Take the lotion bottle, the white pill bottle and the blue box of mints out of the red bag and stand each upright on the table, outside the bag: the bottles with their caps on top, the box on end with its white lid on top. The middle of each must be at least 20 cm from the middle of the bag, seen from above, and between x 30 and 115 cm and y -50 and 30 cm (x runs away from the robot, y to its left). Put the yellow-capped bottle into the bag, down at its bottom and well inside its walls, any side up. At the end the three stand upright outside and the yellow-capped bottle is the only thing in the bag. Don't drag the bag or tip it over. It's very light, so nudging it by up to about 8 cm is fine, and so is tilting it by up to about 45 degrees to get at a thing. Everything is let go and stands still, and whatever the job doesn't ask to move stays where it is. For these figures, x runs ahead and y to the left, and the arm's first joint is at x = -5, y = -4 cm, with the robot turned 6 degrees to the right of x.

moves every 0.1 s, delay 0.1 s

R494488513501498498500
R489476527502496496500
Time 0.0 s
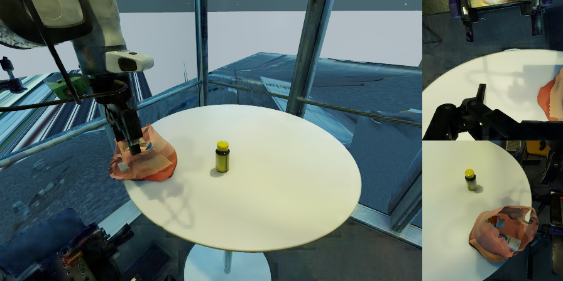C532 R453572350504600492435509575088e380474262

R483480540503495495489
R479488547503495495489
R479498544503496496490
R481510544503497497484
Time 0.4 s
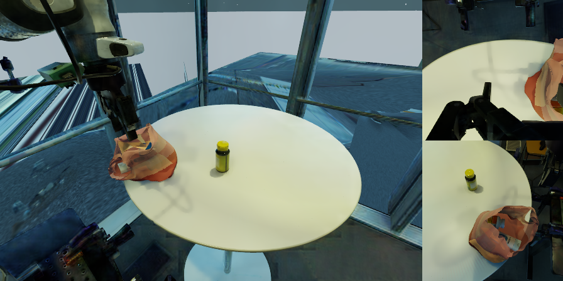C532 R449568359510599495430511571077e380474263

R483518544503497497485
R484520542503498498485
R484522543502498498483
R484522542502497497491
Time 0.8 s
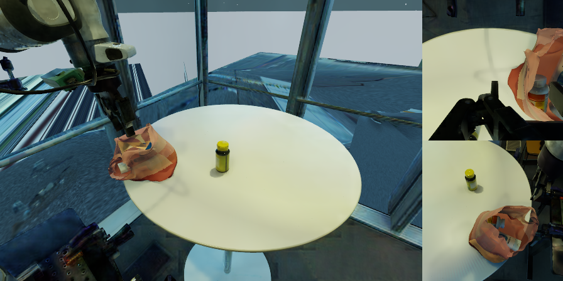C532 R444572370514599498427512568061e383472268

R486521540502497497492
R491515530502498497500
R494512526502499497500
R496509523502499497500
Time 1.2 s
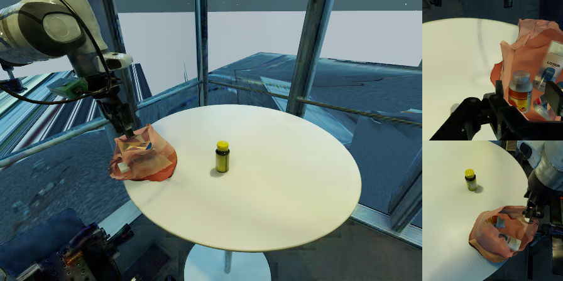C532 R440579379516599500425512565053e387470275

R495508522501499497500
R495507520501499497500
R496506519
R497505517
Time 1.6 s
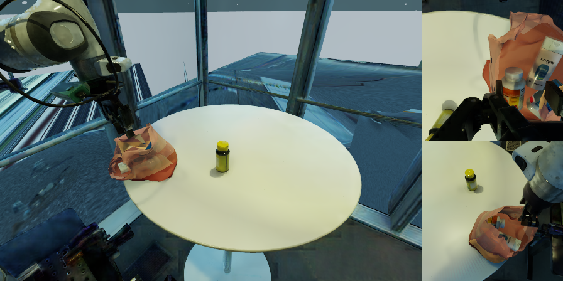C532 R438582383518598501424513564053e389470279

R498504515501500498500
R499503515
R499503514502500497500
R499502513
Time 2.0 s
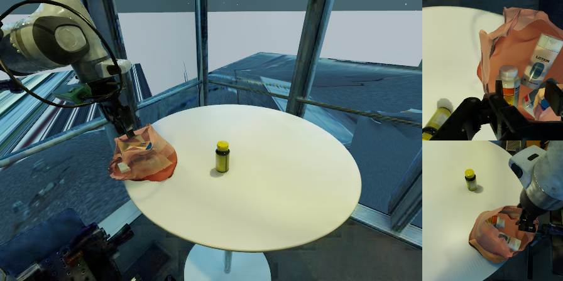C532 R437583386518598502424513563053e391469282

R500501510
R500500507
R501499506
R502498506
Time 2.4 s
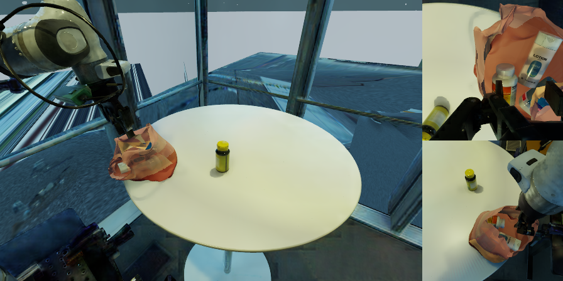C532 R436584388519598503423513563053e392469283

R502498506
R502498506
R501498505
R501499503
hold
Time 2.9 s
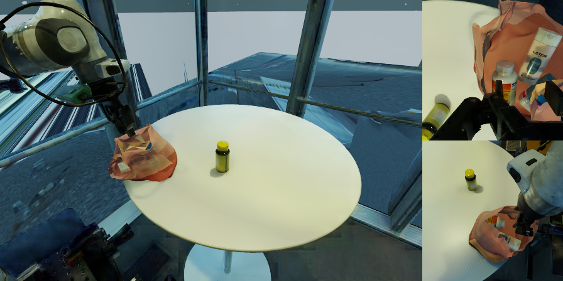C532 R437584389520598503424514564053e392469283

hold
hold
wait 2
R505513500497499493500
R509525500495498487500
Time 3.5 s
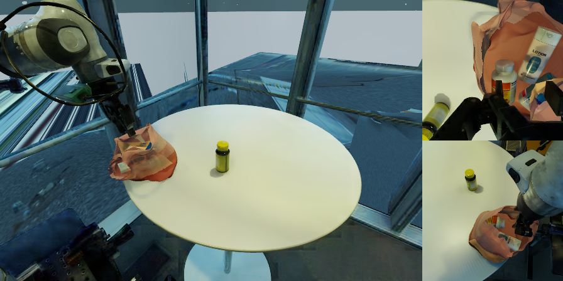C532 R437584389521598503424515564053e393469284

R511539501493498482500
R511548502493498481500
R507539502495499487500
R507540503495499489500
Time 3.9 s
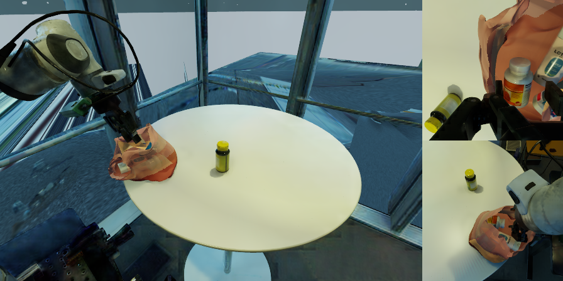C532 R441593389540592498427533560053e396470292

R510539503495499489500
R511534503496499489500
R511536501495501491500
R512533501495501492500
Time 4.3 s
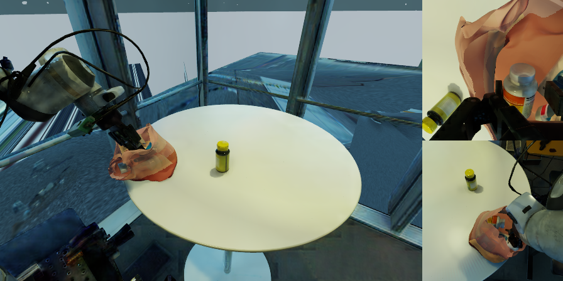C532 R443604390550586496430543557053e405471302

R512529501495501493500
R512525501496501496500
R511521500497502498500
R511516499497502498500
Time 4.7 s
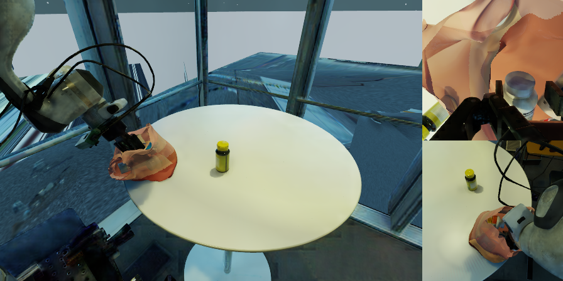C532 R445613391554584495432548556053e413474310

R512512498498502498500
R509509497
R508509497498501500500
R507509497
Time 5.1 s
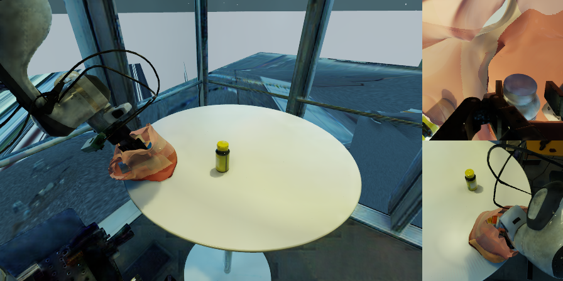C532 R447616392555583494433548557053e417476313

R508510498499500502500
R508510498
R506509498
R503507498
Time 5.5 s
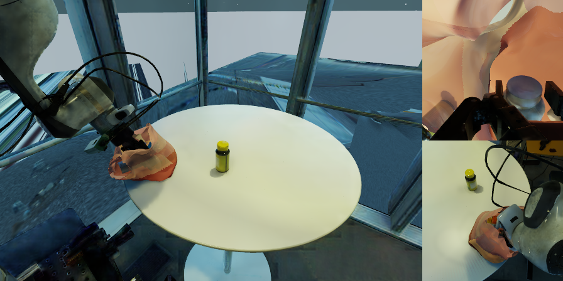C532 R449618391554584494433548557053e418477314

R502505499
R501503499
R501502499
R501502498
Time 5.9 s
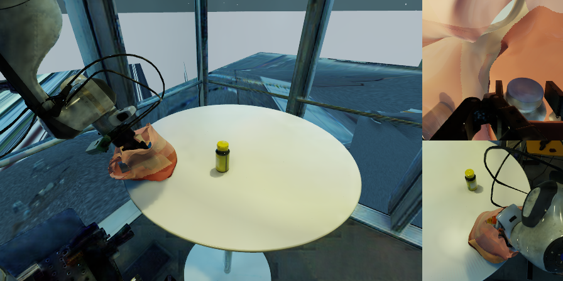C532 R449619391554584493433547557053e419477315

R501502498500500501460
R501502498500500501460
R501502498499500501460
R500500498499500500460
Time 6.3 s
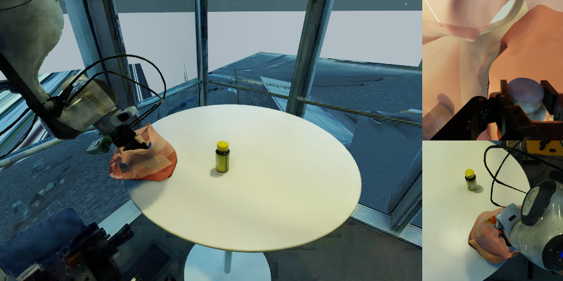C532 R450619392553585494432546557041e419478315

R500500498499500500460
R500500498499500500460
R500500498499500500460
R500500498
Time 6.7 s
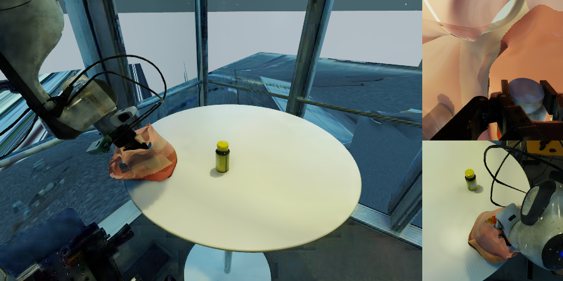C532 R450619392553585494432546557040e419478315

R500500498
R500500498
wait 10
R494495495
R488491491499502500490
R481485486499503500490
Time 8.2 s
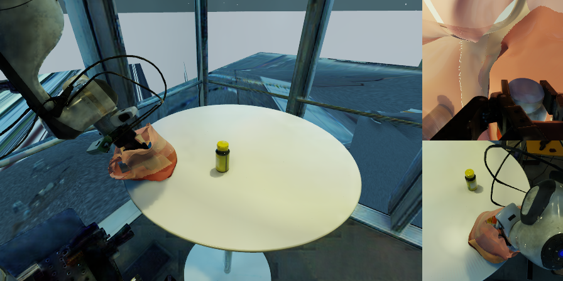C532 R450619391552585493432546557040e419477315

R475480483498503500490
R471472481498501500490
R472464482499500501490
R474453485500498502490
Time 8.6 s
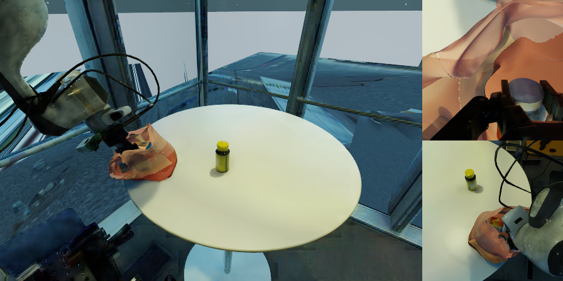C532 R441617387548587488433545559040e414475312

R475445487501497503490
R477436491504496507490
R478430493506495510490
R484425498509497514490
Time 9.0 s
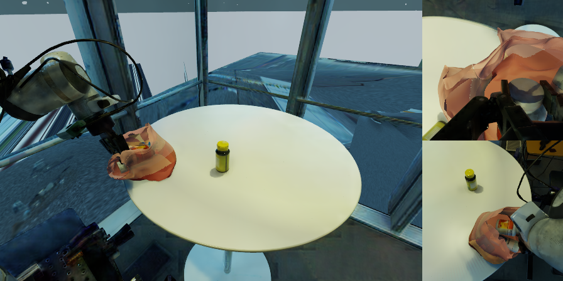C532 R431606384538592486428538558040e402471300

R490423502511499516490
R499427506512501518490
R504433509512503519490
R506453508508502513490
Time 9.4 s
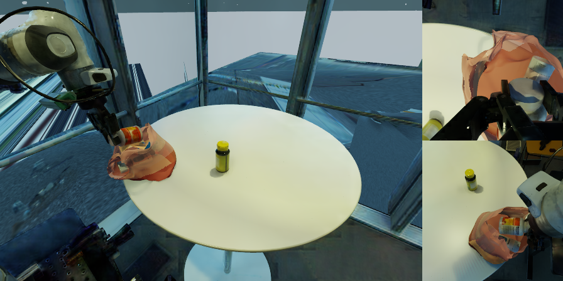C532 R427587385518598496422517561040e391470284

R505471506504501507490
R503486504
R500493503
R501494503
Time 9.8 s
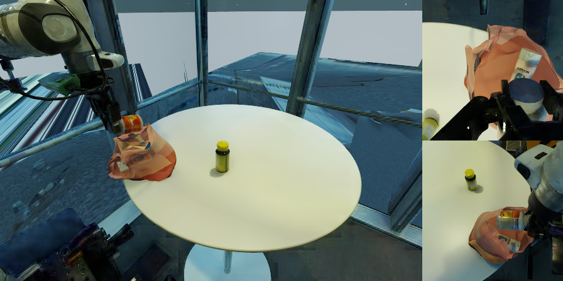C532 R428579386508600501422506563040e389470278

R502494503
R503494503
R503495502
R503496501
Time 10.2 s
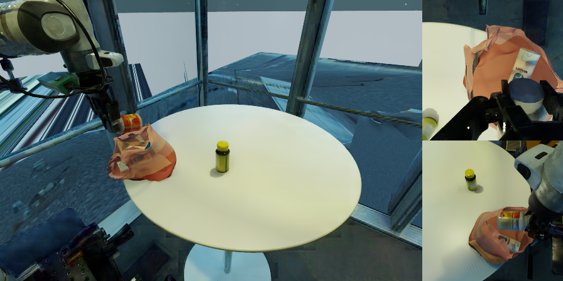C532 R427578386508600501422506562040e389470278

R503498500
R503500500
R503501499
R503501499
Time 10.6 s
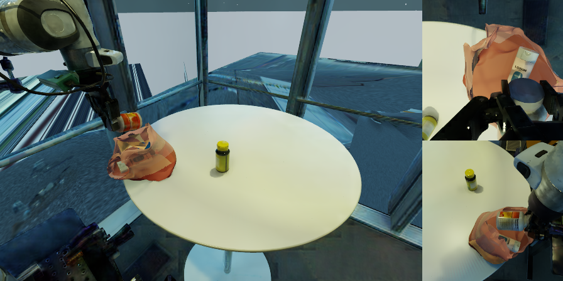C532 R427577387508600501422506562040e389470278

R503501499
R503501499
R502501500
hold
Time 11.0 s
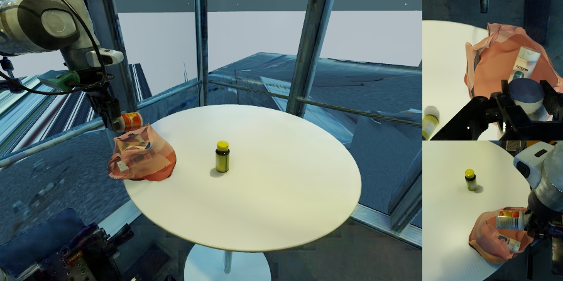C532 R428577387509600501422507562040e389470278

hold
hold
hold
hold
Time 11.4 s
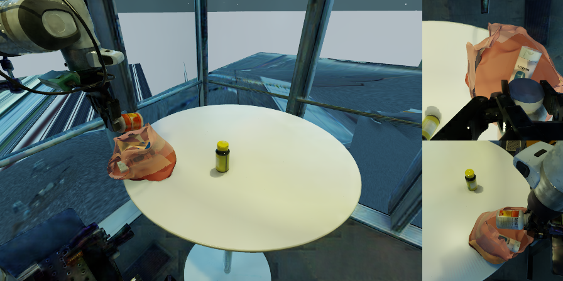C532 R428577386509600501422507563040e389470279

hold
R510489494497503506490
R521478487493507513490
R531473481490509518490
R536472481490509522490
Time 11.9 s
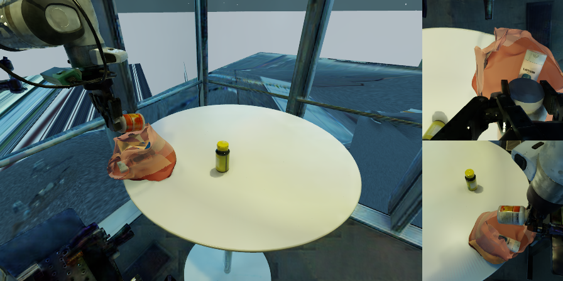C532 R432575383505600495425507566040e391470279

R527481488493506520490
R525488489493505521490
R525492488492506522490
R519494491494504519490
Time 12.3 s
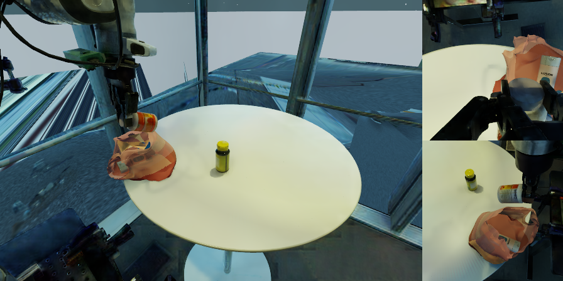C532 R443568376488598486432502573040e396469283

R524495491494505520490
R527497489493506521490
R522497492495505519490
R526500491495506520490
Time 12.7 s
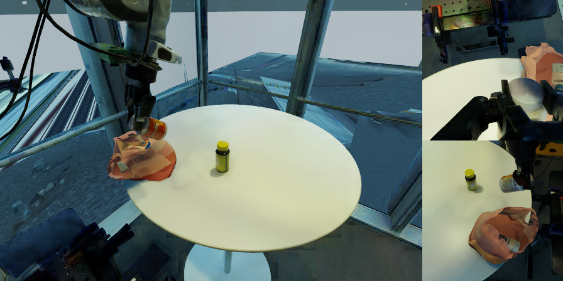C532 R452567369472593478438500578040e405469290

R528503490494506521490
R522503493495505519490
R526506493495506520490
R528509492495507521490
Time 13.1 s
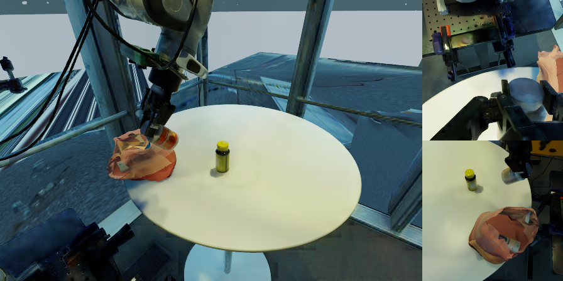C532 R461569363456586473444498583040e416472297

R523508495496506519490
R526512494496506520490
R527516494495507521490
R522513497496506518490
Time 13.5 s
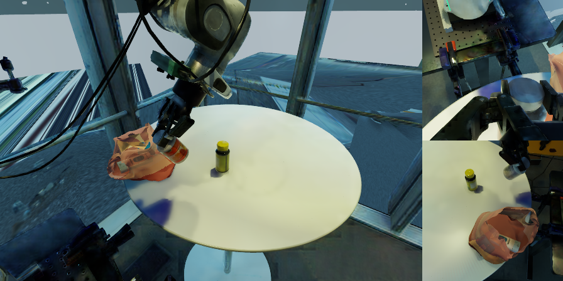C532 R469572357442576470452497587040e428476304

R523519498496507520490
R524523497495508521490
R519520500497507518490
R520526500496508519490
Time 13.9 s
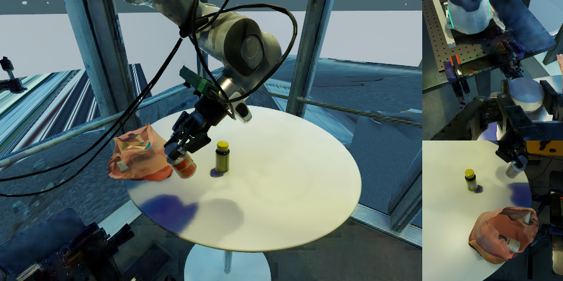C532 R476578353428562469459498591040e441485310

R519530501495508520490
R515525503497507517490
R513530506496508517490
R509530507496508517490
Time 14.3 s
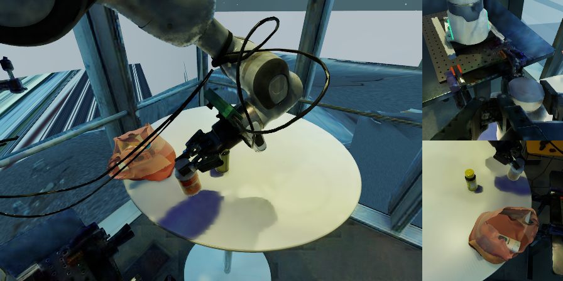C532 R481587349417548470466499594040e454497315

R507528509495508516490
R505520510497507512490
R504517511498506509490
R502513511499505507490
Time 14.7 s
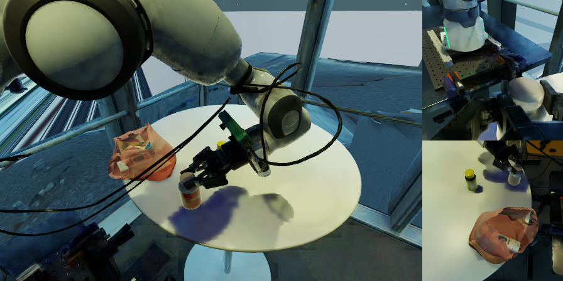C532 R483596348410535473471501596040e463509318

R501509511500504505490
R500508511500504504490
R500507510500504504490
R499506510501504504490
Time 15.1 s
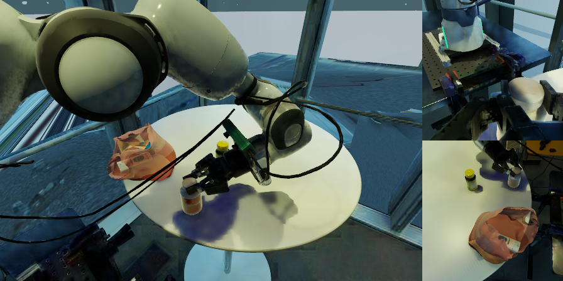C532 R484601349409531473472502596040e466515319

R499506509501504503490
R498507509502503503490
R498505509502503502490
R498503509502503502490
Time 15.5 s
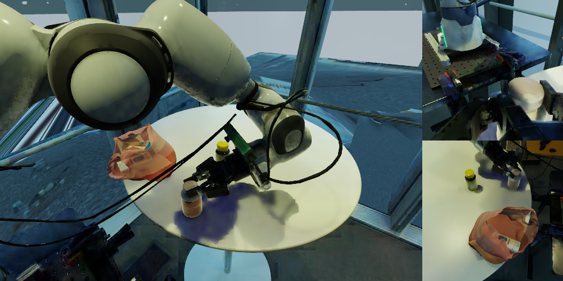C532 R484603349408530473473502596040e467518319

R498503509502503501490
R498503509502503501490
R498503509502503501490
R498503509502503501490
R498503508502503501490
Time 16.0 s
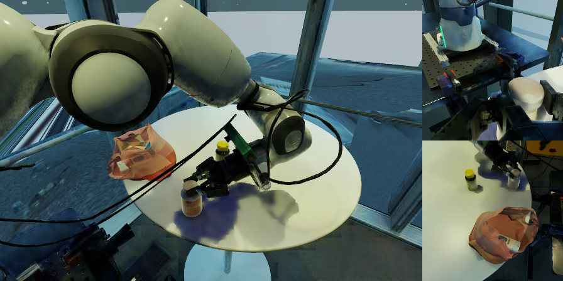C532 R484603349408529474474501596040e467518319

R499503506
R500503504
R500503503
R500503502
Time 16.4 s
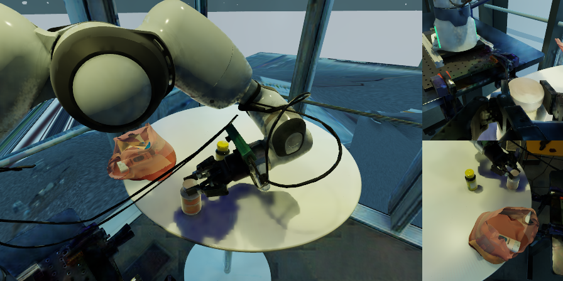C532 R484603351407528477476500597040e467518319

R500503501
R500503501499499499519
R500503501500499499519
R500503501500499500519
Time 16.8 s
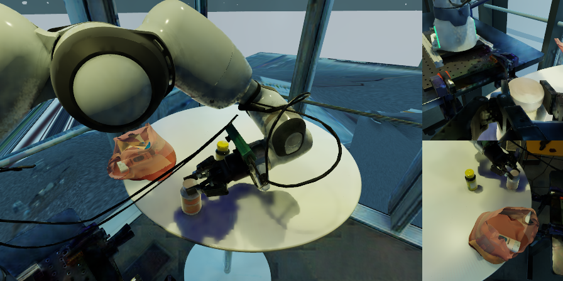C532 R484603351407529477476500597043e467519319

R500502500500500500514
R501500499500500500506
R501497498
R501496499
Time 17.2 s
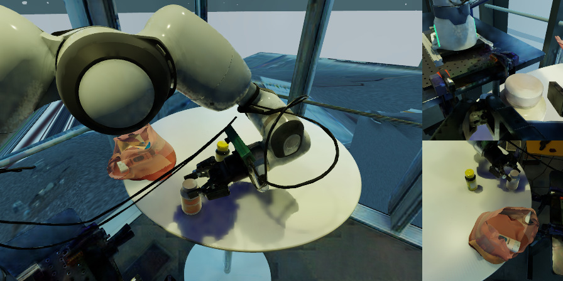C532 R484605351407528476475500597059e467520320

R500496499
R499497499
R499497499
R499497499
R499497499
R504485500
R508473501
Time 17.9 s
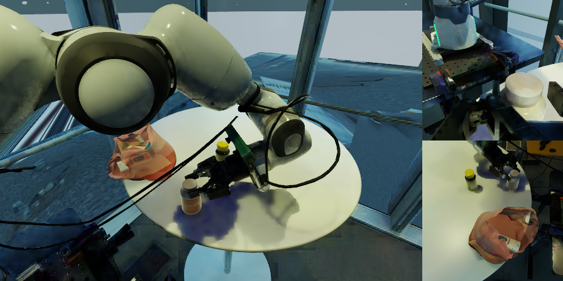C532 R484604351407529477476500597059e467520320

R513462502
R516456503
R512467503
R507480502
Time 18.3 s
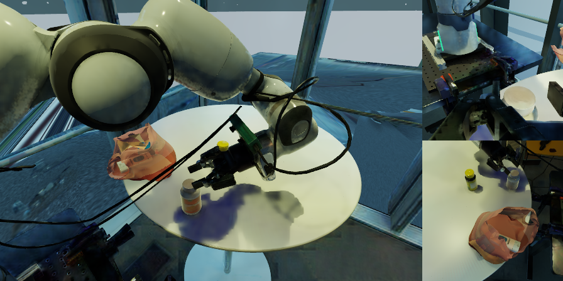C532 R487595352408530476475499597059e467518319

R503492500
R500498499
hold
hold
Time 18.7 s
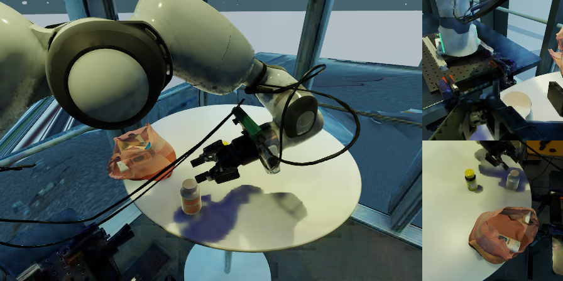C532 R489592352408531476475499597059e467518319

hold
hold
R501501501
R501501502
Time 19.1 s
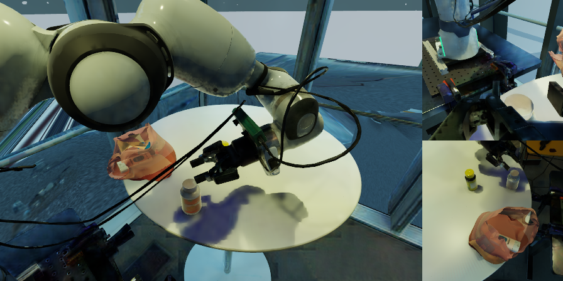C532 R489592352407529477476500597059e467518319

R501500502
hold
hold
hold
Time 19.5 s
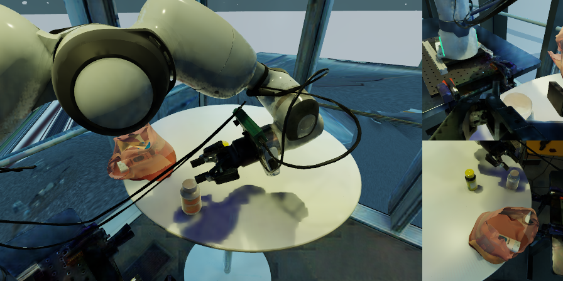C532 R489592352407528477476500597059e468519319

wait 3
R491491504504499493500
R483481509508498486500
R473476514512498479500
R464471515514497475500
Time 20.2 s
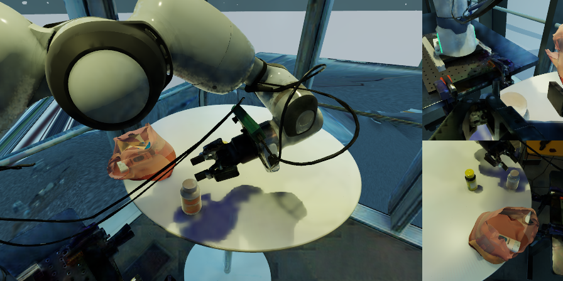C532 R488591355408534478476498597059e465515318

R456472513515497473500
R450477510516496473500
R447485507516496473500
R446491505516496474500
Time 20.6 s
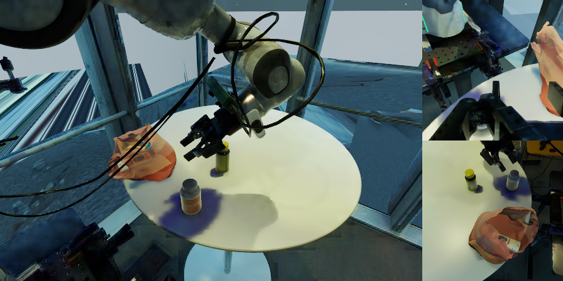C532 R481582364420557482473493596059e450494314

R447496504516496474500
R448499504517496474500
R449501505517496474500
R451501506517496473500
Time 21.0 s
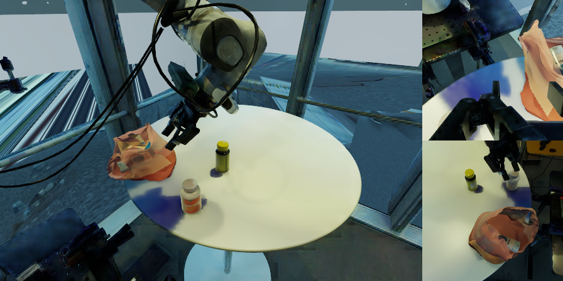C532 R468579370436576488468488594059e431478306

R452502506517496473500
R453502507517497473500
R454503507516497473500
R455504507516497472500
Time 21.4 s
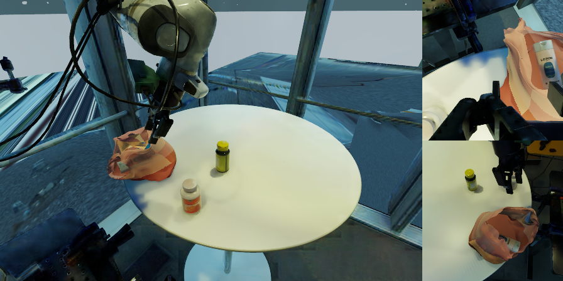C532 R456579377456590499462482591059e413471295

R457505507516497472500
R458506508516497472500
R462506506516497474500
R468505504514497476500
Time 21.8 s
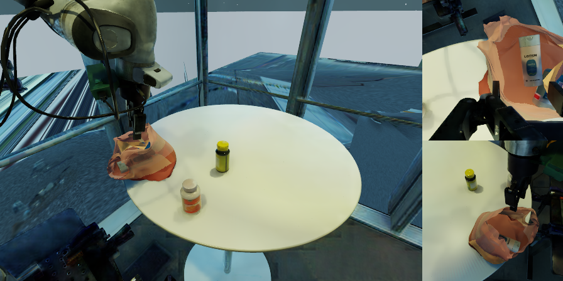C532 R443580384479597511455481587059e397469284

R475505501512498480500
R486503497509498485500
R490503496508498487500
R493502497507497488500
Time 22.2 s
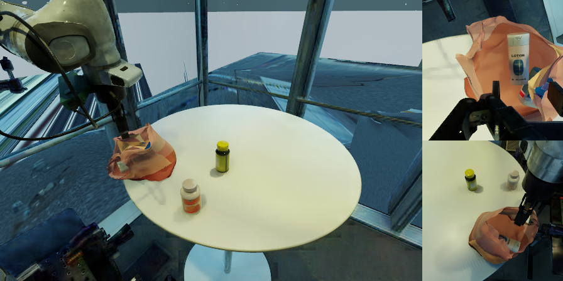C532 R435581387495598520452481585059e388470276

R493503498507497489500
R492502499506497490500
R492502498506497490500
R493501498505497490500
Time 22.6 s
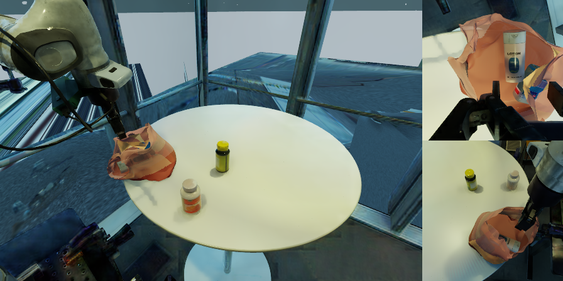C532 R432582388502597524450480584059e385471274

R494501498505497490500
R495501497505497490500
R498501495504497492500
R501500494503497493500
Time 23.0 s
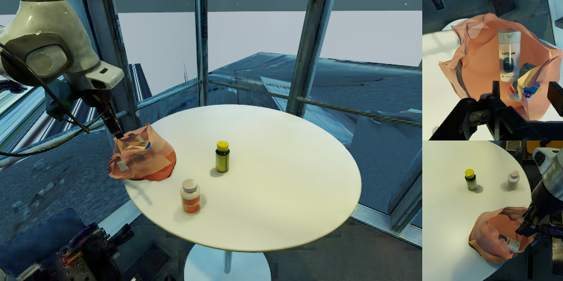C532 R429582390506596527449480584059e383471273

R503499493502497494500
R503499494502497494500
R503499494502496494500
R503500494502496494500
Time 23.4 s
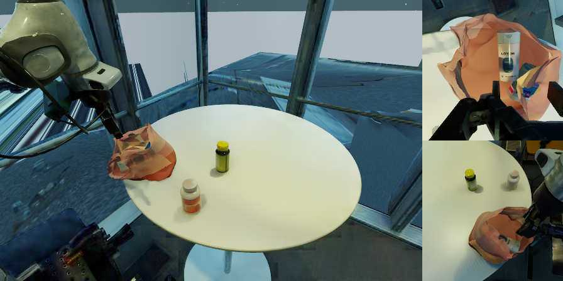C532 R429582390508596528449480584059e383472273

R503500493501497495500
R502499494501497497500
R501499497
hold
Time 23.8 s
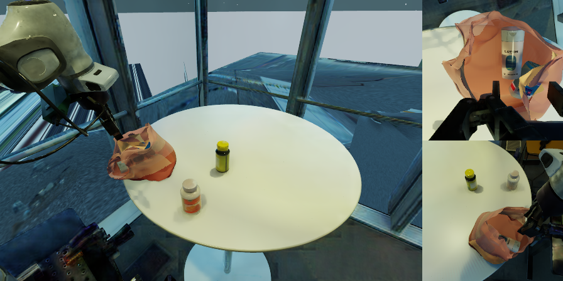C532 R429582388511595529447481582059e382472271

hold
R502500501
R502501501
hold
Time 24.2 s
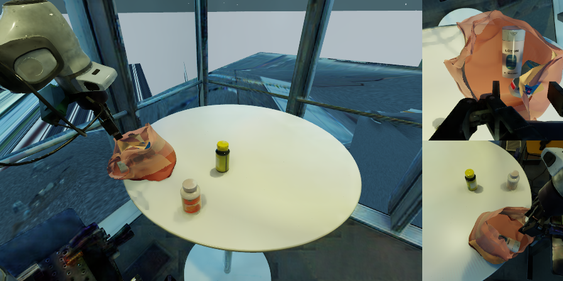C532 R430582388512595530446481582059e381473269

R500501502
R498501502
R498502502
R498501502
R499501502
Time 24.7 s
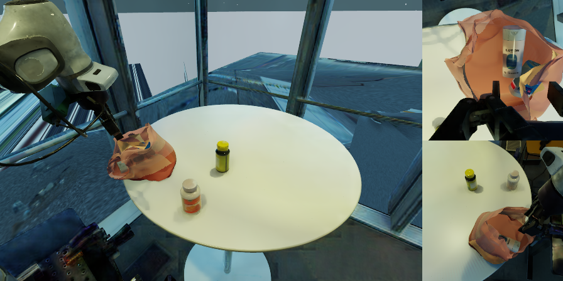C532 R430582388511595530445481581059e381472270

R500500502
R500499502
R500498502
R500498502
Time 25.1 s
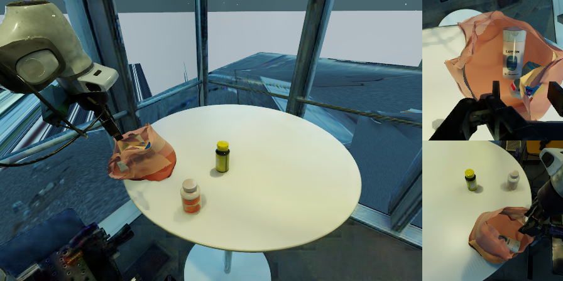C532 R430582388511595530445481582059e382472270

hold
hold
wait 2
R500515504
R500529509499499500500
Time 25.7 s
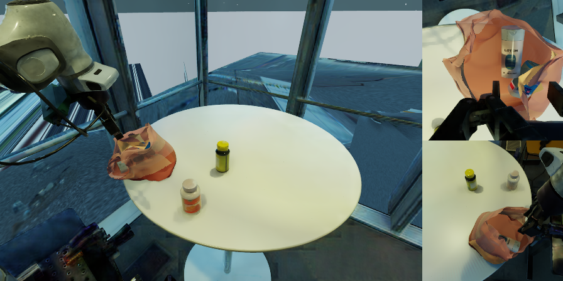C532 R430582388511595530445481581059e382472271

R500542514499498500500
R500540513
R502544513500497500500
R503545513501497501500
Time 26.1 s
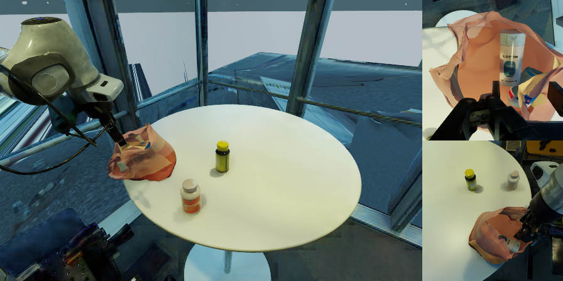C532 R429591391509595530444480581059e388470279

R503548514502496501500
R502538510501497501500
R503540510501497501500
R504538511502497501500
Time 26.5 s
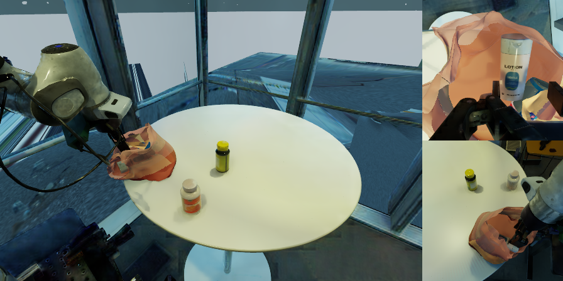C532 R430603394507595531443478579059e398469292

R504536512503498501500
R503532512
R502528511501501501500
R502523511
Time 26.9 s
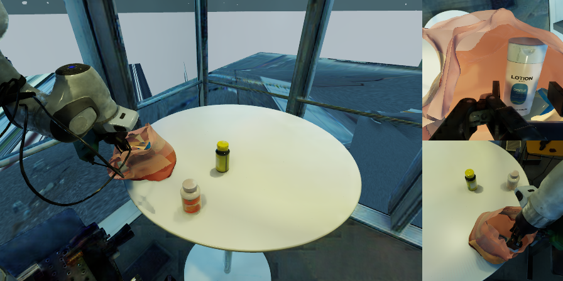C532 R431613396506594532441477577059e407471302

R500518510501503500500
R497514509501503500500
R495510509501503499500
R494508508500504499500
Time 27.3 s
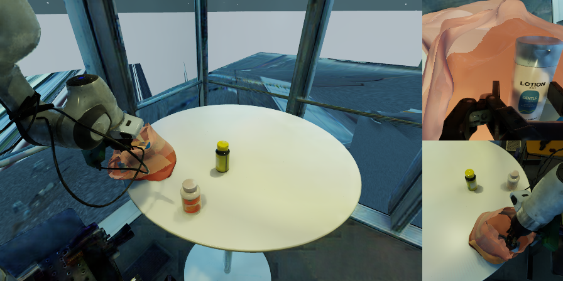C532 R433619398507595532442478578059e412474309

R495508508499504498500
R496508507499504498500
R496508506499503498500
R496506505499503499500
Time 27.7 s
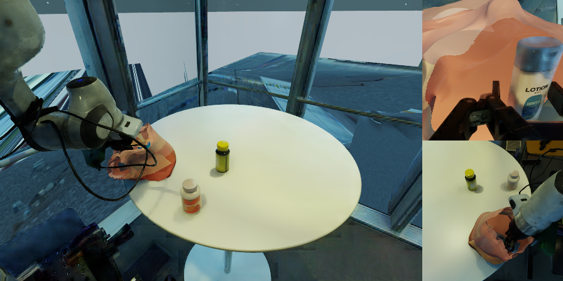C532 R433622400510595530443480580059e410475313

R496503504
R496502502
R496502501
R495502500
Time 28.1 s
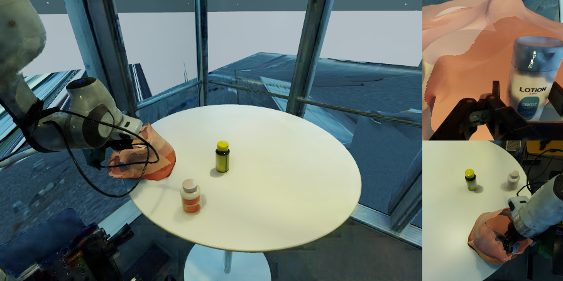C532 R433622401511595530444481581059e409476315

R495502500
R495502500500501500460
R496502499500500500460
R496502499499500501460
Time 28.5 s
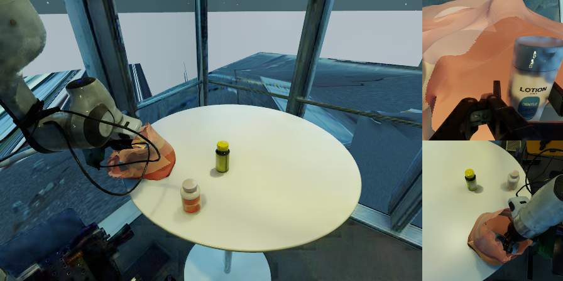C532 R433622401511595530445481581053e409476315

R496503498499500501460
R496503498499500501460
R497503497499500501460
R497503497499500501460
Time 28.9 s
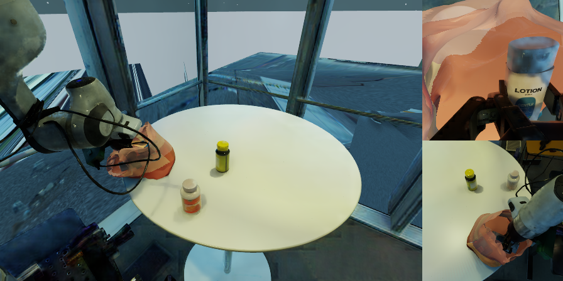C532 R433622401511595530444481581045e409476315

R497503497
R497503497
R497503497
R497503497
R497503497
R497503497
R497503497
R497503497
R497503497
R497503497
R497503497
R497503497
R498497496
R499491495
R502483489495502499490
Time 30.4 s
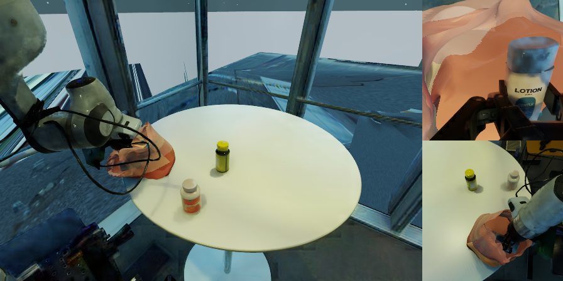C532 R433622401511595530445480581045e409476315

R505474483491504497490
R504461481489504497490
R501449482490504497490
R495437485494502500490
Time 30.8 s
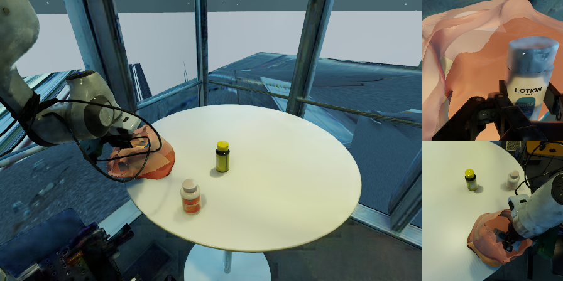C532 R434619398514597521447490584045e408474310

R491431486497500503490
R487424484500498508490
R484421482502495512490
R484416478502493517490
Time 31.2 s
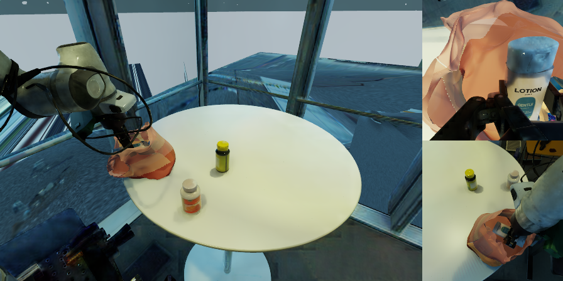C532 R433603396513598516449493586045e406470294

R485413474502491519490
R487434479502492516490
R488457485503494511490
R489479491502495507490
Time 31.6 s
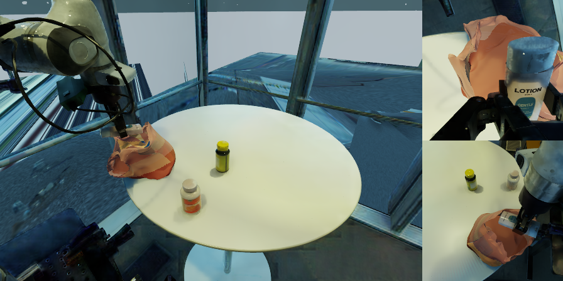C532 R431582391499599516447486584045e407469275

R489492494501496504490
R490497496501496504490
R491496497501496504490
R493496497501497503490
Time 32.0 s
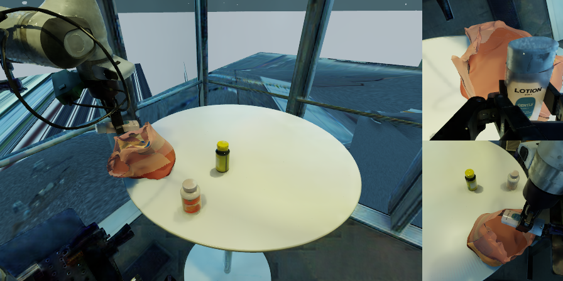C532 R430580390496598517446484582045e407470271

R496495497
R498495497
R499496498
R499498498
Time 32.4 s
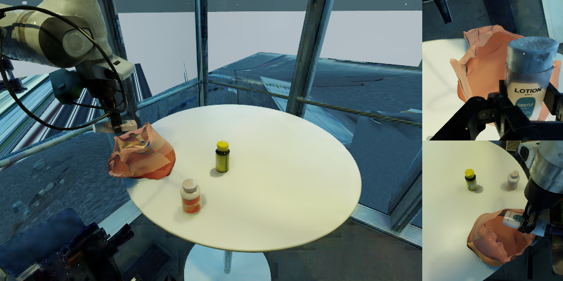C532 R429579389494598517444482581045e408470270

hold
hold
hold
hold
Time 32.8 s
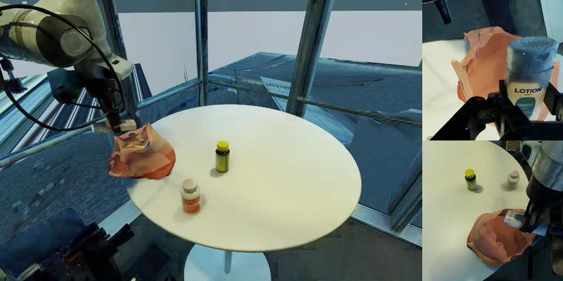C532 R428578389493598518444482581045e408470269

R501501501
R501501502
R501501502
R501501502
R501501502
R501501502
R501501502
R501501502
R501501502
R501500502
R501500502
R501499502
R501499502
R501499502
R506486517502506506490
R510473531502511512490
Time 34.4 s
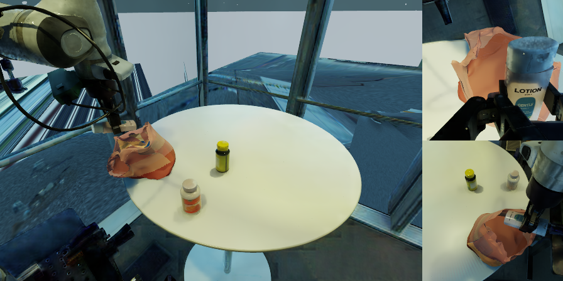C532 R428578389493598518445481581045e408470270

R514468541502514515490
R515470544501513516490
R513476540500511514490
R512483541499510514490
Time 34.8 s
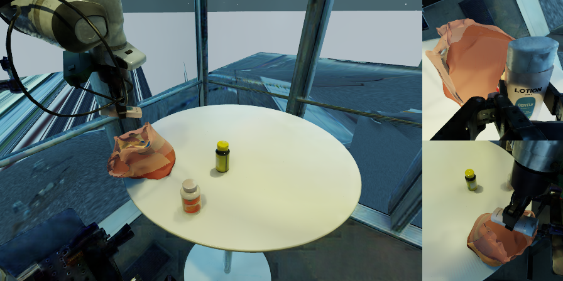C532 R432569400483595525461470587045e409470276

R512486542499510514490
R511488540499509514490
R513489542500509514490
R514490544500509514490
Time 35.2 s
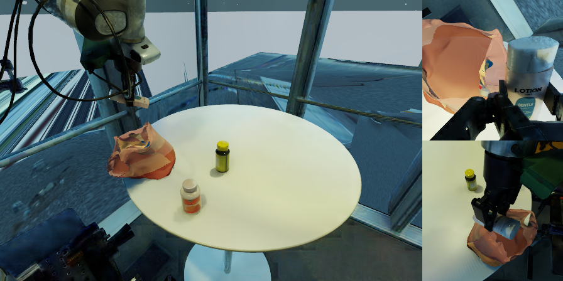C532 R436564412473592529477464590045e410469287

R513492542500508513490
R514494544500509514490
R515495545500509514490
R515497542500509514490
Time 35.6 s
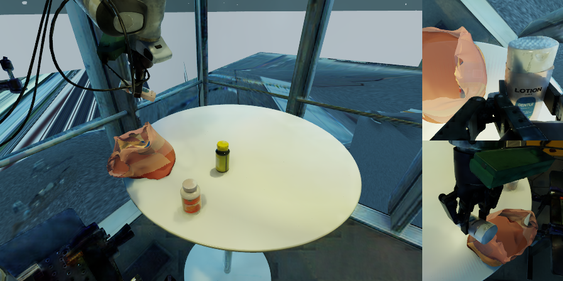C532 R439562424465587535492460591045e410471299

R517499543500509514490
R518500545501510515490
R518501542501510514490
R518503544501510514490
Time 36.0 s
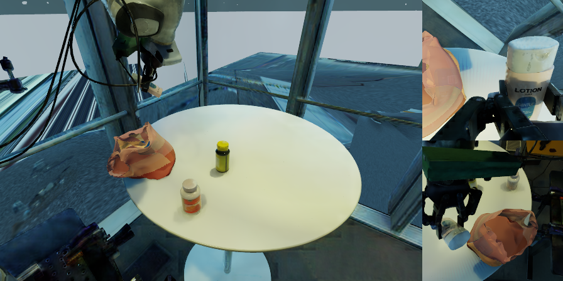C532 R443561437458581541508458590045e411475312

R517504545500511515490
R515504543500511515490
R515506544500511516490
R515508545500512517490
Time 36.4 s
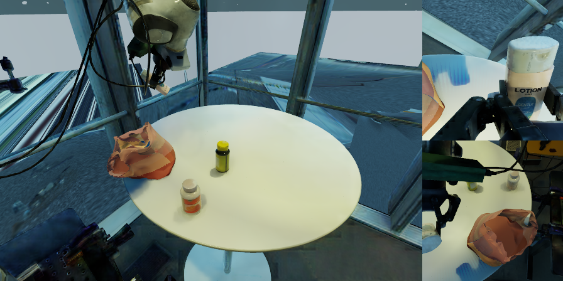C532 R448563450453574548523457587045e413481323

R515508543500511516490
R516510544500512517490
R516511545500512517490
R515510542500512517490
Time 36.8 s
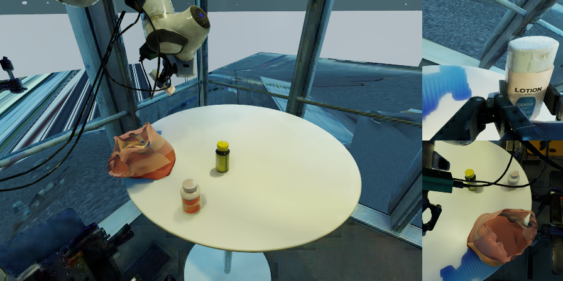C532 R451566463450566556539460583045e417488333

R516513542501512517490
R516515543501512517490
R516515540501512517490
R518518541501512517490
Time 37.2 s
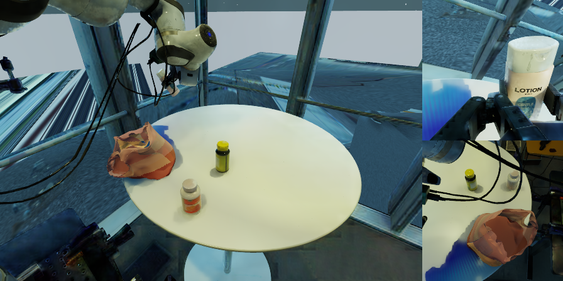C532 R455571474448558563554465577045e422497341

R519520542501513517490
R519520540501513516490
R519524540502514516490
R519527539502515516490
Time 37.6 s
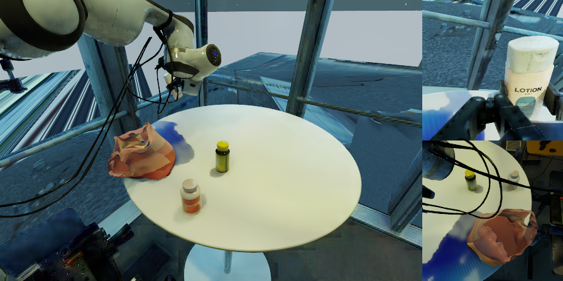C532 R458577485447549569566473570045e426507347

R518527536502514515490
R518531533502514516490
R518533531502515517490
R518531528502514516490
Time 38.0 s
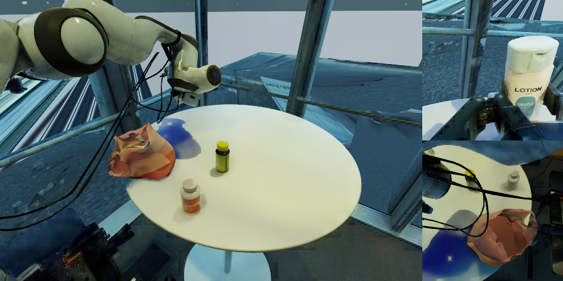C532 R460587494450541577577481560045e430518352

R517535523502514516490
R516534519502514516490
R514531515502513515490
R513524511502511512490
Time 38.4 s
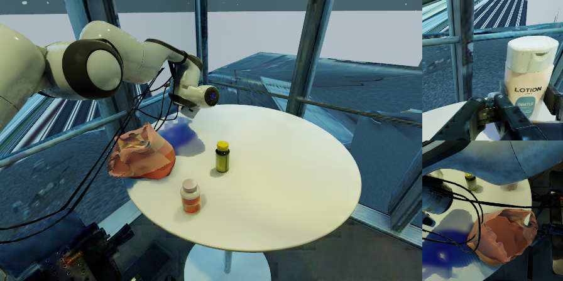C532 R462599500455533583586491550045e432529355

R512518508501508509490
R512512506501506507490
R511509505502505505490
R511508504501505505490
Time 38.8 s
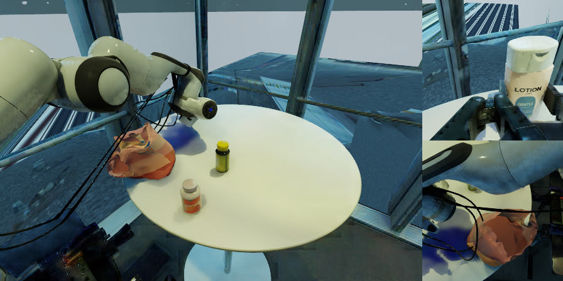C532 R463607502458529586589497545045e434535356

R510507503501505504490
R510504502501504503490
R509504502501503503490
R509504502501503502490
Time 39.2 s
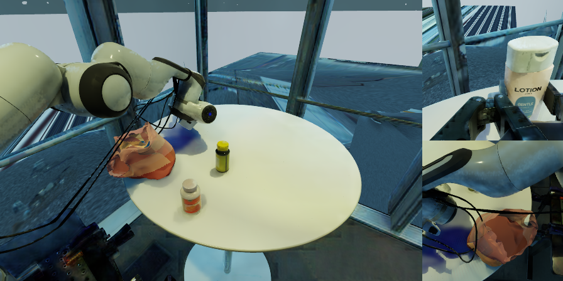C532 R463610502459529586590499543045e434538357

R510505502501503502490
R509506501501503502490
R509506500501503502490
R509506499501503502490
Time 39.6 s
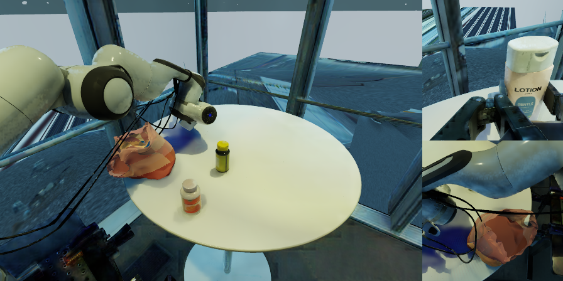C532 R463610503459528587590499543045e434539357

R509506499
R508506498
R508506498
R508506498
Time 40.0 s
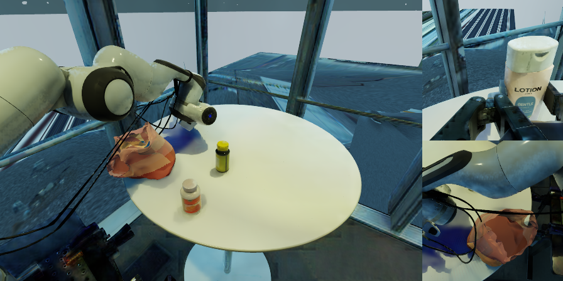C532 R463610503459527587590500543045e435540357

R508506498
R507506498
R505506498
R504506498
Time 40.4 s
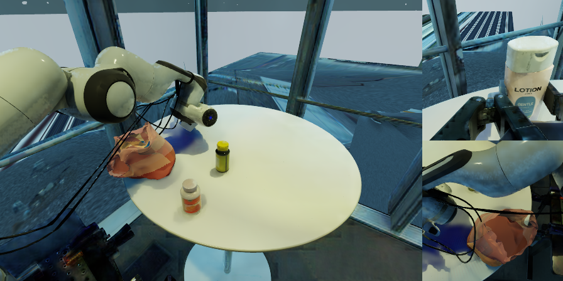C532 R465610503460525588591501541045e435540356

R503506498
R502506498
R502505498498500499520
R502505498498500499520
R502505498498500499520
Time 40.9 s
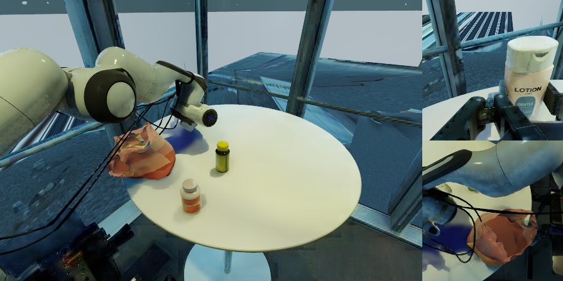C532 R465610503460525588591501541048e436540356

R500503499499499499514
R498497500500499499506
R498493502
R498492501
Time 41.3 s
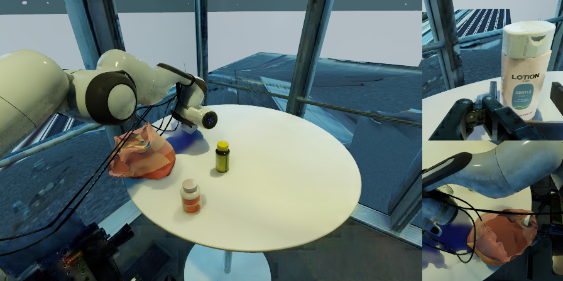C532 R466613502461527588592501540065e436541356

R497494501
R497497499
R497499499
R497499498
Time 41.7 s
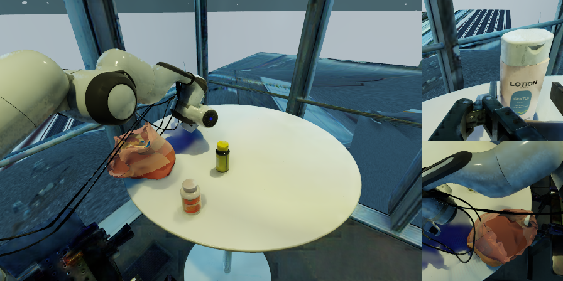C532 R466612503461526588591499540065e436541356

R497499498
R504488486
R510477474
R515467463
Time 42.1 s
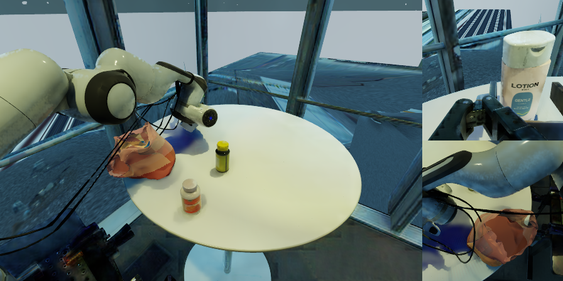C532 R466611502461527588591499540065e436539356

R517459455
R510468461
R502481470
R494493480
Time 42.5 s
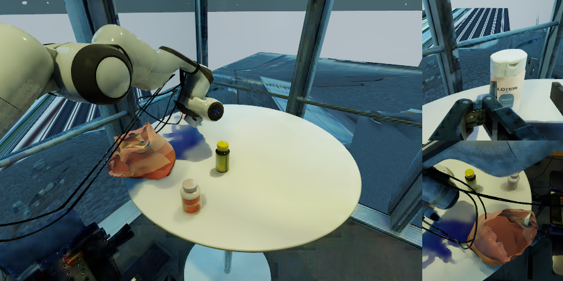C532 R473601495462527589592500539065e438527352

R490501488
R491503492
R492501495
R495499496
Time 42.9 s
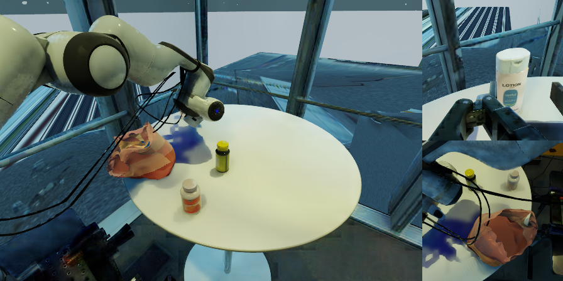C532 R472601491461528588592500540065e438523351

R498496498
R500496500
R502496500
R502498501
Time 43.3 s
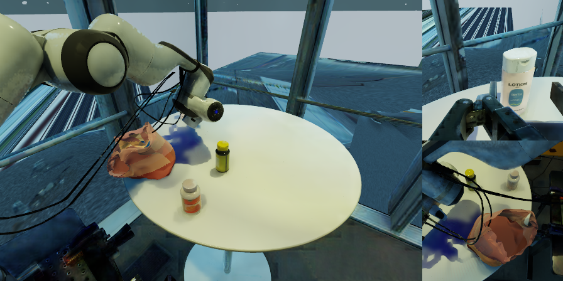C532 R470600490460528588591500541065e437522351

R502500500
R502501500
hold
hold
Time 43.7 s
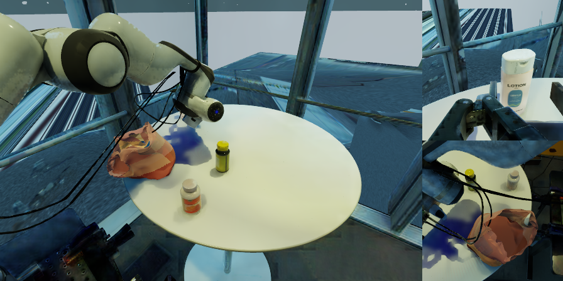C532 R471600490461527588591500541065e438522350

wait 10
R499486495500493496500
R497472488499486491500
R496463477498480486500
R496457468497477484500
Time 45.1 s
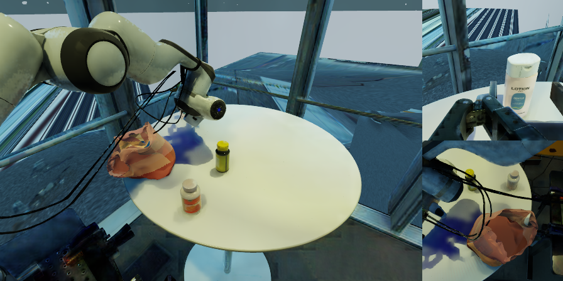C532 R469597489455528585588496548065e438521349

R494460460496477484500
R492466454495477484500
R490475449495477484500
R488482446495477484500
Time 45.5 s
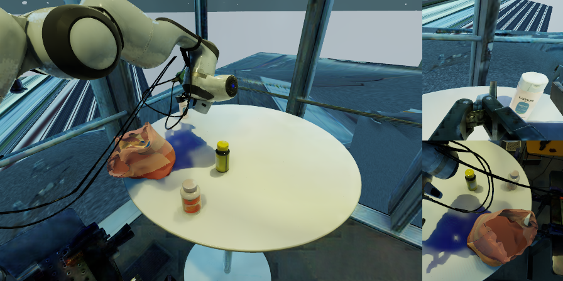C532 R468585480442536572572483567065e439514346

R490489457496483488500
R490491456496484488500
R490492453496482486500
R491494460497485488500
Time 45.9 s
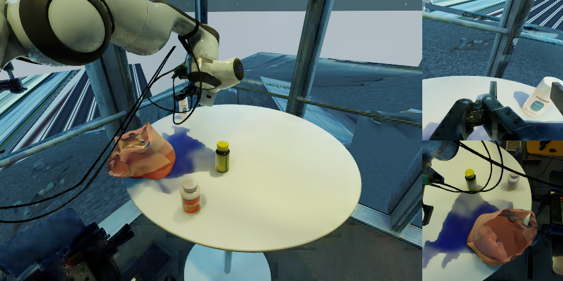C532 R465581468434546560556476580065e438508342

R492492457497484487494
R491492453497483486494
R492495459497486488495
R491495456497484487500
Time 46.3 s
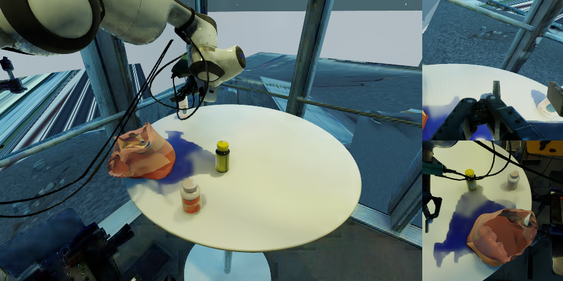C532 R463579458430554548539472588059e437503339

R490495452496482486500
R492497460496485488500
R492496458497485487494
R491496454497483485494
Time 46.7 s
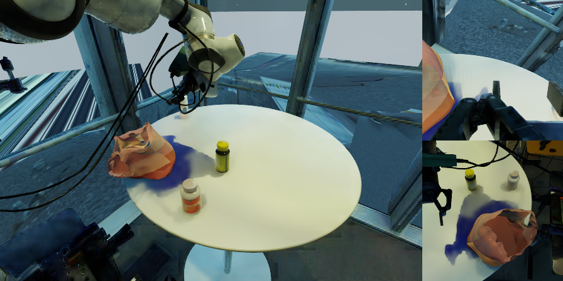C532 R460577447429561536521470593058e435498336

R493498460497486487495
R492496456497484486500
R492497452498482485500
R494498459498485487500
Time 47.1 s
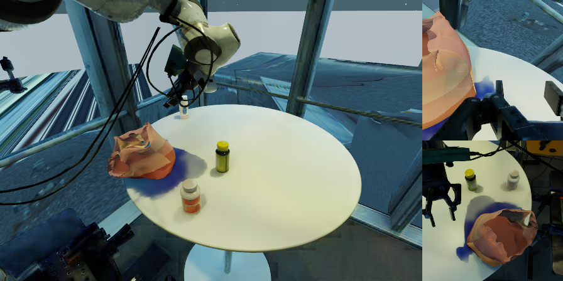C532 R458577437432570524502470595052e432493333

R493497456498484487495
R493498452498483486495
R495498460498486487495
R494498457498485486500
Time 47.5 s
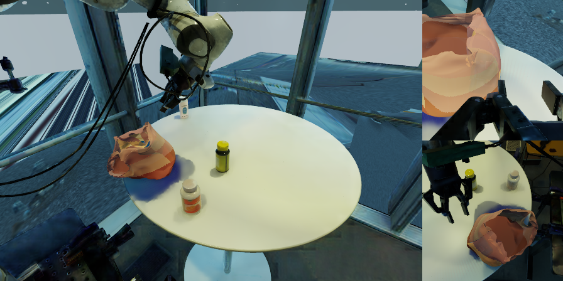C532 R456577426437577512483472594047e428488329

R494498454498483485500
R497499462499486486500
R496500460500485485500
R497502458501483483500
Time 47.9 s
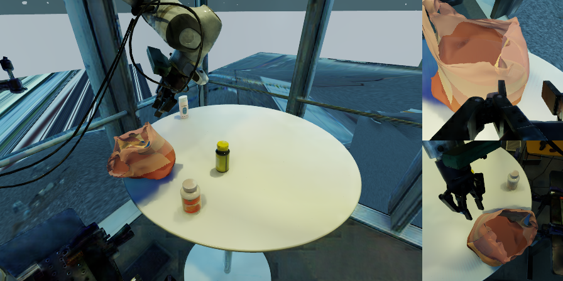C532 R453577414443582500465477591047e423483323

R499502465501486485500
R497502462501485485500
R497502459501483484500
R500502466502486486500
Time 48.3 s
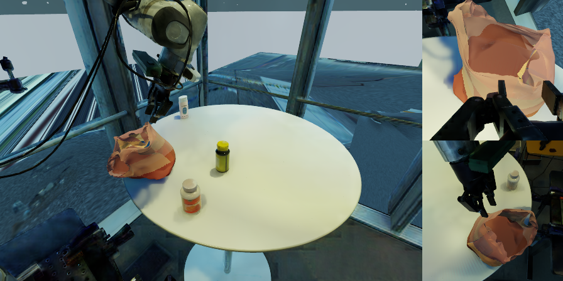C532 R451578403453588490449482584047e419478317

R499502466502485485500
R499502468503485486500
R499503469502485486500
R500501479503489488500
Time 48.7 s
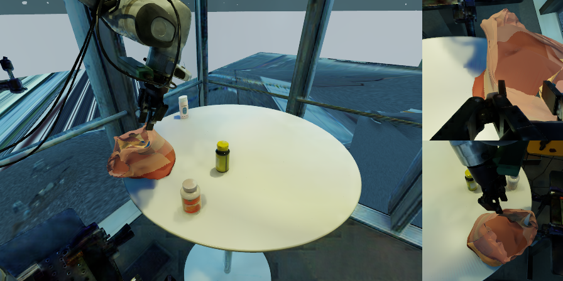C532 R449580393464592483435489576047e415474309

R501501483503491489500
R503500486503491490500
R504501487503492490500
R504500490503492491500
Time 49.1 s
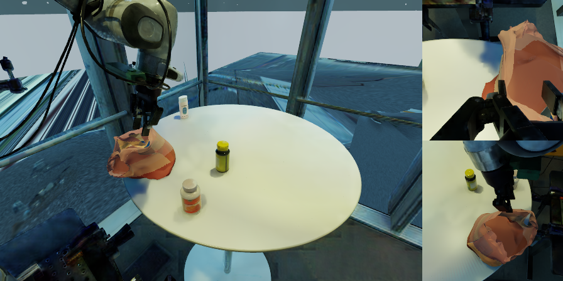C532 R447582386472594479428494569047e412472303

R504499492504493491500
R504499494504494492500
R504498494504494492500
R505498495503494492500
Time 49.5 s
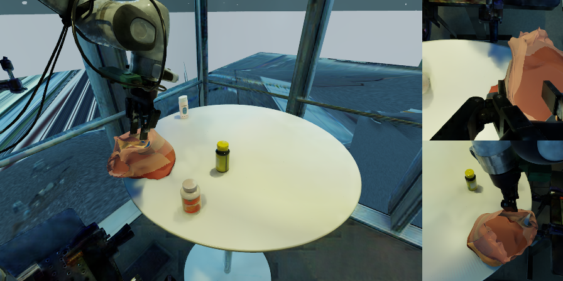C532 R447583382476595477424496565047e411471300

R505498497503495492500
R506497501504496493500
R506496503504497494500
R507496505504498495500
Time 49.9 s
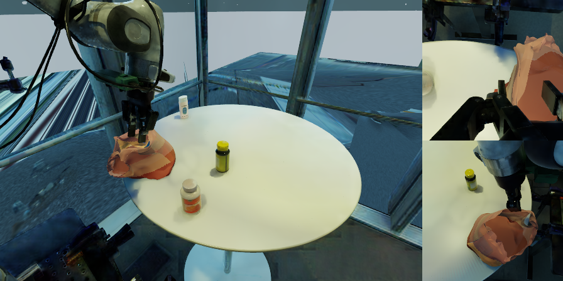C532 R446583380479595476422498562047e410471298

R507495505504498495500
R508495506503499495500
R508495506503499495500
R506496505503499496500
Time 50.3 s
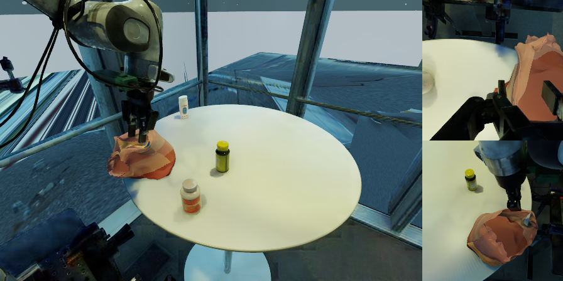C532 R447583380481596477421499561047e410470297

R503497503502500497500
R501499501
hold
hold
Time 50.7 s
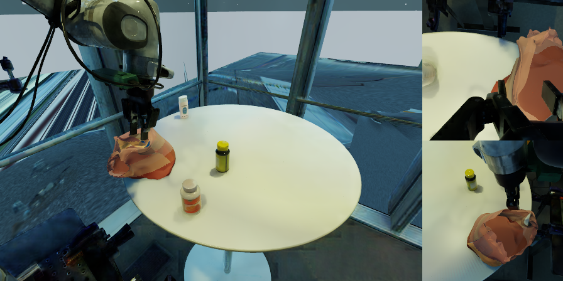C532 R448582381484597480420499560047e409470296

hold
hold
hold
hold
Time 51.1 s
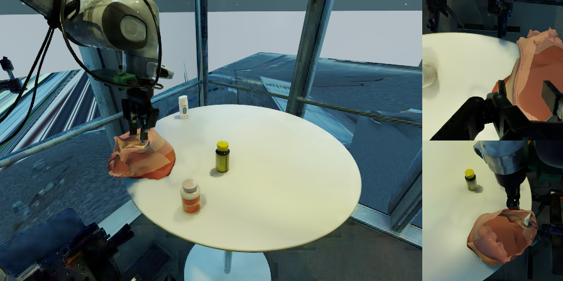C532 R448582381484597480421500561047e409470295

hold
hold
R501514501
R501527501
R501537501
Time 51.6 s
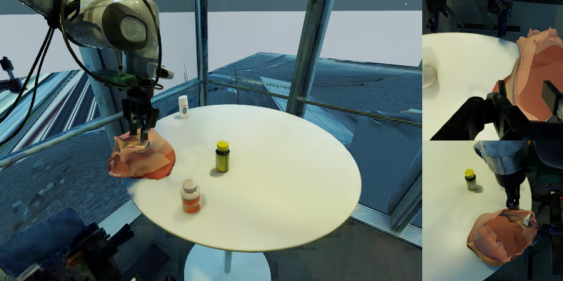C532 R448583381484597480421500561047e409470296

R501540501499499501500
R501537501
R501525502
R500520503
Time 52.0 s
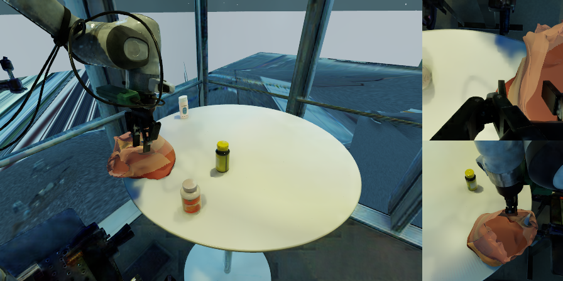C532 R448593380485597479421501561047e410471300

R500515503
R499514503
R499514502
R498513502501498502500
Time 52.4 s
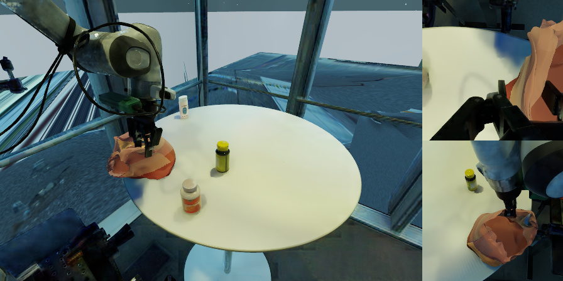C532 R448598381486597479421502561047e411472303

R498513503501498503500
R498513503501498503500
R498513503501498503500
R498510503501498503460
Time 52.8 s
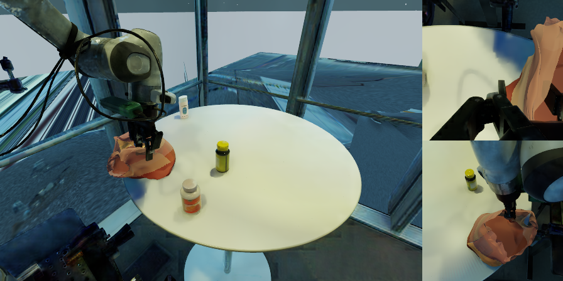C532 R449601380486597478421503561047e411472304

R497507503501498503460
R497505503501498503460
R497503503501498503464
R497503503501498503473
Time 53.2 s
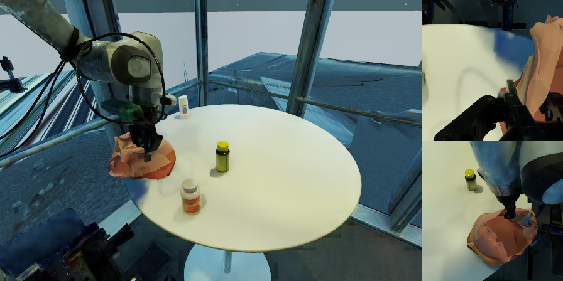C532 R449602380487597478421503561023e412472305

R497503503501498503481
R497503503501499503488
R498503503501500502489
R499502502500500502489
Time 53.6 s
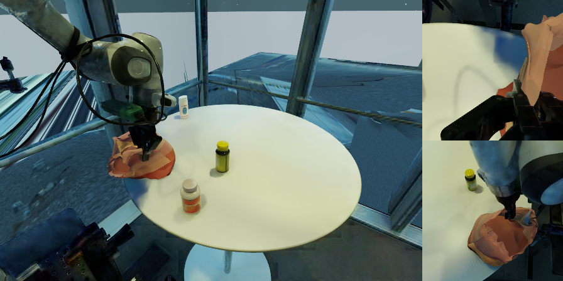C532 R448603381485597479420501560011e412473305

hold
hold
R502498501
R502498501
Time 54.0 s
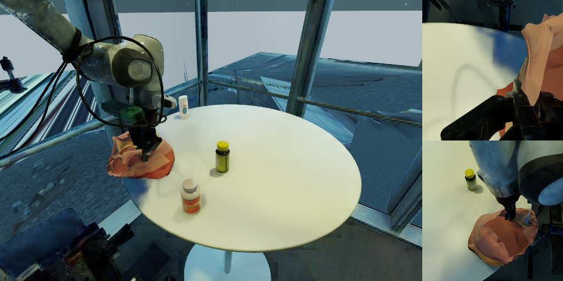C532 R448603381484596479420500560011e412473306

R501498501
hold
hold
hold
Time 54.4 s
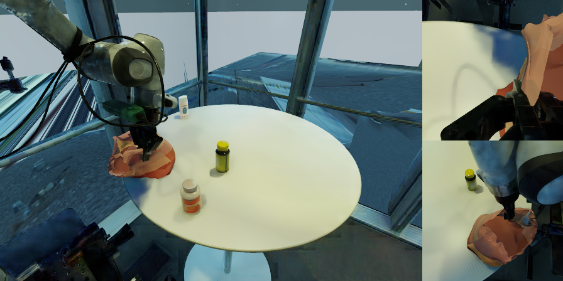C532 R448603381484597479420500560011e412473306

hold
R499499498
R499499498
R499499498
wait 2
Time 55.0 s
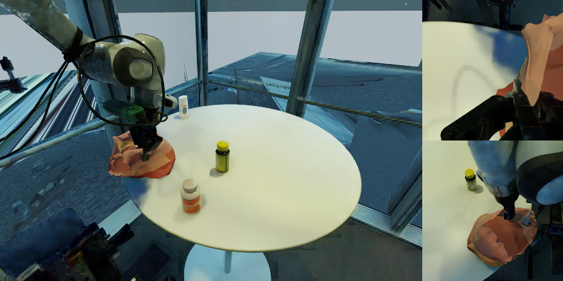C532 R448603381484596479420500560011e412473306

hold
R495496496504500493490
R490492493509500487490
R485489489513500480490
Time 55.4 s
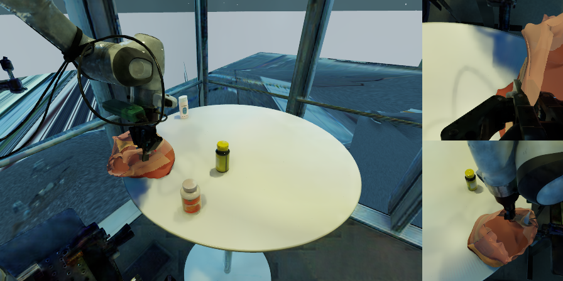C532 R448603381485597479420501560011e412473305

R479487485516500476490
R474486481518500475490
R472487480519500476490
R478490483515500483490
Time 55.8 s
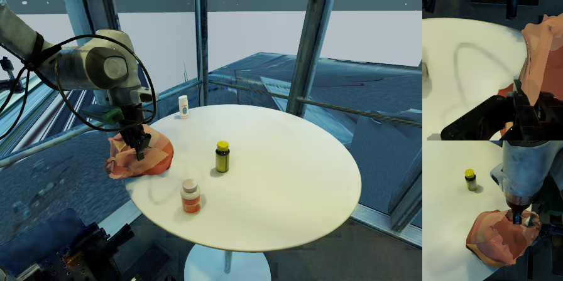C532 R444600380506599489421512560011e407470294

R485493487511500490490
R492496492508500495490
R498497497506500497490
R499499499505500498490
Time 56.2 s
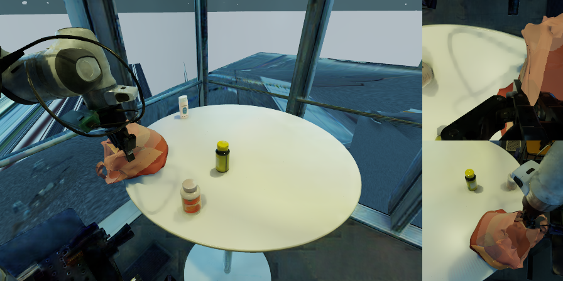C532 R440598376516599496422515561011e403469283

R499500500504500498490
R505501503498500505490
R512503507493500512490
R511503508493500513490
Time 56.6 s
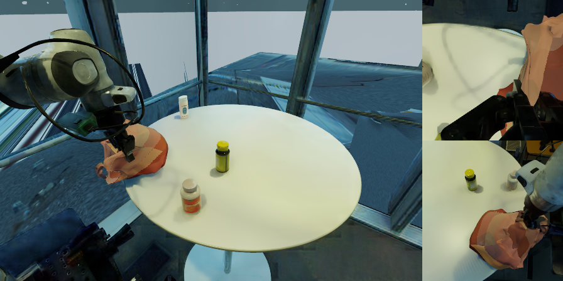C532 R440599376517599499423514562011e403469281

R513505512490499515490
R510508514488498516490
R509508515488497516490
R506507515490497513490
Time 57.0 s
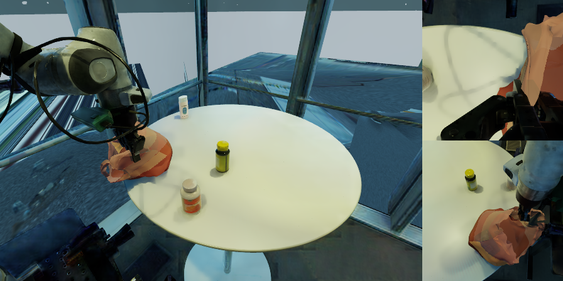C532 R444599376505600494422508563011e406469286

R504508514491497512490
R503507513492498511490
R503507512492498512490
R503507512492498513490
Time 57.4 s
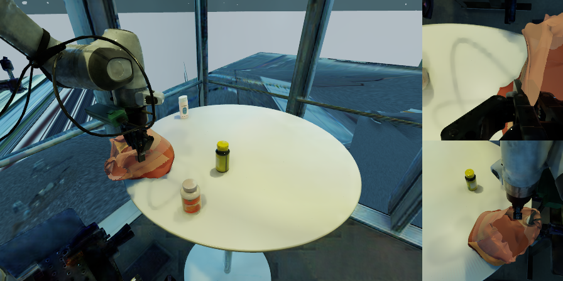C532 R447601378497599487422505562011e409470295

R504507512492498513490
R502506511493498511490
R501505510494498509490
R498504508496497507490
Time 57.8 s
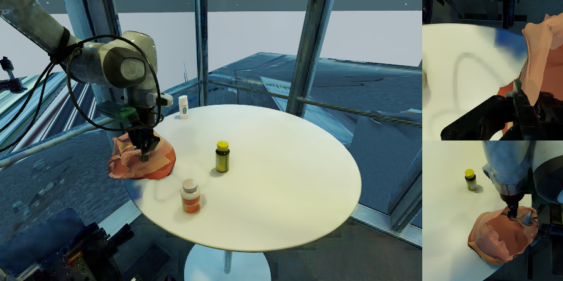C532 R449602379490598482422503562011e411471301

R496502507497497506490
R495501506498498506490
R495500505498498506490
R496501505498498505490
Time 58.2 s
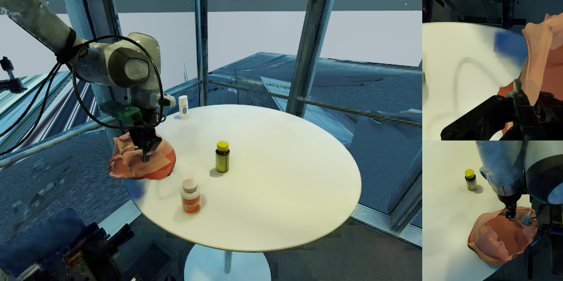C532 R449602380487597481421502561011e411472303

R498502503498499503490
R499502502
hold
hold
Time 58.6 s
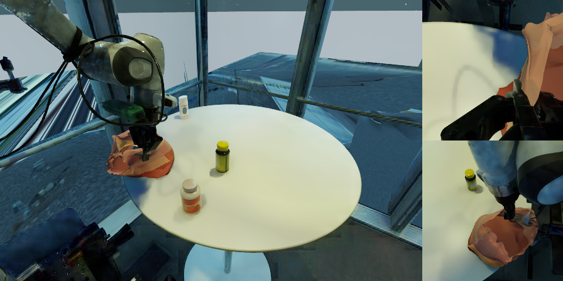C532 R448603381484596479420500560011e412473306

hold
hold
hold
hold
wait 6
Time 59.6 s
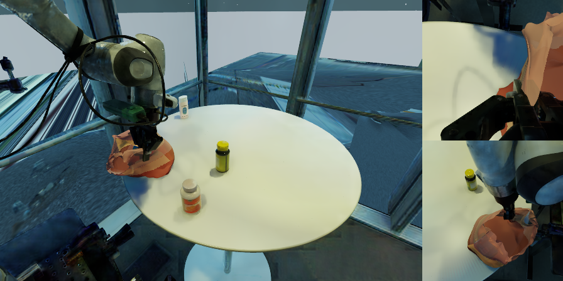C532 R448603382484596479420500560011e412473306

hold
R499501498
R499501498
R499501498
R499501498
hold
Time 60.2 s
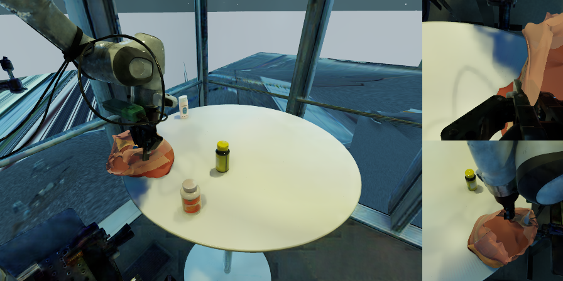C532 R448603381484596479420500560011e412473306

hold
hold
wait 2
R496496497505500493490
R490492493510500486490
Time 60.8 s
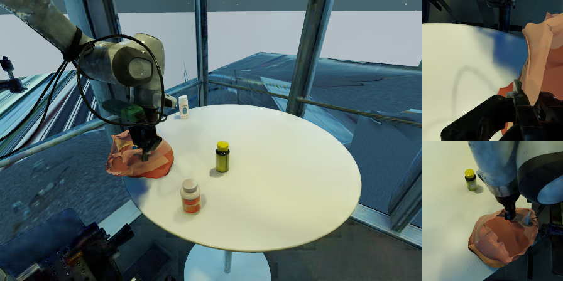C532 R448603381484596479420500560011e412472305

R485489489514500480490
R479487485516499478490
R482488487514499483490
R484489487513499485490
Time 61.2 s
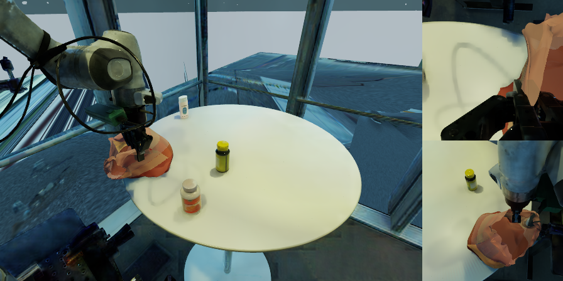C532 R444601379501599488421508561011e408470294

R488491489512499486490
R492493492510499487490
R493495494509499488490
R495495495508499489490
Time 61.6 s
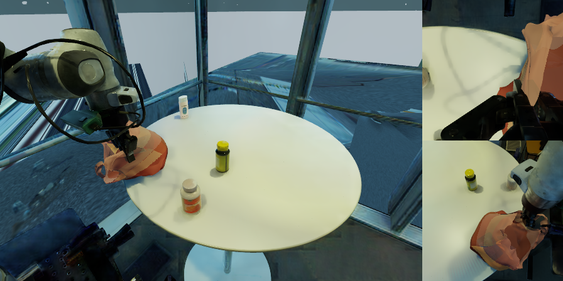C532 R439599376513599498422512562011e404469282

R498496497508499491490
R499496497507499491490
R500496497507499491490
R500496498506499492490
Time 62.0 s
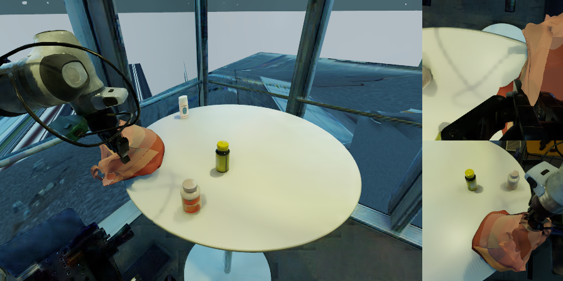C532 R437599374521598504423514563011e402469276

R501497499506499493490
R502497500504499494490
R504497502503499496490
R505497503502499497490
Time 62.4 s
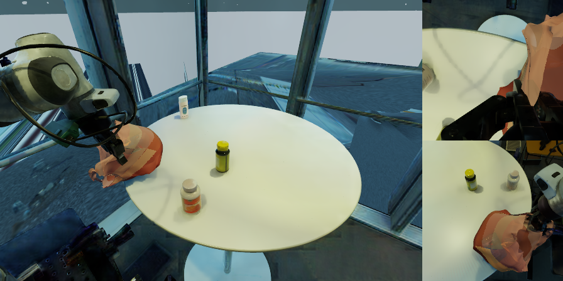C532 R435598372526596507424516563011e400470272

R506497504502499497490
R506497504502499497490
R505498504
R503499503
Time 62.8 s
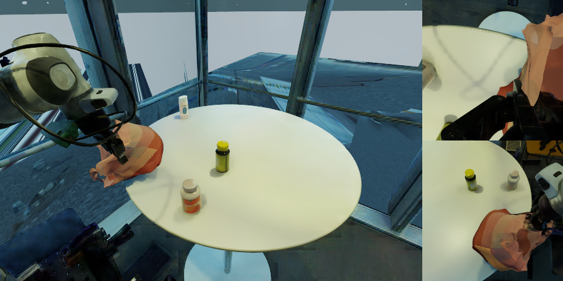C532 R436598373528596509424516563011e399470272

hold
hold
hold
hold
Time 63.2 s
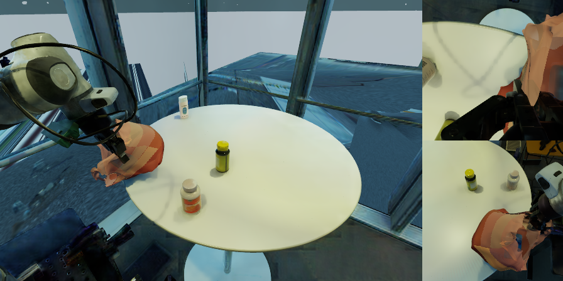C532 R437597373529595510424517563011e398470272

hold
R507502504495500507490
R514503509491500513490
R521504513487499519490
R525506517483498522490
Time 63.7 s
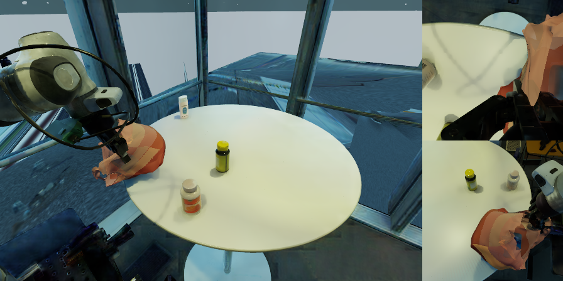C532 R439597374524597508424514564011e400469274

R517507516486498517490
R514510517486498516490
R510511515487497515490
R508510513487497516490
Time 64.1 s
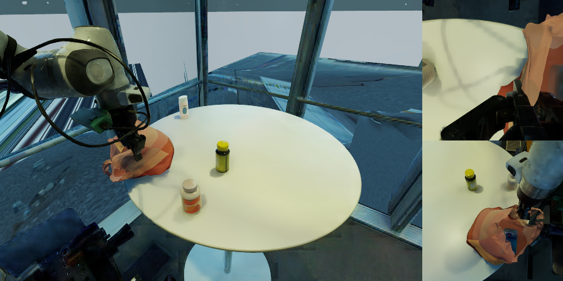C532 R446598376509600497423509563011e405469284

R505507511490497513490
R504506511491498512490
R502506510492498511490
R502505509492498511490
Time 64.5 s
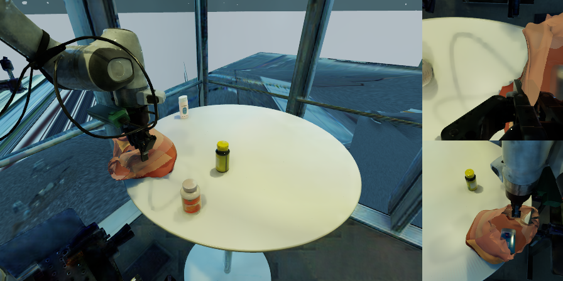C532 R449600378499599489422506562011e409470294

R503505508493498511490
R503505508493498512490
R503505508493498512490
R502504507494498510490
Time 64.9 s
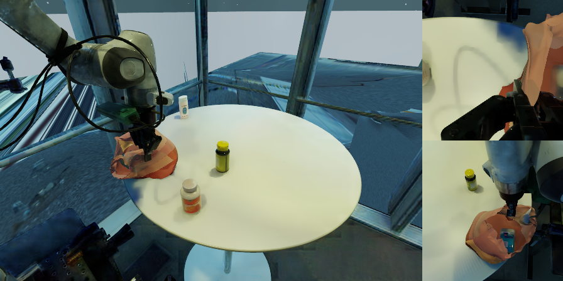C532 R451602380493598484421504562011e411471300

R500503506496498507490
R498501504497498506490
R495500503498498506490
R495499502498498506490
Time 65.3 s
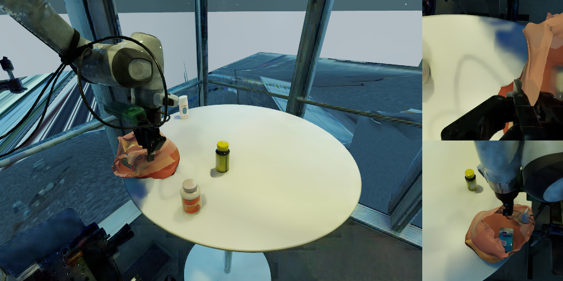C532 R452603381490598482421503561011e412472304

R495499502498498505490
R496499502499499504490
R497500502499499503490
R498501501
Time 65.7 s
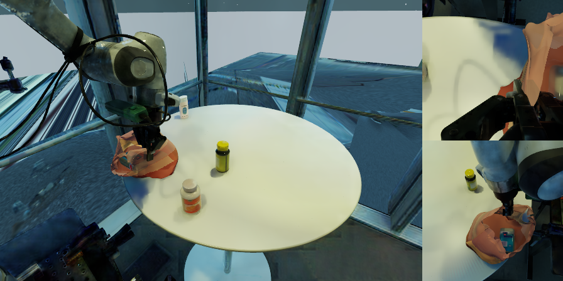C532 R452602381486597481420501561011e412473305

R498501501
hold
hold
hold
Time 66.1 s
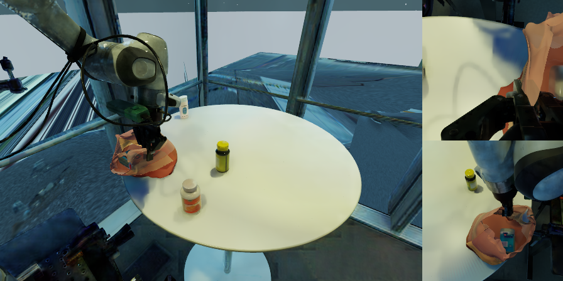C532 R451603381485597480420500560011e413473306

hold
hold
hold
R500499499500501499529
R500499499500501499529
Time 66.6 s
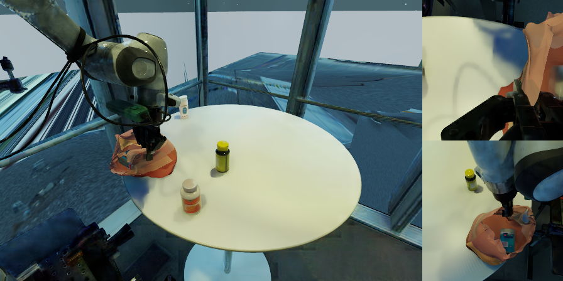C532 R451603382485597480420500560011e413473306

R500499499500500499528
R500499499500500499520
R500499499500500499512
hold
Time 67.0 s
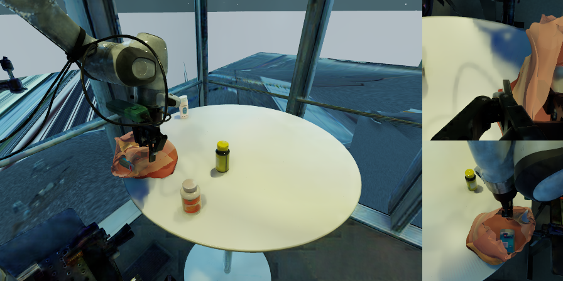C532 R451603382485597480420500560038e413473306

hold
hold
hold
hold
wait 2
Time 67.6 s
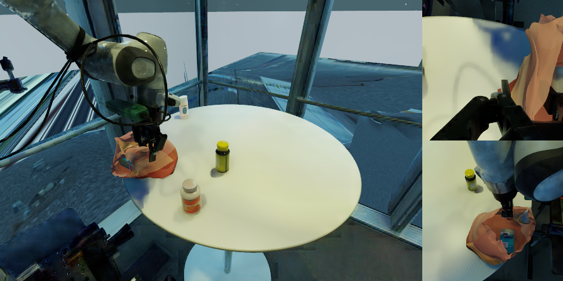C532 R451602382485597480420500560040e412473306

R500501498
R500485498
R500470499
R499455499
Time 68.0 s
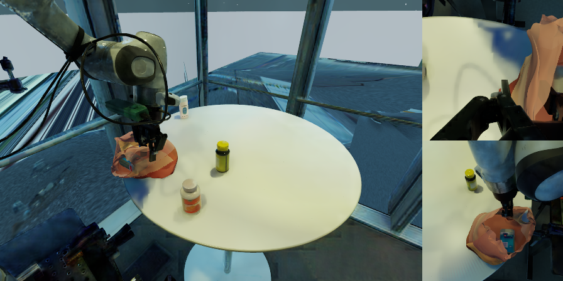C532 R451601381486597480420501560040e412473305

R499446501
R500458502
R500474502
R500490502
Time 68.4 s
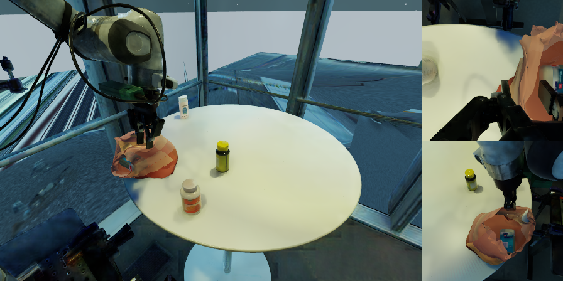C532 R451588381486597481420501560040e410471298

R500499502
R501502503
R501502503
R501502503
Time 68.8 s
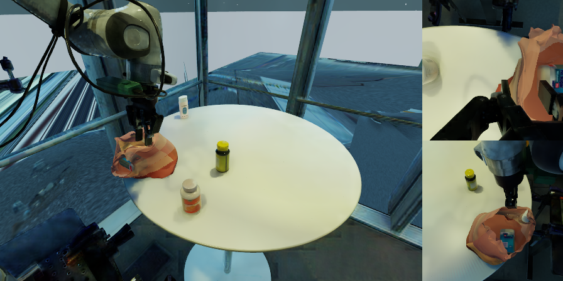C532 R451587380486597481420500560040e410470296

R502502503
R503501503
R503500503
R502499502
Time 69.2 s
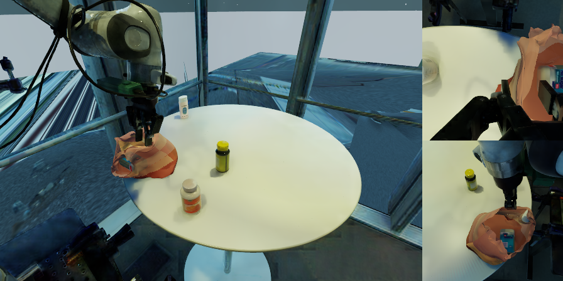C532 R451587381486597480420501560040e410471298

hold
hold
hold
hold
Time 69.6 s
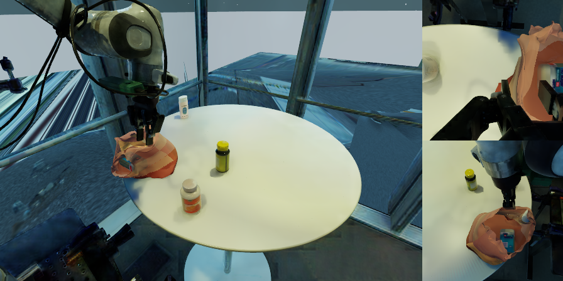C532 R451587382486597480420501560040e410471299

hold
hold
R498496499501508501500
R497492500502516501500
R496488500504523501500
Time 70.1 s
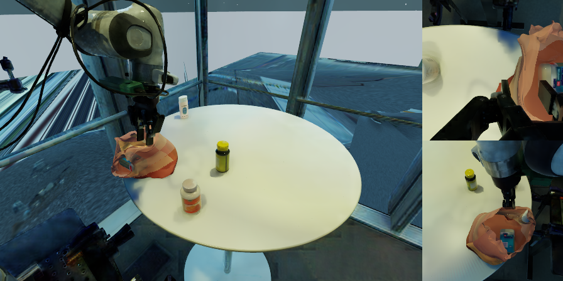C532 R452587381486597480422502562040e410471298

R494485501505526502500
R492483501506527502500
R490483500506528502500
R488485500506528502506
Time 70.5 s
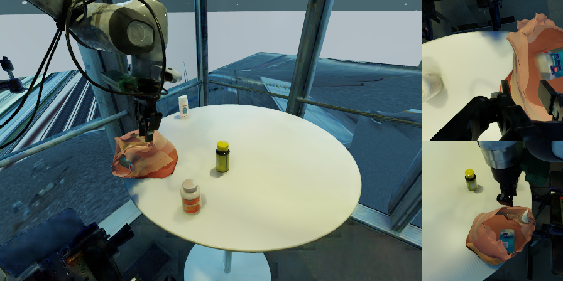C532 R452583382482597486439501579040e410470295

R487487499506528502506
R486489500507528502511
R486490502507528502506
R485492503508529501512
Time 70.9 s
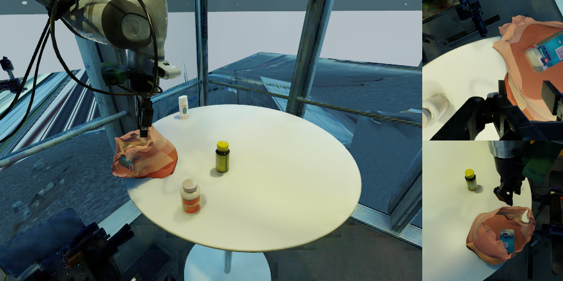C532 R450579383479597493462498592049e409469290

R484493504508529501507
R483496504508529501512
R482498504507529501506
R482502503507529501511
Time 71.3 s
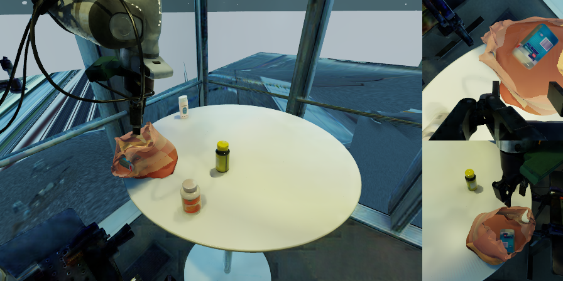C532 R447576384478598502488495599062e407469284

R482504503507529501506
R483506503508529501508
R484507502508529501500
R485507501507529500500
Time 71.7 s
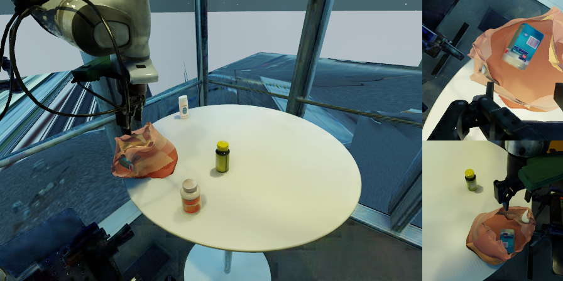C532 R443577386480597512515491598073e404469280

R486507501507529500500
R487507501507528500500
R489507500507526501500
R491506499506522501500
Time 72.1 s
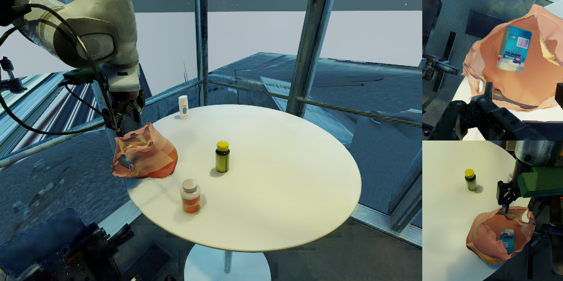C532 R439579387485597519540488591074e401469276

R493506499506521501500
R494506499506521501500
R494506499506520500500
R495504498505514500500
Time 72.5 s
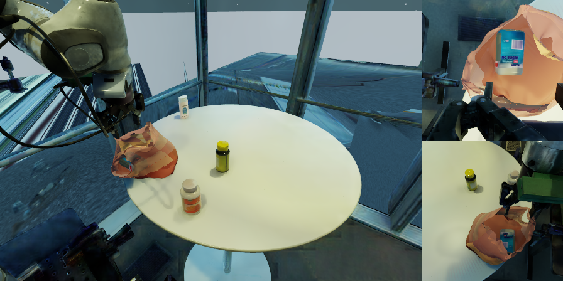C532 R437581388489596524557486581074e399469274

R497502498505509500500
R499500498504506500500
R500499498504504500500
R500499498504504500500
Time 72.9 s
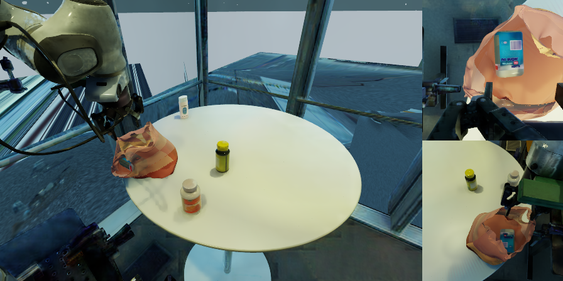C532 R436582388491596526563485576074e398469273

R500500498504503500500
R499500498503502500500
R499500498
hold
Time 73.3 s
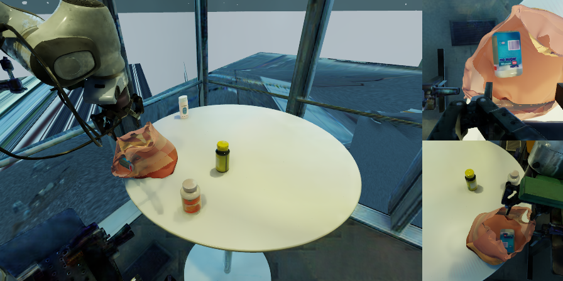C532 R436582387491595529565483574074e397470272

hold
hold
hold
hold
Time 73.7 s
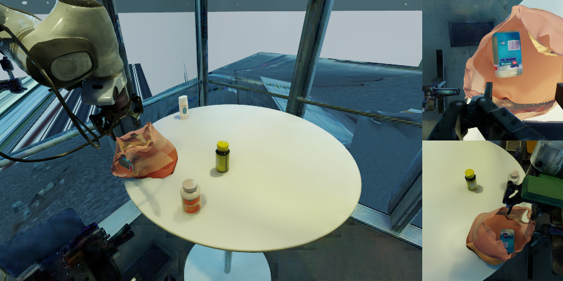C532 R436582387492595530565483574074e397470271

hold
R498515505500498502500
R495529509500497503500
R493543513500496504500
R494540512500496503500
R495544514500496502500
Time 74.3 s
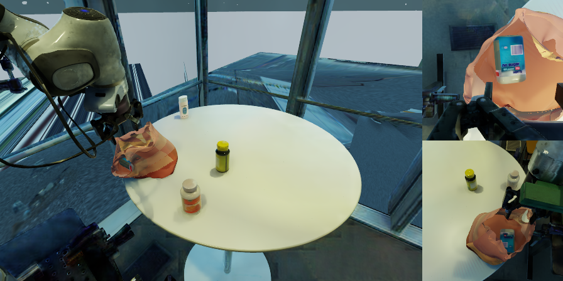C532 R434588388489594531565483574074e399469275

R496545515
R495548517501498500500
R497538513
R498540514
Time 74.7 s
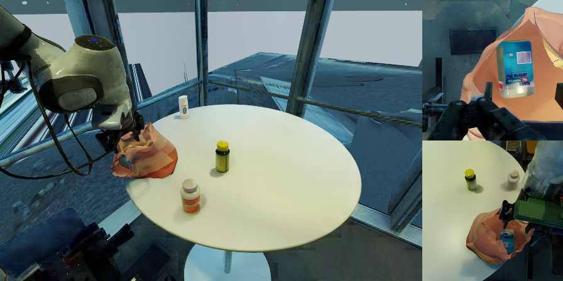C532 R432599391487594532564483575074e403469287

R500539515500499500500
R501537518
R503535518
R505532517498497501500
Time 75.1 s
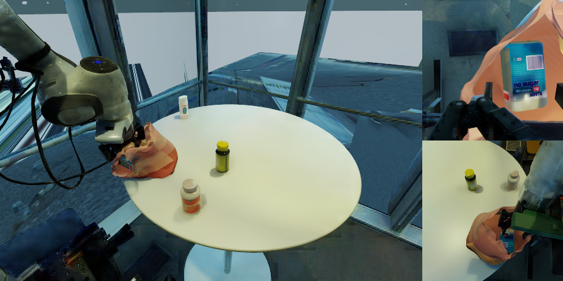C532 R431610393487594533565483574074e406470297

R505528516498497502500
R505523515498497502500
R504518513499497502500
R504516510498495503500
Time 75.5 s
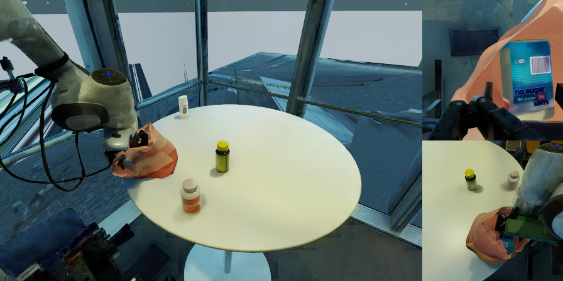C532 R431617395486594531565485575074e408472306

R504514508498494504500
R504513507497493506500
R504513506497492507500
R504512506497492507500
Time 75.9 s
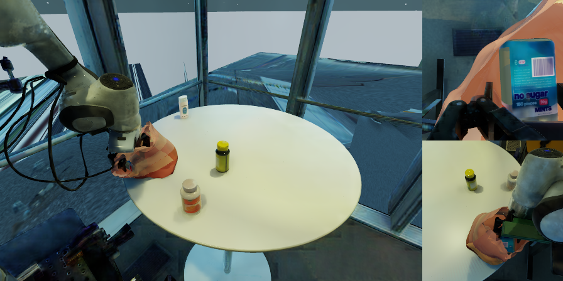C532 R432620396483594529562488577074e409474311

R504510505497494505500
R503507504498495504500
R502505503498496503500
R502504502498496502500
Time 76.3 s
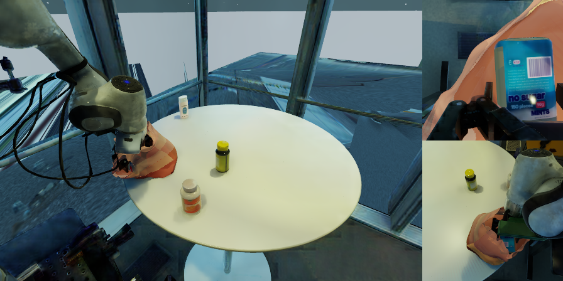C532 R432622397479594528561491579074e411475313

R502504502498496502460
R502504501498496502460
R502504501498497502460
R502503501499498501460
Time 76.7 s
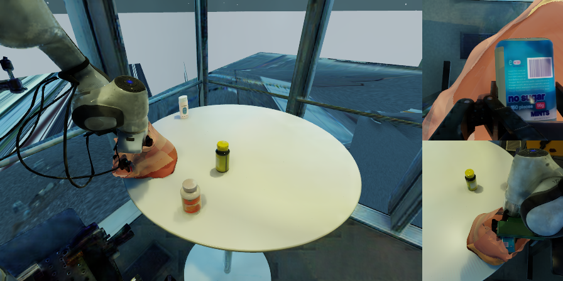C532 R432622397477594526559492580062e411475314

R501503501499499500460
R500503500500499500460
R500503499500500500460
R499503499
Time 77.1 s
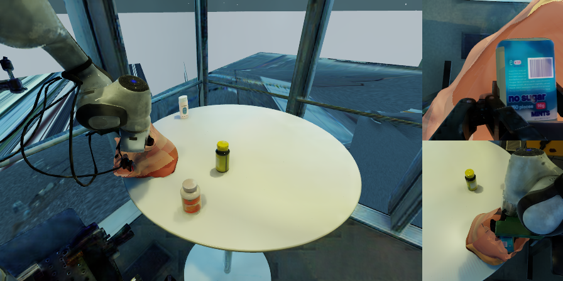C532 R433622398476594526558493581060e411476314

R499503498
R499503498
R499503499
R499503499
R499503499
R499503498
R499503499
R499503498
R499503499
R499503498
R499503498
R500496498499502500490
R501490498499503499490
R505481495500507492490
R508473493501511486490
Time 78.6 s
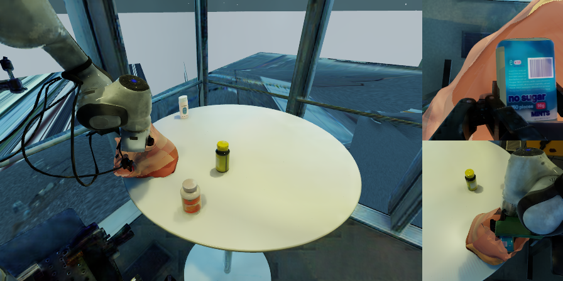C532 R434622398477594525558493582060e411475314

R508460488502511485490
R504450483503509486490
R501439480503506492490
R501432478503503497490
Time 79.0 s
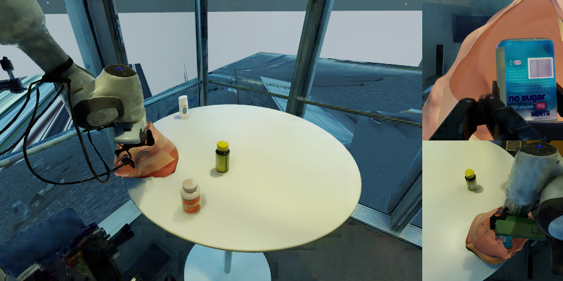C532 R438616396490597523560487579060e409473307

R501425478500501501490
R501420478497499503490
R504415480494499500490
R507412485492499497490
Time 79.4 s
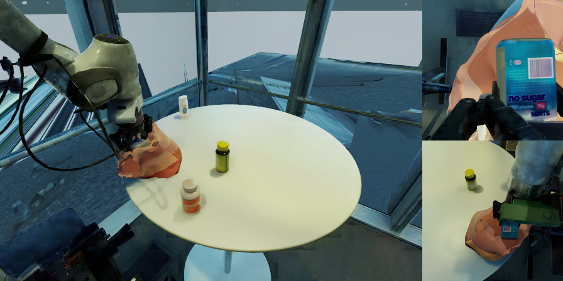C532 R440598391490598519558490581060e406469291

R504434491495500497490
R499458497498502497490
R494481499
R492493500
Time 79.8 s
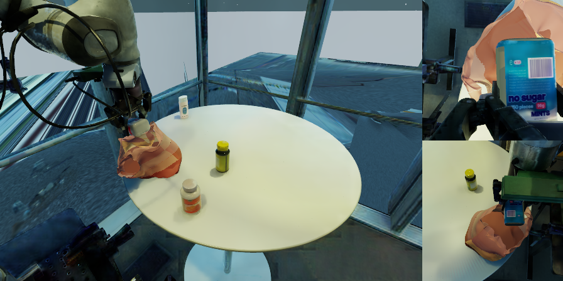C532 R443580388492599514556493582060e403469280

R492495501
R493495501
R494495501
R496495500
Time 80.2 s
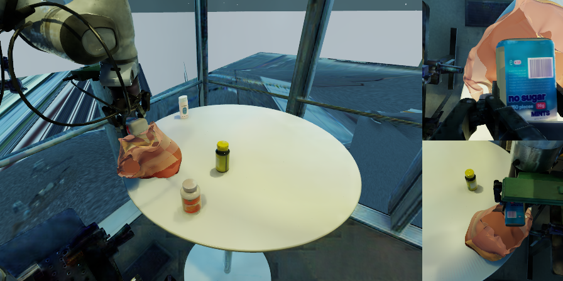C532 R442580388493599513557494582060e402469279

R498496499
R500497498
R500499498
R500500498
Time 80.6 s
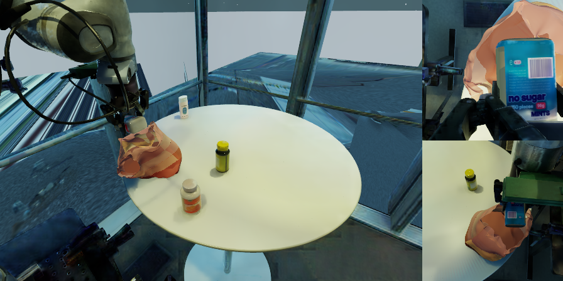C532 R442578389493599514558493581060e402469278

R499501498
hold
hold
hold
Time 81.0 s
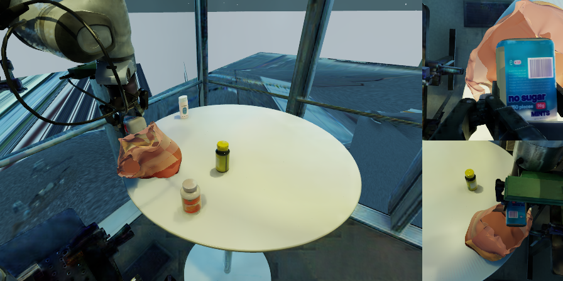C532 R441578388493599514558493581060e402469278

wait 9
R512489506503493496490
R523478511506487491490
R533471515509481487490
R541467517510479486490
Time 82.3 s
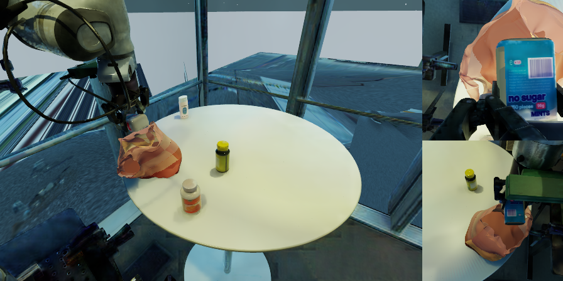C532 R444576390498599516552487584060e401469277

R545470517510478485490
R547474517509478485490
R535483513506484489490
R536487513506484489490
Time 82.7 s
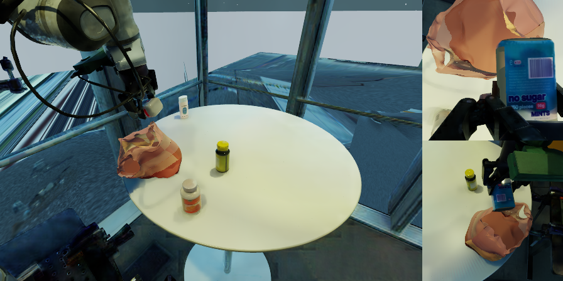C532 R456567394508596527531472591060e401469275

R539488516507482488490
R533492514505485490490
R538495515505484489490
R542496519506483488490
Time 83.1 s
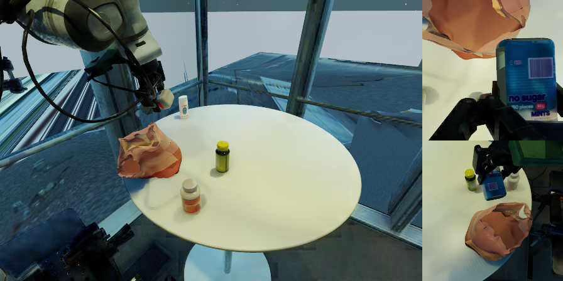C532 R465563397514592535514463592060e402469275

R535498517505486490490
R539500519505484490490
R540500523506482489490
R532500521505485492490
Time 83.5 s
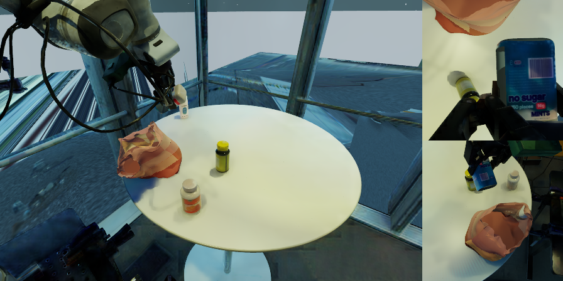C532 R475561400519588543496457590060e405469277

R537502522506485490490
R540503524507483489490
R534504522506486491490
R539506522506485489490
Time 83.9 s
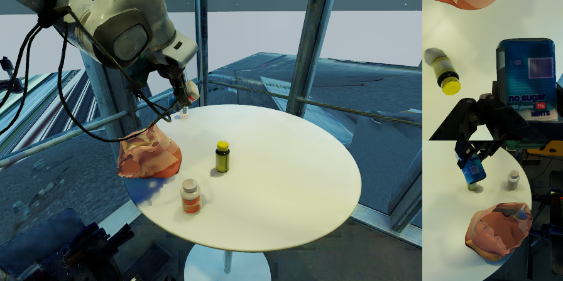C532 R484560404520583552478452585060e409469282

R540506523506484488490
R534505521505487489490
R528505517503491491490
R529506518503490490490
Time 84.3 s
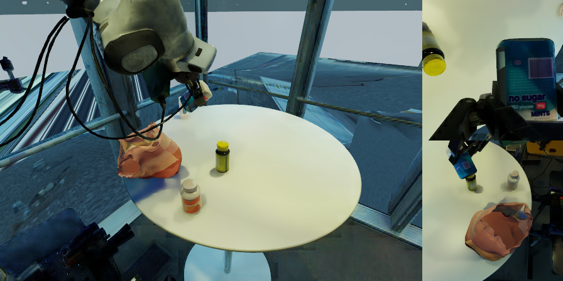C532 R493562408519578560462449577060e412470288

R525505516503491492490
R533506518504488489490
R529505516503491491490
R523505515502492493490
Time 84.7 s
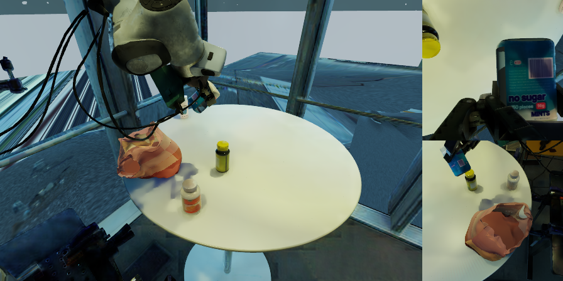C532 R499563411519574565452450572060e413471295

R527508519504489491490
R535510522506484489490
R533510519506486490490
R542513520506484488490
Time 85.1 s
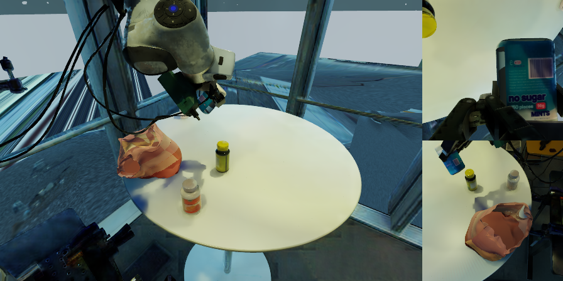C532 R505564414518569570441451564060e415472302

R545515523507482486490
R537513521506485488490
R540517522507484487490
R541520524508483486490
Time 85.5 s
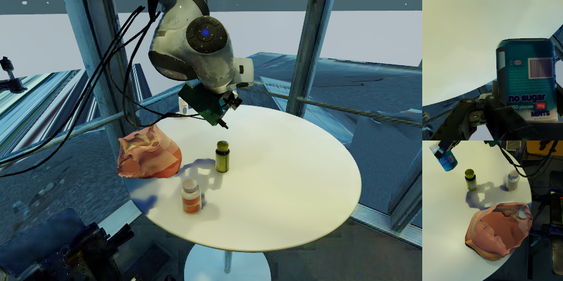C532 R514568416514563576428454551060e419476311

R534516522507486488490
R538521522508485487490
R538524524509483486490
R532520522508485488490
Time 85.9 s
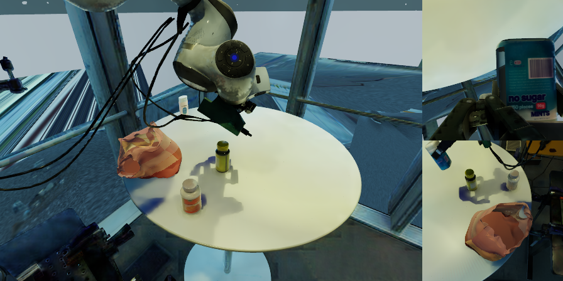C532 R523572420509557582416459537060e426481318

R535526521508484487490
R536529522509483486490
R529524521508486488490
R530530520509485487490
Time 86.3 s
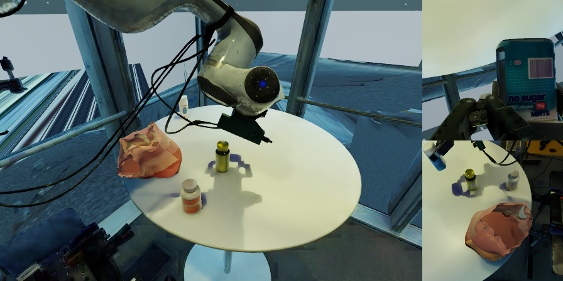C532 R530579423502550586408467521060e434489325

R530534520509483486490
R525527519508486488490
R525533517509484487490
R524538517511482486490
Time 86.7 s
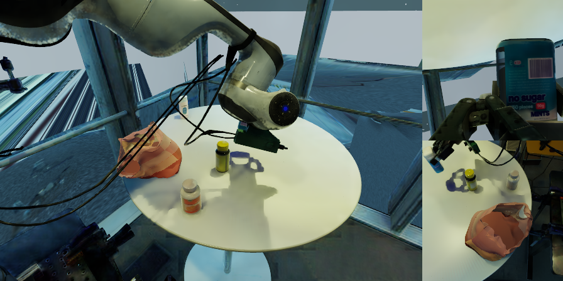C532 R536587426494546589403476506060e443499330

R519531516510485488490
R518536514510485488490
R514535513510486488490
R511533513510485488490
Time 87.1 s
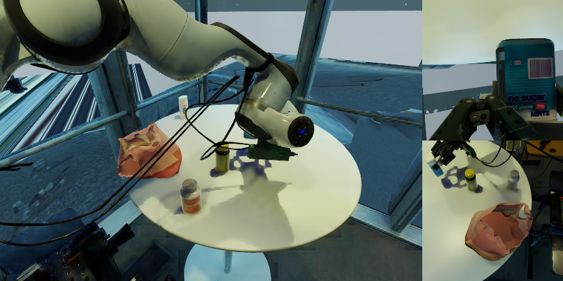C532 R540597427485541590401486490060e452510332

R510530511509488490490
R508526510507491493490
R507522509506493494490
R505517509505495495490
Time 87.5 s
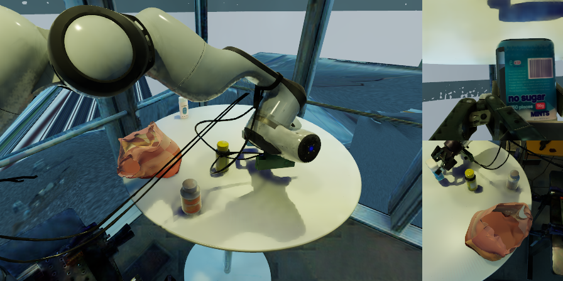C532 R542605428479538590402495480060e458519333

R504513508505496496490
R503512507505497497490
R502511505505497498490
R502512504505498498490
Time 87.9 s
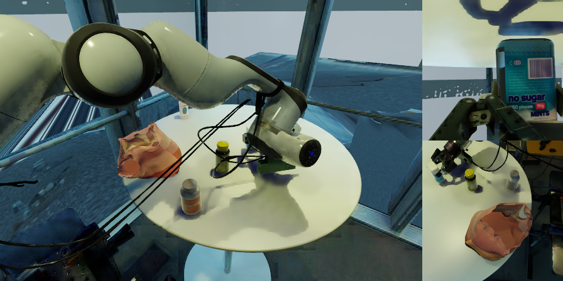C532 R542609429478538590403497477060e460523333

R502511504505498499490
R502508504504498499490
R502505505504498499490
R502503505504499498490
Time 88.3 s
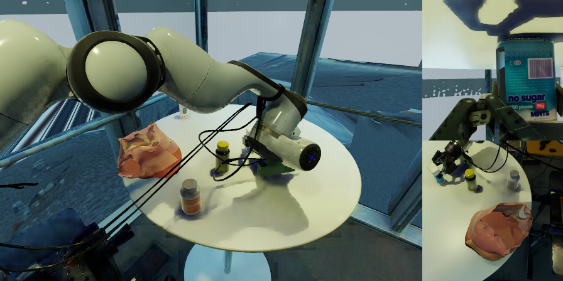C532 R543611429477537590403497477060e461525333

R501503505504499499490
R501504504504499499490
R501504504504499499490
R501504503503499499490
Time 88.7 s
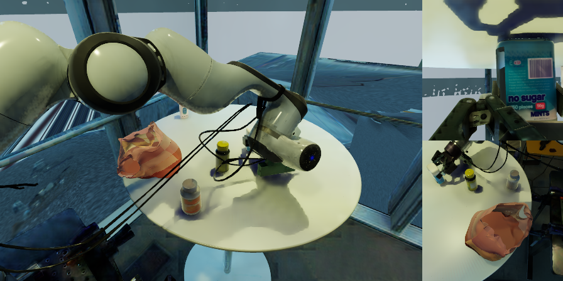C532 R543611430477537590403498476060e461526333

R501504502
R501504501
R501504501
R500504500
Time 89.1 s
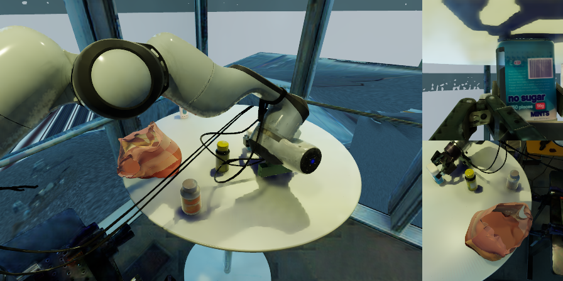C532 R543611430477534591403499475060e462528333

R500504500499500499519
R499504499499500499519
R499504499499500499519
R500502499499500500514
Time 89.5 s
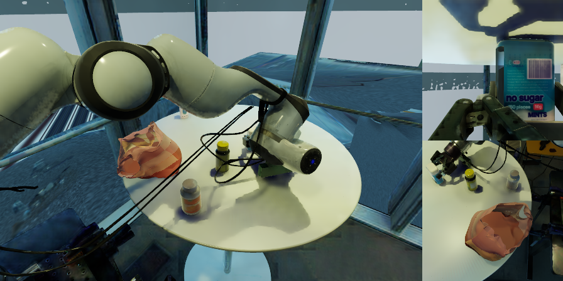C532 R543612430476534591403500475069e462528333

R501498500500501500505
R501494501
R502494501
R501494501
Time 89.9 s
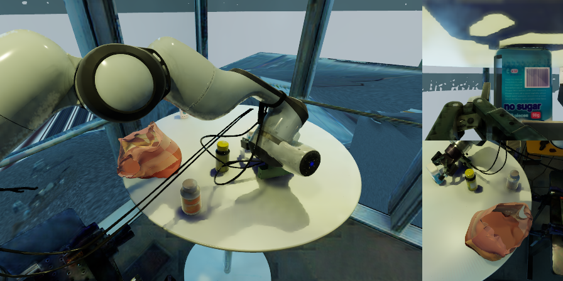C532 R543613430476534591403500475079e462529333

R501495500
R501496499
R500497499
R499498499
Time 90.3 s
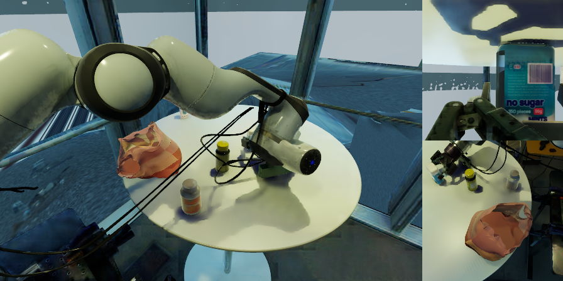C532 R543612431477534591403500475078e462529333

R502488485
R505478472
R508468459
R508461450
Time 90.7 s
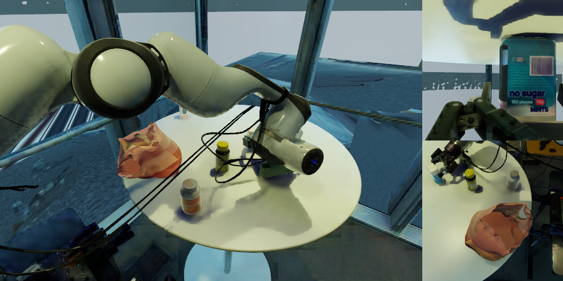C532 R545609428479534592403501477078e462526332

R500470460499497501500
R494482473499496501500
R488494486498496502500
R486502493498496502500
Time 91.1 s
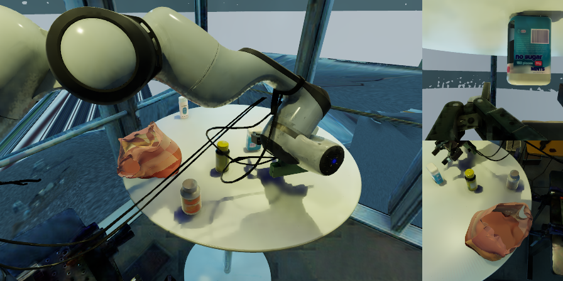C532 R550600418481533592402501479078e462519327

R486505496498496502500
R487504496498496501500
R491502496499496501500
R495499496
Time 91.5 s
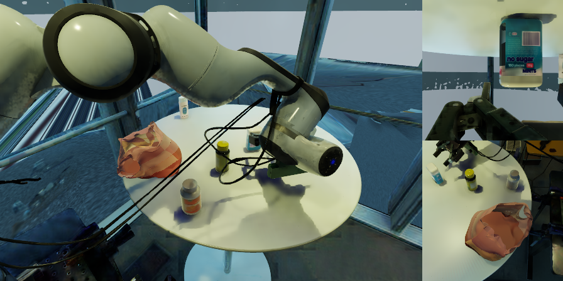C532 R547601418478534592403500477078e462518327

R499498497
R501499498
hold
hold
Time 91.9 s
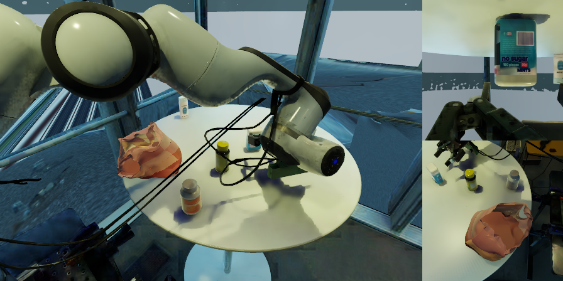C532 R546601417476534591403499475078e462518327

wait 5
R497492498492501498500
R493483495484501496500
R487475492478501494500
R484468492475502493500
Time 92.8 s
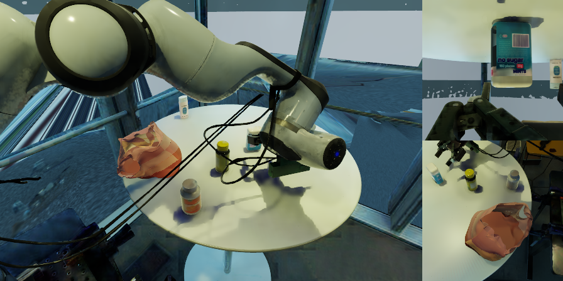C532 R545600415475542587404499473078e459515328

R479469489475503492500
R476473486475504492500
R474480483475504493500
R472485481475504493500
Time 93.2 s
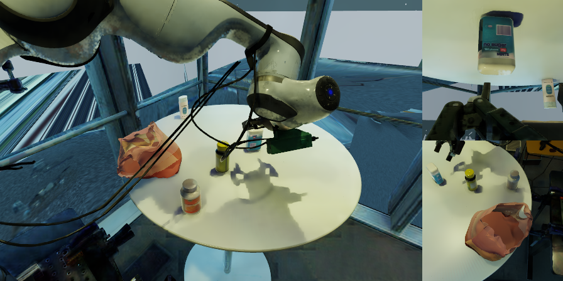C532 R539591413478565573404499472078e448503330

R472488481475503493494
R471490481476503492494
R471491482476503492493
R471492482476503491500
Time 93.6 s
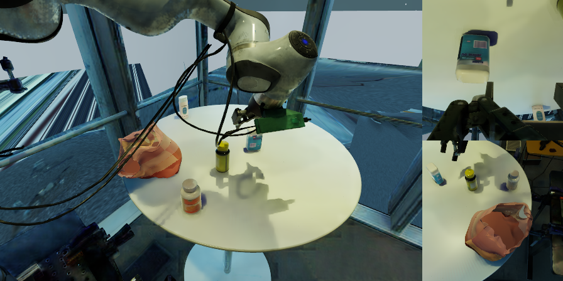C532 R531587407483583553404498473072e436494330

R471493483477503491500
R472494483477503491500
R474496485479502491500
R478497488482502491500
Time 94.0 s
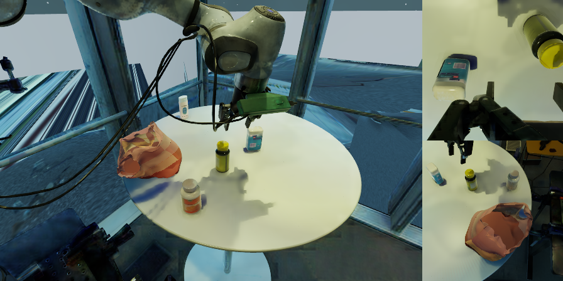C532 R521587401489595529404497473070e426488330

R483498492485502492500
R491497496491502494500
R495497498493502494500
R497497499494502495500
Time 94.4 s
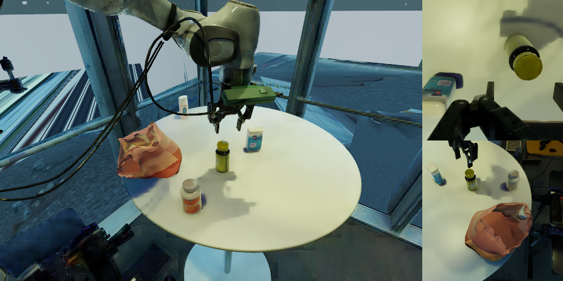C532 R514587397493599512403497474070e419486330

R496497499494501495500
R495497501495501495500
R493497502495501496500
R493497503495501496500
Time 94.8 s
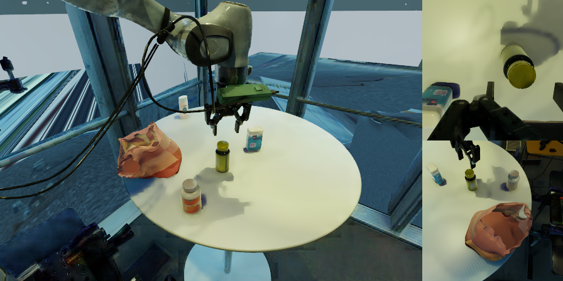C532 R513588394496600504403497475070e417486331

R495496503496501496500
R497495504497501497500
R499495505
R501494506
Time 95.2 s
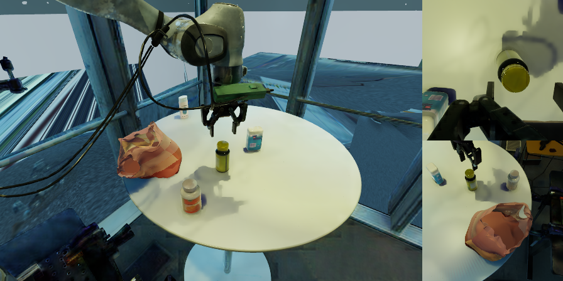C532 R511589393498600499403498475070e416486331

R501494506
R501494507
R501494507
R501494507
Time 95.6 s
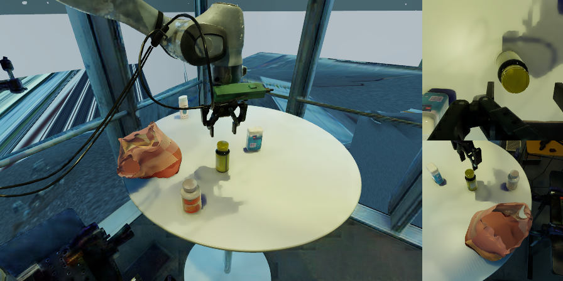C532 R511589393499600499403498475070e415486331

R501494506
R502495505
R502497503
hold
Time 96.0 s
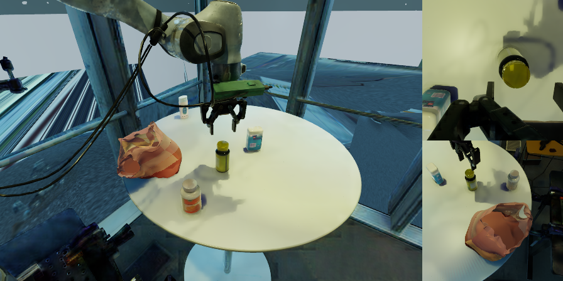C532 R511587395500600499403500476070e415486331

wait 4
R501514499
R501524499
R501531499
R502534500
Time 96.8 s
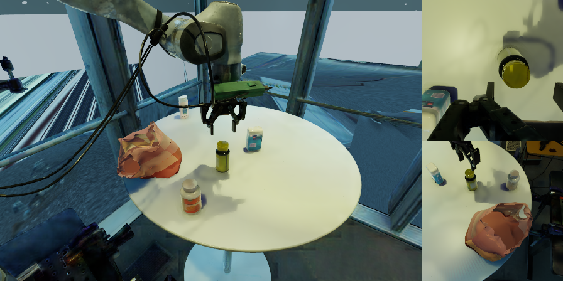C532 R511589394499600499403499476070e415486331

R503532502
R503528504
R503524505503499499500
R503521505503499499500
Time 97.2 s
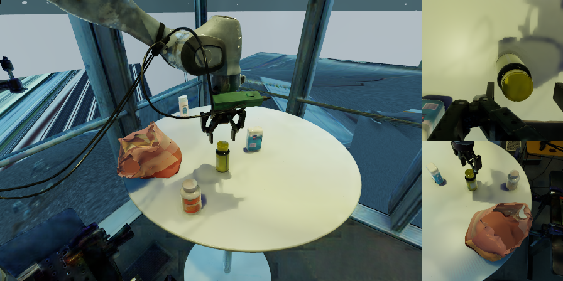C532 R510595393499600497403498476070e416488333

R504519505503499499500
R504519504503499499500
R503519504503499499500
R503518504503499499500
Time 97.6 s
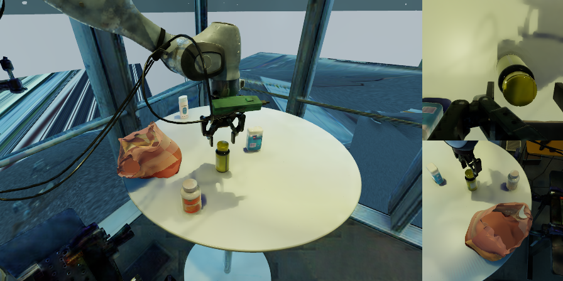C532 R510599394499600497403499476070e417489334

R503515504503499500500
R503513504503499500500
R504511504503499500460
R504509504503498499460
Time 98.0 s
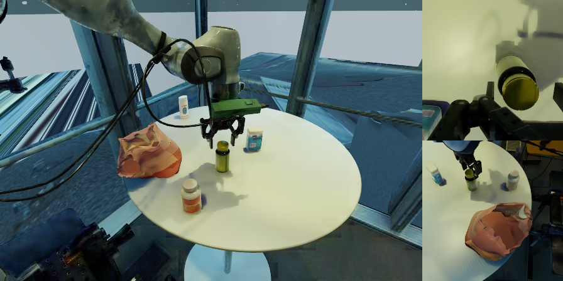C532 R510600394499600497403499477070e417490335

R504509504503498499460
R503509504503498499460
R502509503503499500460
R502507501502499500460
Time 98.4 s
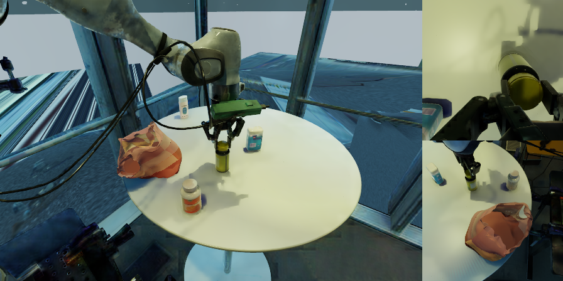C532 R511601395500600499403499476041e417490335

R500506500501499500460
R500506500500499500460
R500506500500500500460
R500506500
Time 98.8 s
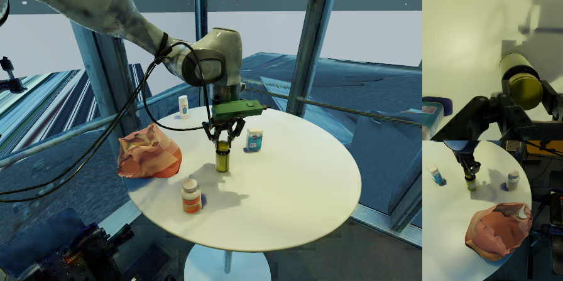C532 R511601395499600500403499476040e417489335

R500506500
R500506500
R500506500
R500506500
R500506500
R500506500
R500506500
R500506500
R500506500
R500506500
R500506500
R497484500500502499490
R494462500500505499490
R485441500500507499490
R476424499499509500490
R460420498499510502490
R464440496499508502490
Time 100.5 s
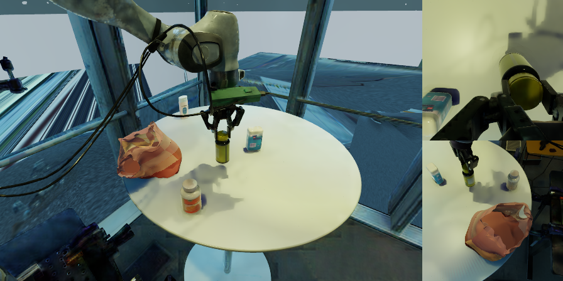C532 R510589396502600500402502480040e415485330

R459445493499509502490
R451454490498510502490
R440455488498511502490
R435460490499510502490
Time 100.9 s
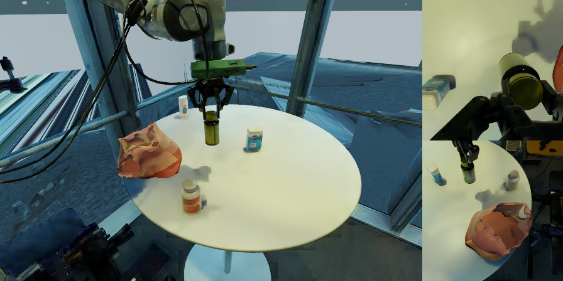C532 R500573398502600501401502487040e411478319

R435467489500509503490
R439473487500508503490
R458482485499507503490
R459486486499507503490
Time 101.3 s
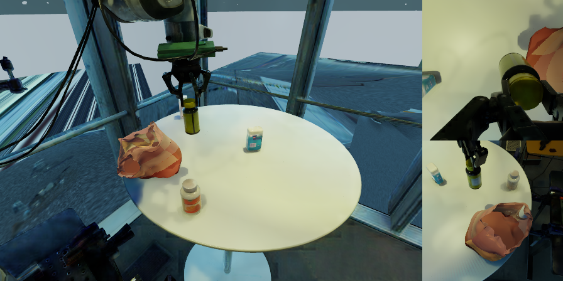C532 R484564399502600501400502494040e411472305

R457488487499507502490
R451488489498507501490
R460489490499506501490
R459490490499506501490
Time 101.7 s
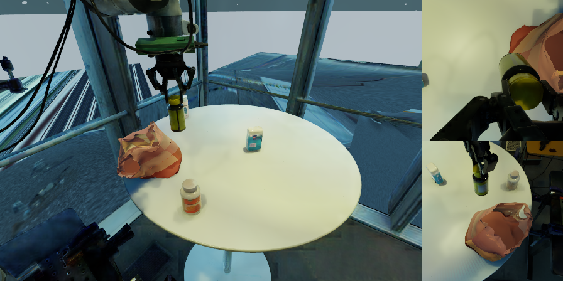C532 R472561399501600501400501499040e413471295

R458492489498507501490
R456493488498507501490
R464494488498506500490
R468496488498506500490
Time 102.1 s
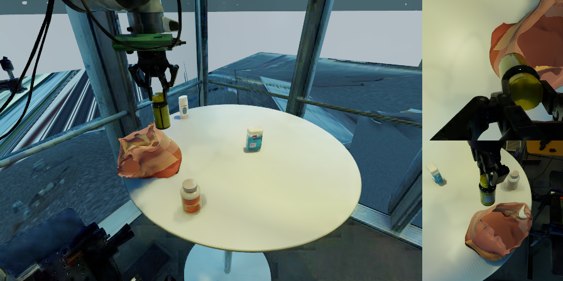C532 R460560399500600502400500504040e415470289

R474497487498505500490
R476498487497505499490
R479498488497505499490
R483498489497505499490
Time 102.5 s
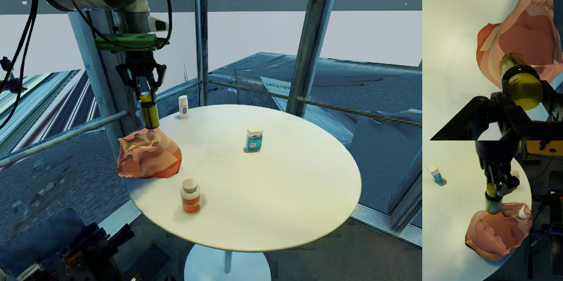C532 R452559399499600502400499506040e415470286

R486498489497504499490
R489498488497504499490
R490498488497504499490
R490498488498503498490
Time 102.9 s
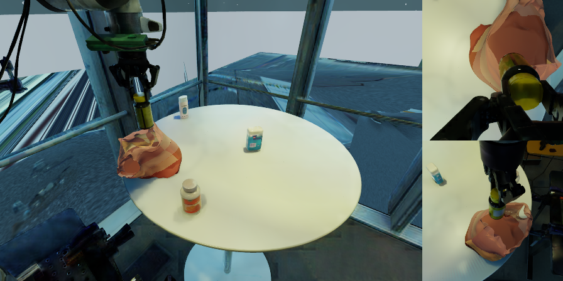C532 R448560399499600502400498509040e415470285

R490498489498503498490
R493498489498503498490
R496498490498503499490
R499498490498503499490
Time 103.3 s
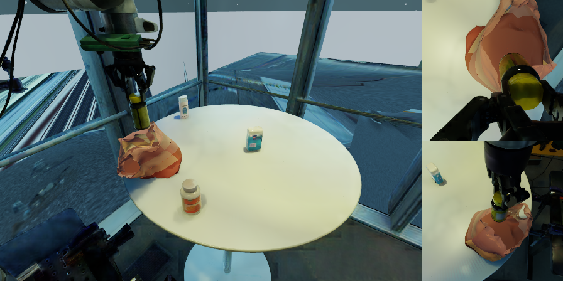C532 R445560399499600502400499509040e415470283

R500498491498503499490
R500498491498502498490
R500498491498502498490
R500498491498502499490
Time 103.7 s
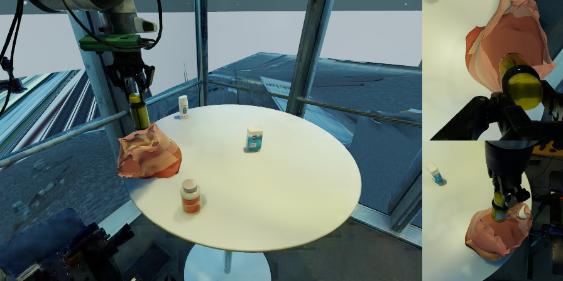C532 R445560398499600502401499510040e415470283

R499498493
R500498496
R501500498
hold
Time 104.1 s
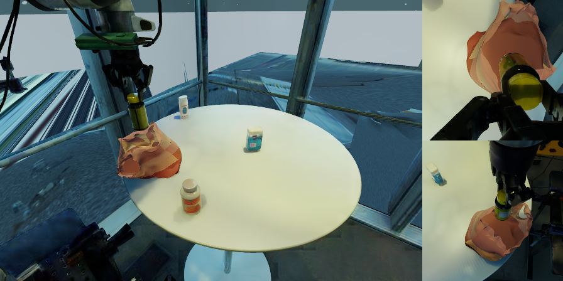C532 R445559396500600500401500512040e416470281

hold
hold
hold
hold
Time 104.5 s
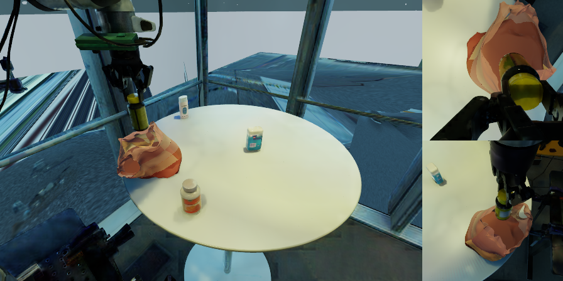C532 R445559396500600500401500512040e416470281

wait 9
R501499502
R501499502
R501498502
R501513504
R501528506
R500541508
R498551507
R496555506
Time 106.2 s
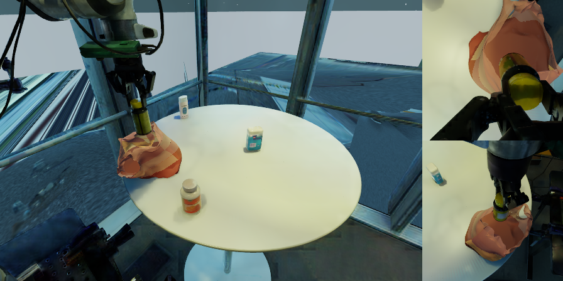C532 R446565397501600499401502513040e415470285

R496554505
R496554503
R496551502
R497547501
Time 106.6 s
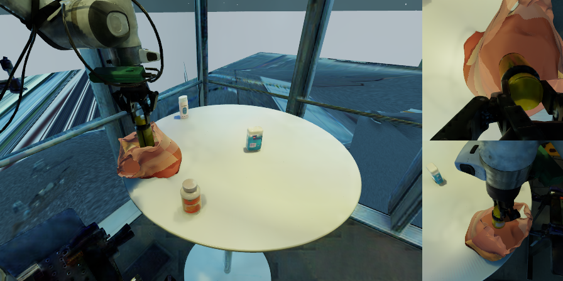C532 R446580399502600499401502513040e412470292

R497538501
R498532501
R499526501
R499523500
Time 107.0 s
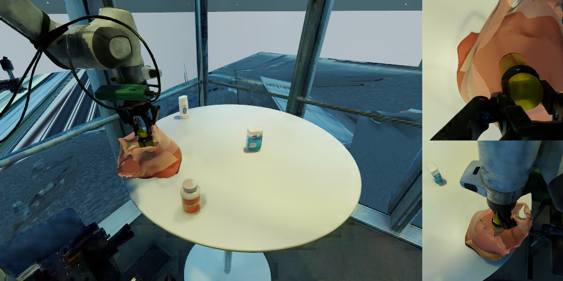C532 R445591399502600498401502512040e409471299

R499520499
R499518498
R499514498
R499513498502499502490
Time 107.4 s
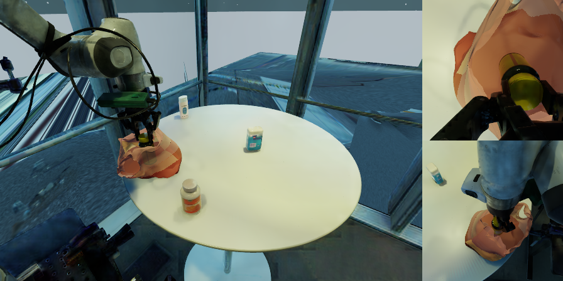C532 R445596399502600498401502512040e407471303

R499513498502499502490
R499514498502500503490
R499513498502500503490
R499510498502500502490
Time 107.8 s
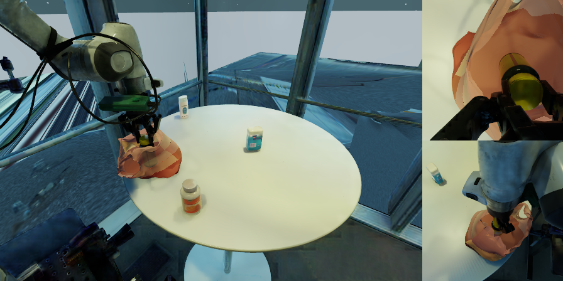C532 R445598399502600498401502512040e406472305

R499508498
R498506498502499502490
R497505498502499503490
R497504498502499503490
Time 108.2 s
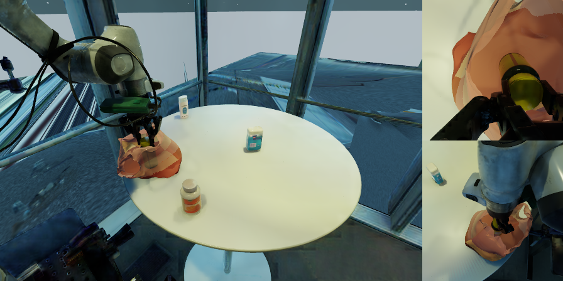C532 R446599399502600498401502512040e406472306

R498504498
R498502499
R498501499
R497501499
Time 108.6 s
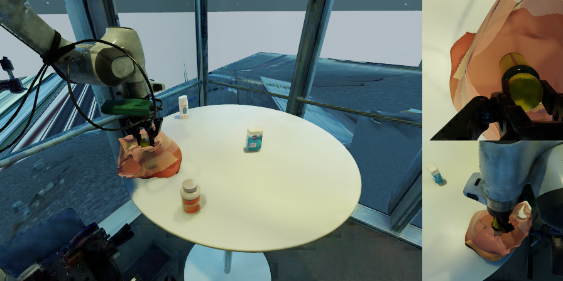C532 R446600399500600499401500511040e406472306

R497501499
R497501499
R498501499
R498501498500500500515
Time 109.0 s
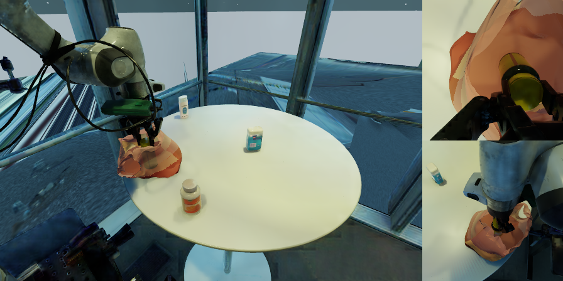C532 R446600399500600500401500511040e406472306

R498501498500501500515
R498501498500500500515
R499500499500501500510
R501497501
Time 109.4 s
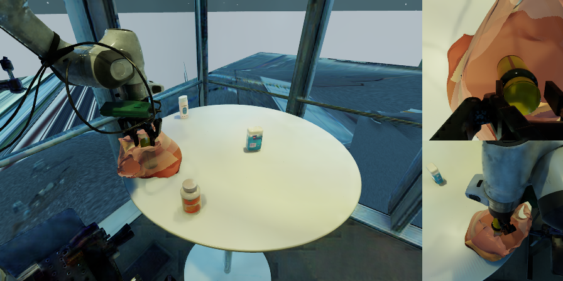C532 R444601398500600500401500511053e406472306

R503496503
R503496503
R503496502
R503497502
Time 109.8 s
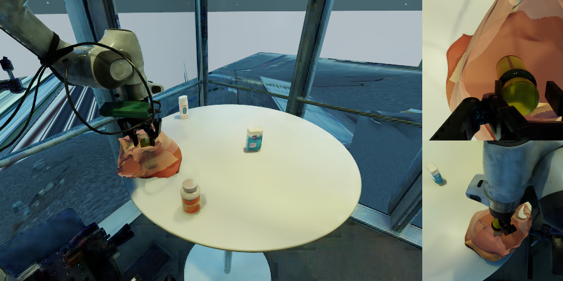C532 R444601398500600500401500511054e406472305

R502498501
R502499501
hold
R501476500
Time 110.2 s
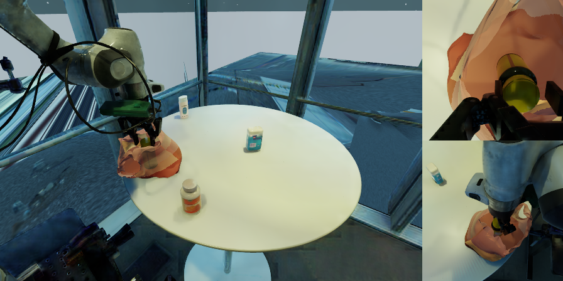C532 R445600399500600501401499512054e407472304

R501452499
R501429498
R499416496
R497435494
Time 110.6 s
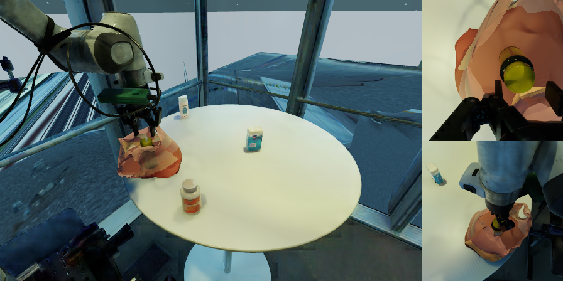C532 R446589401500600501401500513054e409471299

R497461492
R498486491
R499500492496499498500
R499505493496498498500
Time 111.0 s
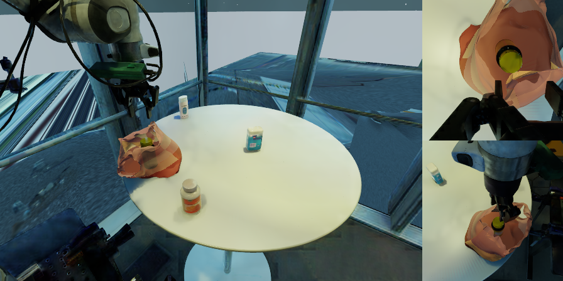C532 R445575400498600503401497513054e413470290

R499505494496498497500
R500504496497499498500
R501504497
R501502498
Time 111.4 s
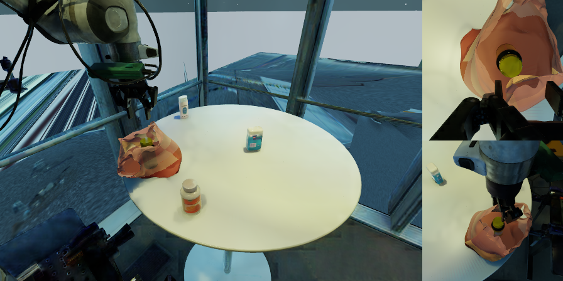C532 R445576399500600500401500512054e412470290

R502501499
hold
hold
hold
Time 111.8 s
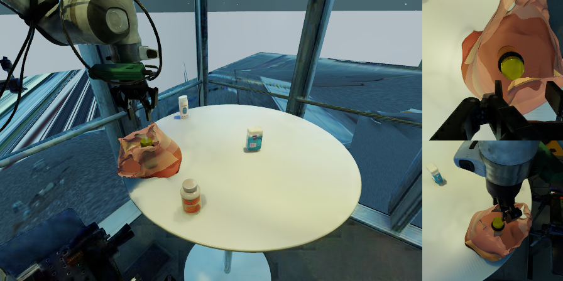C532 R445576399500600500401500512054e412470291

hold
hold
hold
hold
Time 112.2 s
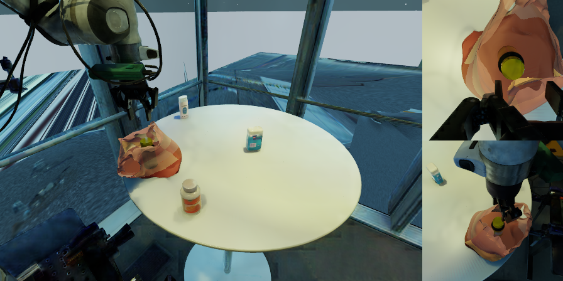C532 R445576399500600500401500512054e412470291

hold
hold
hold
hold
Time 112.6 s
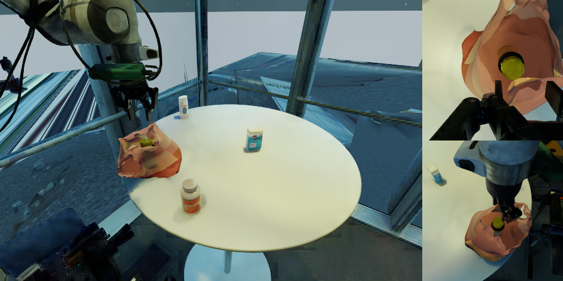C532 R445576399500600500401500512054e412470291

hold
hold
hold
hold
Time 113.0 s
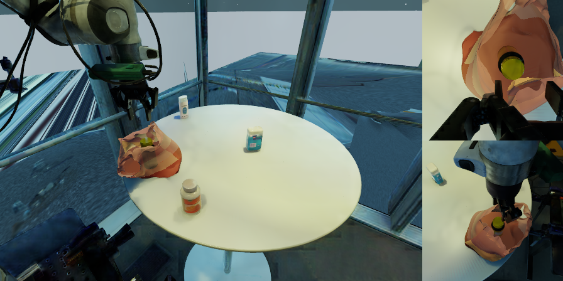C532 R445576399500600500401500512054e412470291

done
